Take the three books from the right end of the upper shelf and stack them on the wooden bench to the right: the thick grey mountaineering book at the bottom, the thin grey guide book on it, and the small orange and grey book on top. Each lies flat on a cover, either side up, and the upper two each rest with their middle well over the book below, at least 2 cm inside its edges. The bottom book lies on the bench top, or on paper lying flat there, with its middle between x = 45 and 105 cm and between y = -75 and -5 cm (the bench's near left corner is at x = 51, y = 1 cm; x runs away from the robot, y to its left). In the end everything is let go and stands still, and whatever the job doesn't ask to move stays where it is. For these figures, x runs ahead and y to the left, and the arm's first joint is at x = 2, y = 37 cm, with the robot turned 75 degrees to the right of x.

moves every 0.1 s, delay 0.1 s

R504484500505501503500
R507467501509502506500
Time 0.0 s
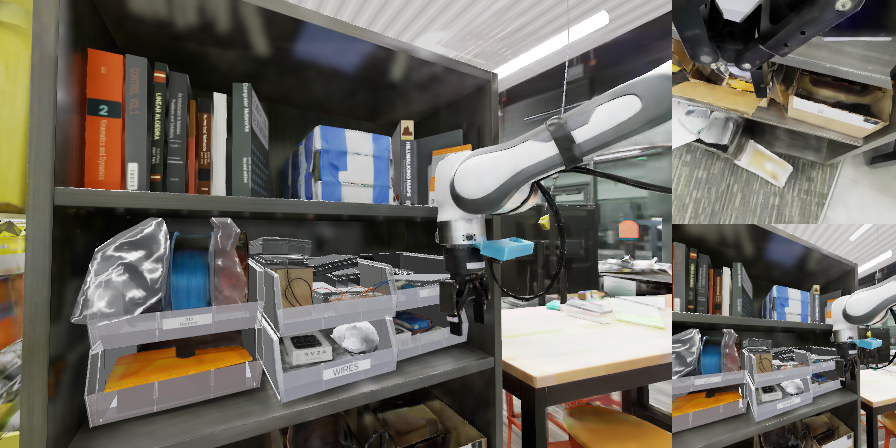C498 R563547385506600497420503440088e630460292

R513441501517503510500
R519421501523504514500
R525408499526505516500
R529405497528506516500
R531406496528506516500
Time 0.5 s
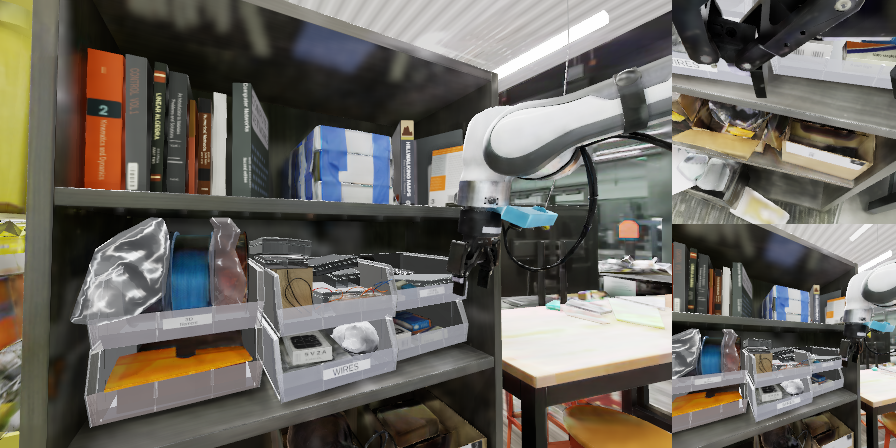C498 R565524387493598517418504443088e639469278

R530408496527507516500
R529410498527507516500
R527411501527507516500
R526411503527506515500
R525411503526506515500
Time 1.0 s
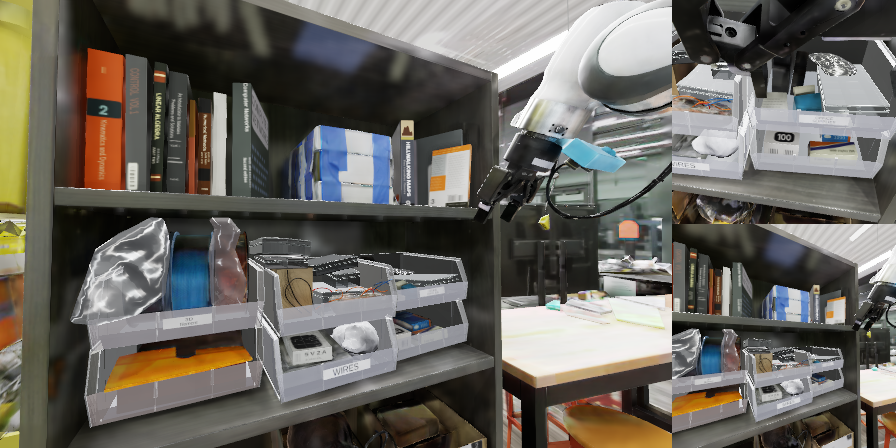C498 R574489385475583550414505449088e649486261

R525410504526507515500
R525409504526507516500
R525410504526507515500
R526410504525507515500
R523421504522506513500
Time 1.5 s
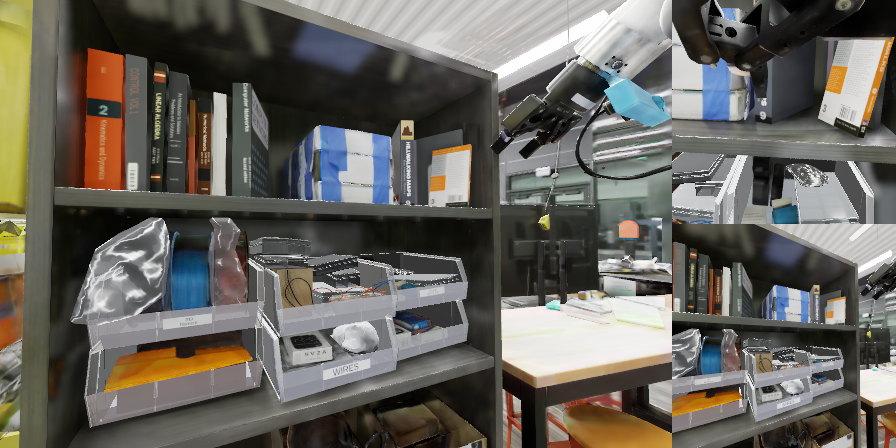C498 R582455385464555576410502456088e651495254

R521432504519506512500
R514457504512505507500
R509477504506504504500
R506490505503503501500
R505495505502503501500
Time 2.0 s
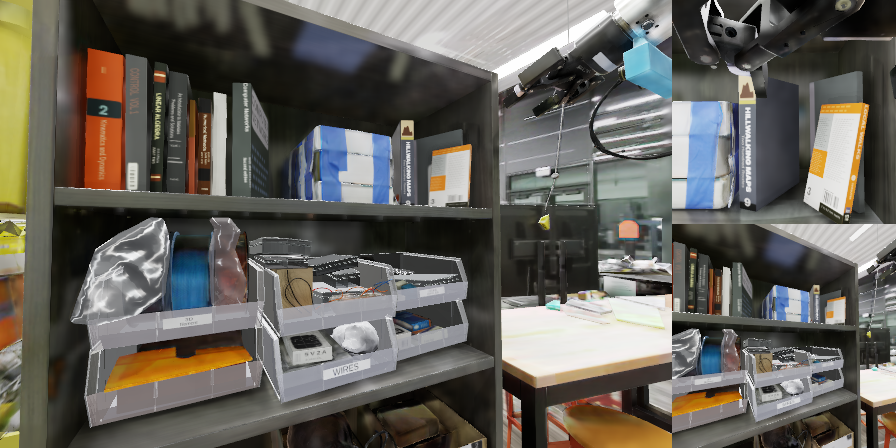C498 R586435385461535585409500459088e651497252

R505496505501503500500
R505497505501503500500
R504497505
R502498504
R500499503
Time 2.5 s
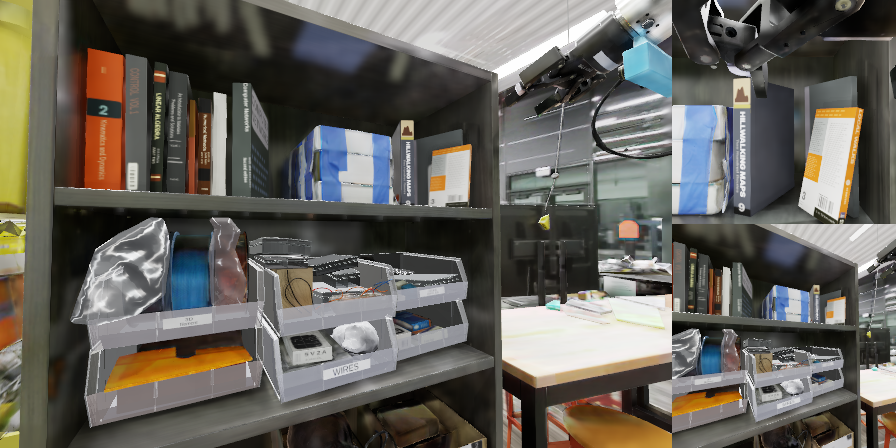C498 R588434385463534586408500461088e650497252

R499500502
R499500501
hold
hold
hold
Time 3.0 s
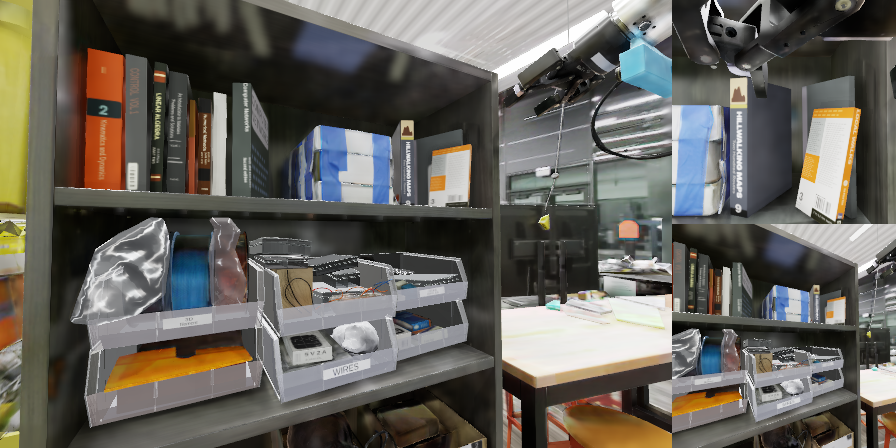C498 R588434386464534587408500461088e649496252

hold
R485498501500504500473
R470497503500508500473
R447496506500514500476
R432495510500519499486
R423494515500523499500
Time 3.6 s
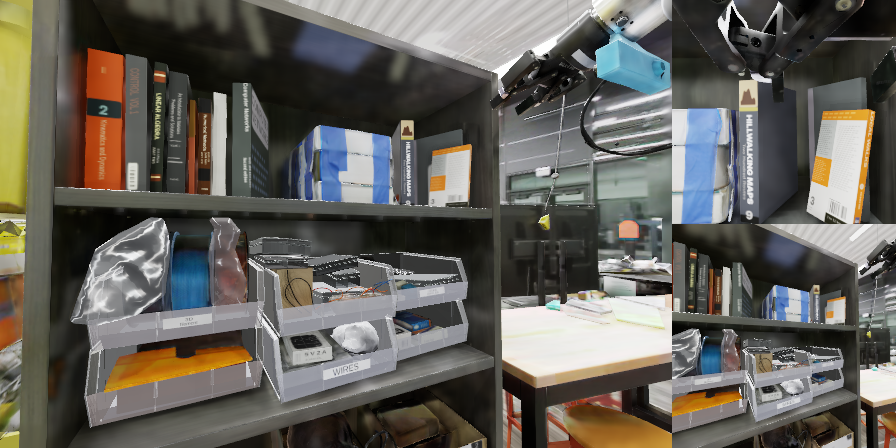C498 R578434385469534589406499467064e642493252

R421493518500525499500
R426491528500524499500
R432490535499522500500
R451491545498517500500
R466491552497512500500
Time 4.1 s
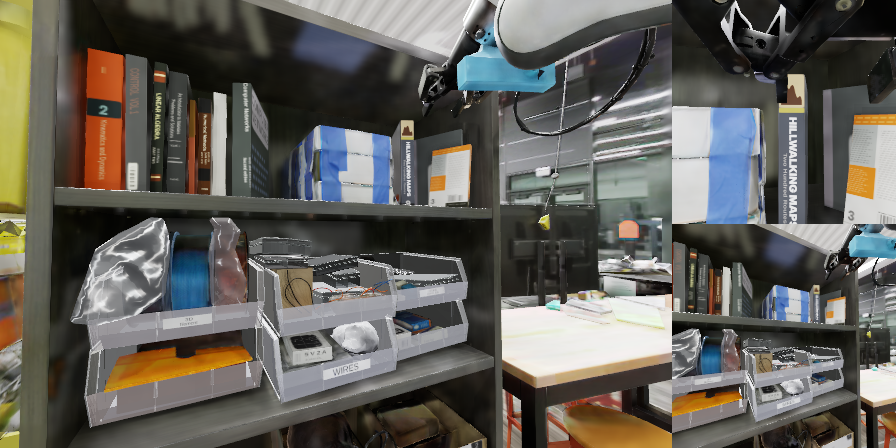C498 R548433394495532595400501495061e612482254

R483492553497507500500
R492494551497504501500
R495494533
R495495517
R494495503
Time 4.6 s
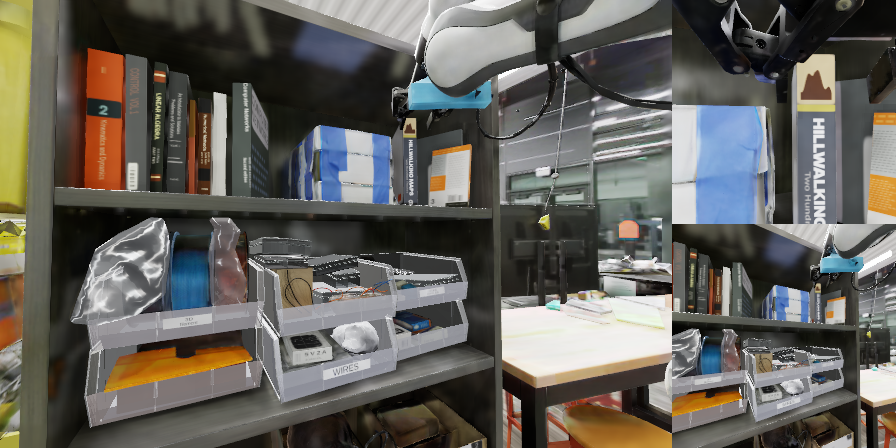C498 R544432413503535594400500503061e599473267

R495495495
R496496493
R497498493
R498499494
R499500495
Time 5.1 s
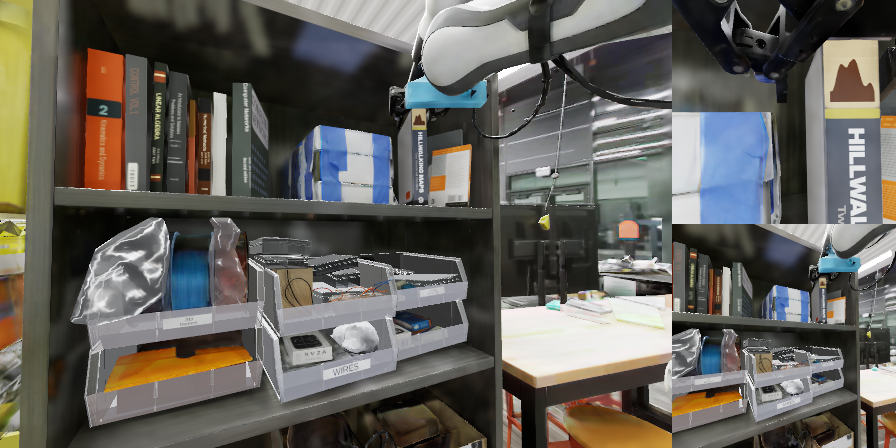C498 R542431414502535594400499503061e599472269

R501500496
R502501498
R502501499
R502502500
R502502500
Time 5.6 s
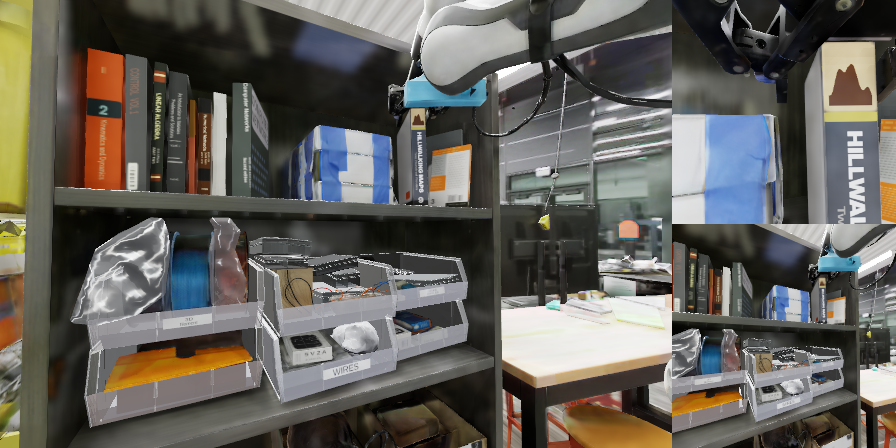C498 R542430413503534594400500503061e598472268

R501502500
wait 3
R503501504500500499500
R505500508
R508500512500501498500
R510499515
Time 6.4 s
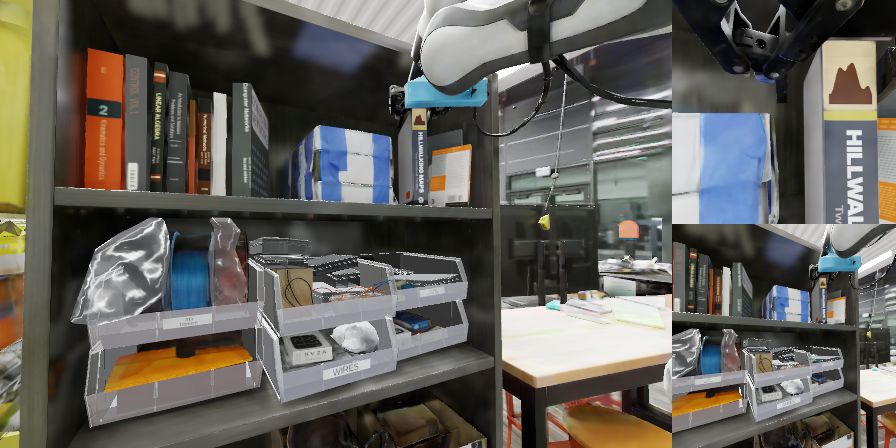C498 R543431413504534594400500504061e598472268

R508499513
R505498510
R503497507500499498460
R502496505501499498460
R501496504501499498460
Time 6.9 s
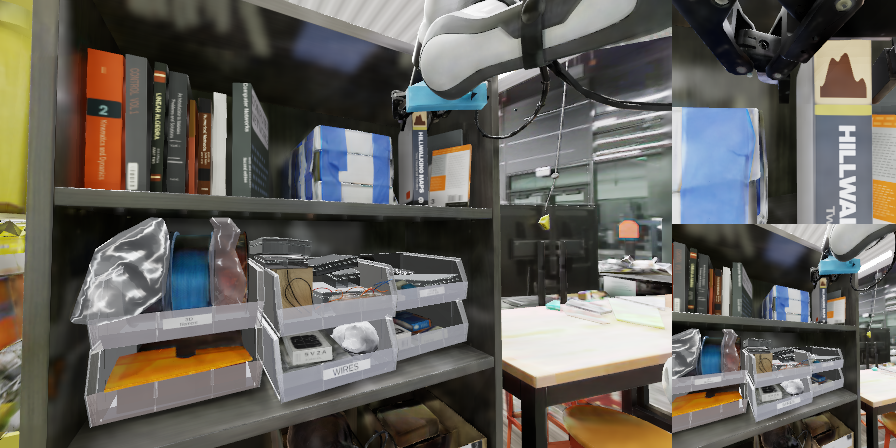C498 R545432416506535594400501506053e597472269

R500496504501499499460
R499496503501499499461
R499496503501499500461
R499496503501499500461
R499496503
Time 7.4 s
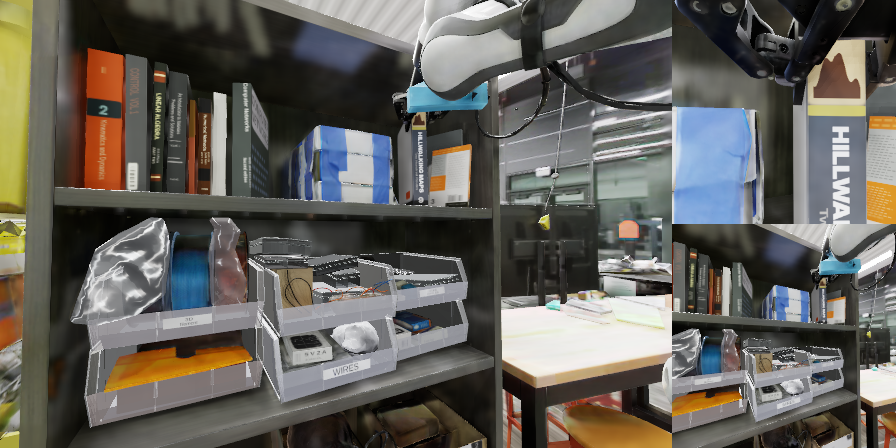C498 R545431416507535594400502506038e597472269

R499497502
R499497502
R499497501
R500494499499499500490
R500492498497499500490
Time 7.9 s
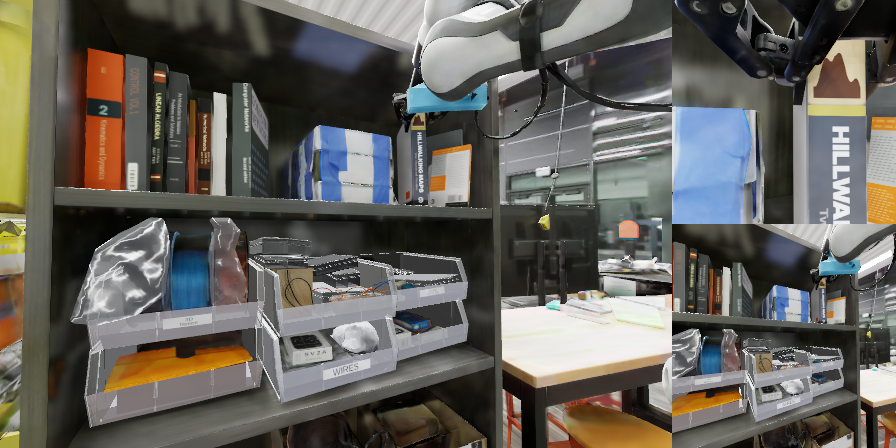C498 R545431417506534594400502506038e598471270

R501490497496499500490
R501489495495499501490
R503487490493498501490
R504486486492497501490
R507484478490494500490
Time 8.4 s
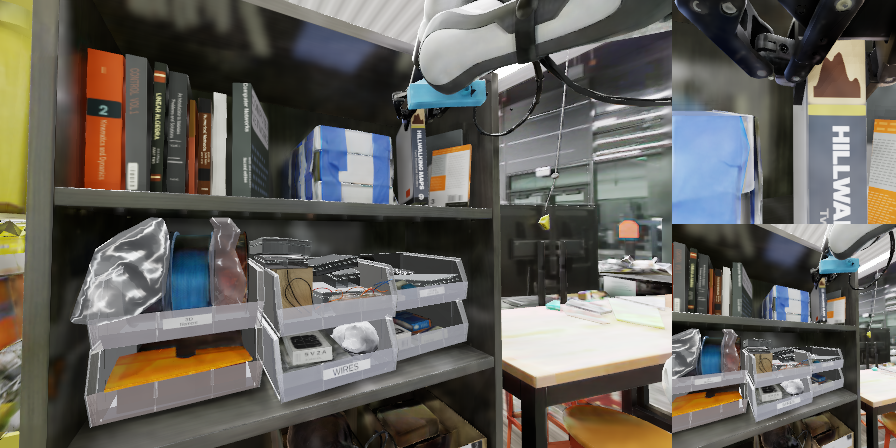C498 R546430419505538592400502505038e599469273

R510482471488491500490
R511481466487489500490
R512480464486488500490
R513479461484486500490
R514479459482484499490
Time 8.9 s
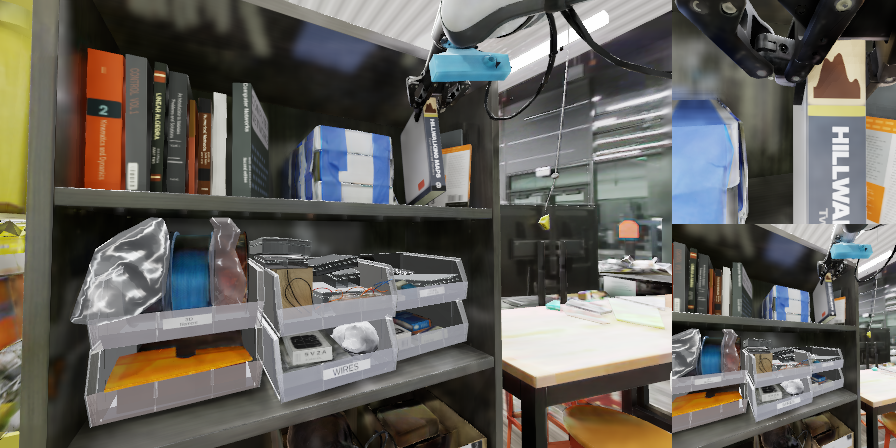C498 R551426414497551586400503495038e605466276

R516479455481480498490
R518478451480478497490
R524481442482477497490
R529482435485477497490
R536485426491482499490
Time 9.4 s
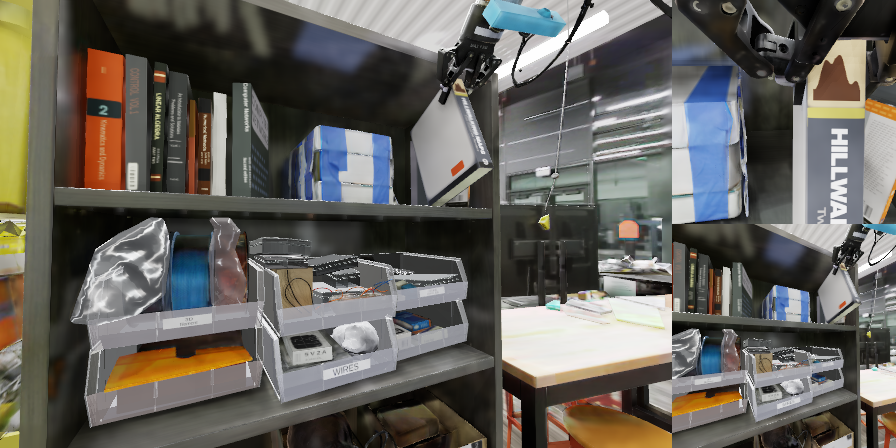C498 R562422400484570569403504474038e614463281

R540487419495487500490
R542490422499492502490
R541490428501494503490
R526491448502495503490
R511495468502496503490
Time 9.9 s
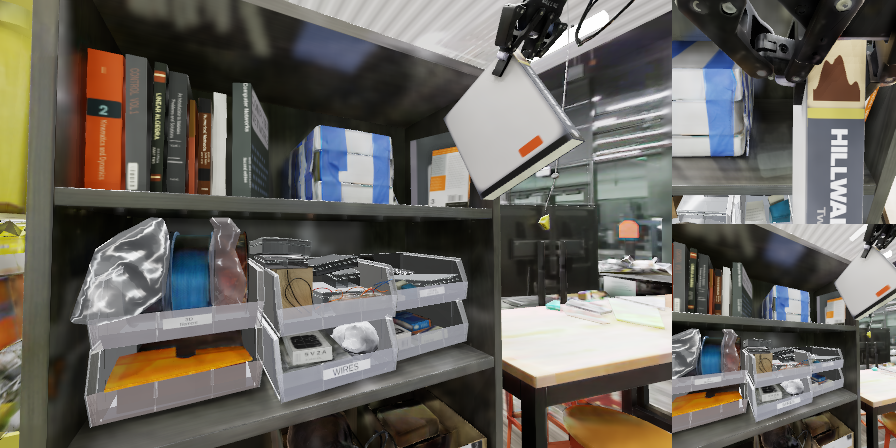C498 R579420378479576562407504464038e622466275

R498497484501496503490
R492498492501496503490
R491497494501496503490
R491495493501496503490
R493493493502497503490
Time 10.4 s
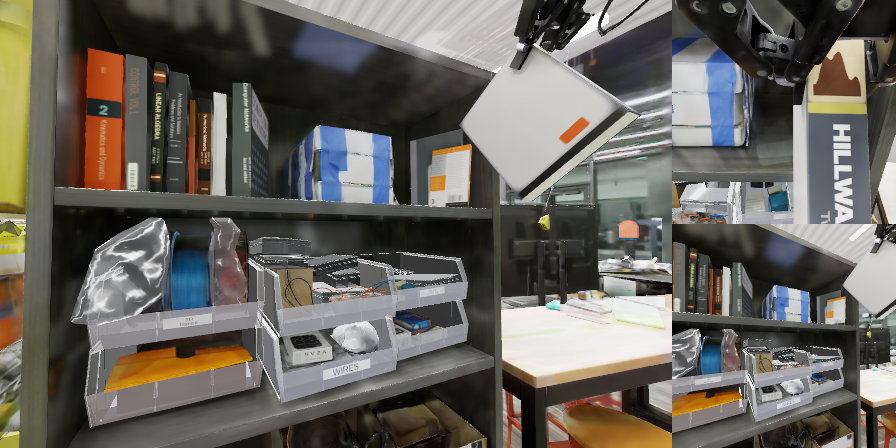C498 R582420373479576562407503464038e624468272

R495493494502498503490
R498494496502499502490
R500496498
R501498500
hold
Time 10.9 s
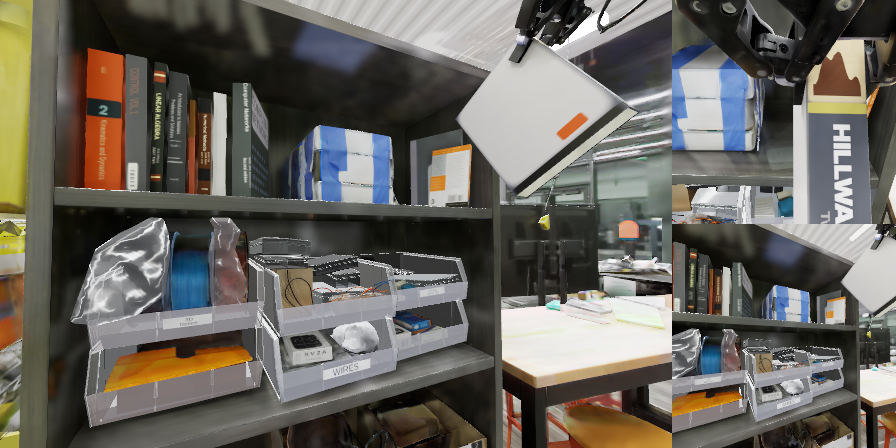C498 R580419371475574562408502460038e626468272

hold
hold
hold
hold
hold
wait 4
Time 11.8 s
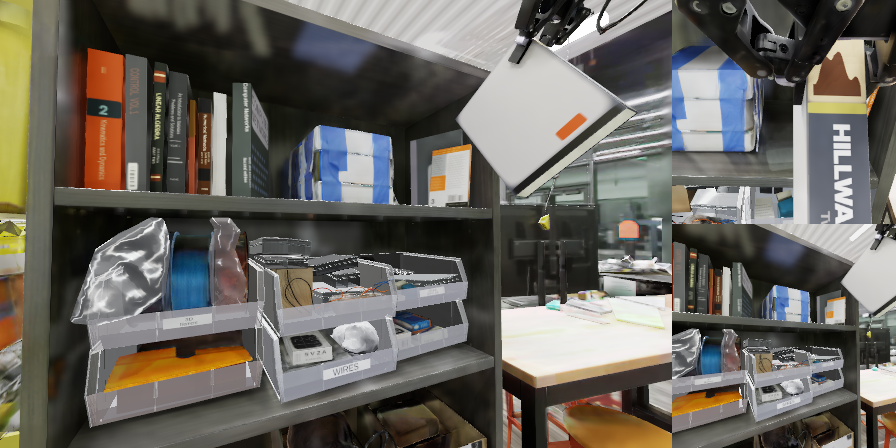C498 R580419372475574562408502461038e626468272

hold
R515504506499504504490
R531509513497508508490
R555516523496513513490
R572524529494517517490
R581529532494519519490
R582533532493520521490
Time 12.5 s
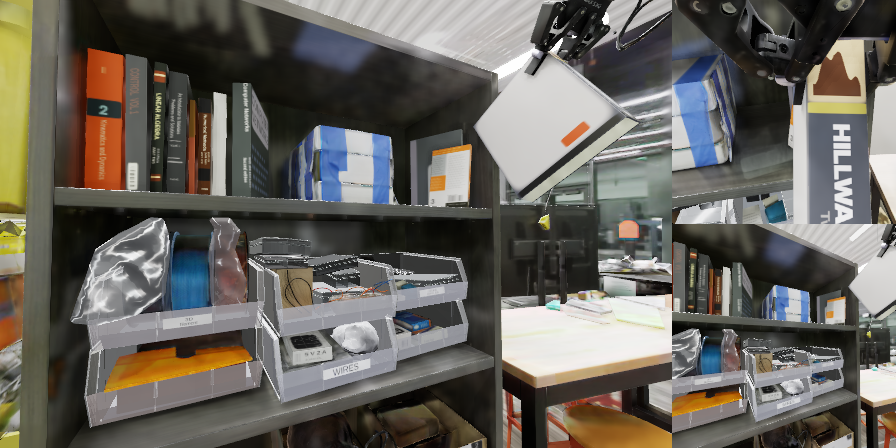C498 R596421380474574562404488474038e628469271

R577538531494519522490
R572541531495519523490
R565547532496518524490
R559552532498517524490
R552558532499515525490
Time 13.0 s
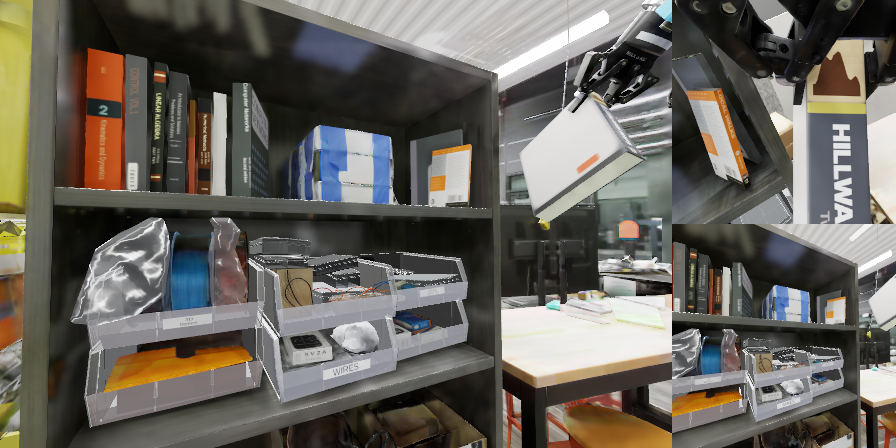C498 R630434395471570565408462500038e631472268

R546562531501513526490
R539566530502512527490
R533568530504510527490
R527570529505509527490
R523570529506508526490
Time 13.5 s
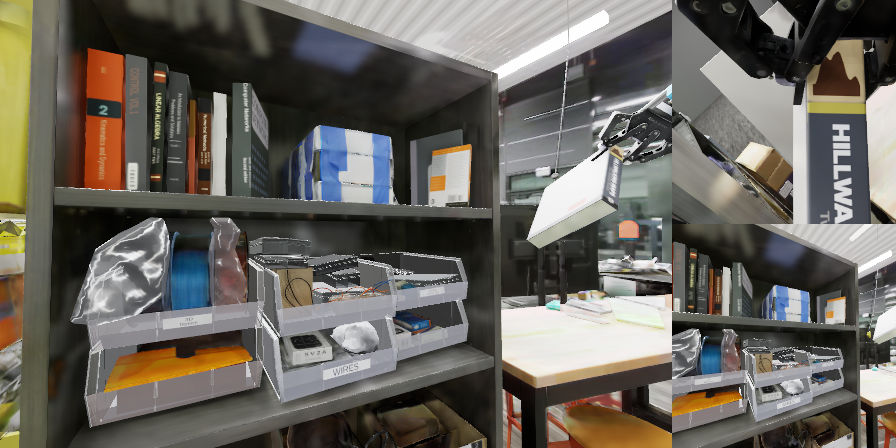C498 R654455409468562572422440516038e633474265

R518570528507506525490
R515568529508504524490
R511568531509502523490
R507566534509500523490
R502564536510499523490
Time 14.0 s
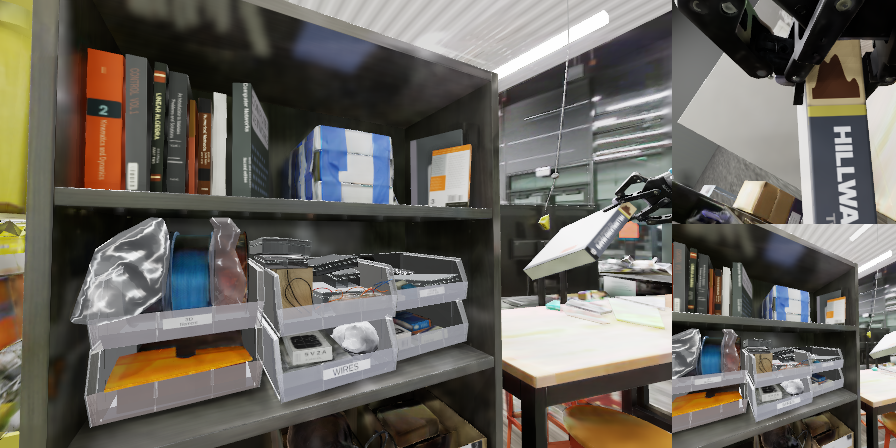C498 R675489423467547582445420524038e640476266

R499562536510498522490
R496561537511497521490
R493559537512495521490
R490557538514494521490
R488555539516493522490
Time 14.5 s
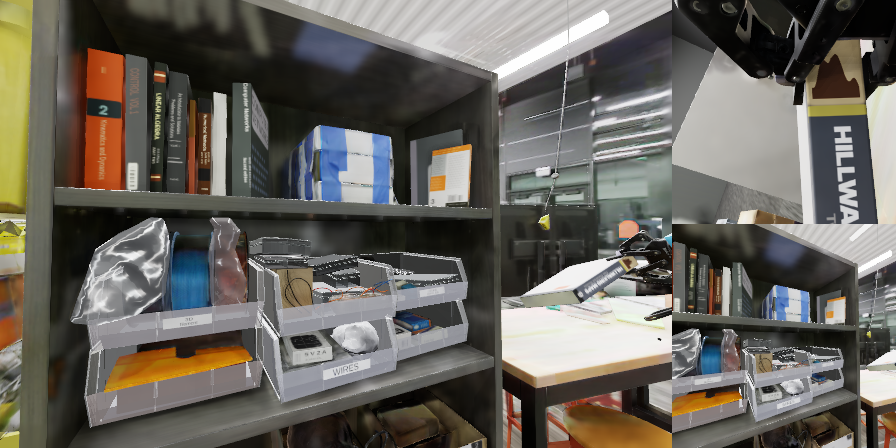C498 R689523436469537587462411525038e660481275

R487550541518493523490
R489545544520493525490
R491542548521494526490
R493540551522494526490
R493539553523495525490
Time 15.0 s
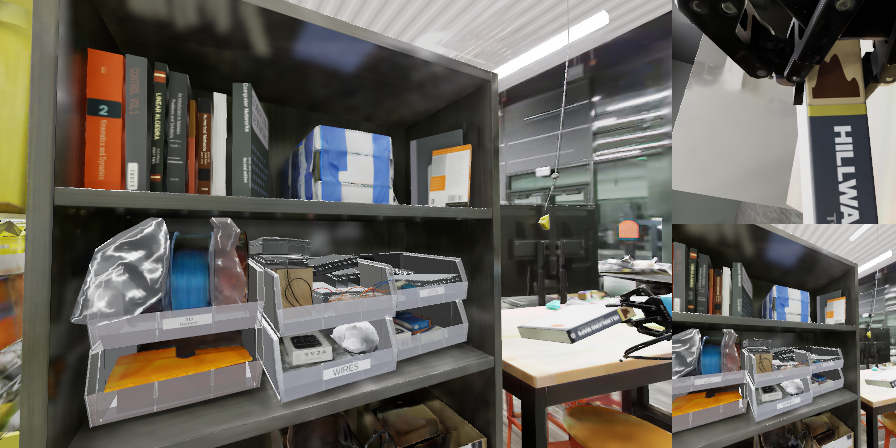C498 R697557447468529590477405522038e682500287

R493537554523496524490
R489530551522498521490
R486523548521499517490
R482516545520500513490e510583526
R479511543519501511490e504572525
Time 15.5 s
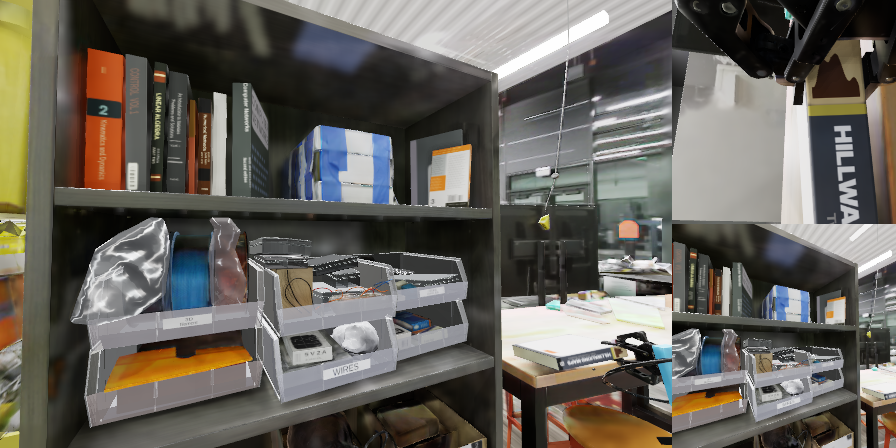C498 R704588460470518594492402516038e696530298

R476504538518500509490
R473506533516499506490
R469507524514497503490
R464509517513496502490e498528512
R460506512511494501490e499516511
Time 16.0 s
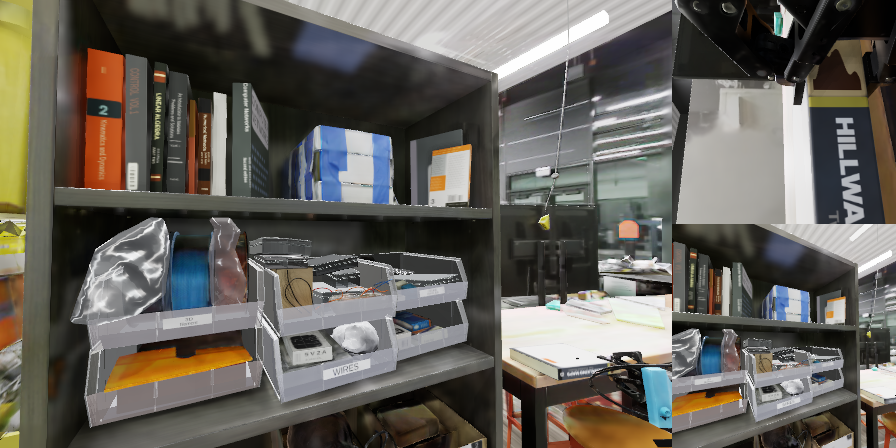C498 R708601467477509597500400509038e696547304

R458507509509493501490
R458504510507493501490
R458502510506492500490e501503511
R458501510505492500490e501502511
R458500510505492501490
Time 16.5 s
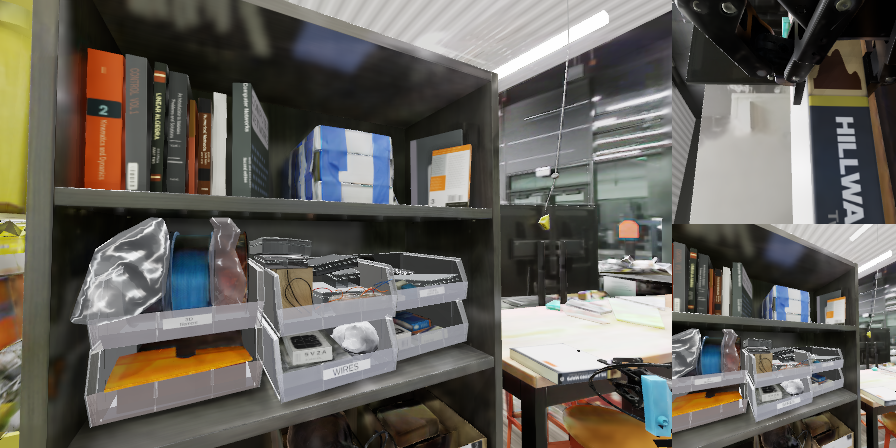C498 R708603467478504598500400504038e696550304

R458500510504492501490
R458500510504492501490
R458500510504492501490
R458500510504492501490
R458500510504492501490
R458500510504492501490
R458500510504492501490
R458500510504492501490
R458500510504492501490
R500500500500500500490
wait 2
R497500501
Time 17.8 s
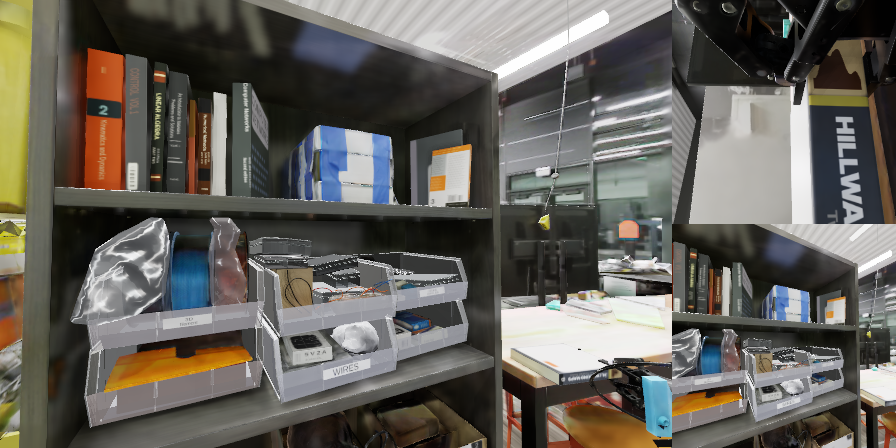C498 R709603466479504598499400504038e696549305

R494500501
R492500502
R492500502
R488494504503499502490
R484487506505500502490
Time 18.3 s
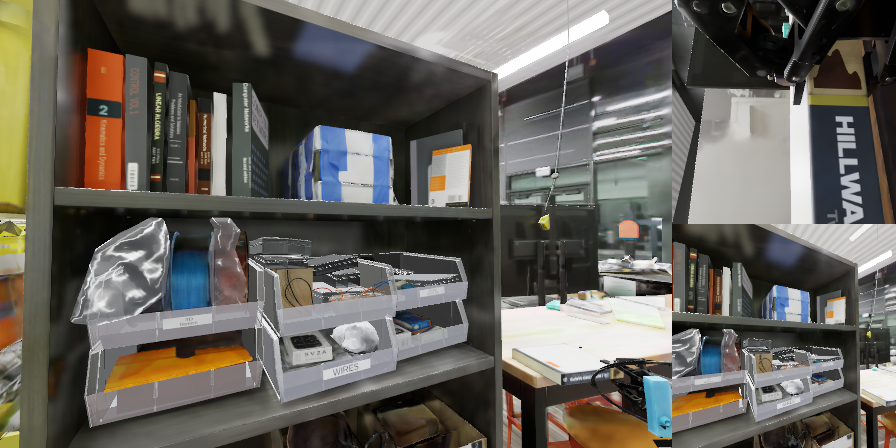C498 R709603466480504598499400504038e696549305

R476488509505500502490
R470488511505500502490e500505504
R466488512505499502490e500503506
R463490513505498501490
R462491513504496500490
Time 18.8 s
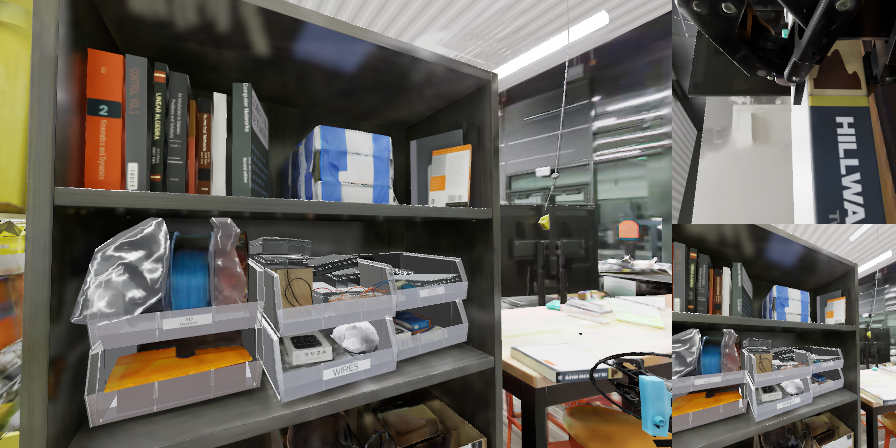C498 R708603467483503599501400503038e696549305

R461492513504496500490e501497510
R460493513504495500490e502493512
R460496512504495499490
R462499510504494499490
R464500509504494498490e502487515
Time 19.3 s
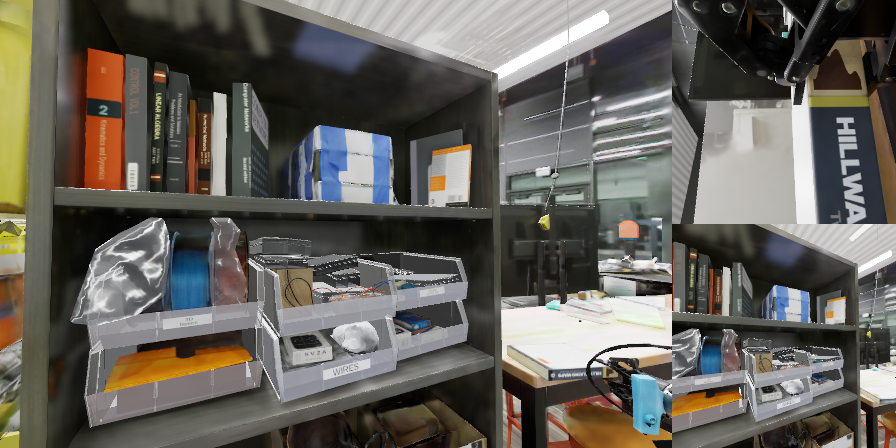C498 R706603468485502599503400503038e697547306

R466500508504494498490e502488514
R466500508503493498490
R466500508503493498490
R466500508503493498490
R466500508503493498490
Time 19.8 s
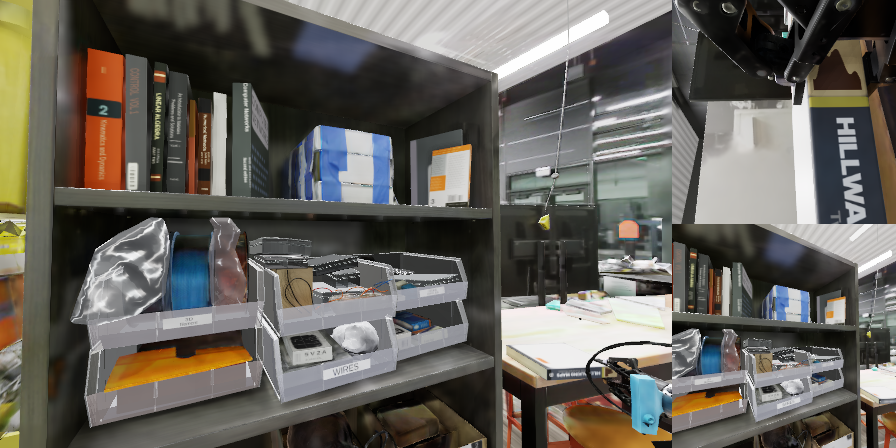C498 R706603468485502599503400502038e697544308

R468501507503494498490
R471501506503494498490
R473501505503495498490
R474501505502495498490
R474501505502495498490
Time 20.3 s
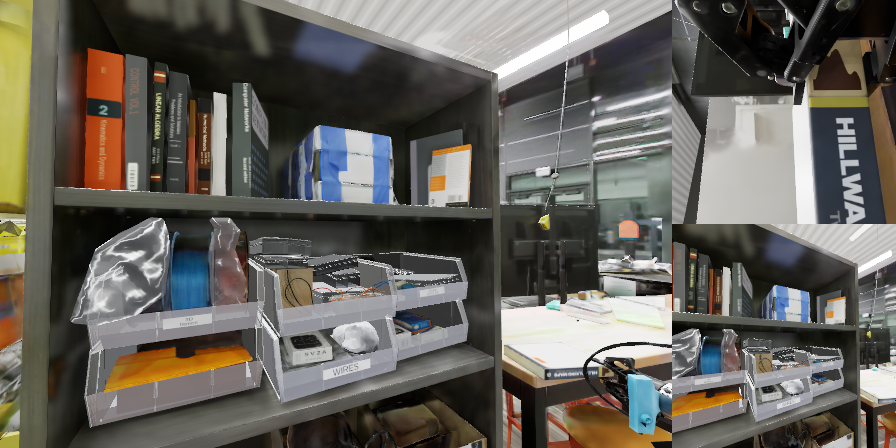C498 R704603469484501599503400502038e697543309

R474501505502495498490
R474501505502495498490
R474501505502495498490
R474501505502495498490
R474501505502495498490
R474501505502495498490
R474501505502495498490
R500500500500500500490
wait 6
R500500500500500500521
R500500500500500500521
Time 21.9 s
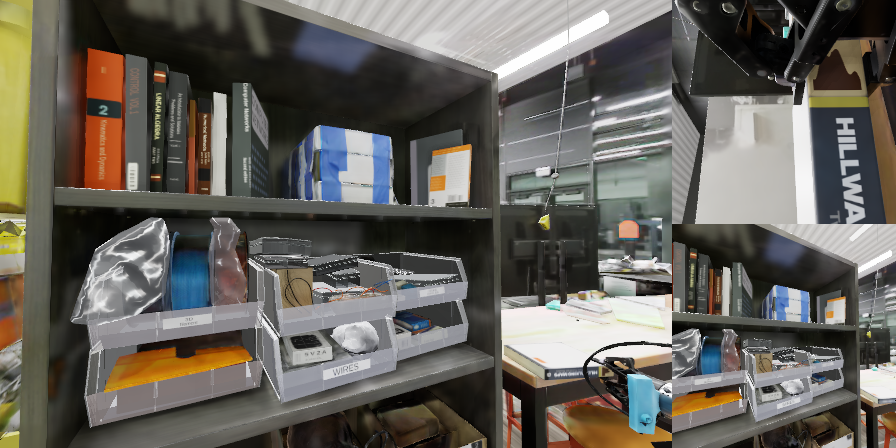C498 R704603469484502599503400502038e697543309

R500500500500500500521
R499497501501500500515
R499493502502500500506
R498491503
R498491503
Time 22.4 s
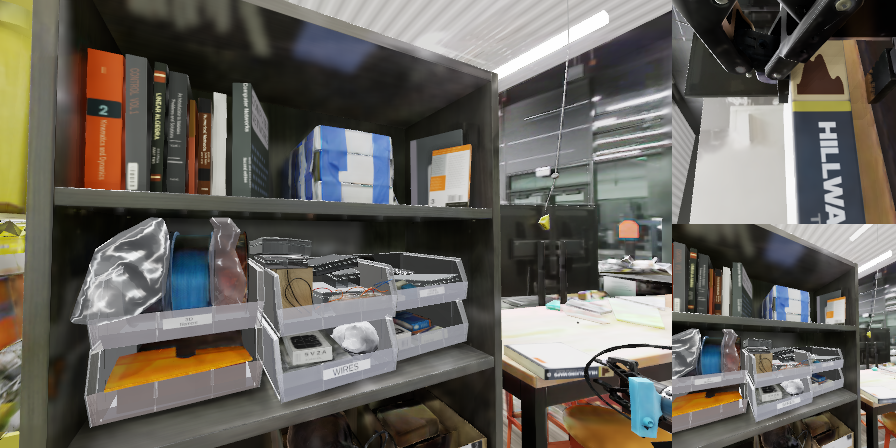C498 R704605468484503599503400504059e697543309

R498491503
R498493502
R498496500
R499498499
hold
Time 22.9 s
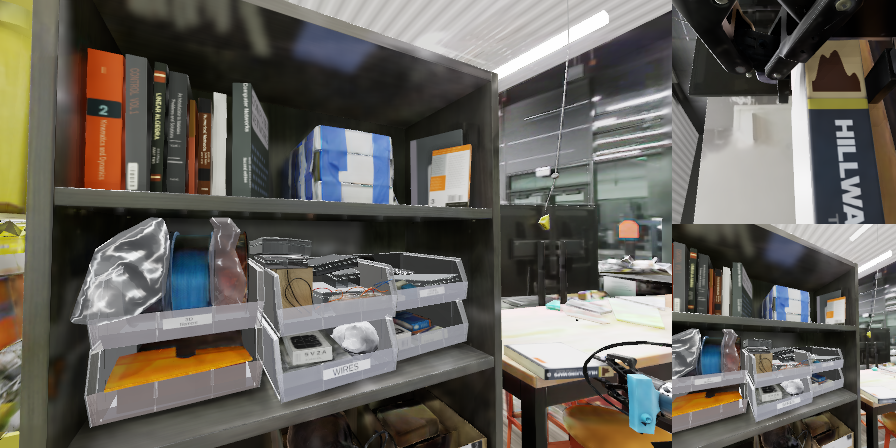C498 R704603469484502599502400503059e697543310

R501499483
R504498467
R508496447e496471460
R509494431e493461450
R495475431500497495494
R479456438499495491494
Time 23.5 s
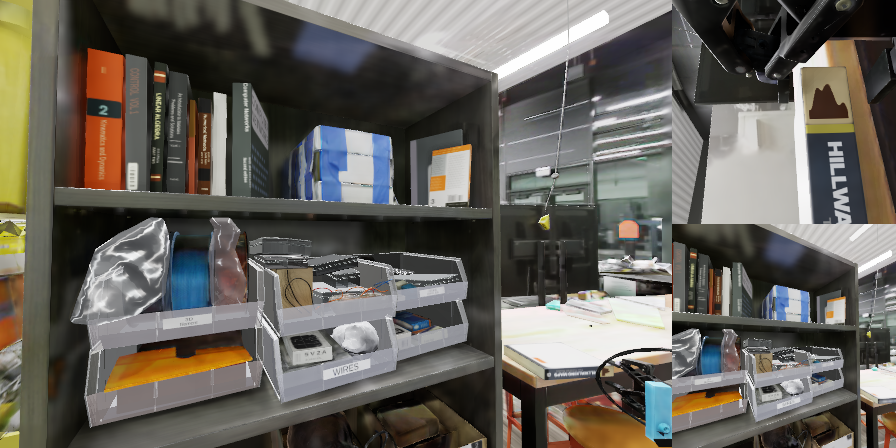C498 R707602458486500599504400500059e696539300

R461438451498492487494
R449429461497490485500
R444428466495490483500
R443433467493491483500
R444438466492492482500e460424468
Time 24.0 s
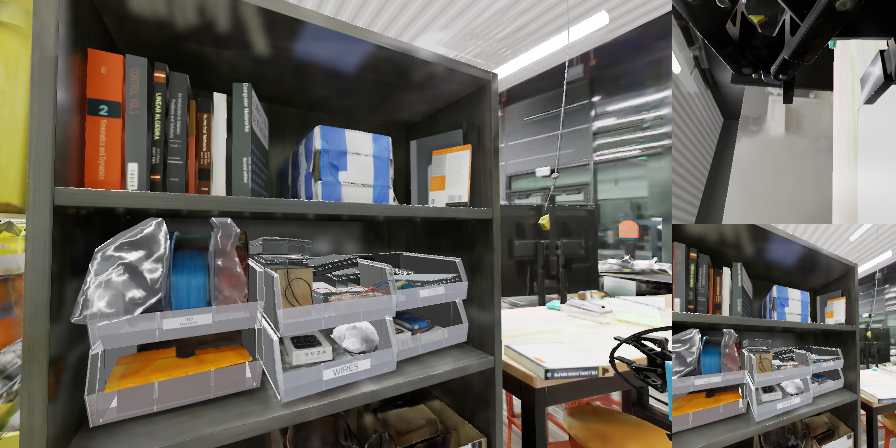C498 R697575445480497598490401495053e689521283

R445442465492493483500e453428468
R447444465492494484500
R449445466492494485500
R450447467492495486500
R450449469492495486500
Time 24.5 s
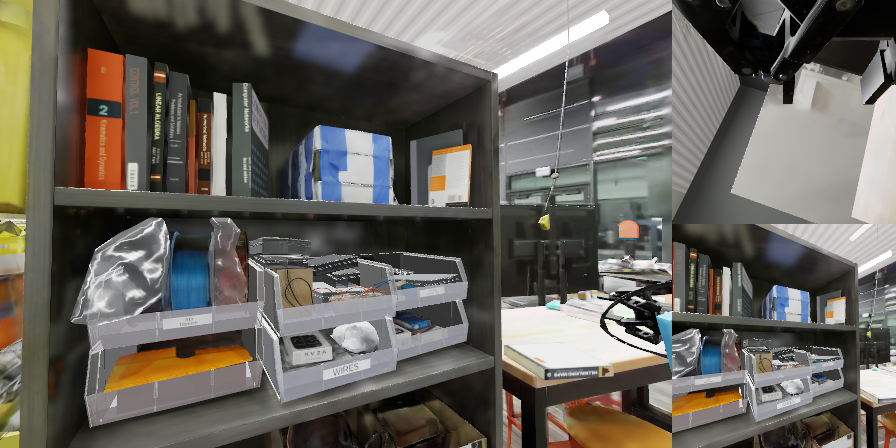C498 R678543436471502596468406493053e674500271

R451452470491495486500
R451452471491494486500
R452452472492494486500
R451451473493494487500
R449452473494495487500
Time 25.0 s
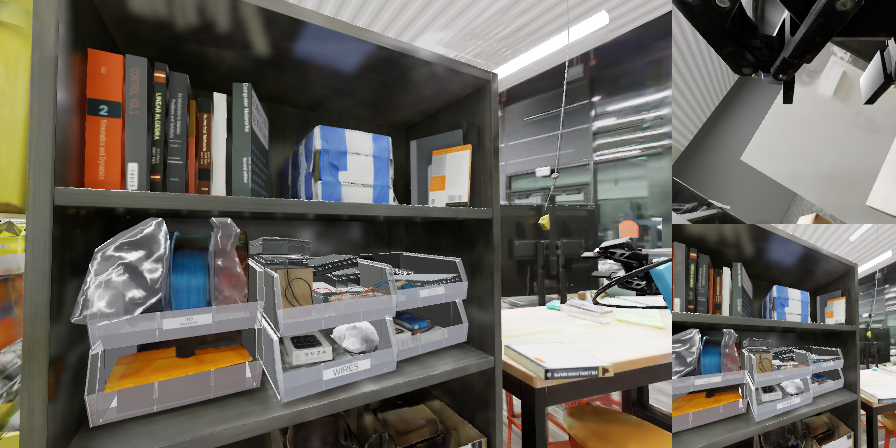C498 R661514427467512593449415493053e648486260

R447451473495496487500
R444451472496497486500
R442452471497497485500
R439455470498498484500
R437458469498500483500
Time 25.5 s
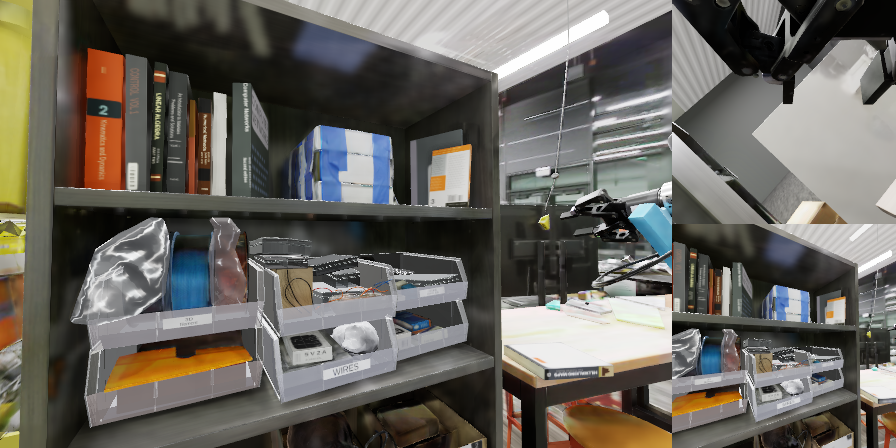C498 R643491420466521592432427491053e624486252

R435462470498501482500
R434464470499502481500
R434466471499504480500
R434467472499505479500e448534491
R435468474499506479500
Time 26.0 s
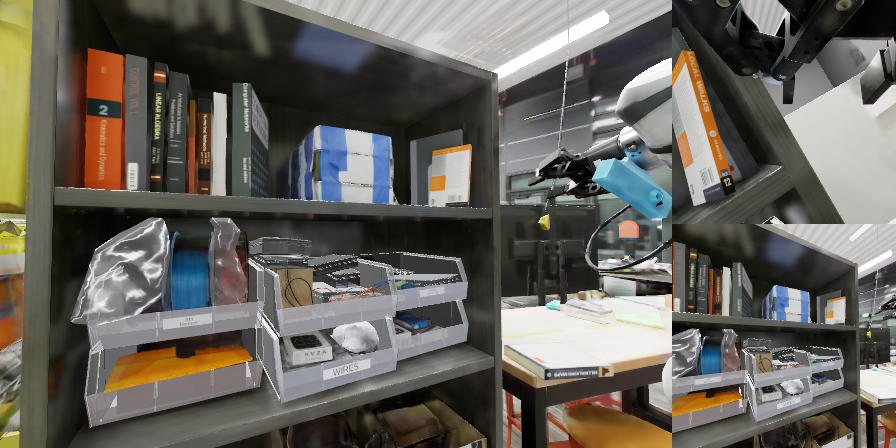C498 R614468408475526593413453489053e604498244

R436468475499507479500
R442471487499507480500
R447474499499507482500
R464484522497506488500
R479492541496505493500
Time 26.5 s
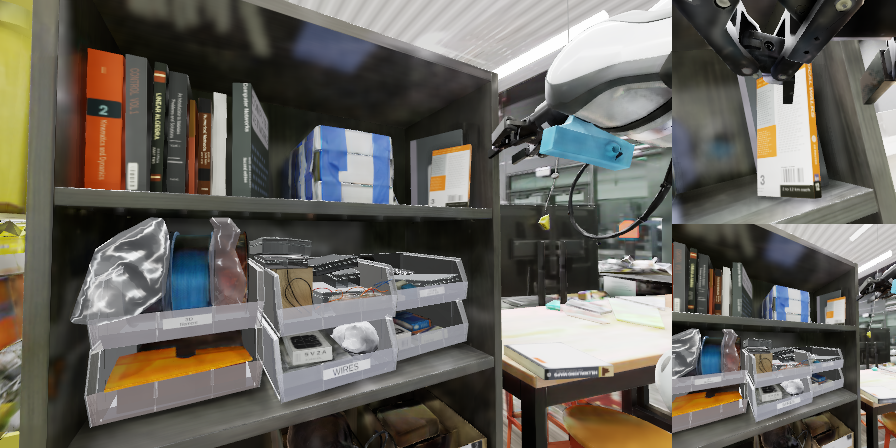C498 R586453400488525596402482492053e589507243

R495499557495504498500e491445534
R503501567495503502500e499435539
R505503570495502503500
R504503569495501504500
R505502552496501503500
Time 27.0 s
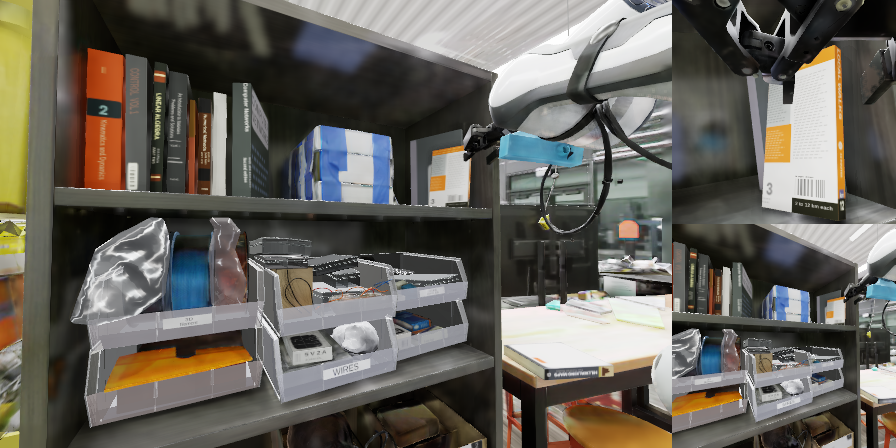C498 R581452414492527596401488496053e585496251

R506501536497501502500
R507501522498501502500
R507501514
R507503510
R508504510
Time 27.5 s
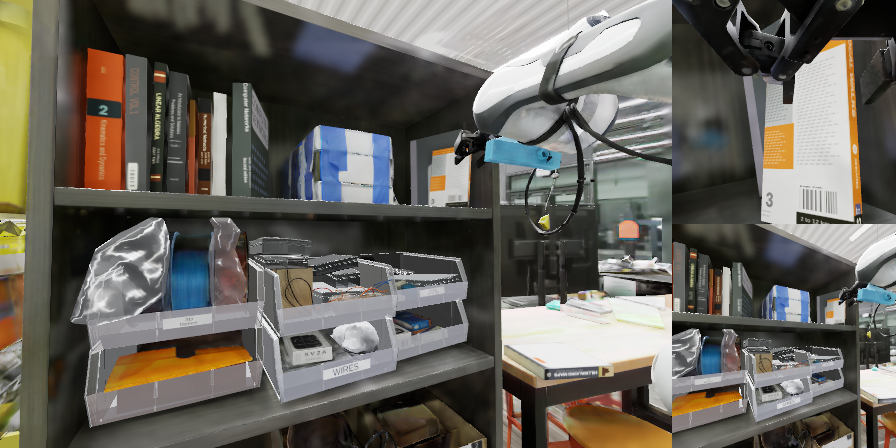C498 R580451423491528596401487495053e586487258

R508504510
R507503508
R504501506
R501499502
hold
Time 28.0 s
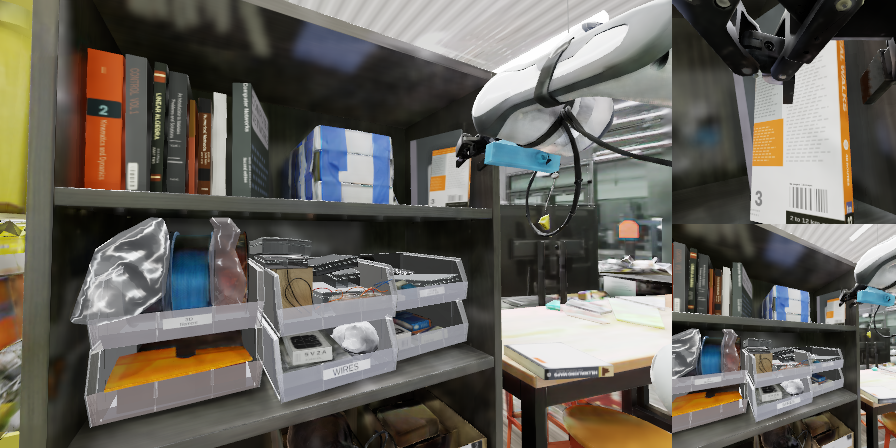C498 R583453426493529595401486497053e586485259

R499499498
R499500498
R500501498
R500501498
R500501498
R500501498
R500501498
R500501498
R499502507
R498504516
R498504521
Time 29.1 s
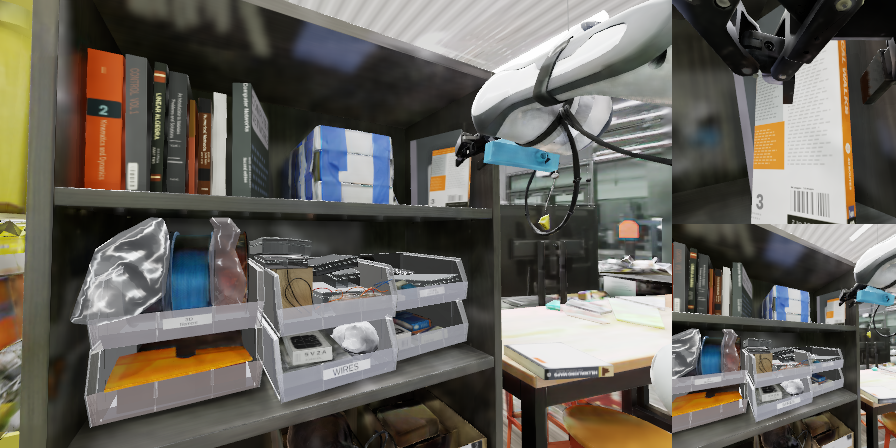C498 R582452426492529595401486497053e586484260

R497504525
R497503526
R497501525
R497499520
R498498514
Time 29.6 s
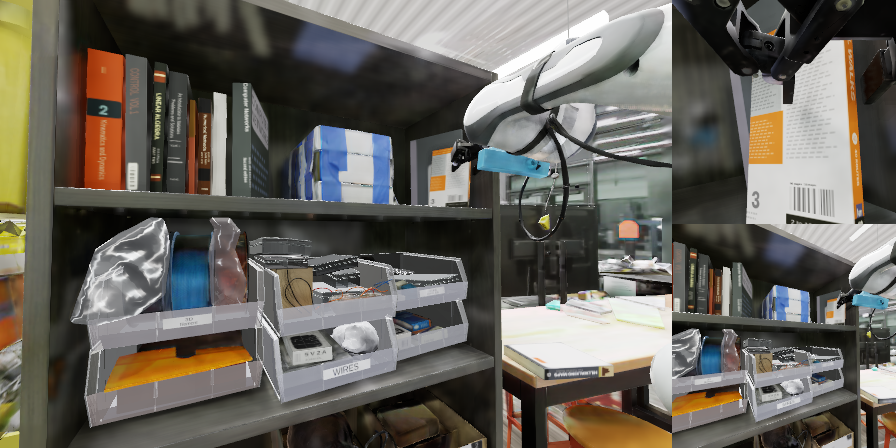C498 R582454432493530595401485497053e586481263

R495496511
R491495509502500498500
R489494507503499496506
R488495506505498495506
R490495503505496494500
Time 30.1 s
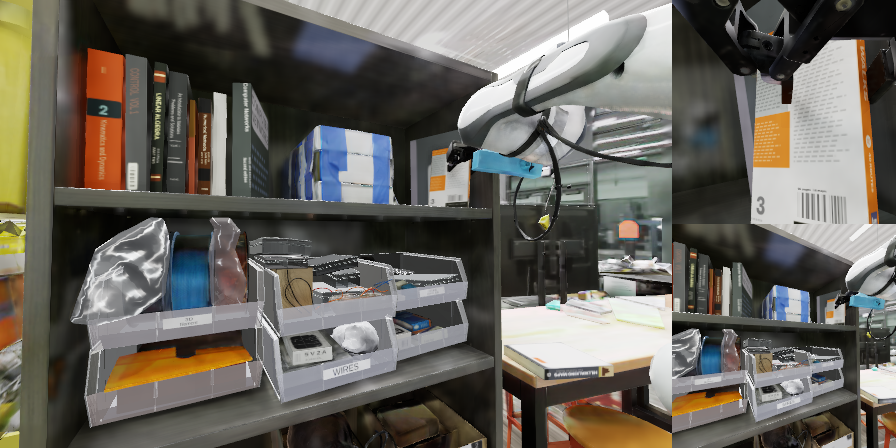C498 R580453434493528596401487496057e586479265

R491495501505494494500
R491496498505491494500
R491497496505489494500
R493498495504487495492
R494500494503485496492
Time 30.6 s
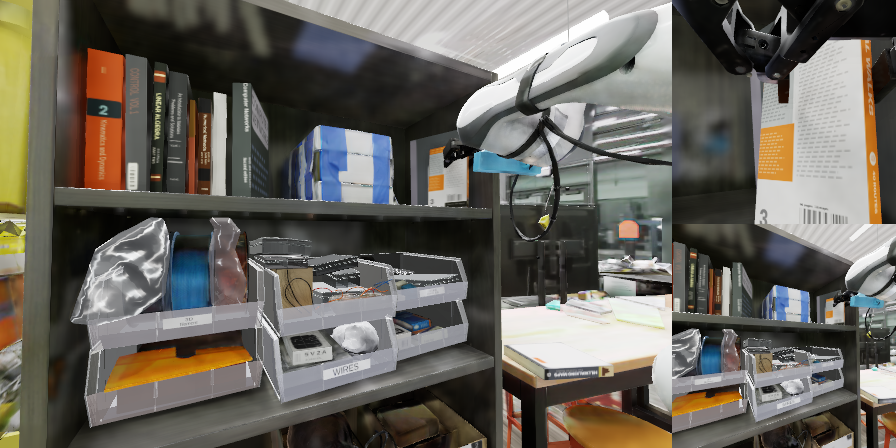C498 R578450433489523597401495490058e590478265

R494501495501484496490
R494502496501484496500
R495503497500484496492
R495504498500484496495
R495504498499484496493
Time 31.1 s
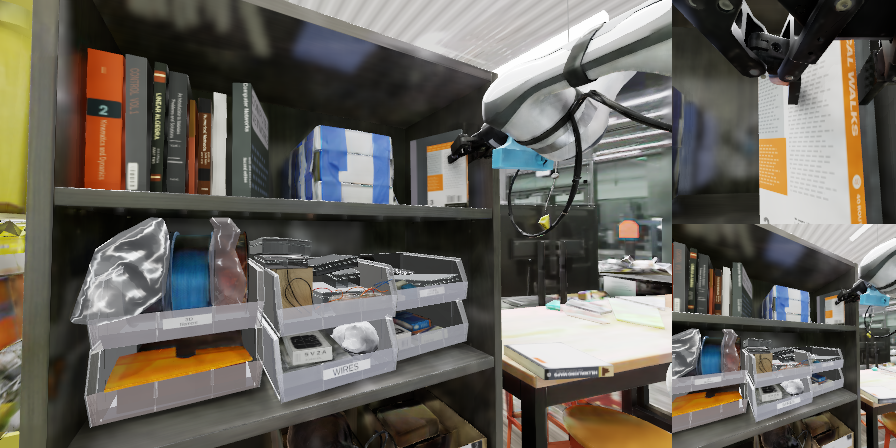C498 R578448430474521594404500474044e605474263

R494505497499484496500
R492505497498483497494
R491504496498483497500
R491503497498483497493
R491501498499483497500e539495513
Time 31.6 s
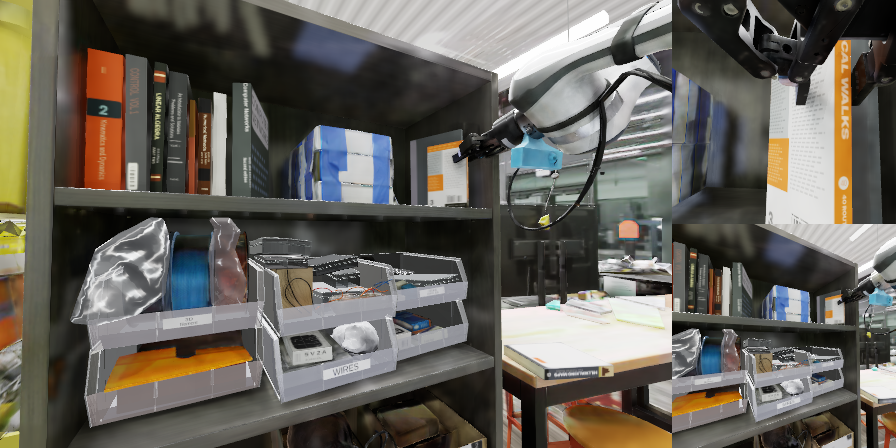C498 R579448429461522589409504459034e619473265

R491501499499485498500e534495513
R490502500499487498500
R490503501499491498500
R490504502499493498500
R490504502499495499468
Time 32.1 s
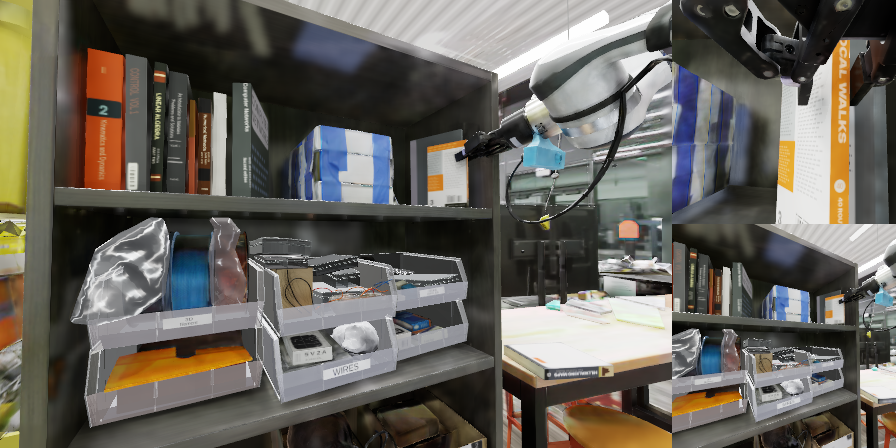C498 R579447428451522584414505449031e628472267

R491504502499496499468
R493503502499496499471
R495502502499497499480
R500504504499499499481
R502504504499500500482
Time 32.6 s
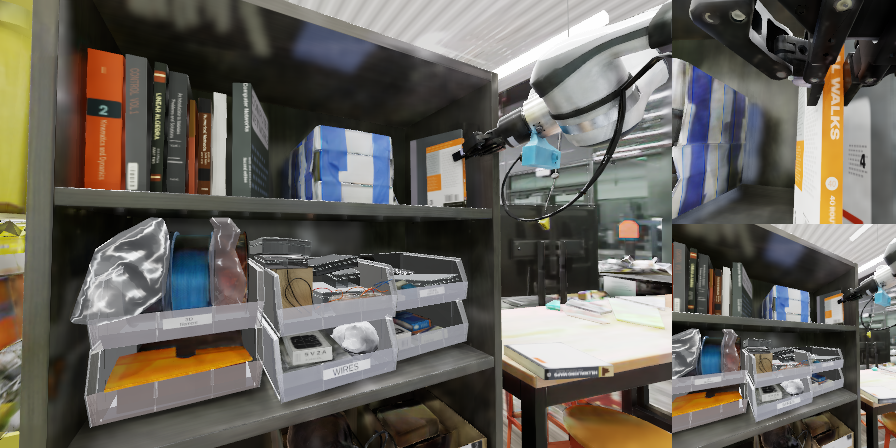C498 R576447427447523582417506445017e630472268

R502504504499501500482
R502505503
R502505502
R502505502
R502505502
R501503501498501498490
R501501500497501497490
R500500499495501497490
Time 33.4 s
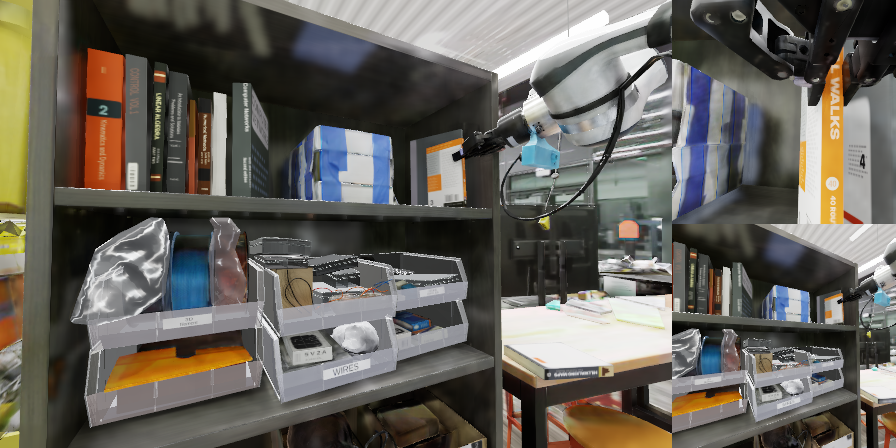C498 R576447428447524581417505444016e630471268

R500498498494502496490
R501497497494503496490
R502496496493504496490
R506493487490506496490
R510491478487507496490
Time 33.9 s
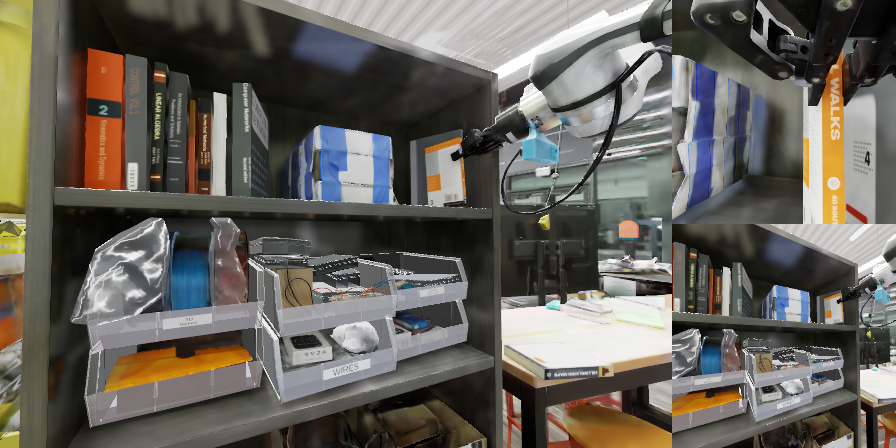C498 R575447427447531579418505443016e626471268

R515488463486510497490
R518483450487512498490
R526482428492515499490
R532482411497517500490
R533484406500515501490
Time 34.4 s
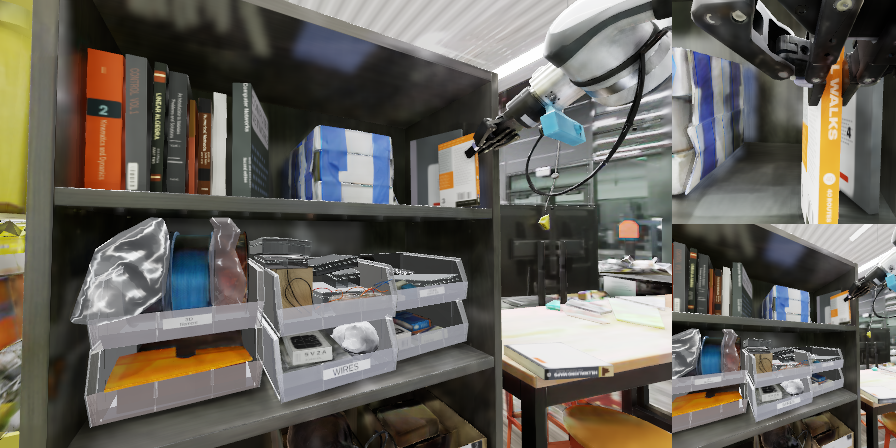C498 R582447416456547577413500450016e617475262

R531488407502512502490e493567442
R521494432503508502490e500552458
R513496458503506503490
R507497479503504503490
R503496490502504503490
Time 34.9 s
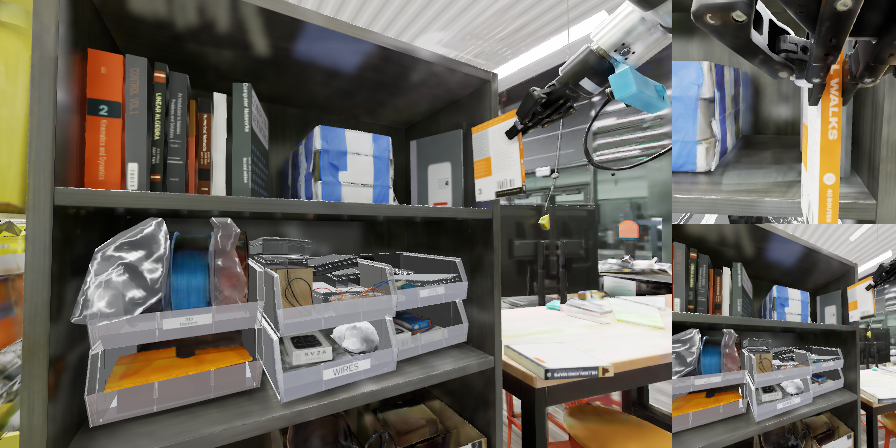C498 R590444393463547580409501457016e614490248

R502494493502504503490
R501491492502504503490
R501490492503503503490
R500490493503502502490
R499492495
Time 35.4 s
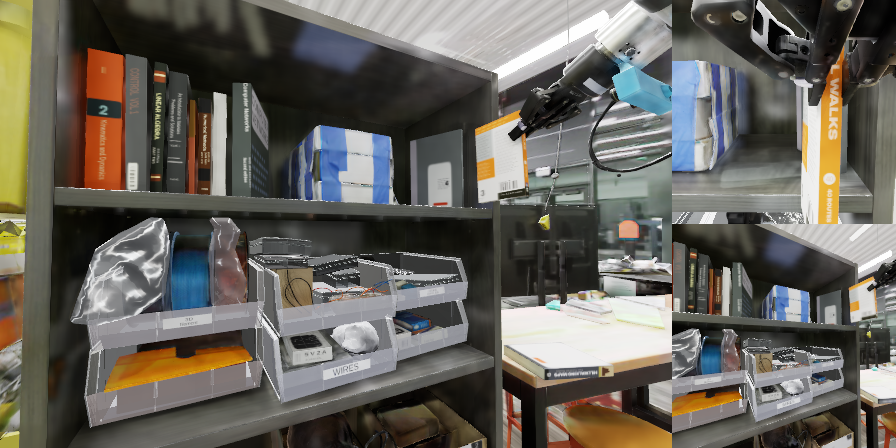C498 R591445391464547581408499460016e614492246

R498496498
R498499501
R497501503
R498502503
R498502503
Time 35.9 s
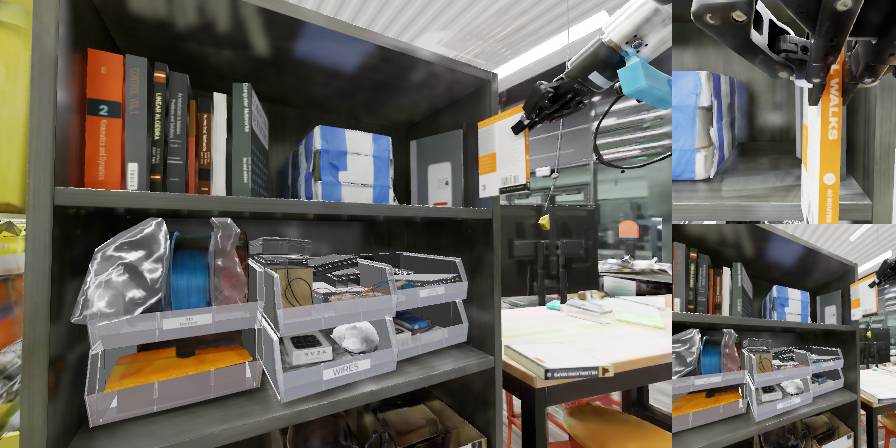C498 R591443390465545582408499461016e614493245

R499501502
R500500502
hold
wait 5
R515505505498502505490
R530511511497504510490
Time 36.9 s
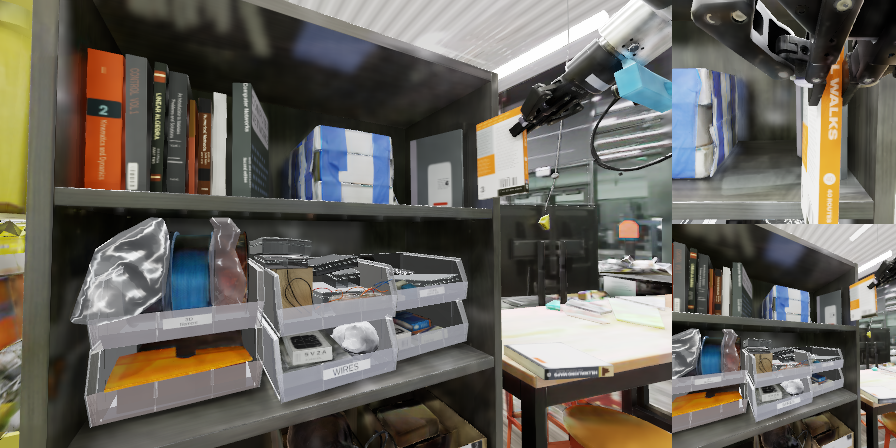C498 R591444391465545582408499461016e615493246

R554521520494507517490
R571530527492509522490
R579536532492511526490
R580538533492511528490
R577539534493511529490e509486511
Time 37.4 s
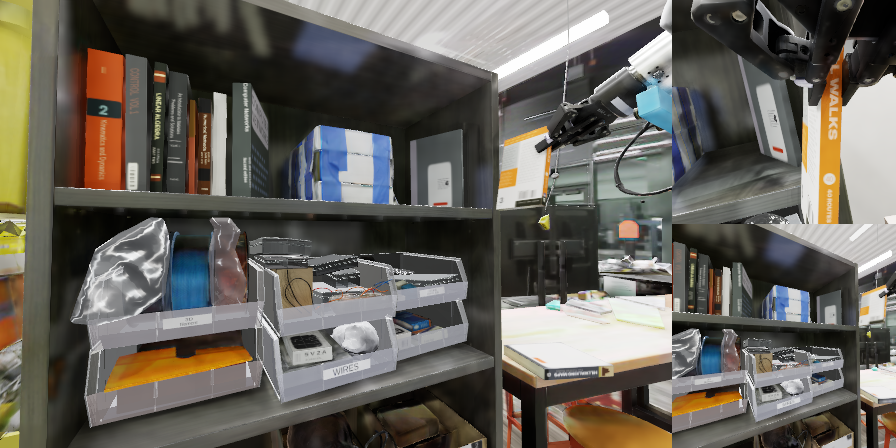C498 R612452399463544582407476471015e618491247

R575539534493511530490e513483514
R572540535494510531490
R569540536495509532490
R566540538496508532490
R563541539497507531490
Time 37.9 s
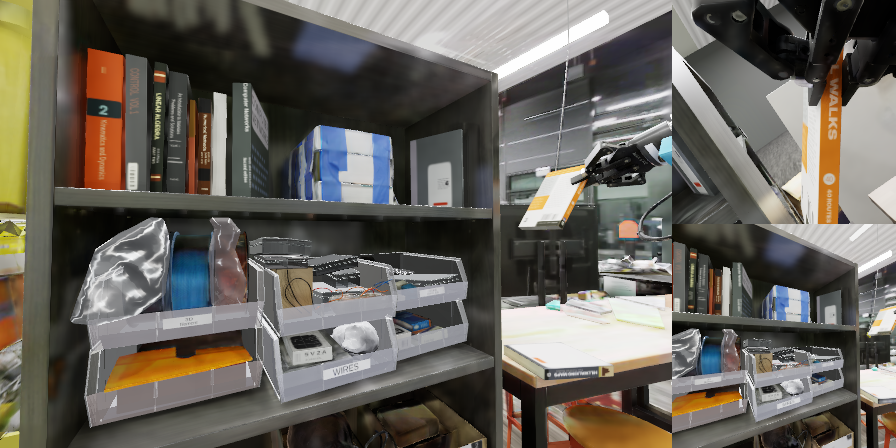C498 R643468412461537584420442488015e624484253

R562543540498507529490
R562544540500507526490
R561545540501507523490
R561544539503507521490
R561545539504507518490
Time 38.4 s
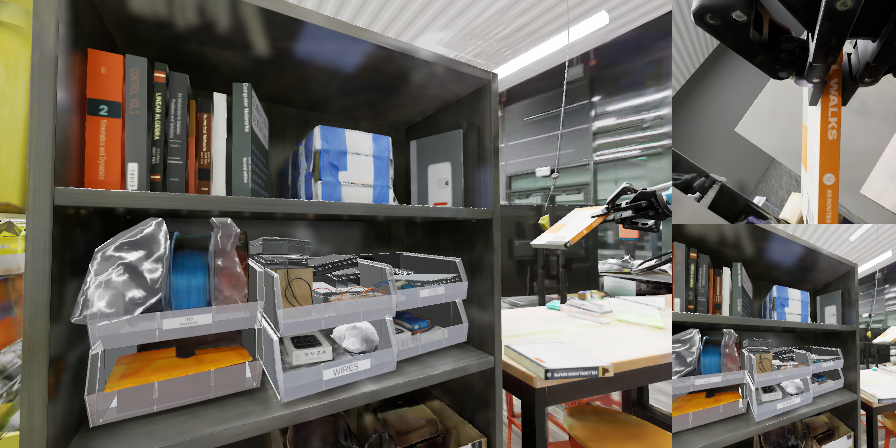C498 R668489427461527588444417500015e638477265

R561545538505507515490
R560547538506508514490
R560547538506508513490e562518536
R560547538507508512490
R560547538508508512490
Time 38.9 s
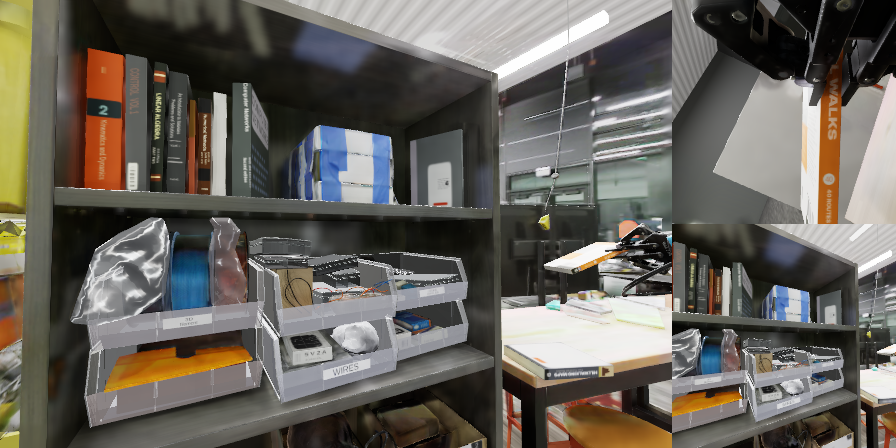C498 R691513440468520593460409506015e657477279

R560546538509508513490
R561546538510508514490
R562547539511509515490
R563548540511509515490
R564550541512510515490
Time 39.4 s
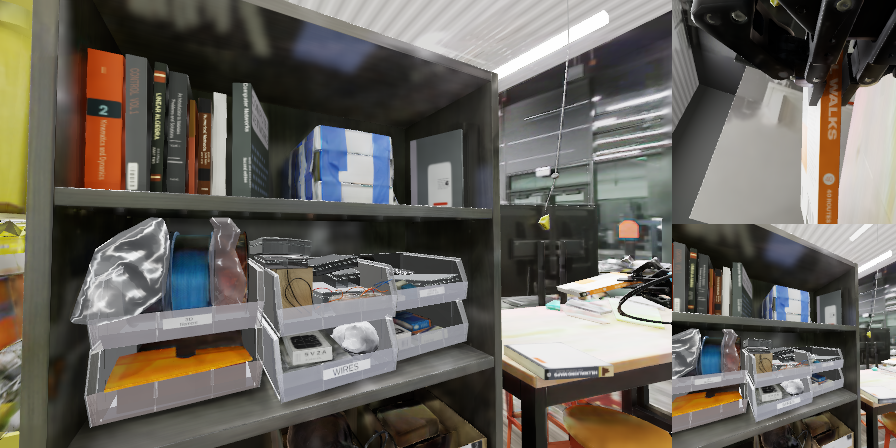C498 R712536453477517596472405510015e677488294

R566552542512510515490
R567553542512511515490
R569555543511511515490
R569557543511511514490
R569559543510512513490e522582550
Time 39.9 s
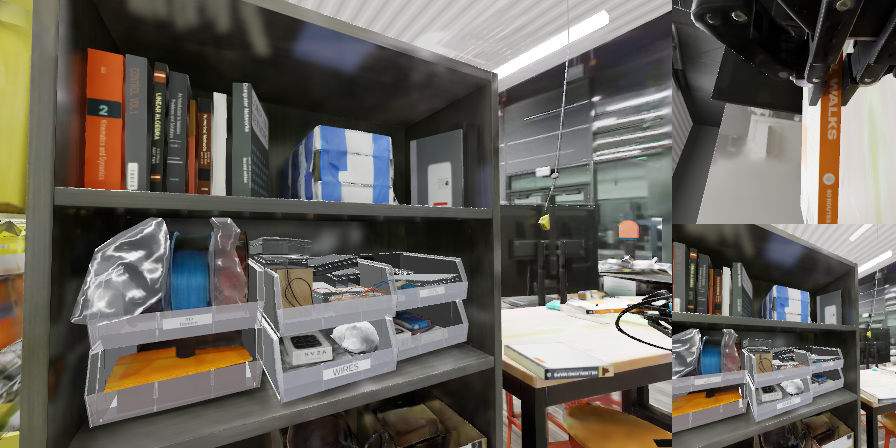C498 R734558466487510599488401508015e692509308

R559559540510510510490
R550559537509508508490
R537559532508506506490
R528557528508504504490
R520554525508502502490
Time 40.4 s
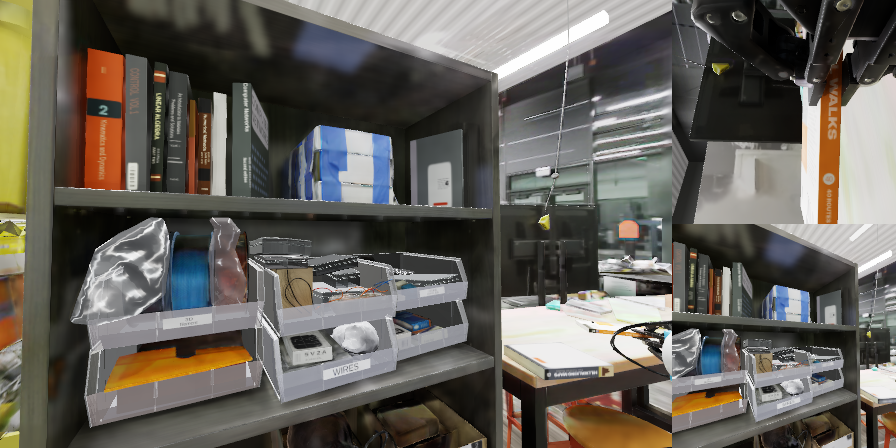C498 R749583479496507600499400507015e697531325

R516552522508501500490e490545542
R512543515507500499490e490535534
R509534508507500499490
R508520503508501499490
R507511498508501500490
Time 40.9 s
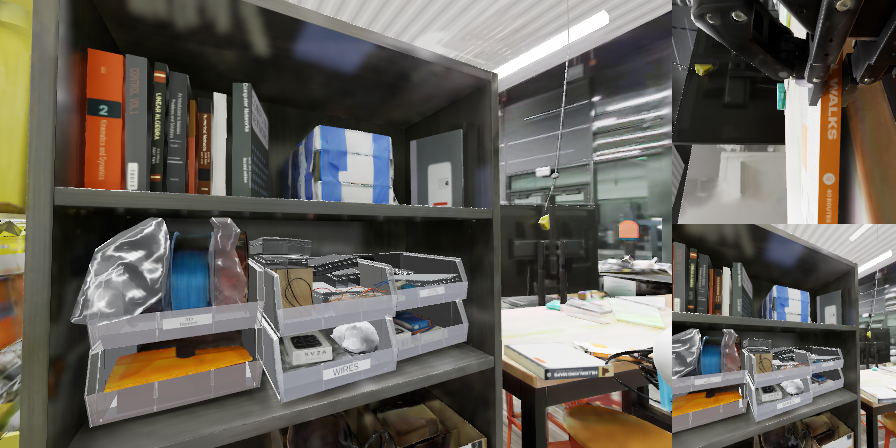C498 R751604485496507600501400507016e694544337

R507504497507501499490e498507505
R507503497506501500490e498503505
R506502497505501500490
R507501497503501500490
R507501497
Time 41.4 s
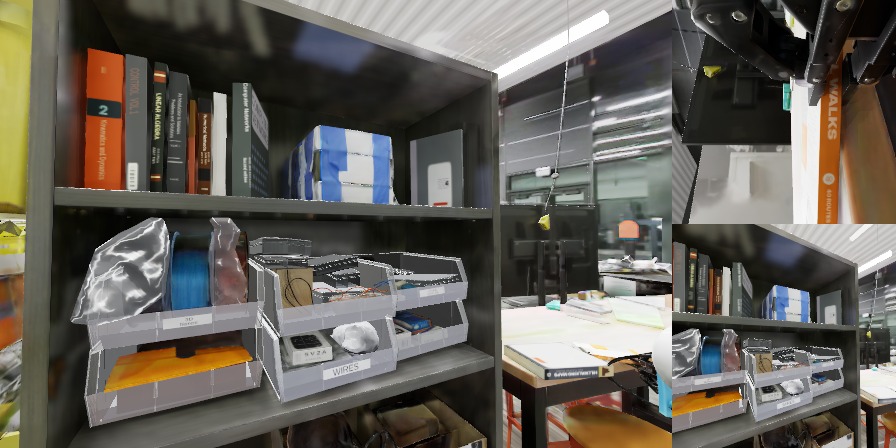C498 R751606485497502600500400502016e694547338

R506501497
R506501497
R506501497
R505501497
R503501498
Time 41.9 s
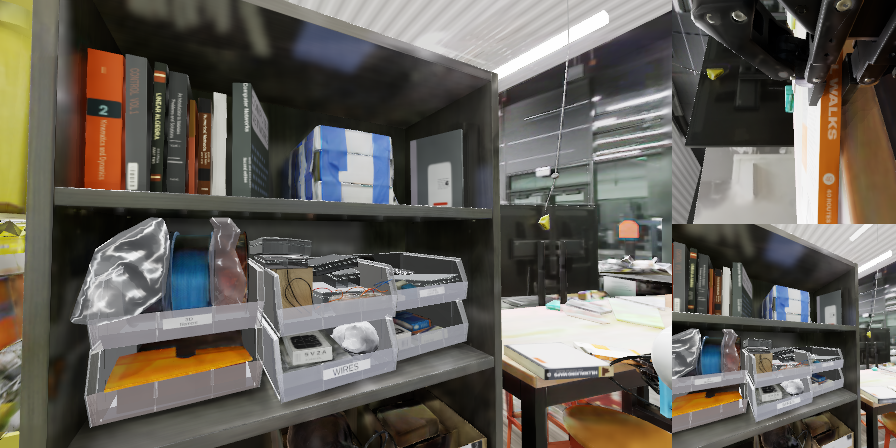C498 R752606485497500600501400500016e693547339

hold
hold
hold
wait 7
R498501500500500500522
R499501500500500500522
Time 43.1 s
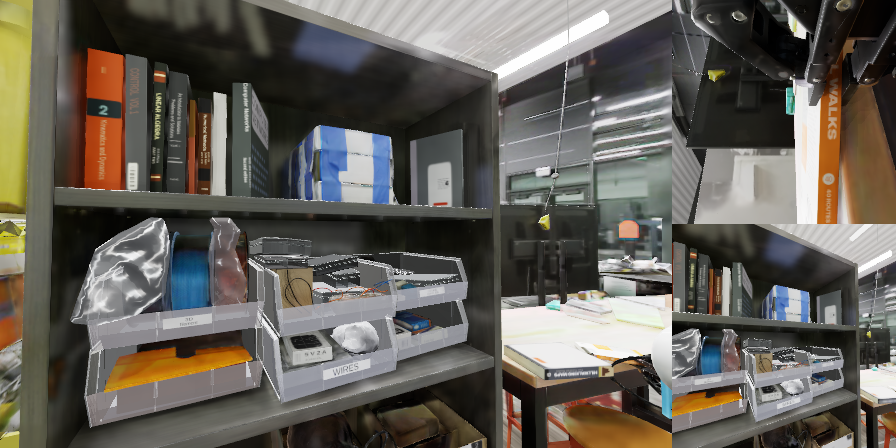C498 R753606484498500600500400500016e693547339

R499501500500500500522
R498499501501500501514
R498497502501500501505
R498496502
R498496502
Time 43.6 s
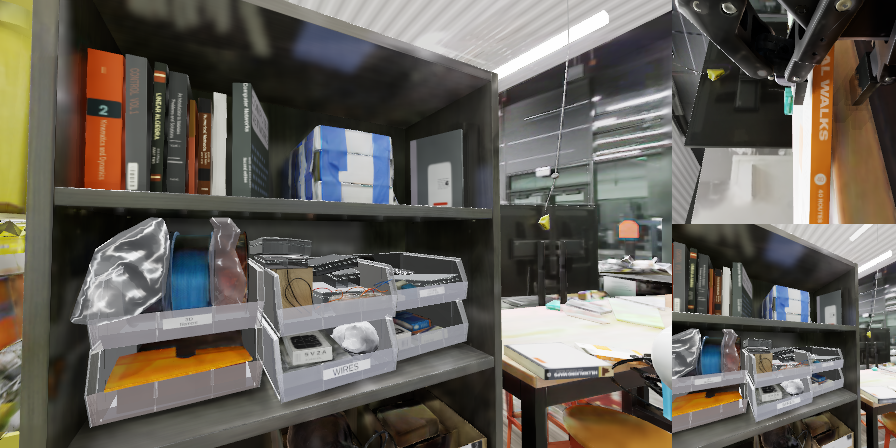C498 R753607484497501600499400501038e693547339

R498496502
R499497501
hold
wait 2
R501500482
R502499465
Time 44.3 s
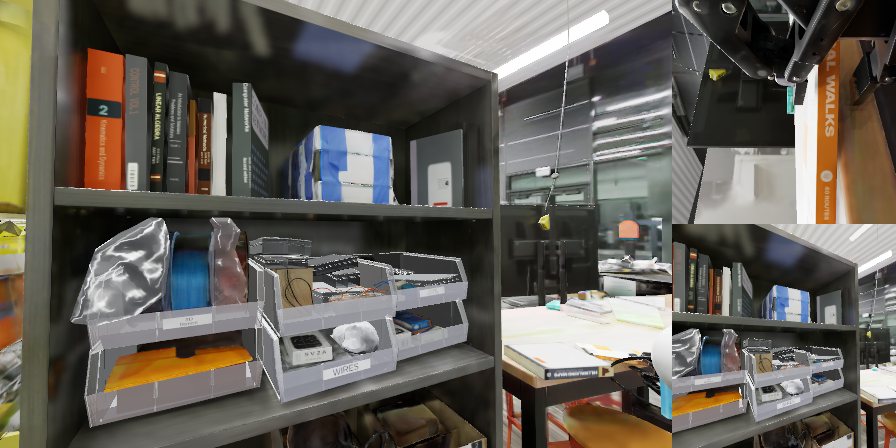C498 R753606484497500600500400500038e694547337

R501496445
R499492430
R478472432499496496513e512450430
R457454440499494492513e506436429
R436439452497491489510
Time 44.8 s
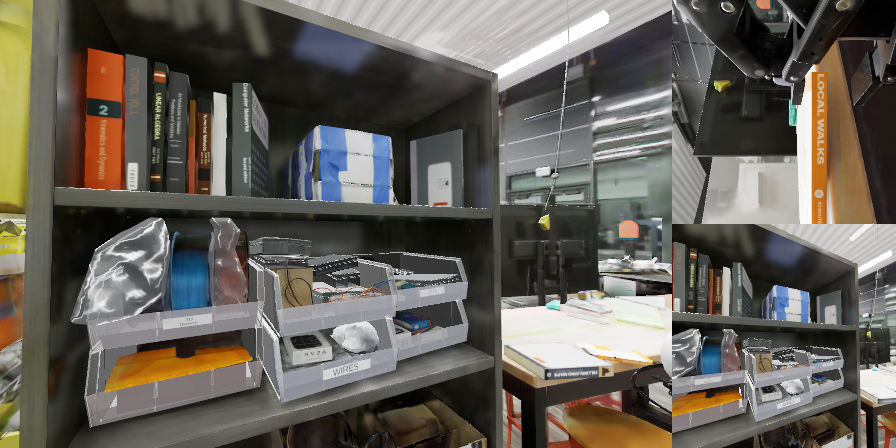C498 R754604467500498600500400498045e697542322

R423434459495489487500
R418436460493489486500
R418441459491490486500
R420446457491491486500e472427448
R422449456491492486500e467430450
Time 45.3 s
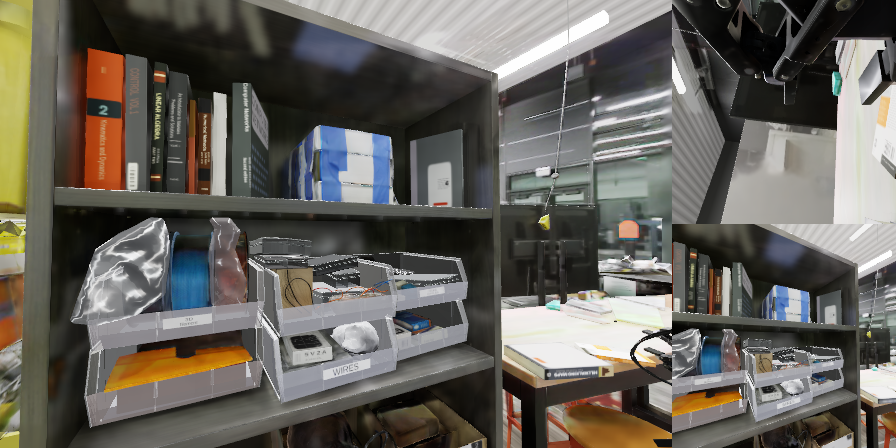C498 R732575457489497599485401495051e694520302

R423451456492492486500
R425452457492493487500
R427454458492493487500
R428456459492493486500
R429458460491493486500
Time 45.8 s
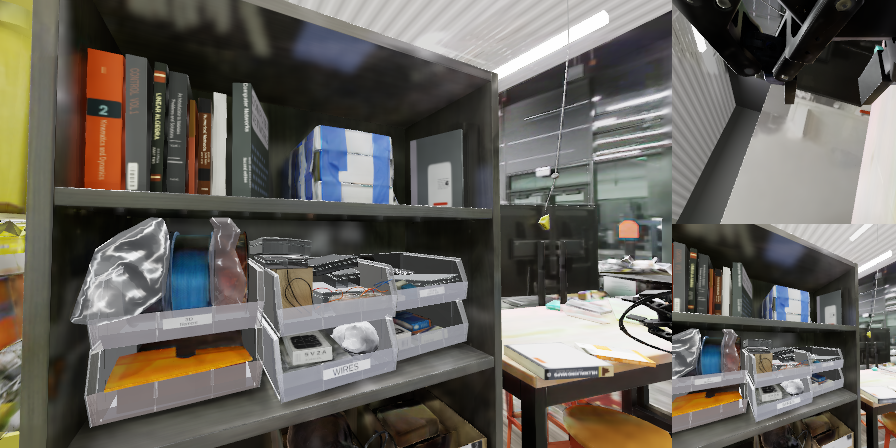C498 R705547446479501598469405494051e681499285

R431460460491494487500
R432461461491494489500e427454464
R434462463491495490500
R435461464491495490500
R437460464492495490500
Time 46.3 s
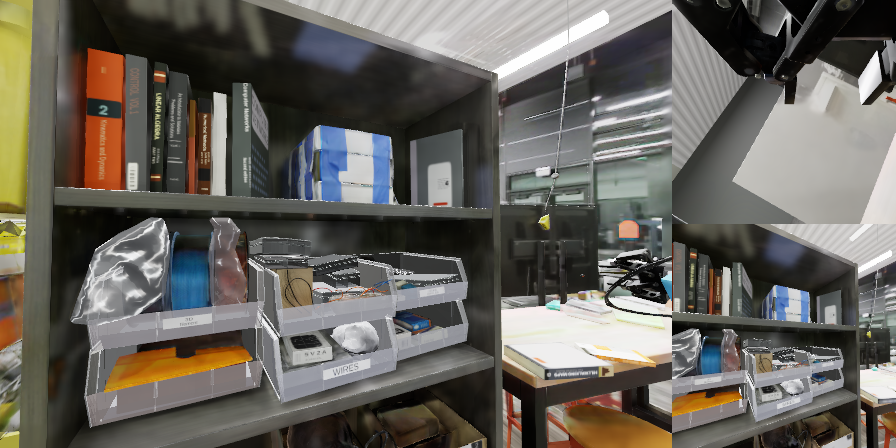C498 R679521435470508595452413493051e657482271

R438458465493495489500
R438454465495496489500
R436450465497496488500
R435448464498497488500
R435447464499498487500
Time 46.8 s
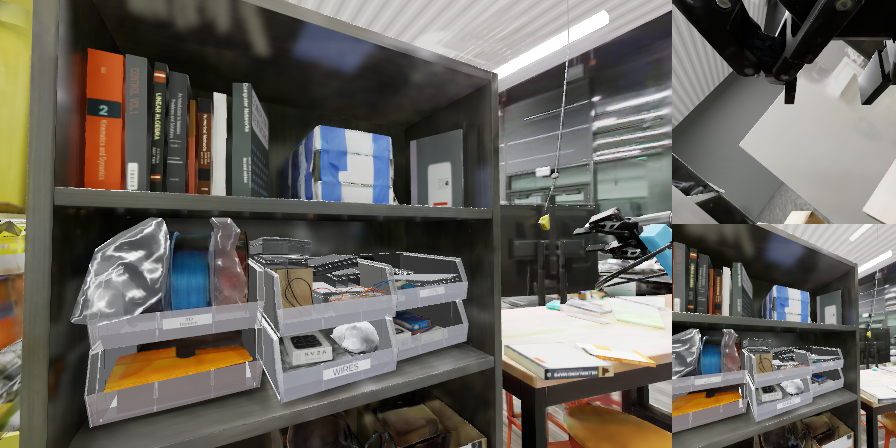C498 R655498426468520593436424494051e631479259

R436448465499499486500
R437449467500501484500
R438450469500503483500
R440450471500505481500
R442448473500506480500
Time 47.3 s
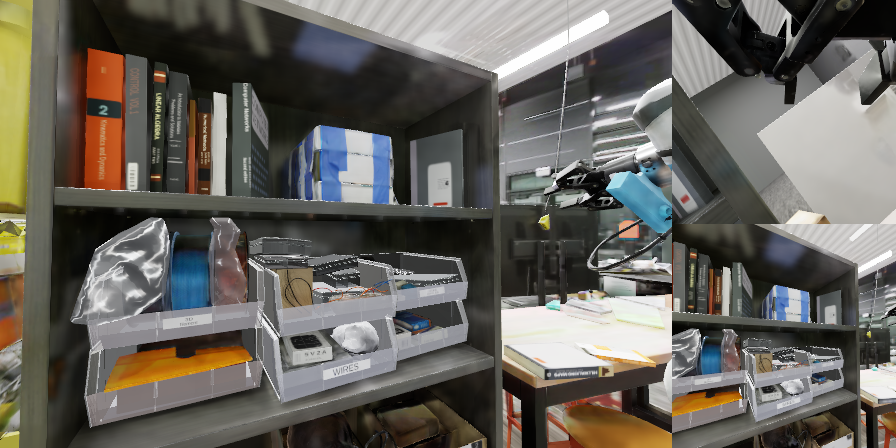C498 R628473416474524593418443492051e609489249

R444445475501507478500
R446444478501509477500
R447443480501510477500
R449442482501511477500
R452443489501511478500
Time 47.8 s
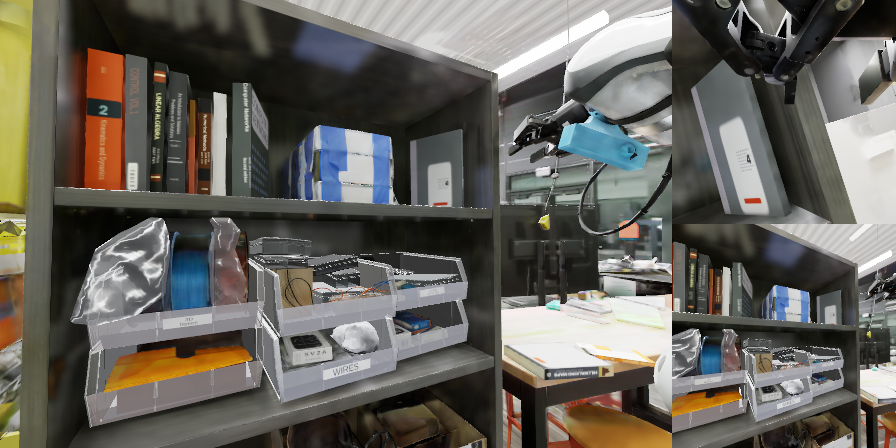C498 R602448406489523597403475495051e591498247

R455444496501511479500e460494524
R467457516500509484500e469480529
R479469533499508490500
R493483552497506497500
R504490564497504501500
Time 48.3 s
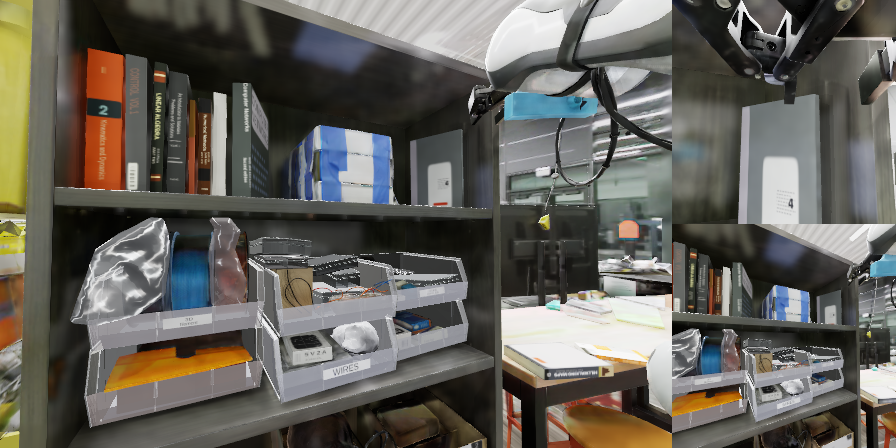C498 R581431406504519598400503504051e577498254

R509492569498503503500
R509493570498502504500
R507494567499502505500
R506493564499502505500
R508493546500502505500e504469535
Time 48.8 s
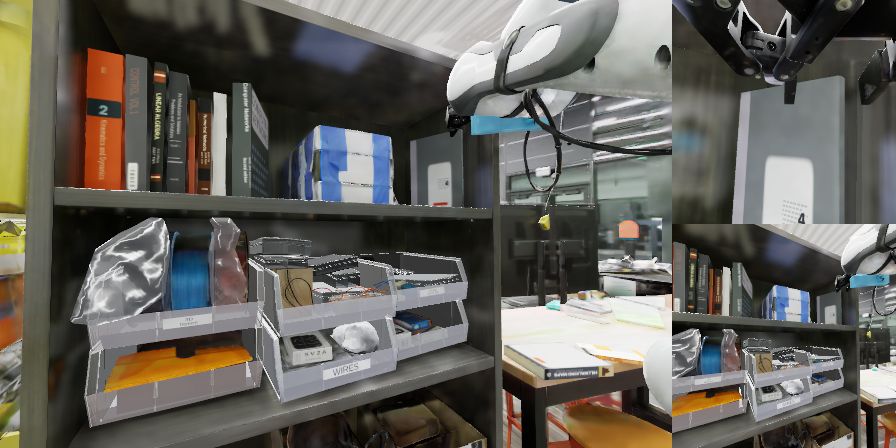C498 R578431427506521598400505505051e575486266

R511492530500502505500e504478524
R513492516500502505500
R514493508500503504500
R514495506500503504500
R515496506500503504500
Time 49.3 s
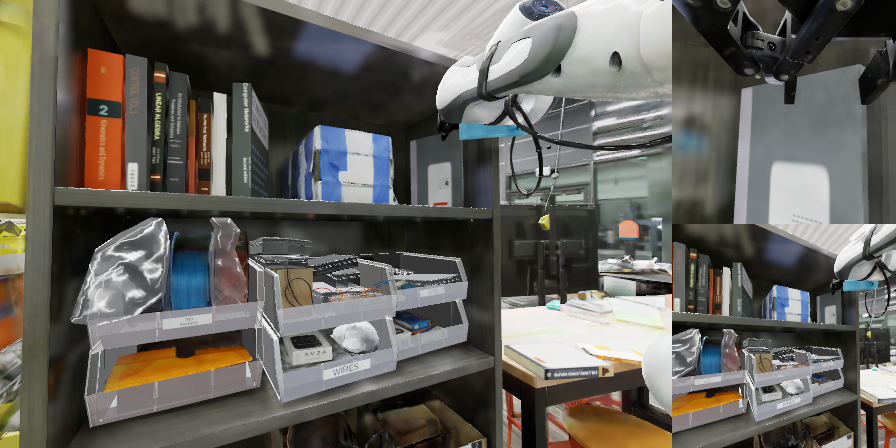C498 R577430435505521598400504504051e575480273

R515497506499503503500
R512497505500502502500
R507498503
R502499501
hold
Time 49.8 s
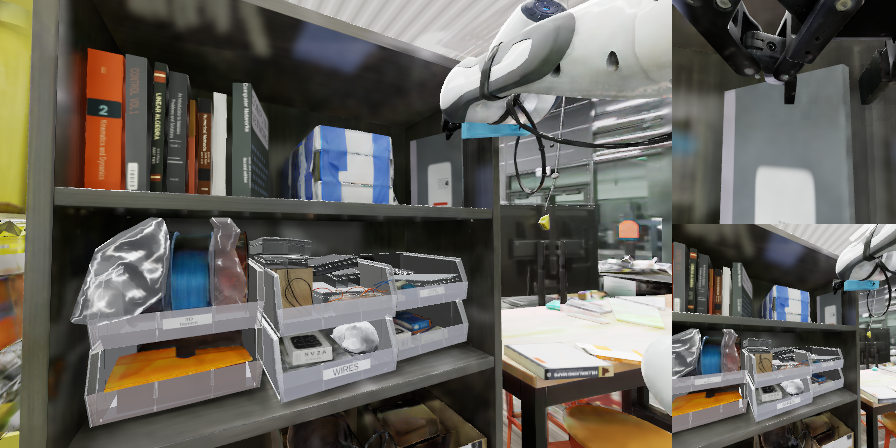C498 R581429436507521598400501507051e575479274

R499500498
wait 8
R500502500
R500502500
R500502500
R501503506
R501504512
R501504517
R501503520
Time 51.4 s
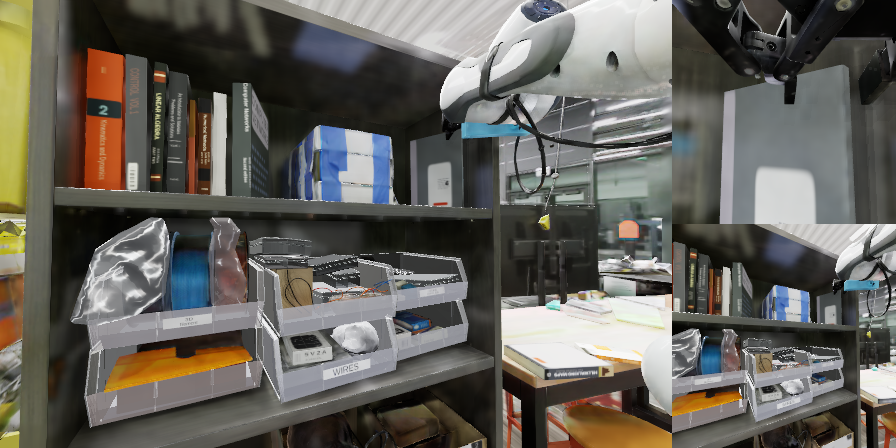C498 R581429437507521598400501507051e576478275

R502501521
R502499520
R501497519
R499496519
R498494515
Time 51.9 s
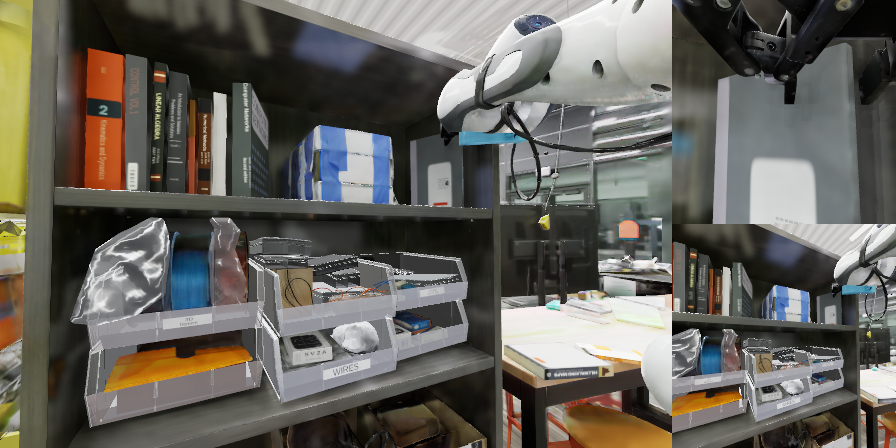C498 R582432442507521597400501507051e576476278

R498493512
R495492511500499499506
R492493511501499499506
R489493510501498498507
R488494509502498497500
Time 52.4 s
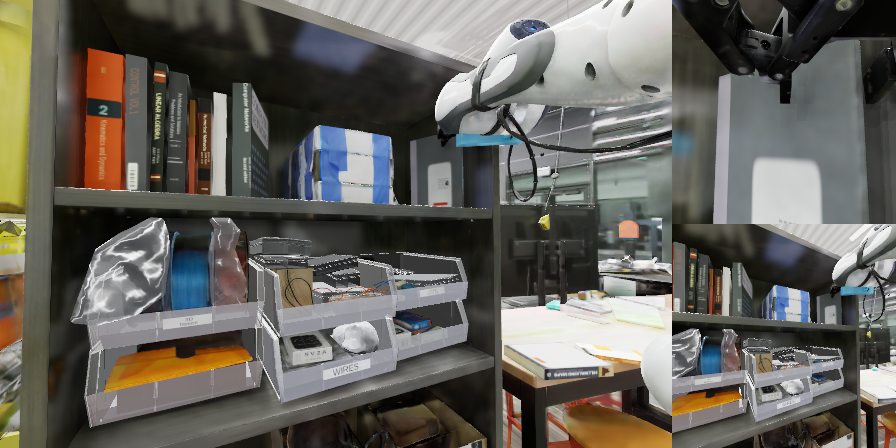C498 R581432444507521598400501506057e576475279

R489494505501495495500
R490494502501492494500
R490495499500488493491
R491496496500485493491
R490498495500482493489
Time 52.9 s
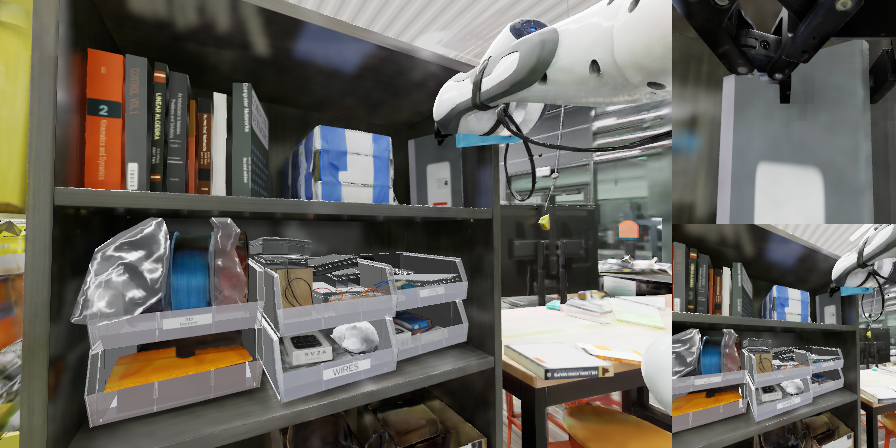C498 R578431443504519598400506503057e577475279

R489501496499480493500
R488503496500479492493
R487504497500479492500
R486505498501479492493
R485505498501479493500
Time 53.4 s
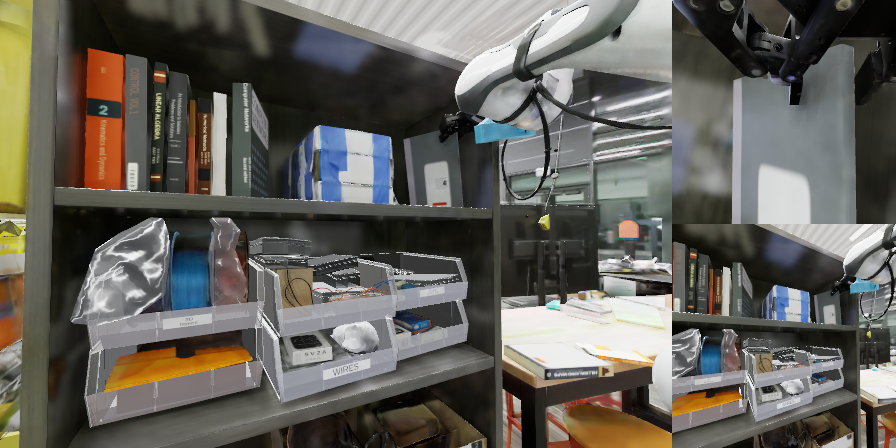C498 R576429440484520597403517481043e595469275

R485505498501479493493
R486505498502479493500
R486506498502478493493e553490512
R486506498501478493500e551491513
R487507497500479494493
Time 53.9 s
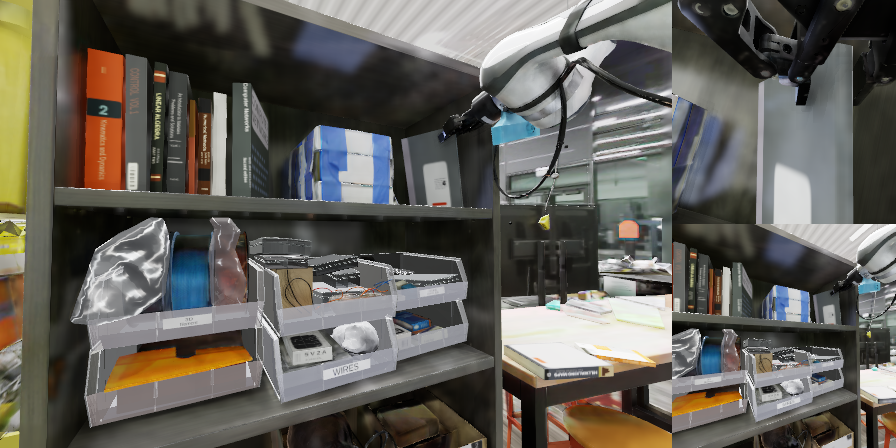C498 R573430438464520591412526460032e612466275

R487507497499480494500
R488505497499485496500
R489503499499489497500
R490501500499493498472
R491500500499494499472
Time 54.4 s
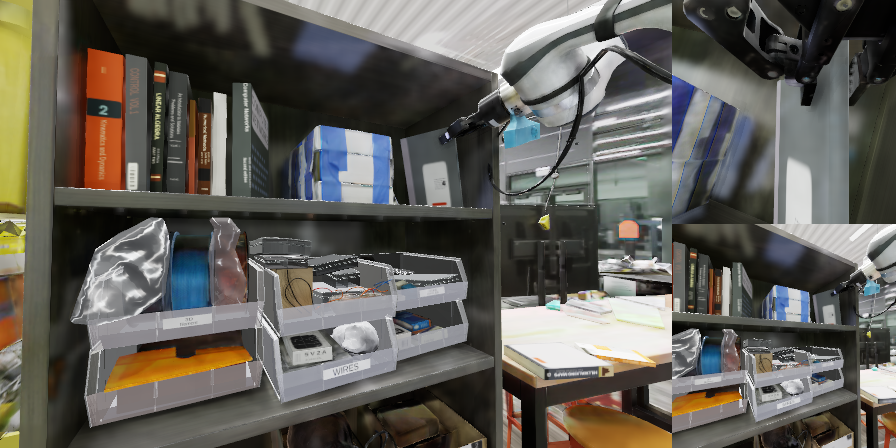C498 R571432436452522585421530447025e623465278

R491499501499495499476
R493499501500495499485
R494498502500496500485
R495498502500497500485
R495498502
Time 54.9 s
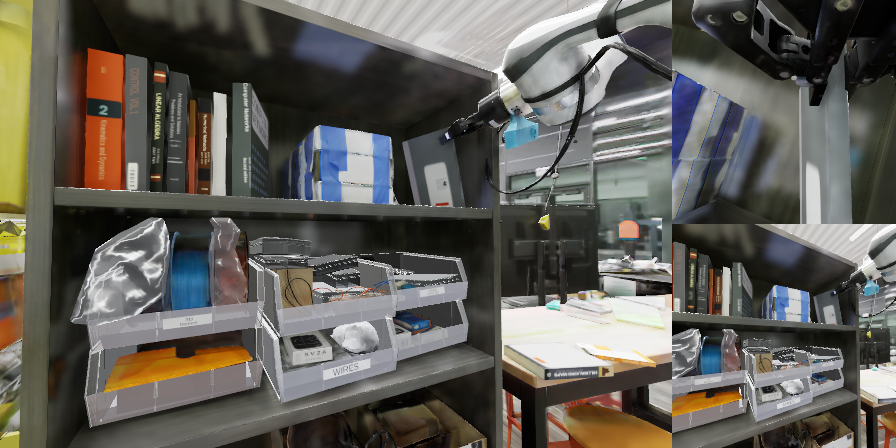C498 R570432436449522583423531445014e624464278

R496498501
R497498501
R499499500
hold
R501499499
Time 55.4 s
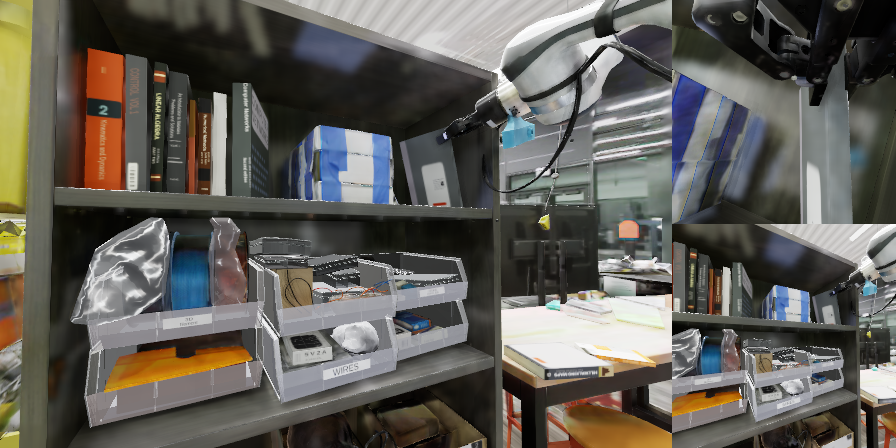C498 R569432437448523582424531443014e624464279

R501499499
R501499499
R501499499
R501499499
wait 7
R501497498499501500490
R501494498497502500490
R501492497496502500490
R501491498494502499490
R502491498494503498490
R502491499493503498490
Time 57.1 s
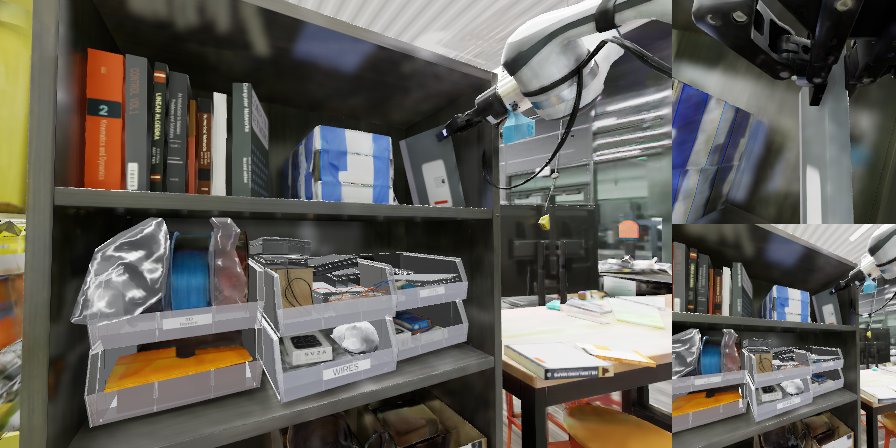C498 R568430435448524582424530442014e623464279

R503492500493504499490
R503492501492504499490
R505492498489505501490
R507491496486506503490
R508491494485507504490
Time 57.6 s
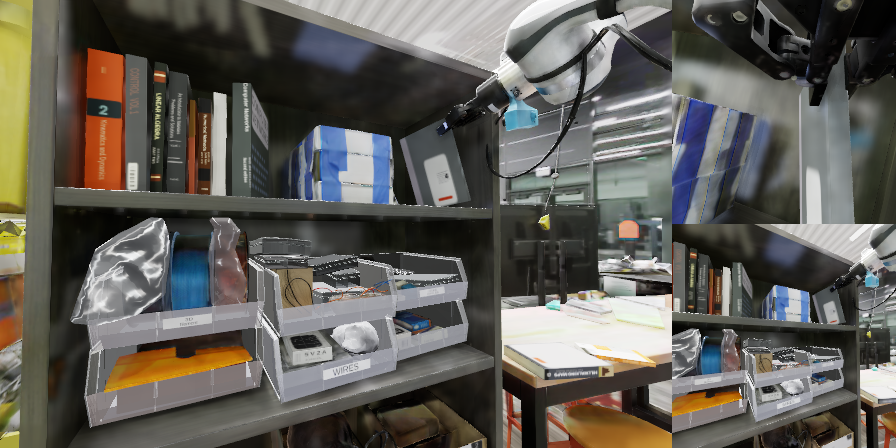C498 R568427433449530580423524441014e620464278

R509490493484508505490
R510491493484508505490
R510491493483508506490
R513491490482509504490
R515490487481510502490
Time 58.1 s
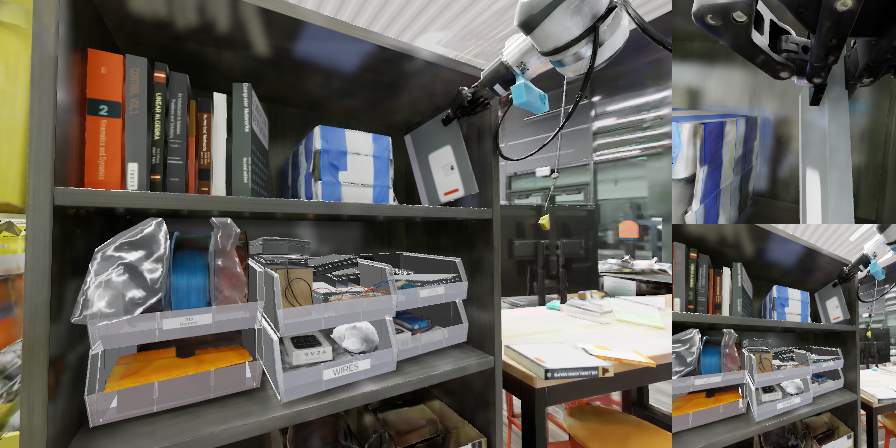C498 R569424427450539577419510442014e616464278

R521489475481514497490
R527488465480517493490
R534491450485517494490
R540494438491517496490
R544498430495514498490
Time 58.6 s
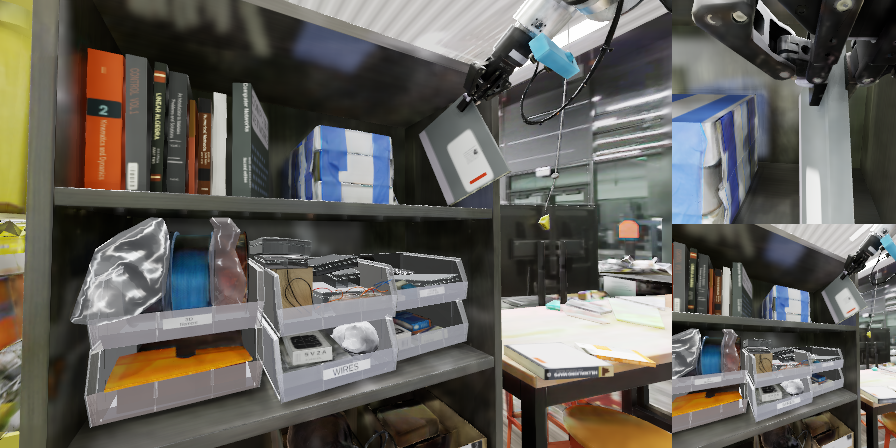C498 R575420412460557572413500451014e612465277

R547502423497511499490
R545505427498508500490e510530456
R543509434498507501490e513529461
R531512460498506501490
R519513482497504501490
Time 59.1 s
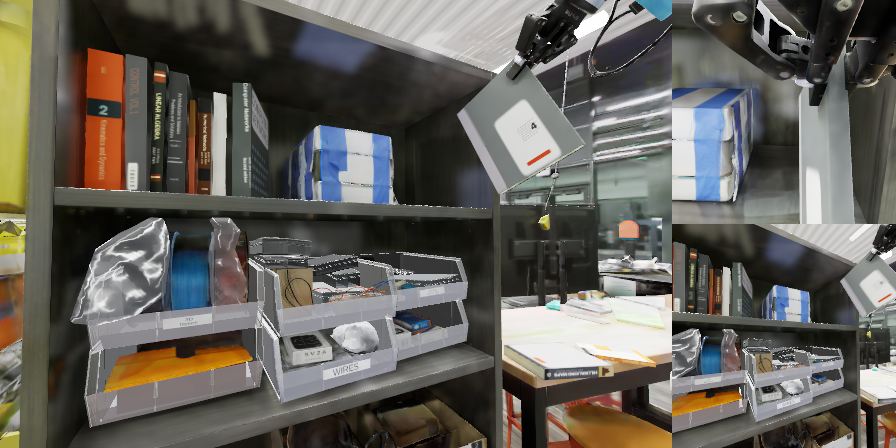C498 R587417384467558574409502458014e612474263

R511512500497504501490
R508511509496504501490
R508509510497504501490
R508506509497504501490
R506504507498503501490
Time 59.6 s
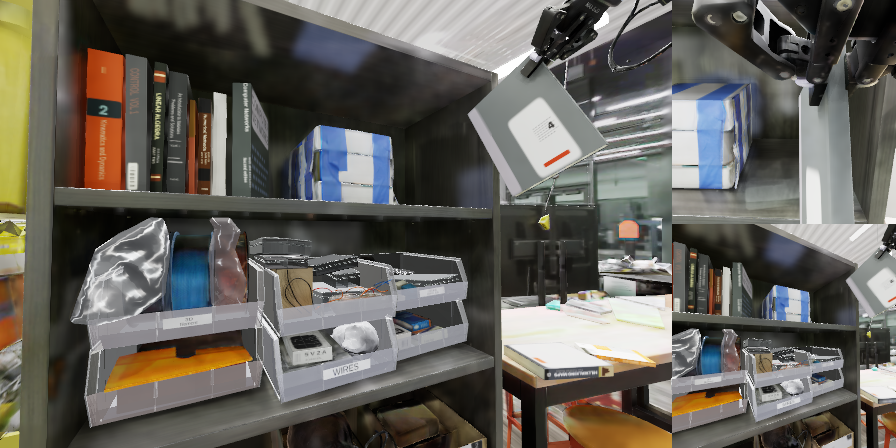C498 R590419380468559574409501459014e614477260

R504501505
R503499502
R502498501
R501497500
R500497500
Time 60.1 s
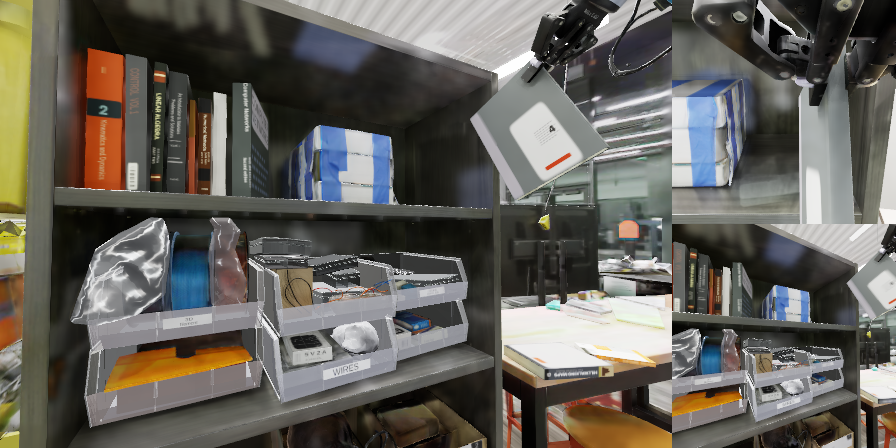C498 R591420381469561573408500461014e614476260

R499497500
R499497500
R499498500
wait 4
R512505505497503504490
R525510511494507507490
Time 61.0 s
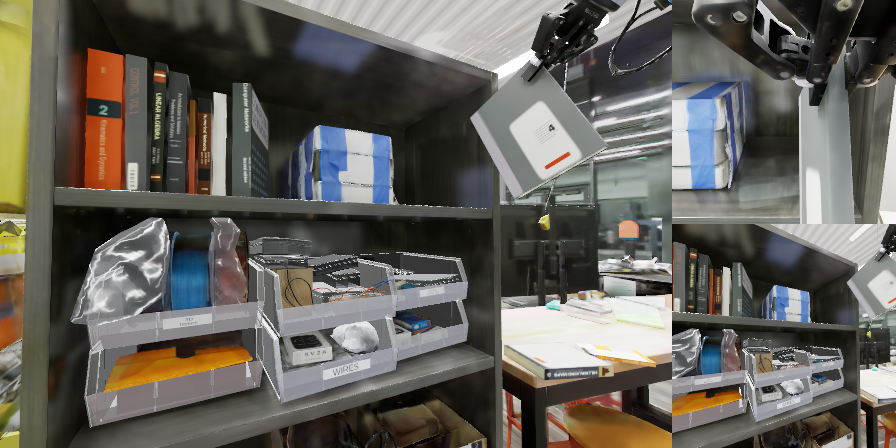C498 R591420382469560574408499461014e615476260

R546518520490512513490
R562527527487516516490
R571535532485518519490
R574540534484518521490
R571546534485518522490
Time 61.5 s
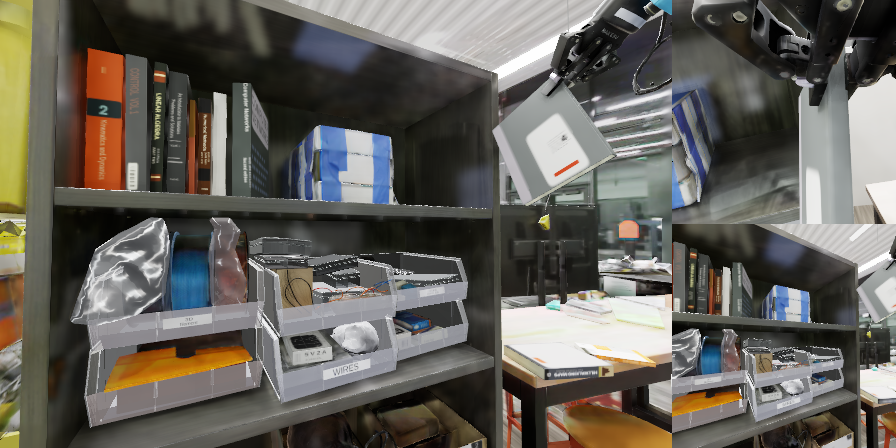C498 R609425389469562572405479478014e616474263

R568549535487517524490
R563552536491516525490e501495506
R559555537494516526490e503497504
R554560536497514527490
R549563535499513527490
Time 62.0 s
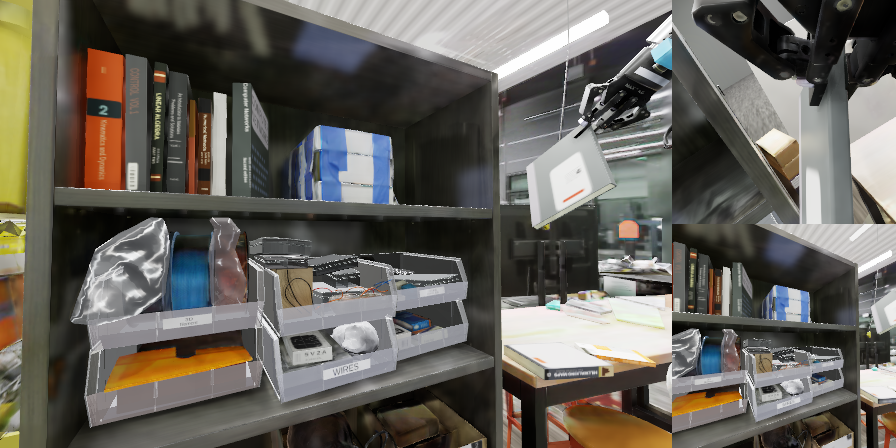C498 R634441402468564570411455501014e617471267

R546566533502512527490
R544568533503511526490
R543569532504510525490
R542569531505509523490
R541568532506508522490
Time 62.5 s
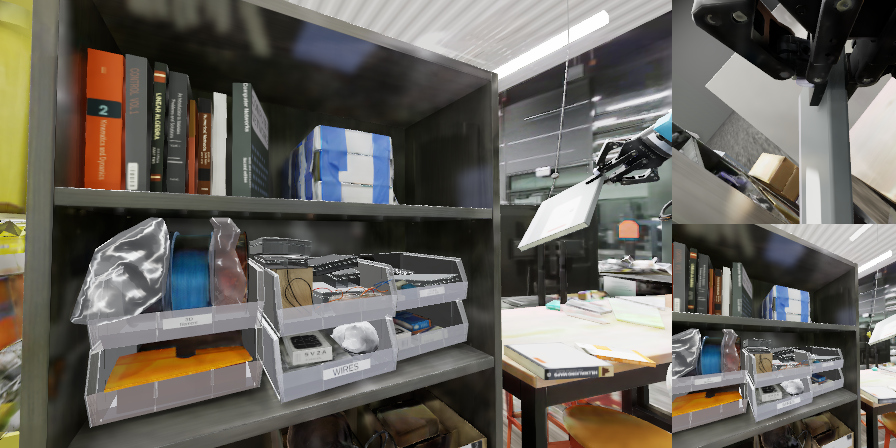C498 R657469419463552577432428516014e622469270

R539567533507506521490
R538566533508505521490
R538565533508504520490
R539565533508504518490
R539564533508503517490
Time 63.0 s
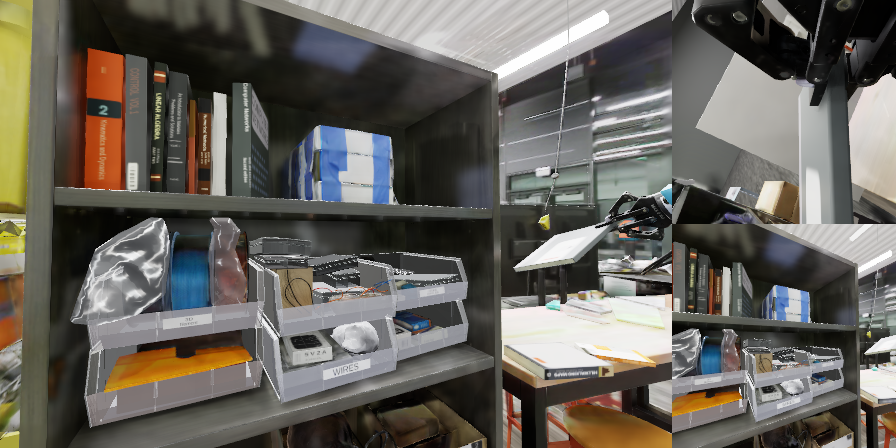C498 R675496431460538583454413517014e632466279

R540563534508503516490e550499545
R541561535508503515490e553504550
R544557536509503515490
R545555537510503515490
R545554536511503515490
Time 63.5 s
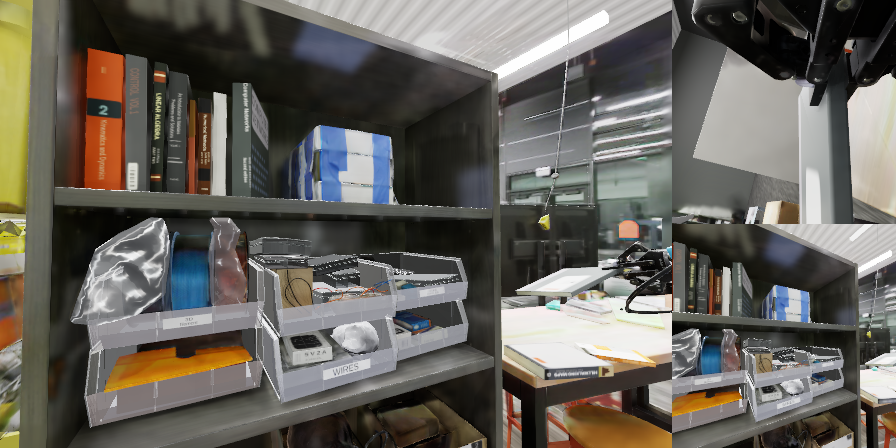C498 R691526443459527587471406516014e651466297

R545554536512502517490
R546555537514503518490
R548558539515503520490
R547563540515505519490
R545567540515505518490
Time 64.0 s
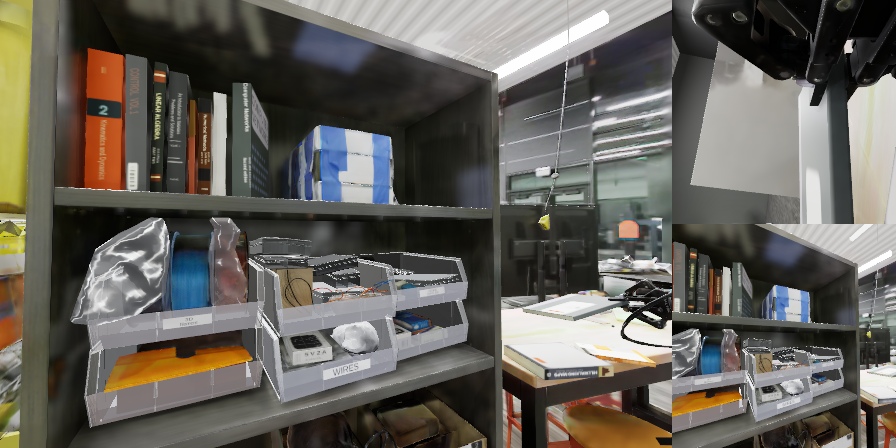C498 R704548454460520589482403514014e672478309

R537564537514507514490e560598514
R531558534512507511490e547590513
R524552530511509508490
R520548528510510506490
R516544525509510504490
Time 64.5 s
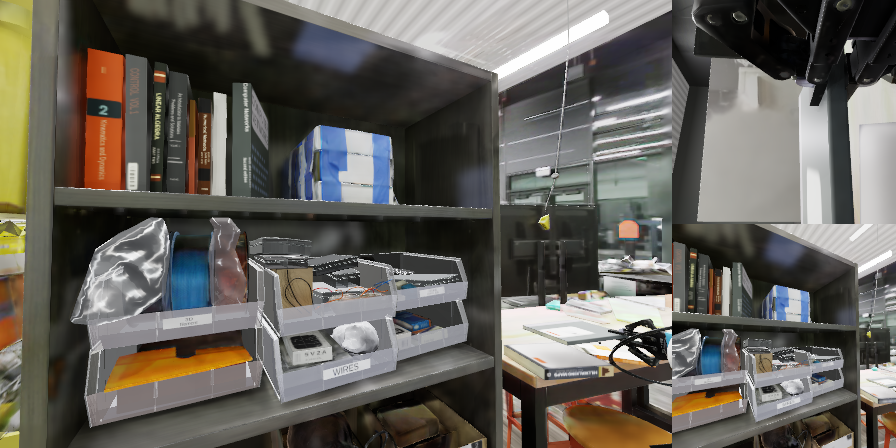C498 R715578466466508594497400508014e692507317

R513541524508510504490
R511524518508508503490
R509508513508506503490
R509495508508504502490
R509488504507503502490
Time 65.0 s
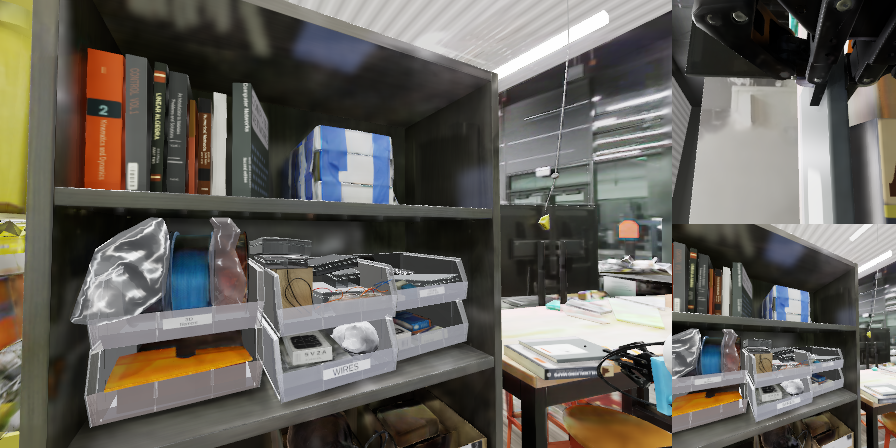C498 R717594471474506596499400506014e696522321

R508485503506502502490
R506485503506502502490
R503487503506501502490
R500490502505501502490
R499494500504500502490
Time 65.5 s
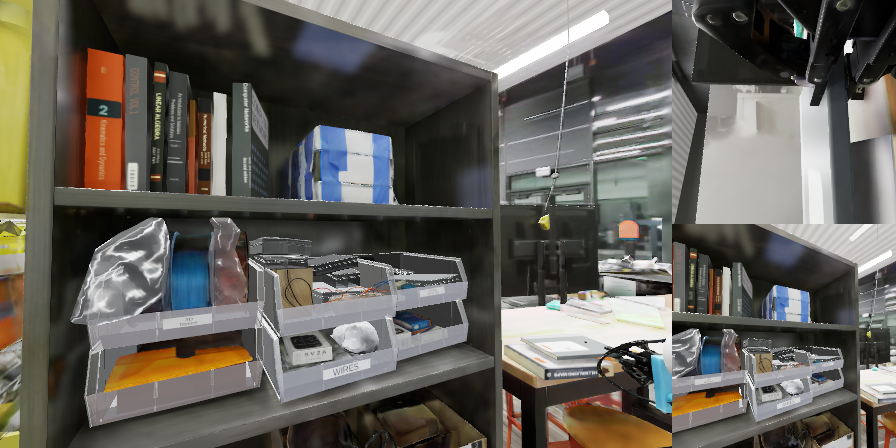C498 R719592472476504597499400504014e696523321

R499497499503500501490
R500498498
R501499498
R501499498
hold
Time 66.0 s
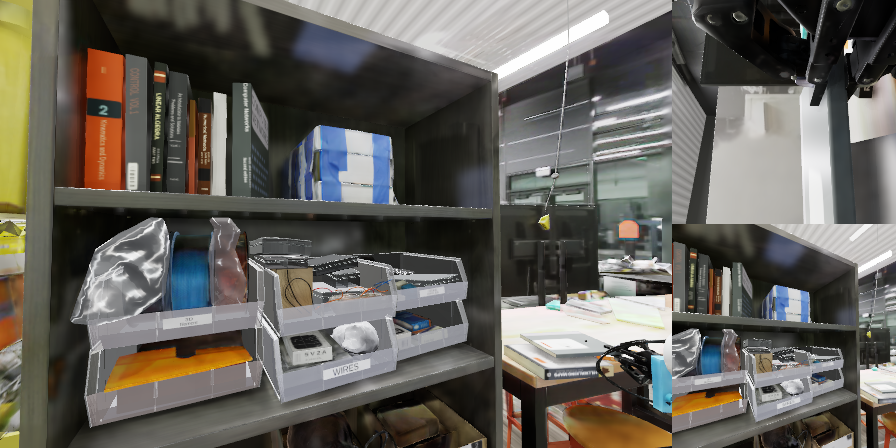C498 R719591472476500597500400500014e697525320

hold
R498500500
R498500500
R498501500
R498501499
R498501499
R494509501499496500490
R489516504499494500490
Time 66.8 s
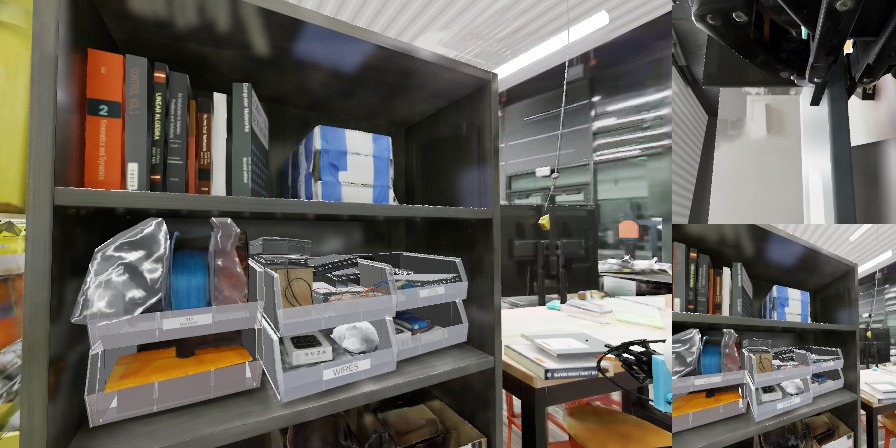C498 R720591472476499597500400500014e697525320

R489521503499494500490
R492523503499495501490
R497518503498497501490
R501512503
R503507503498499501523
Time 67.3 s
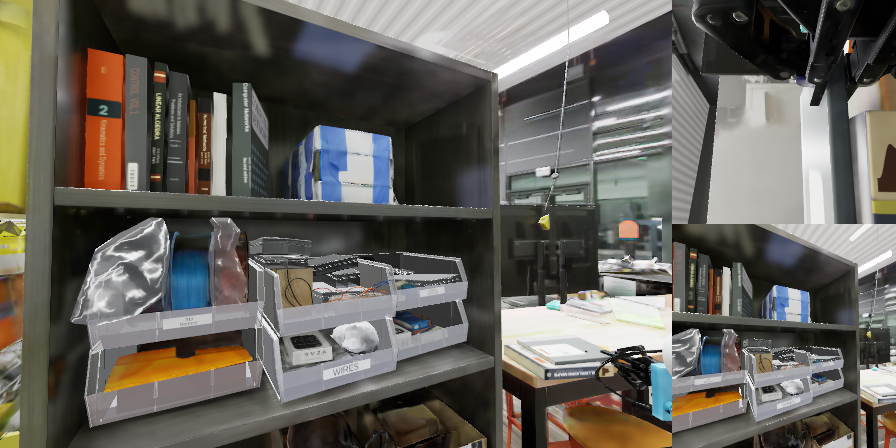C498 R716595472472499596500400499014e697527321

R503506503498498500523
R503506503498498500523
R502508502498499500514
R502508501498499500505
R500508500
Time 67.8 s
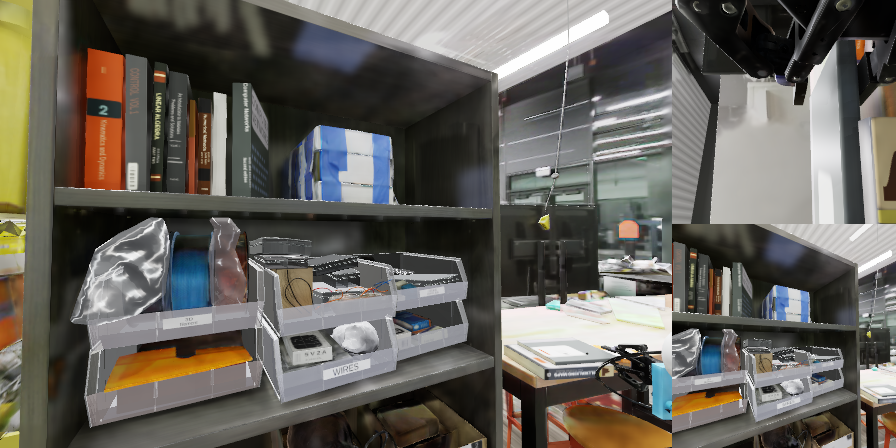C498 R717595473471498596501400498038e697528322

R499507499
R499504499
hold
hold
hold
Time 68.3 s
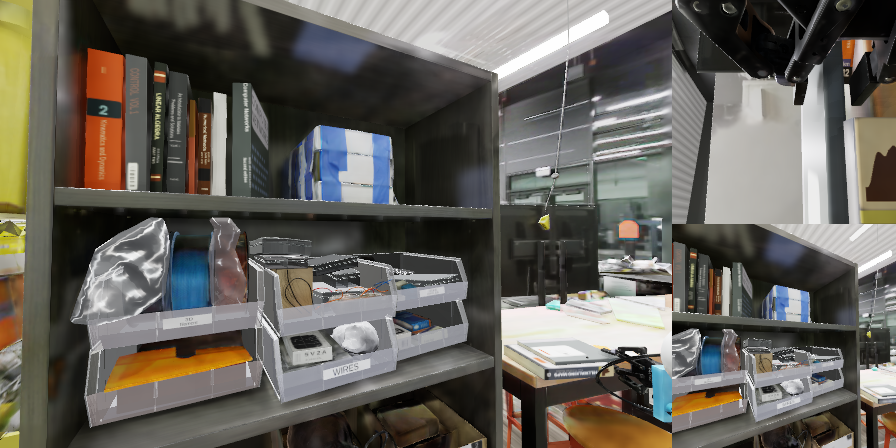C498 R717597473470500595500400500037e697528323

hold
R504499486
R508498473
R514497456
R517495442
R528499447499506500506
R538503457499511500506e500498462
R548510481499517500506e501514479
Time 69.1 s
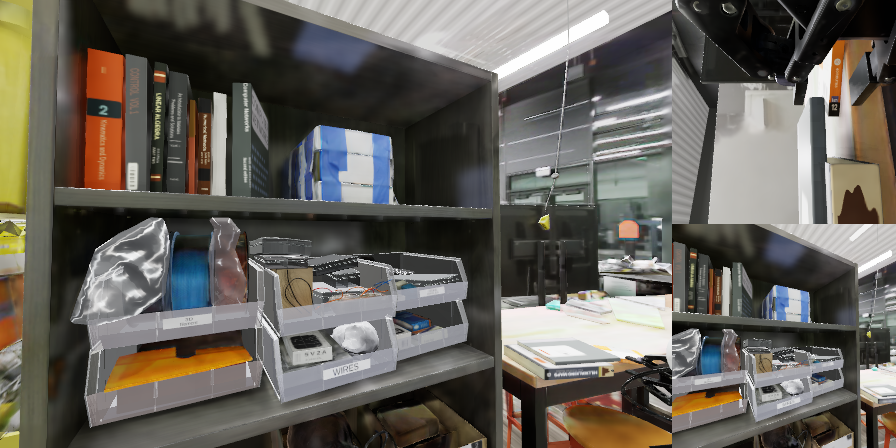C498 R726598460474499597501400499040e697528315

R557517502499522500500
R565521520500525499500
R570523530501526499500
R564522535501520499500
R556520538500515500500
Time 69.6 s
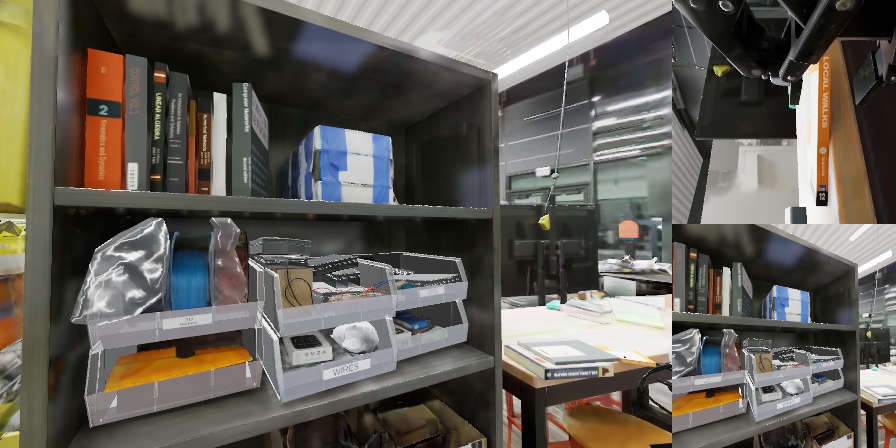C498 R747603459496500600501400500044e698534314

R539514529500510500500
R526508519500508500500e497513526
R517503510500506501500e498505514
R513501503499505501500
R510501500499504500500
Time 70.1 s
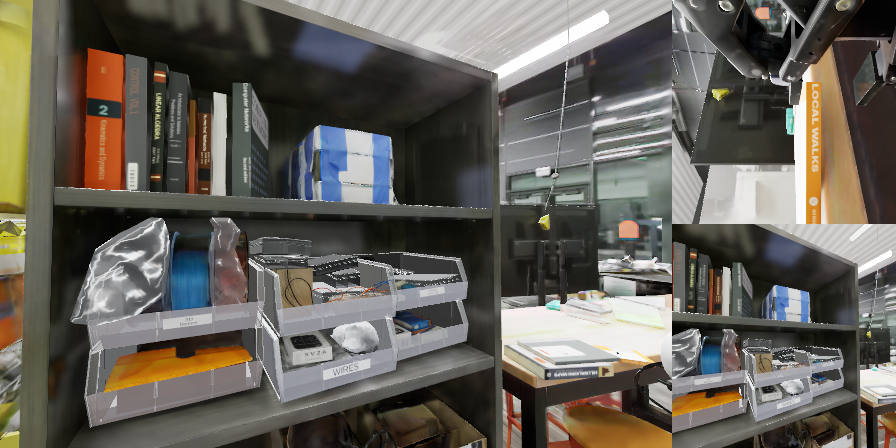C498 R756607467504499600500400499044e697541324

R507501500499503500500
R504502501
R501502502
R500502502
hold
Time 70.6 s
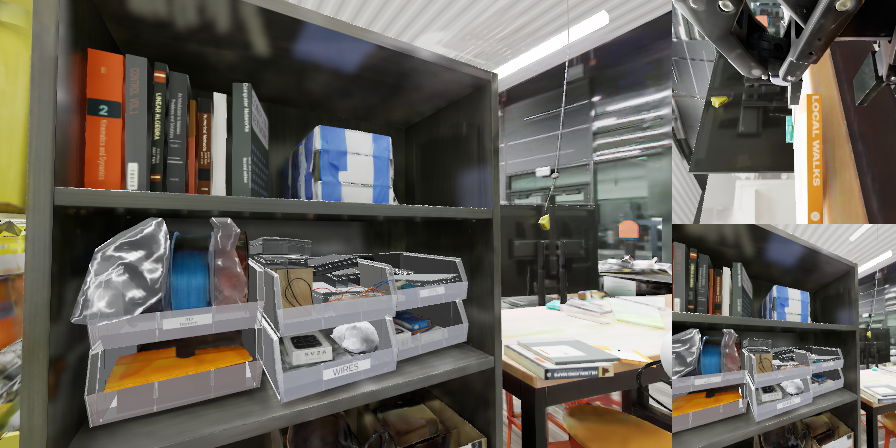C498 R759607467506500600501400500044e697541324

hold
hold
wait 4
R500498511
R501497523
R501497535
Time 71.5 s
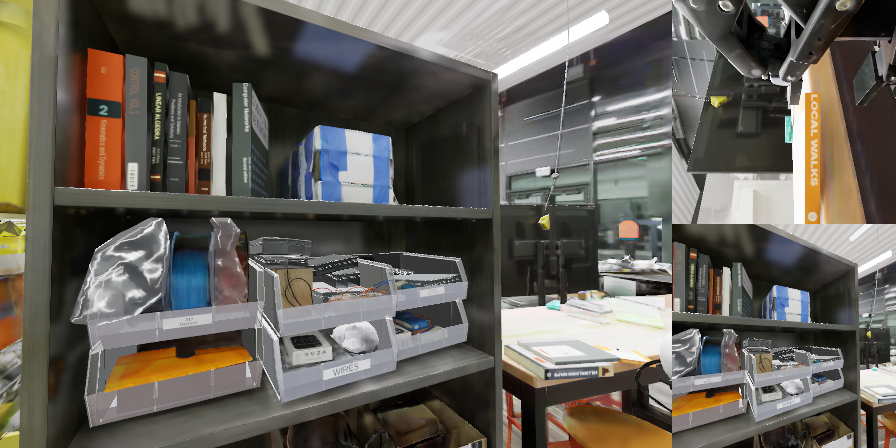C498 R759607468507500600500400500044e697542326

R502497543
R503500539e489507543
R506501531501501503500e489506538
R507502520501501503500
R507500513
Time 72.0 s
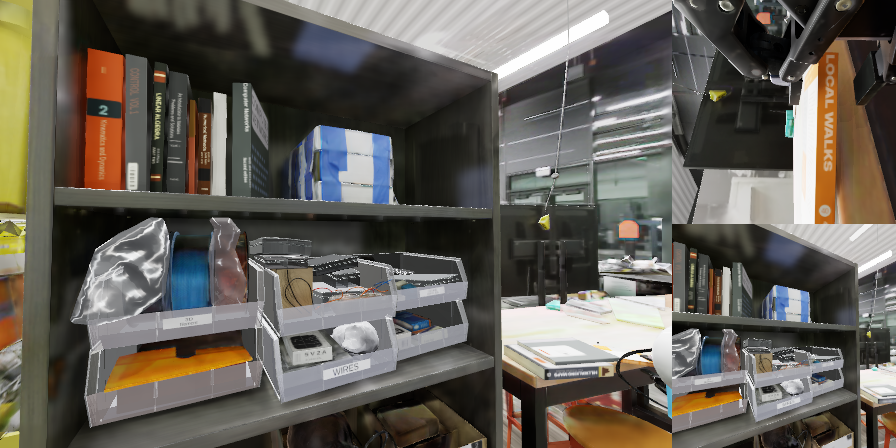C498 R758606481507501600498400502044e694543338

R507497506502500502500
R506497502502500502500
R504498500502499503500
R502498500502499503500
R501499500502499503500
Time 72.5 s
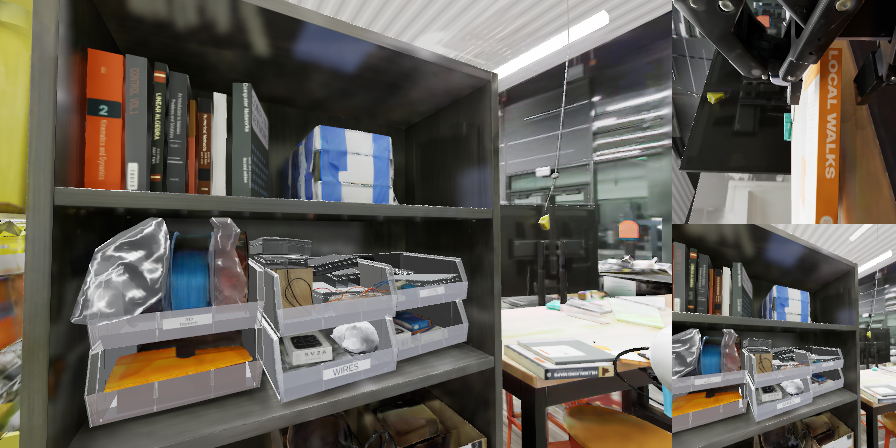C498 R760606483508502600498400502044e693543342

R500498501502499503500
R499498501502499502460
R499499501502499501460
R500500500501499501460
R500501500501500501469
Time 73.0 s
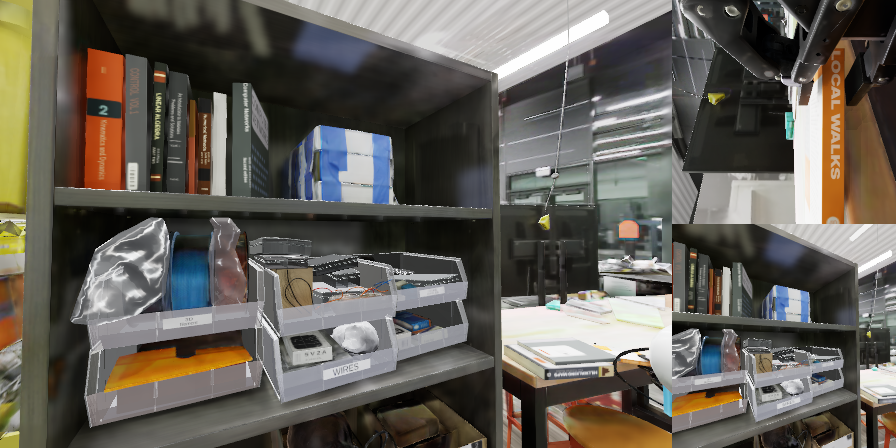C498 R760606483507501600500400501026e693543342

R500501500500500500478
R500501500500500500484
R500500500500500500484
R500500500500500500484
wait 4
R510496496
R520492492
R523474489
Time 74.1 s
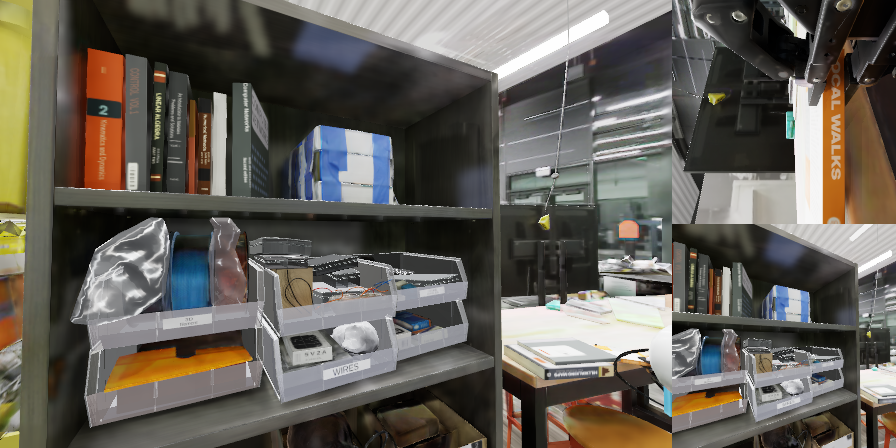C498 R760606483507500600501400500016e693543342

R521456488
R513439488
R506428488500497499490
R485436489499491500490
R466450490498485500490
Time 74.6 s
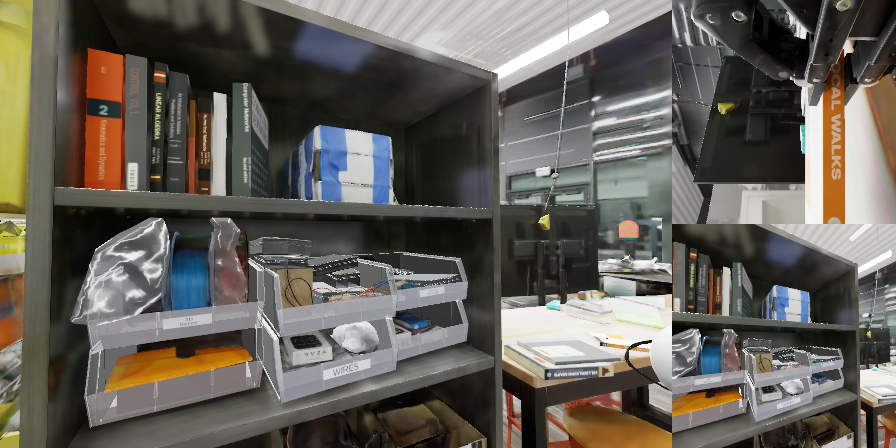C498 R769592480508499600500400499016e693538340

R448472493498479500490
R439491493498476501490
R436503493498476501490
R438507493498476501490
R440506494498476500490
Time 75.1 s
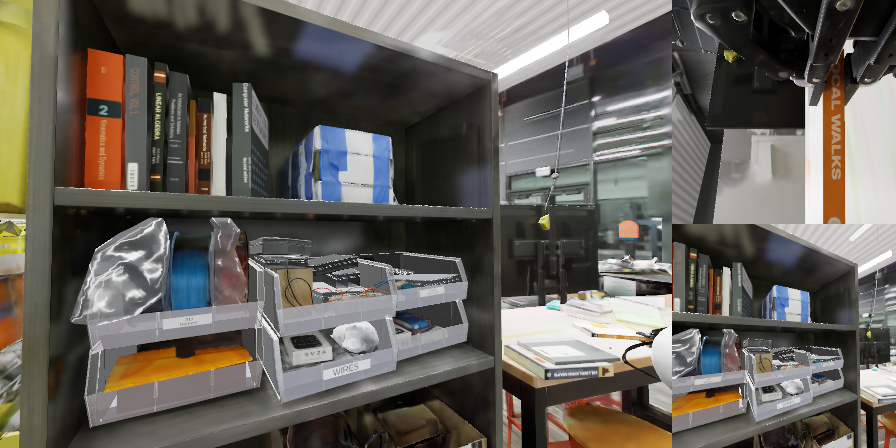C498 R753584481484498599500400498015e694530338

R442503496498476500490
R446501498498478500490
R451500499498480500490
R469497499498486500490
R485494498499492500490
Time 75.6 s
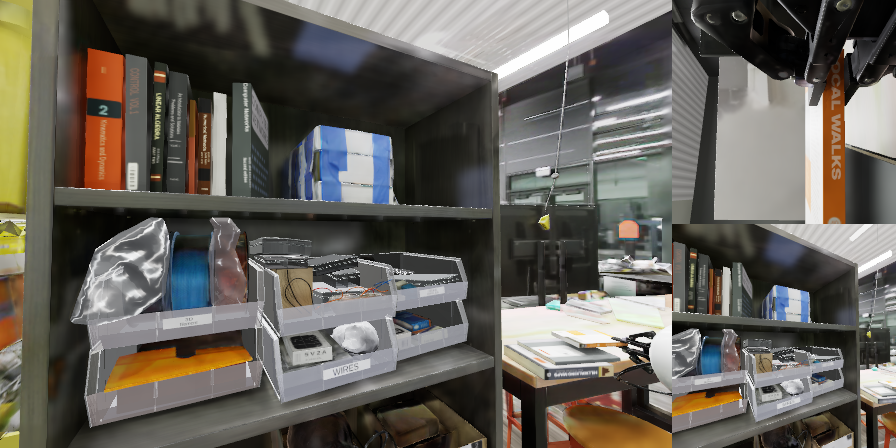C498 R732589481457499590500400499015e693531340

R497492497499497500490
R502491495
R502492494
R502492495
R501492495
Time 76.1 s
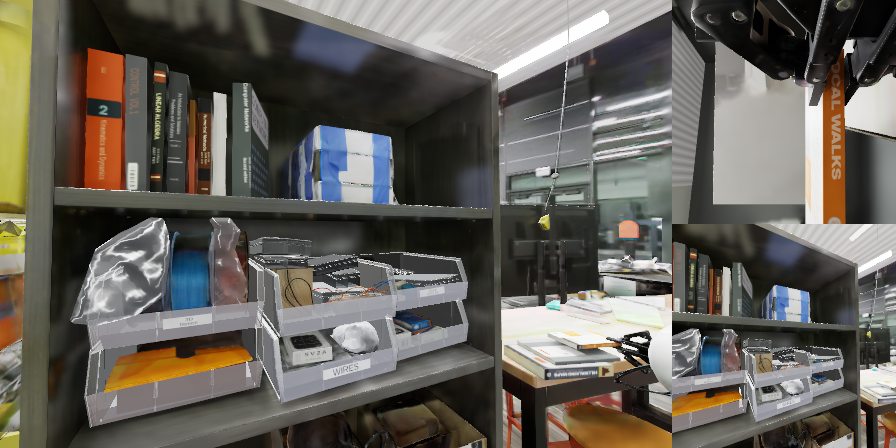C498 R730589482454500589500400500015e693532341

R500493496
R500495497
R499498498
R498500498
R497501499
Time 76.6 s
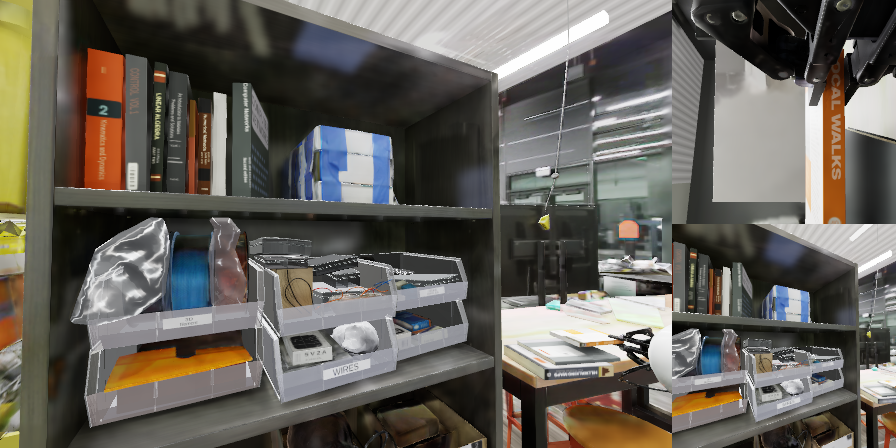C498 R731586481453501588500400501015e693530341

R497501499
hold
hold
R501498500
R501498500
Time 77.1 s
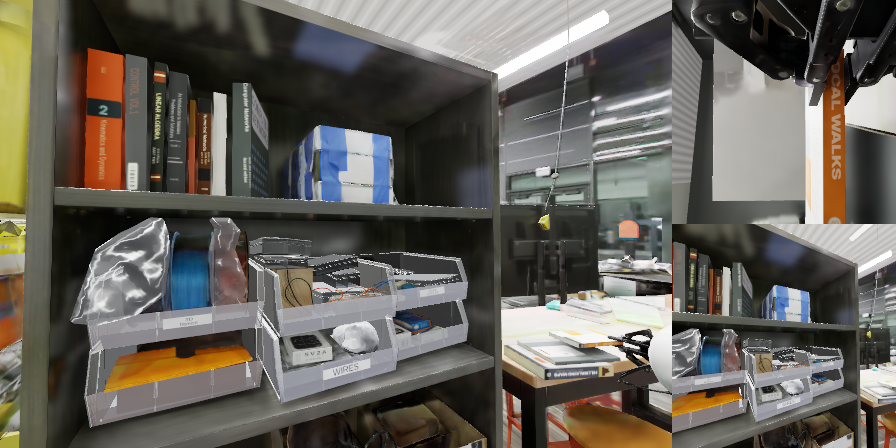C498 R730587481453501588501400501015e693530341

hold
hold
hold
hold
hold
hold
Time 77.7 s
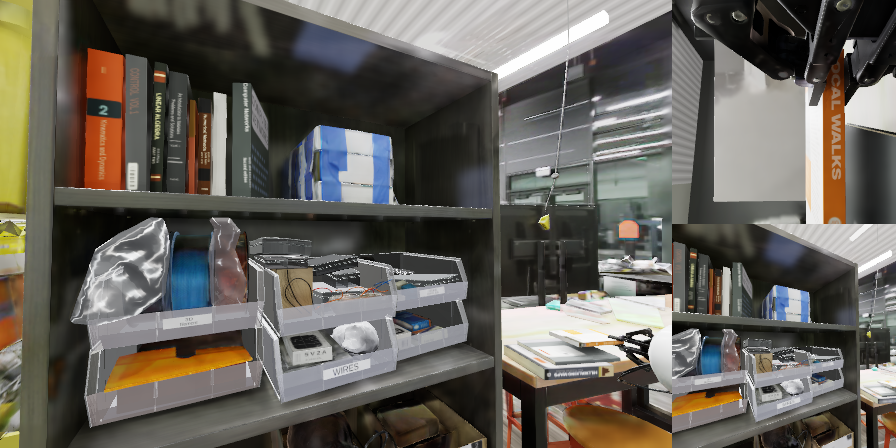C498 R730587480453500588501400501015e693529341

R498509500
R495517499
R495521498
R497523497
R500518499
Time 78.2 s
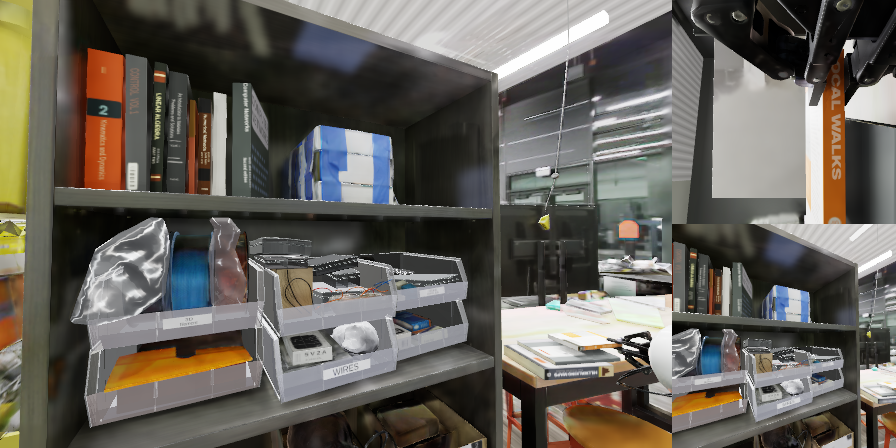C498 R728589480452501588500400501015e693530340

R503512500
R504507502501501500522
R504505502501501500522
R504505502500501500522
R504505502500501500514
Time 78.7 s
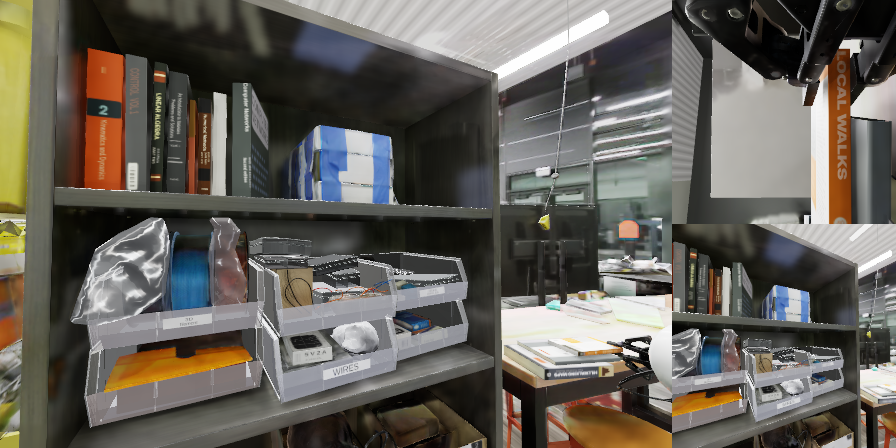C498 R727592479452500588500400501023e693531340

R503505502500501500505
R503505502
R503505502
R503504502
R502503503
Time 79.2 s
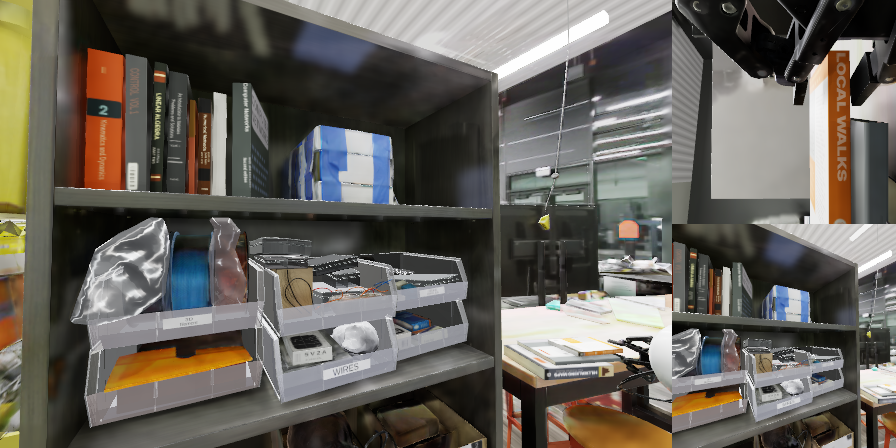C498 R727592479453500588500400500038e693531340

R501502503
R500501503
R499500502
R507500487
R515500471
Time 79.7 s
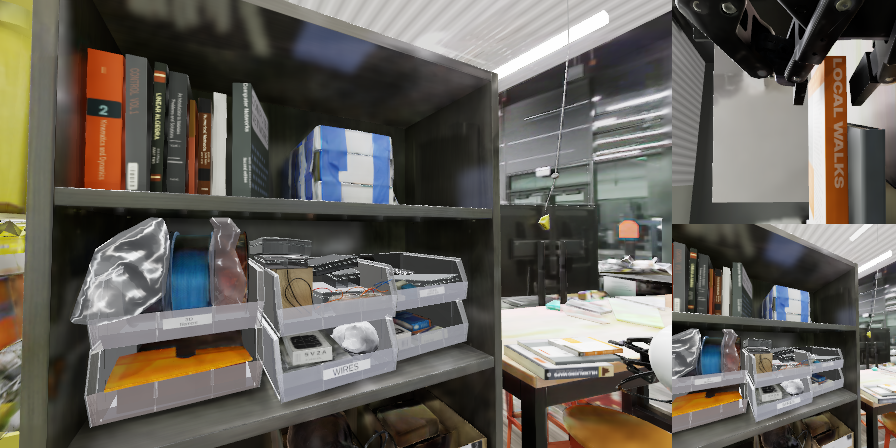C498 R729593479454499589501400500038e694533340

R524500453
R529499438
R526497432500497500500e510493458
R521496434500496501500e508492459
R508495453499496502500
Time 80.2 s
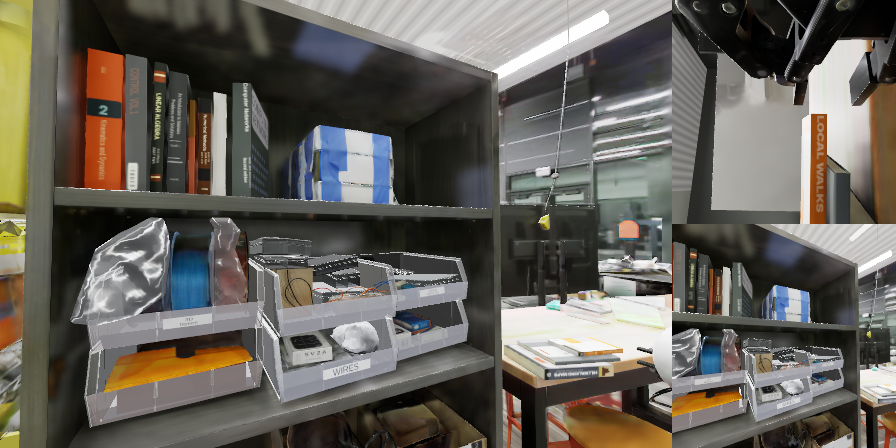C498 R741594465456500590498400500038e696533333

R496495473499496503500
R487496488498495503500
R483496495498495503500
R485496495498495503500
R487496494498496503500
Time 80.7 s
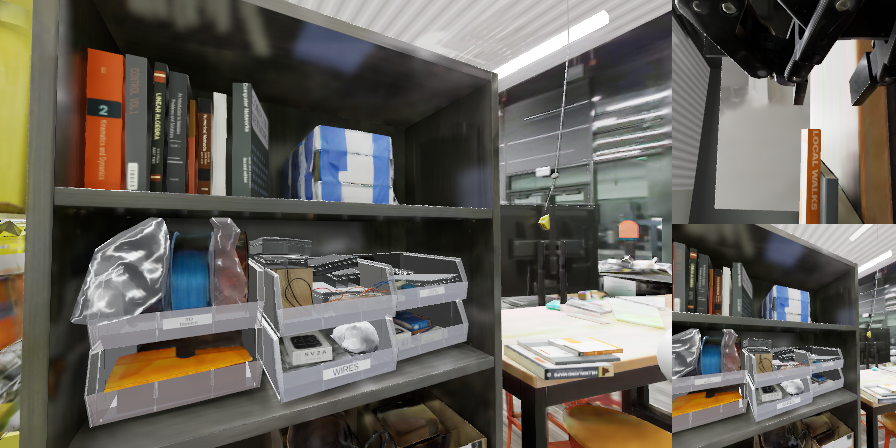C498 R744593457456499590498400499038e697532327

R491497493498497502500
R494497493498498501500
R497498493
R499499494
R500500496
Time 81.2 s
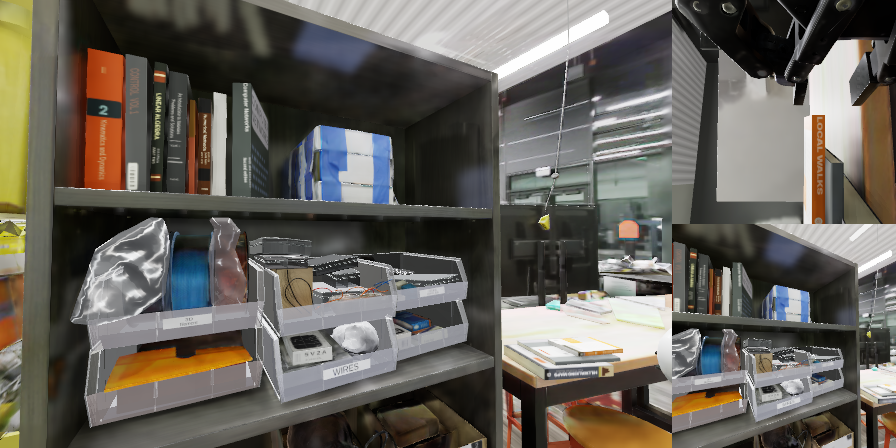C498 R741592456454500589500400500038e697531326

R500501498
hold
R500501501
R500501502
hold
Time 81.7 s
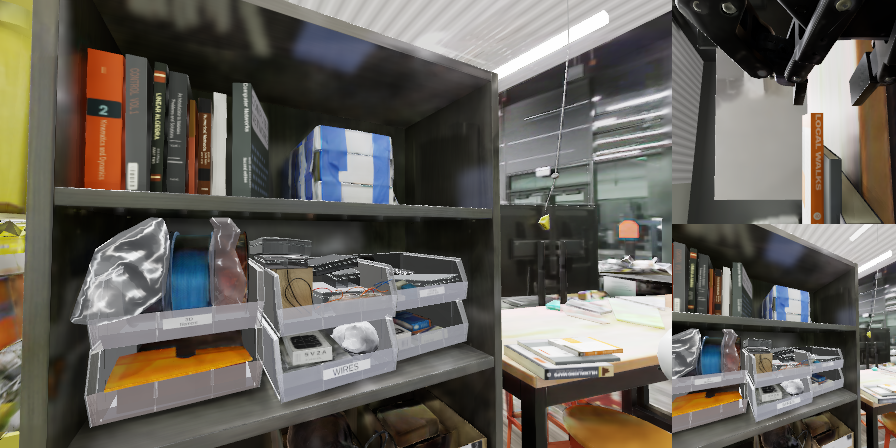C498 R741592455453501588500400501038e697530325

R501500502
R501500502
R501500502
R501500502
R501500502
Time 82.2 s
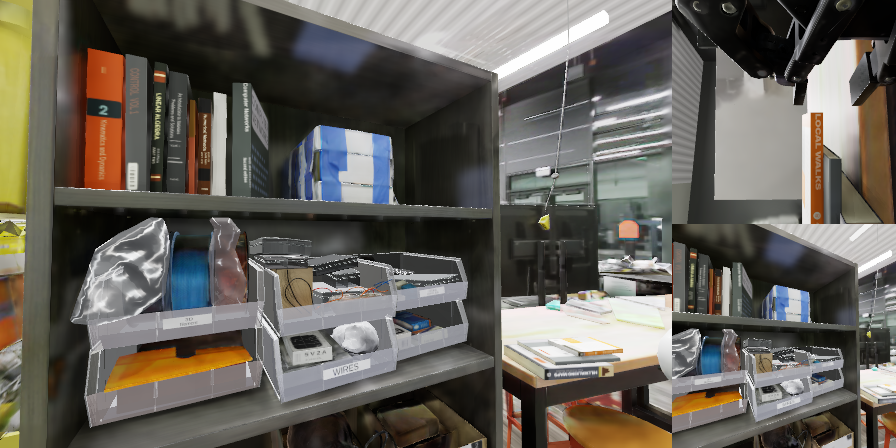C498 R741592455453501588500400501038e697530325

R501500502
R501500502
R501500502
R501500502
R501500502
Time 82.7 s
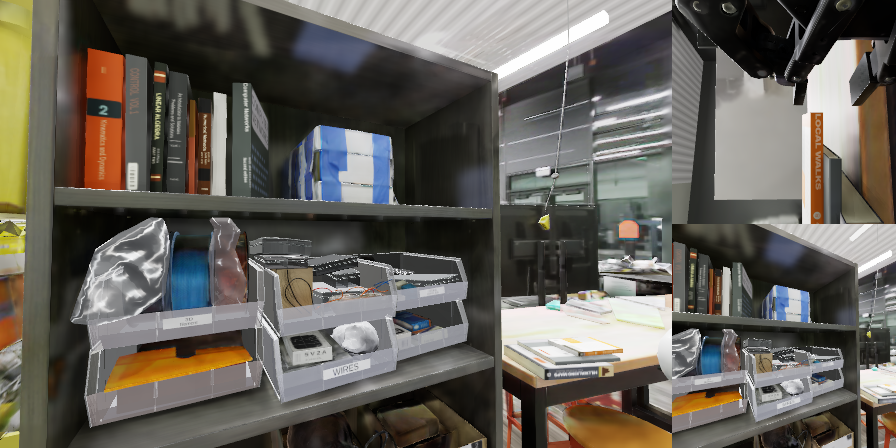C498 R741592455453501588500400501038e697530325

R502500501
R502500501
R502500501
R502500501
R502500501
done
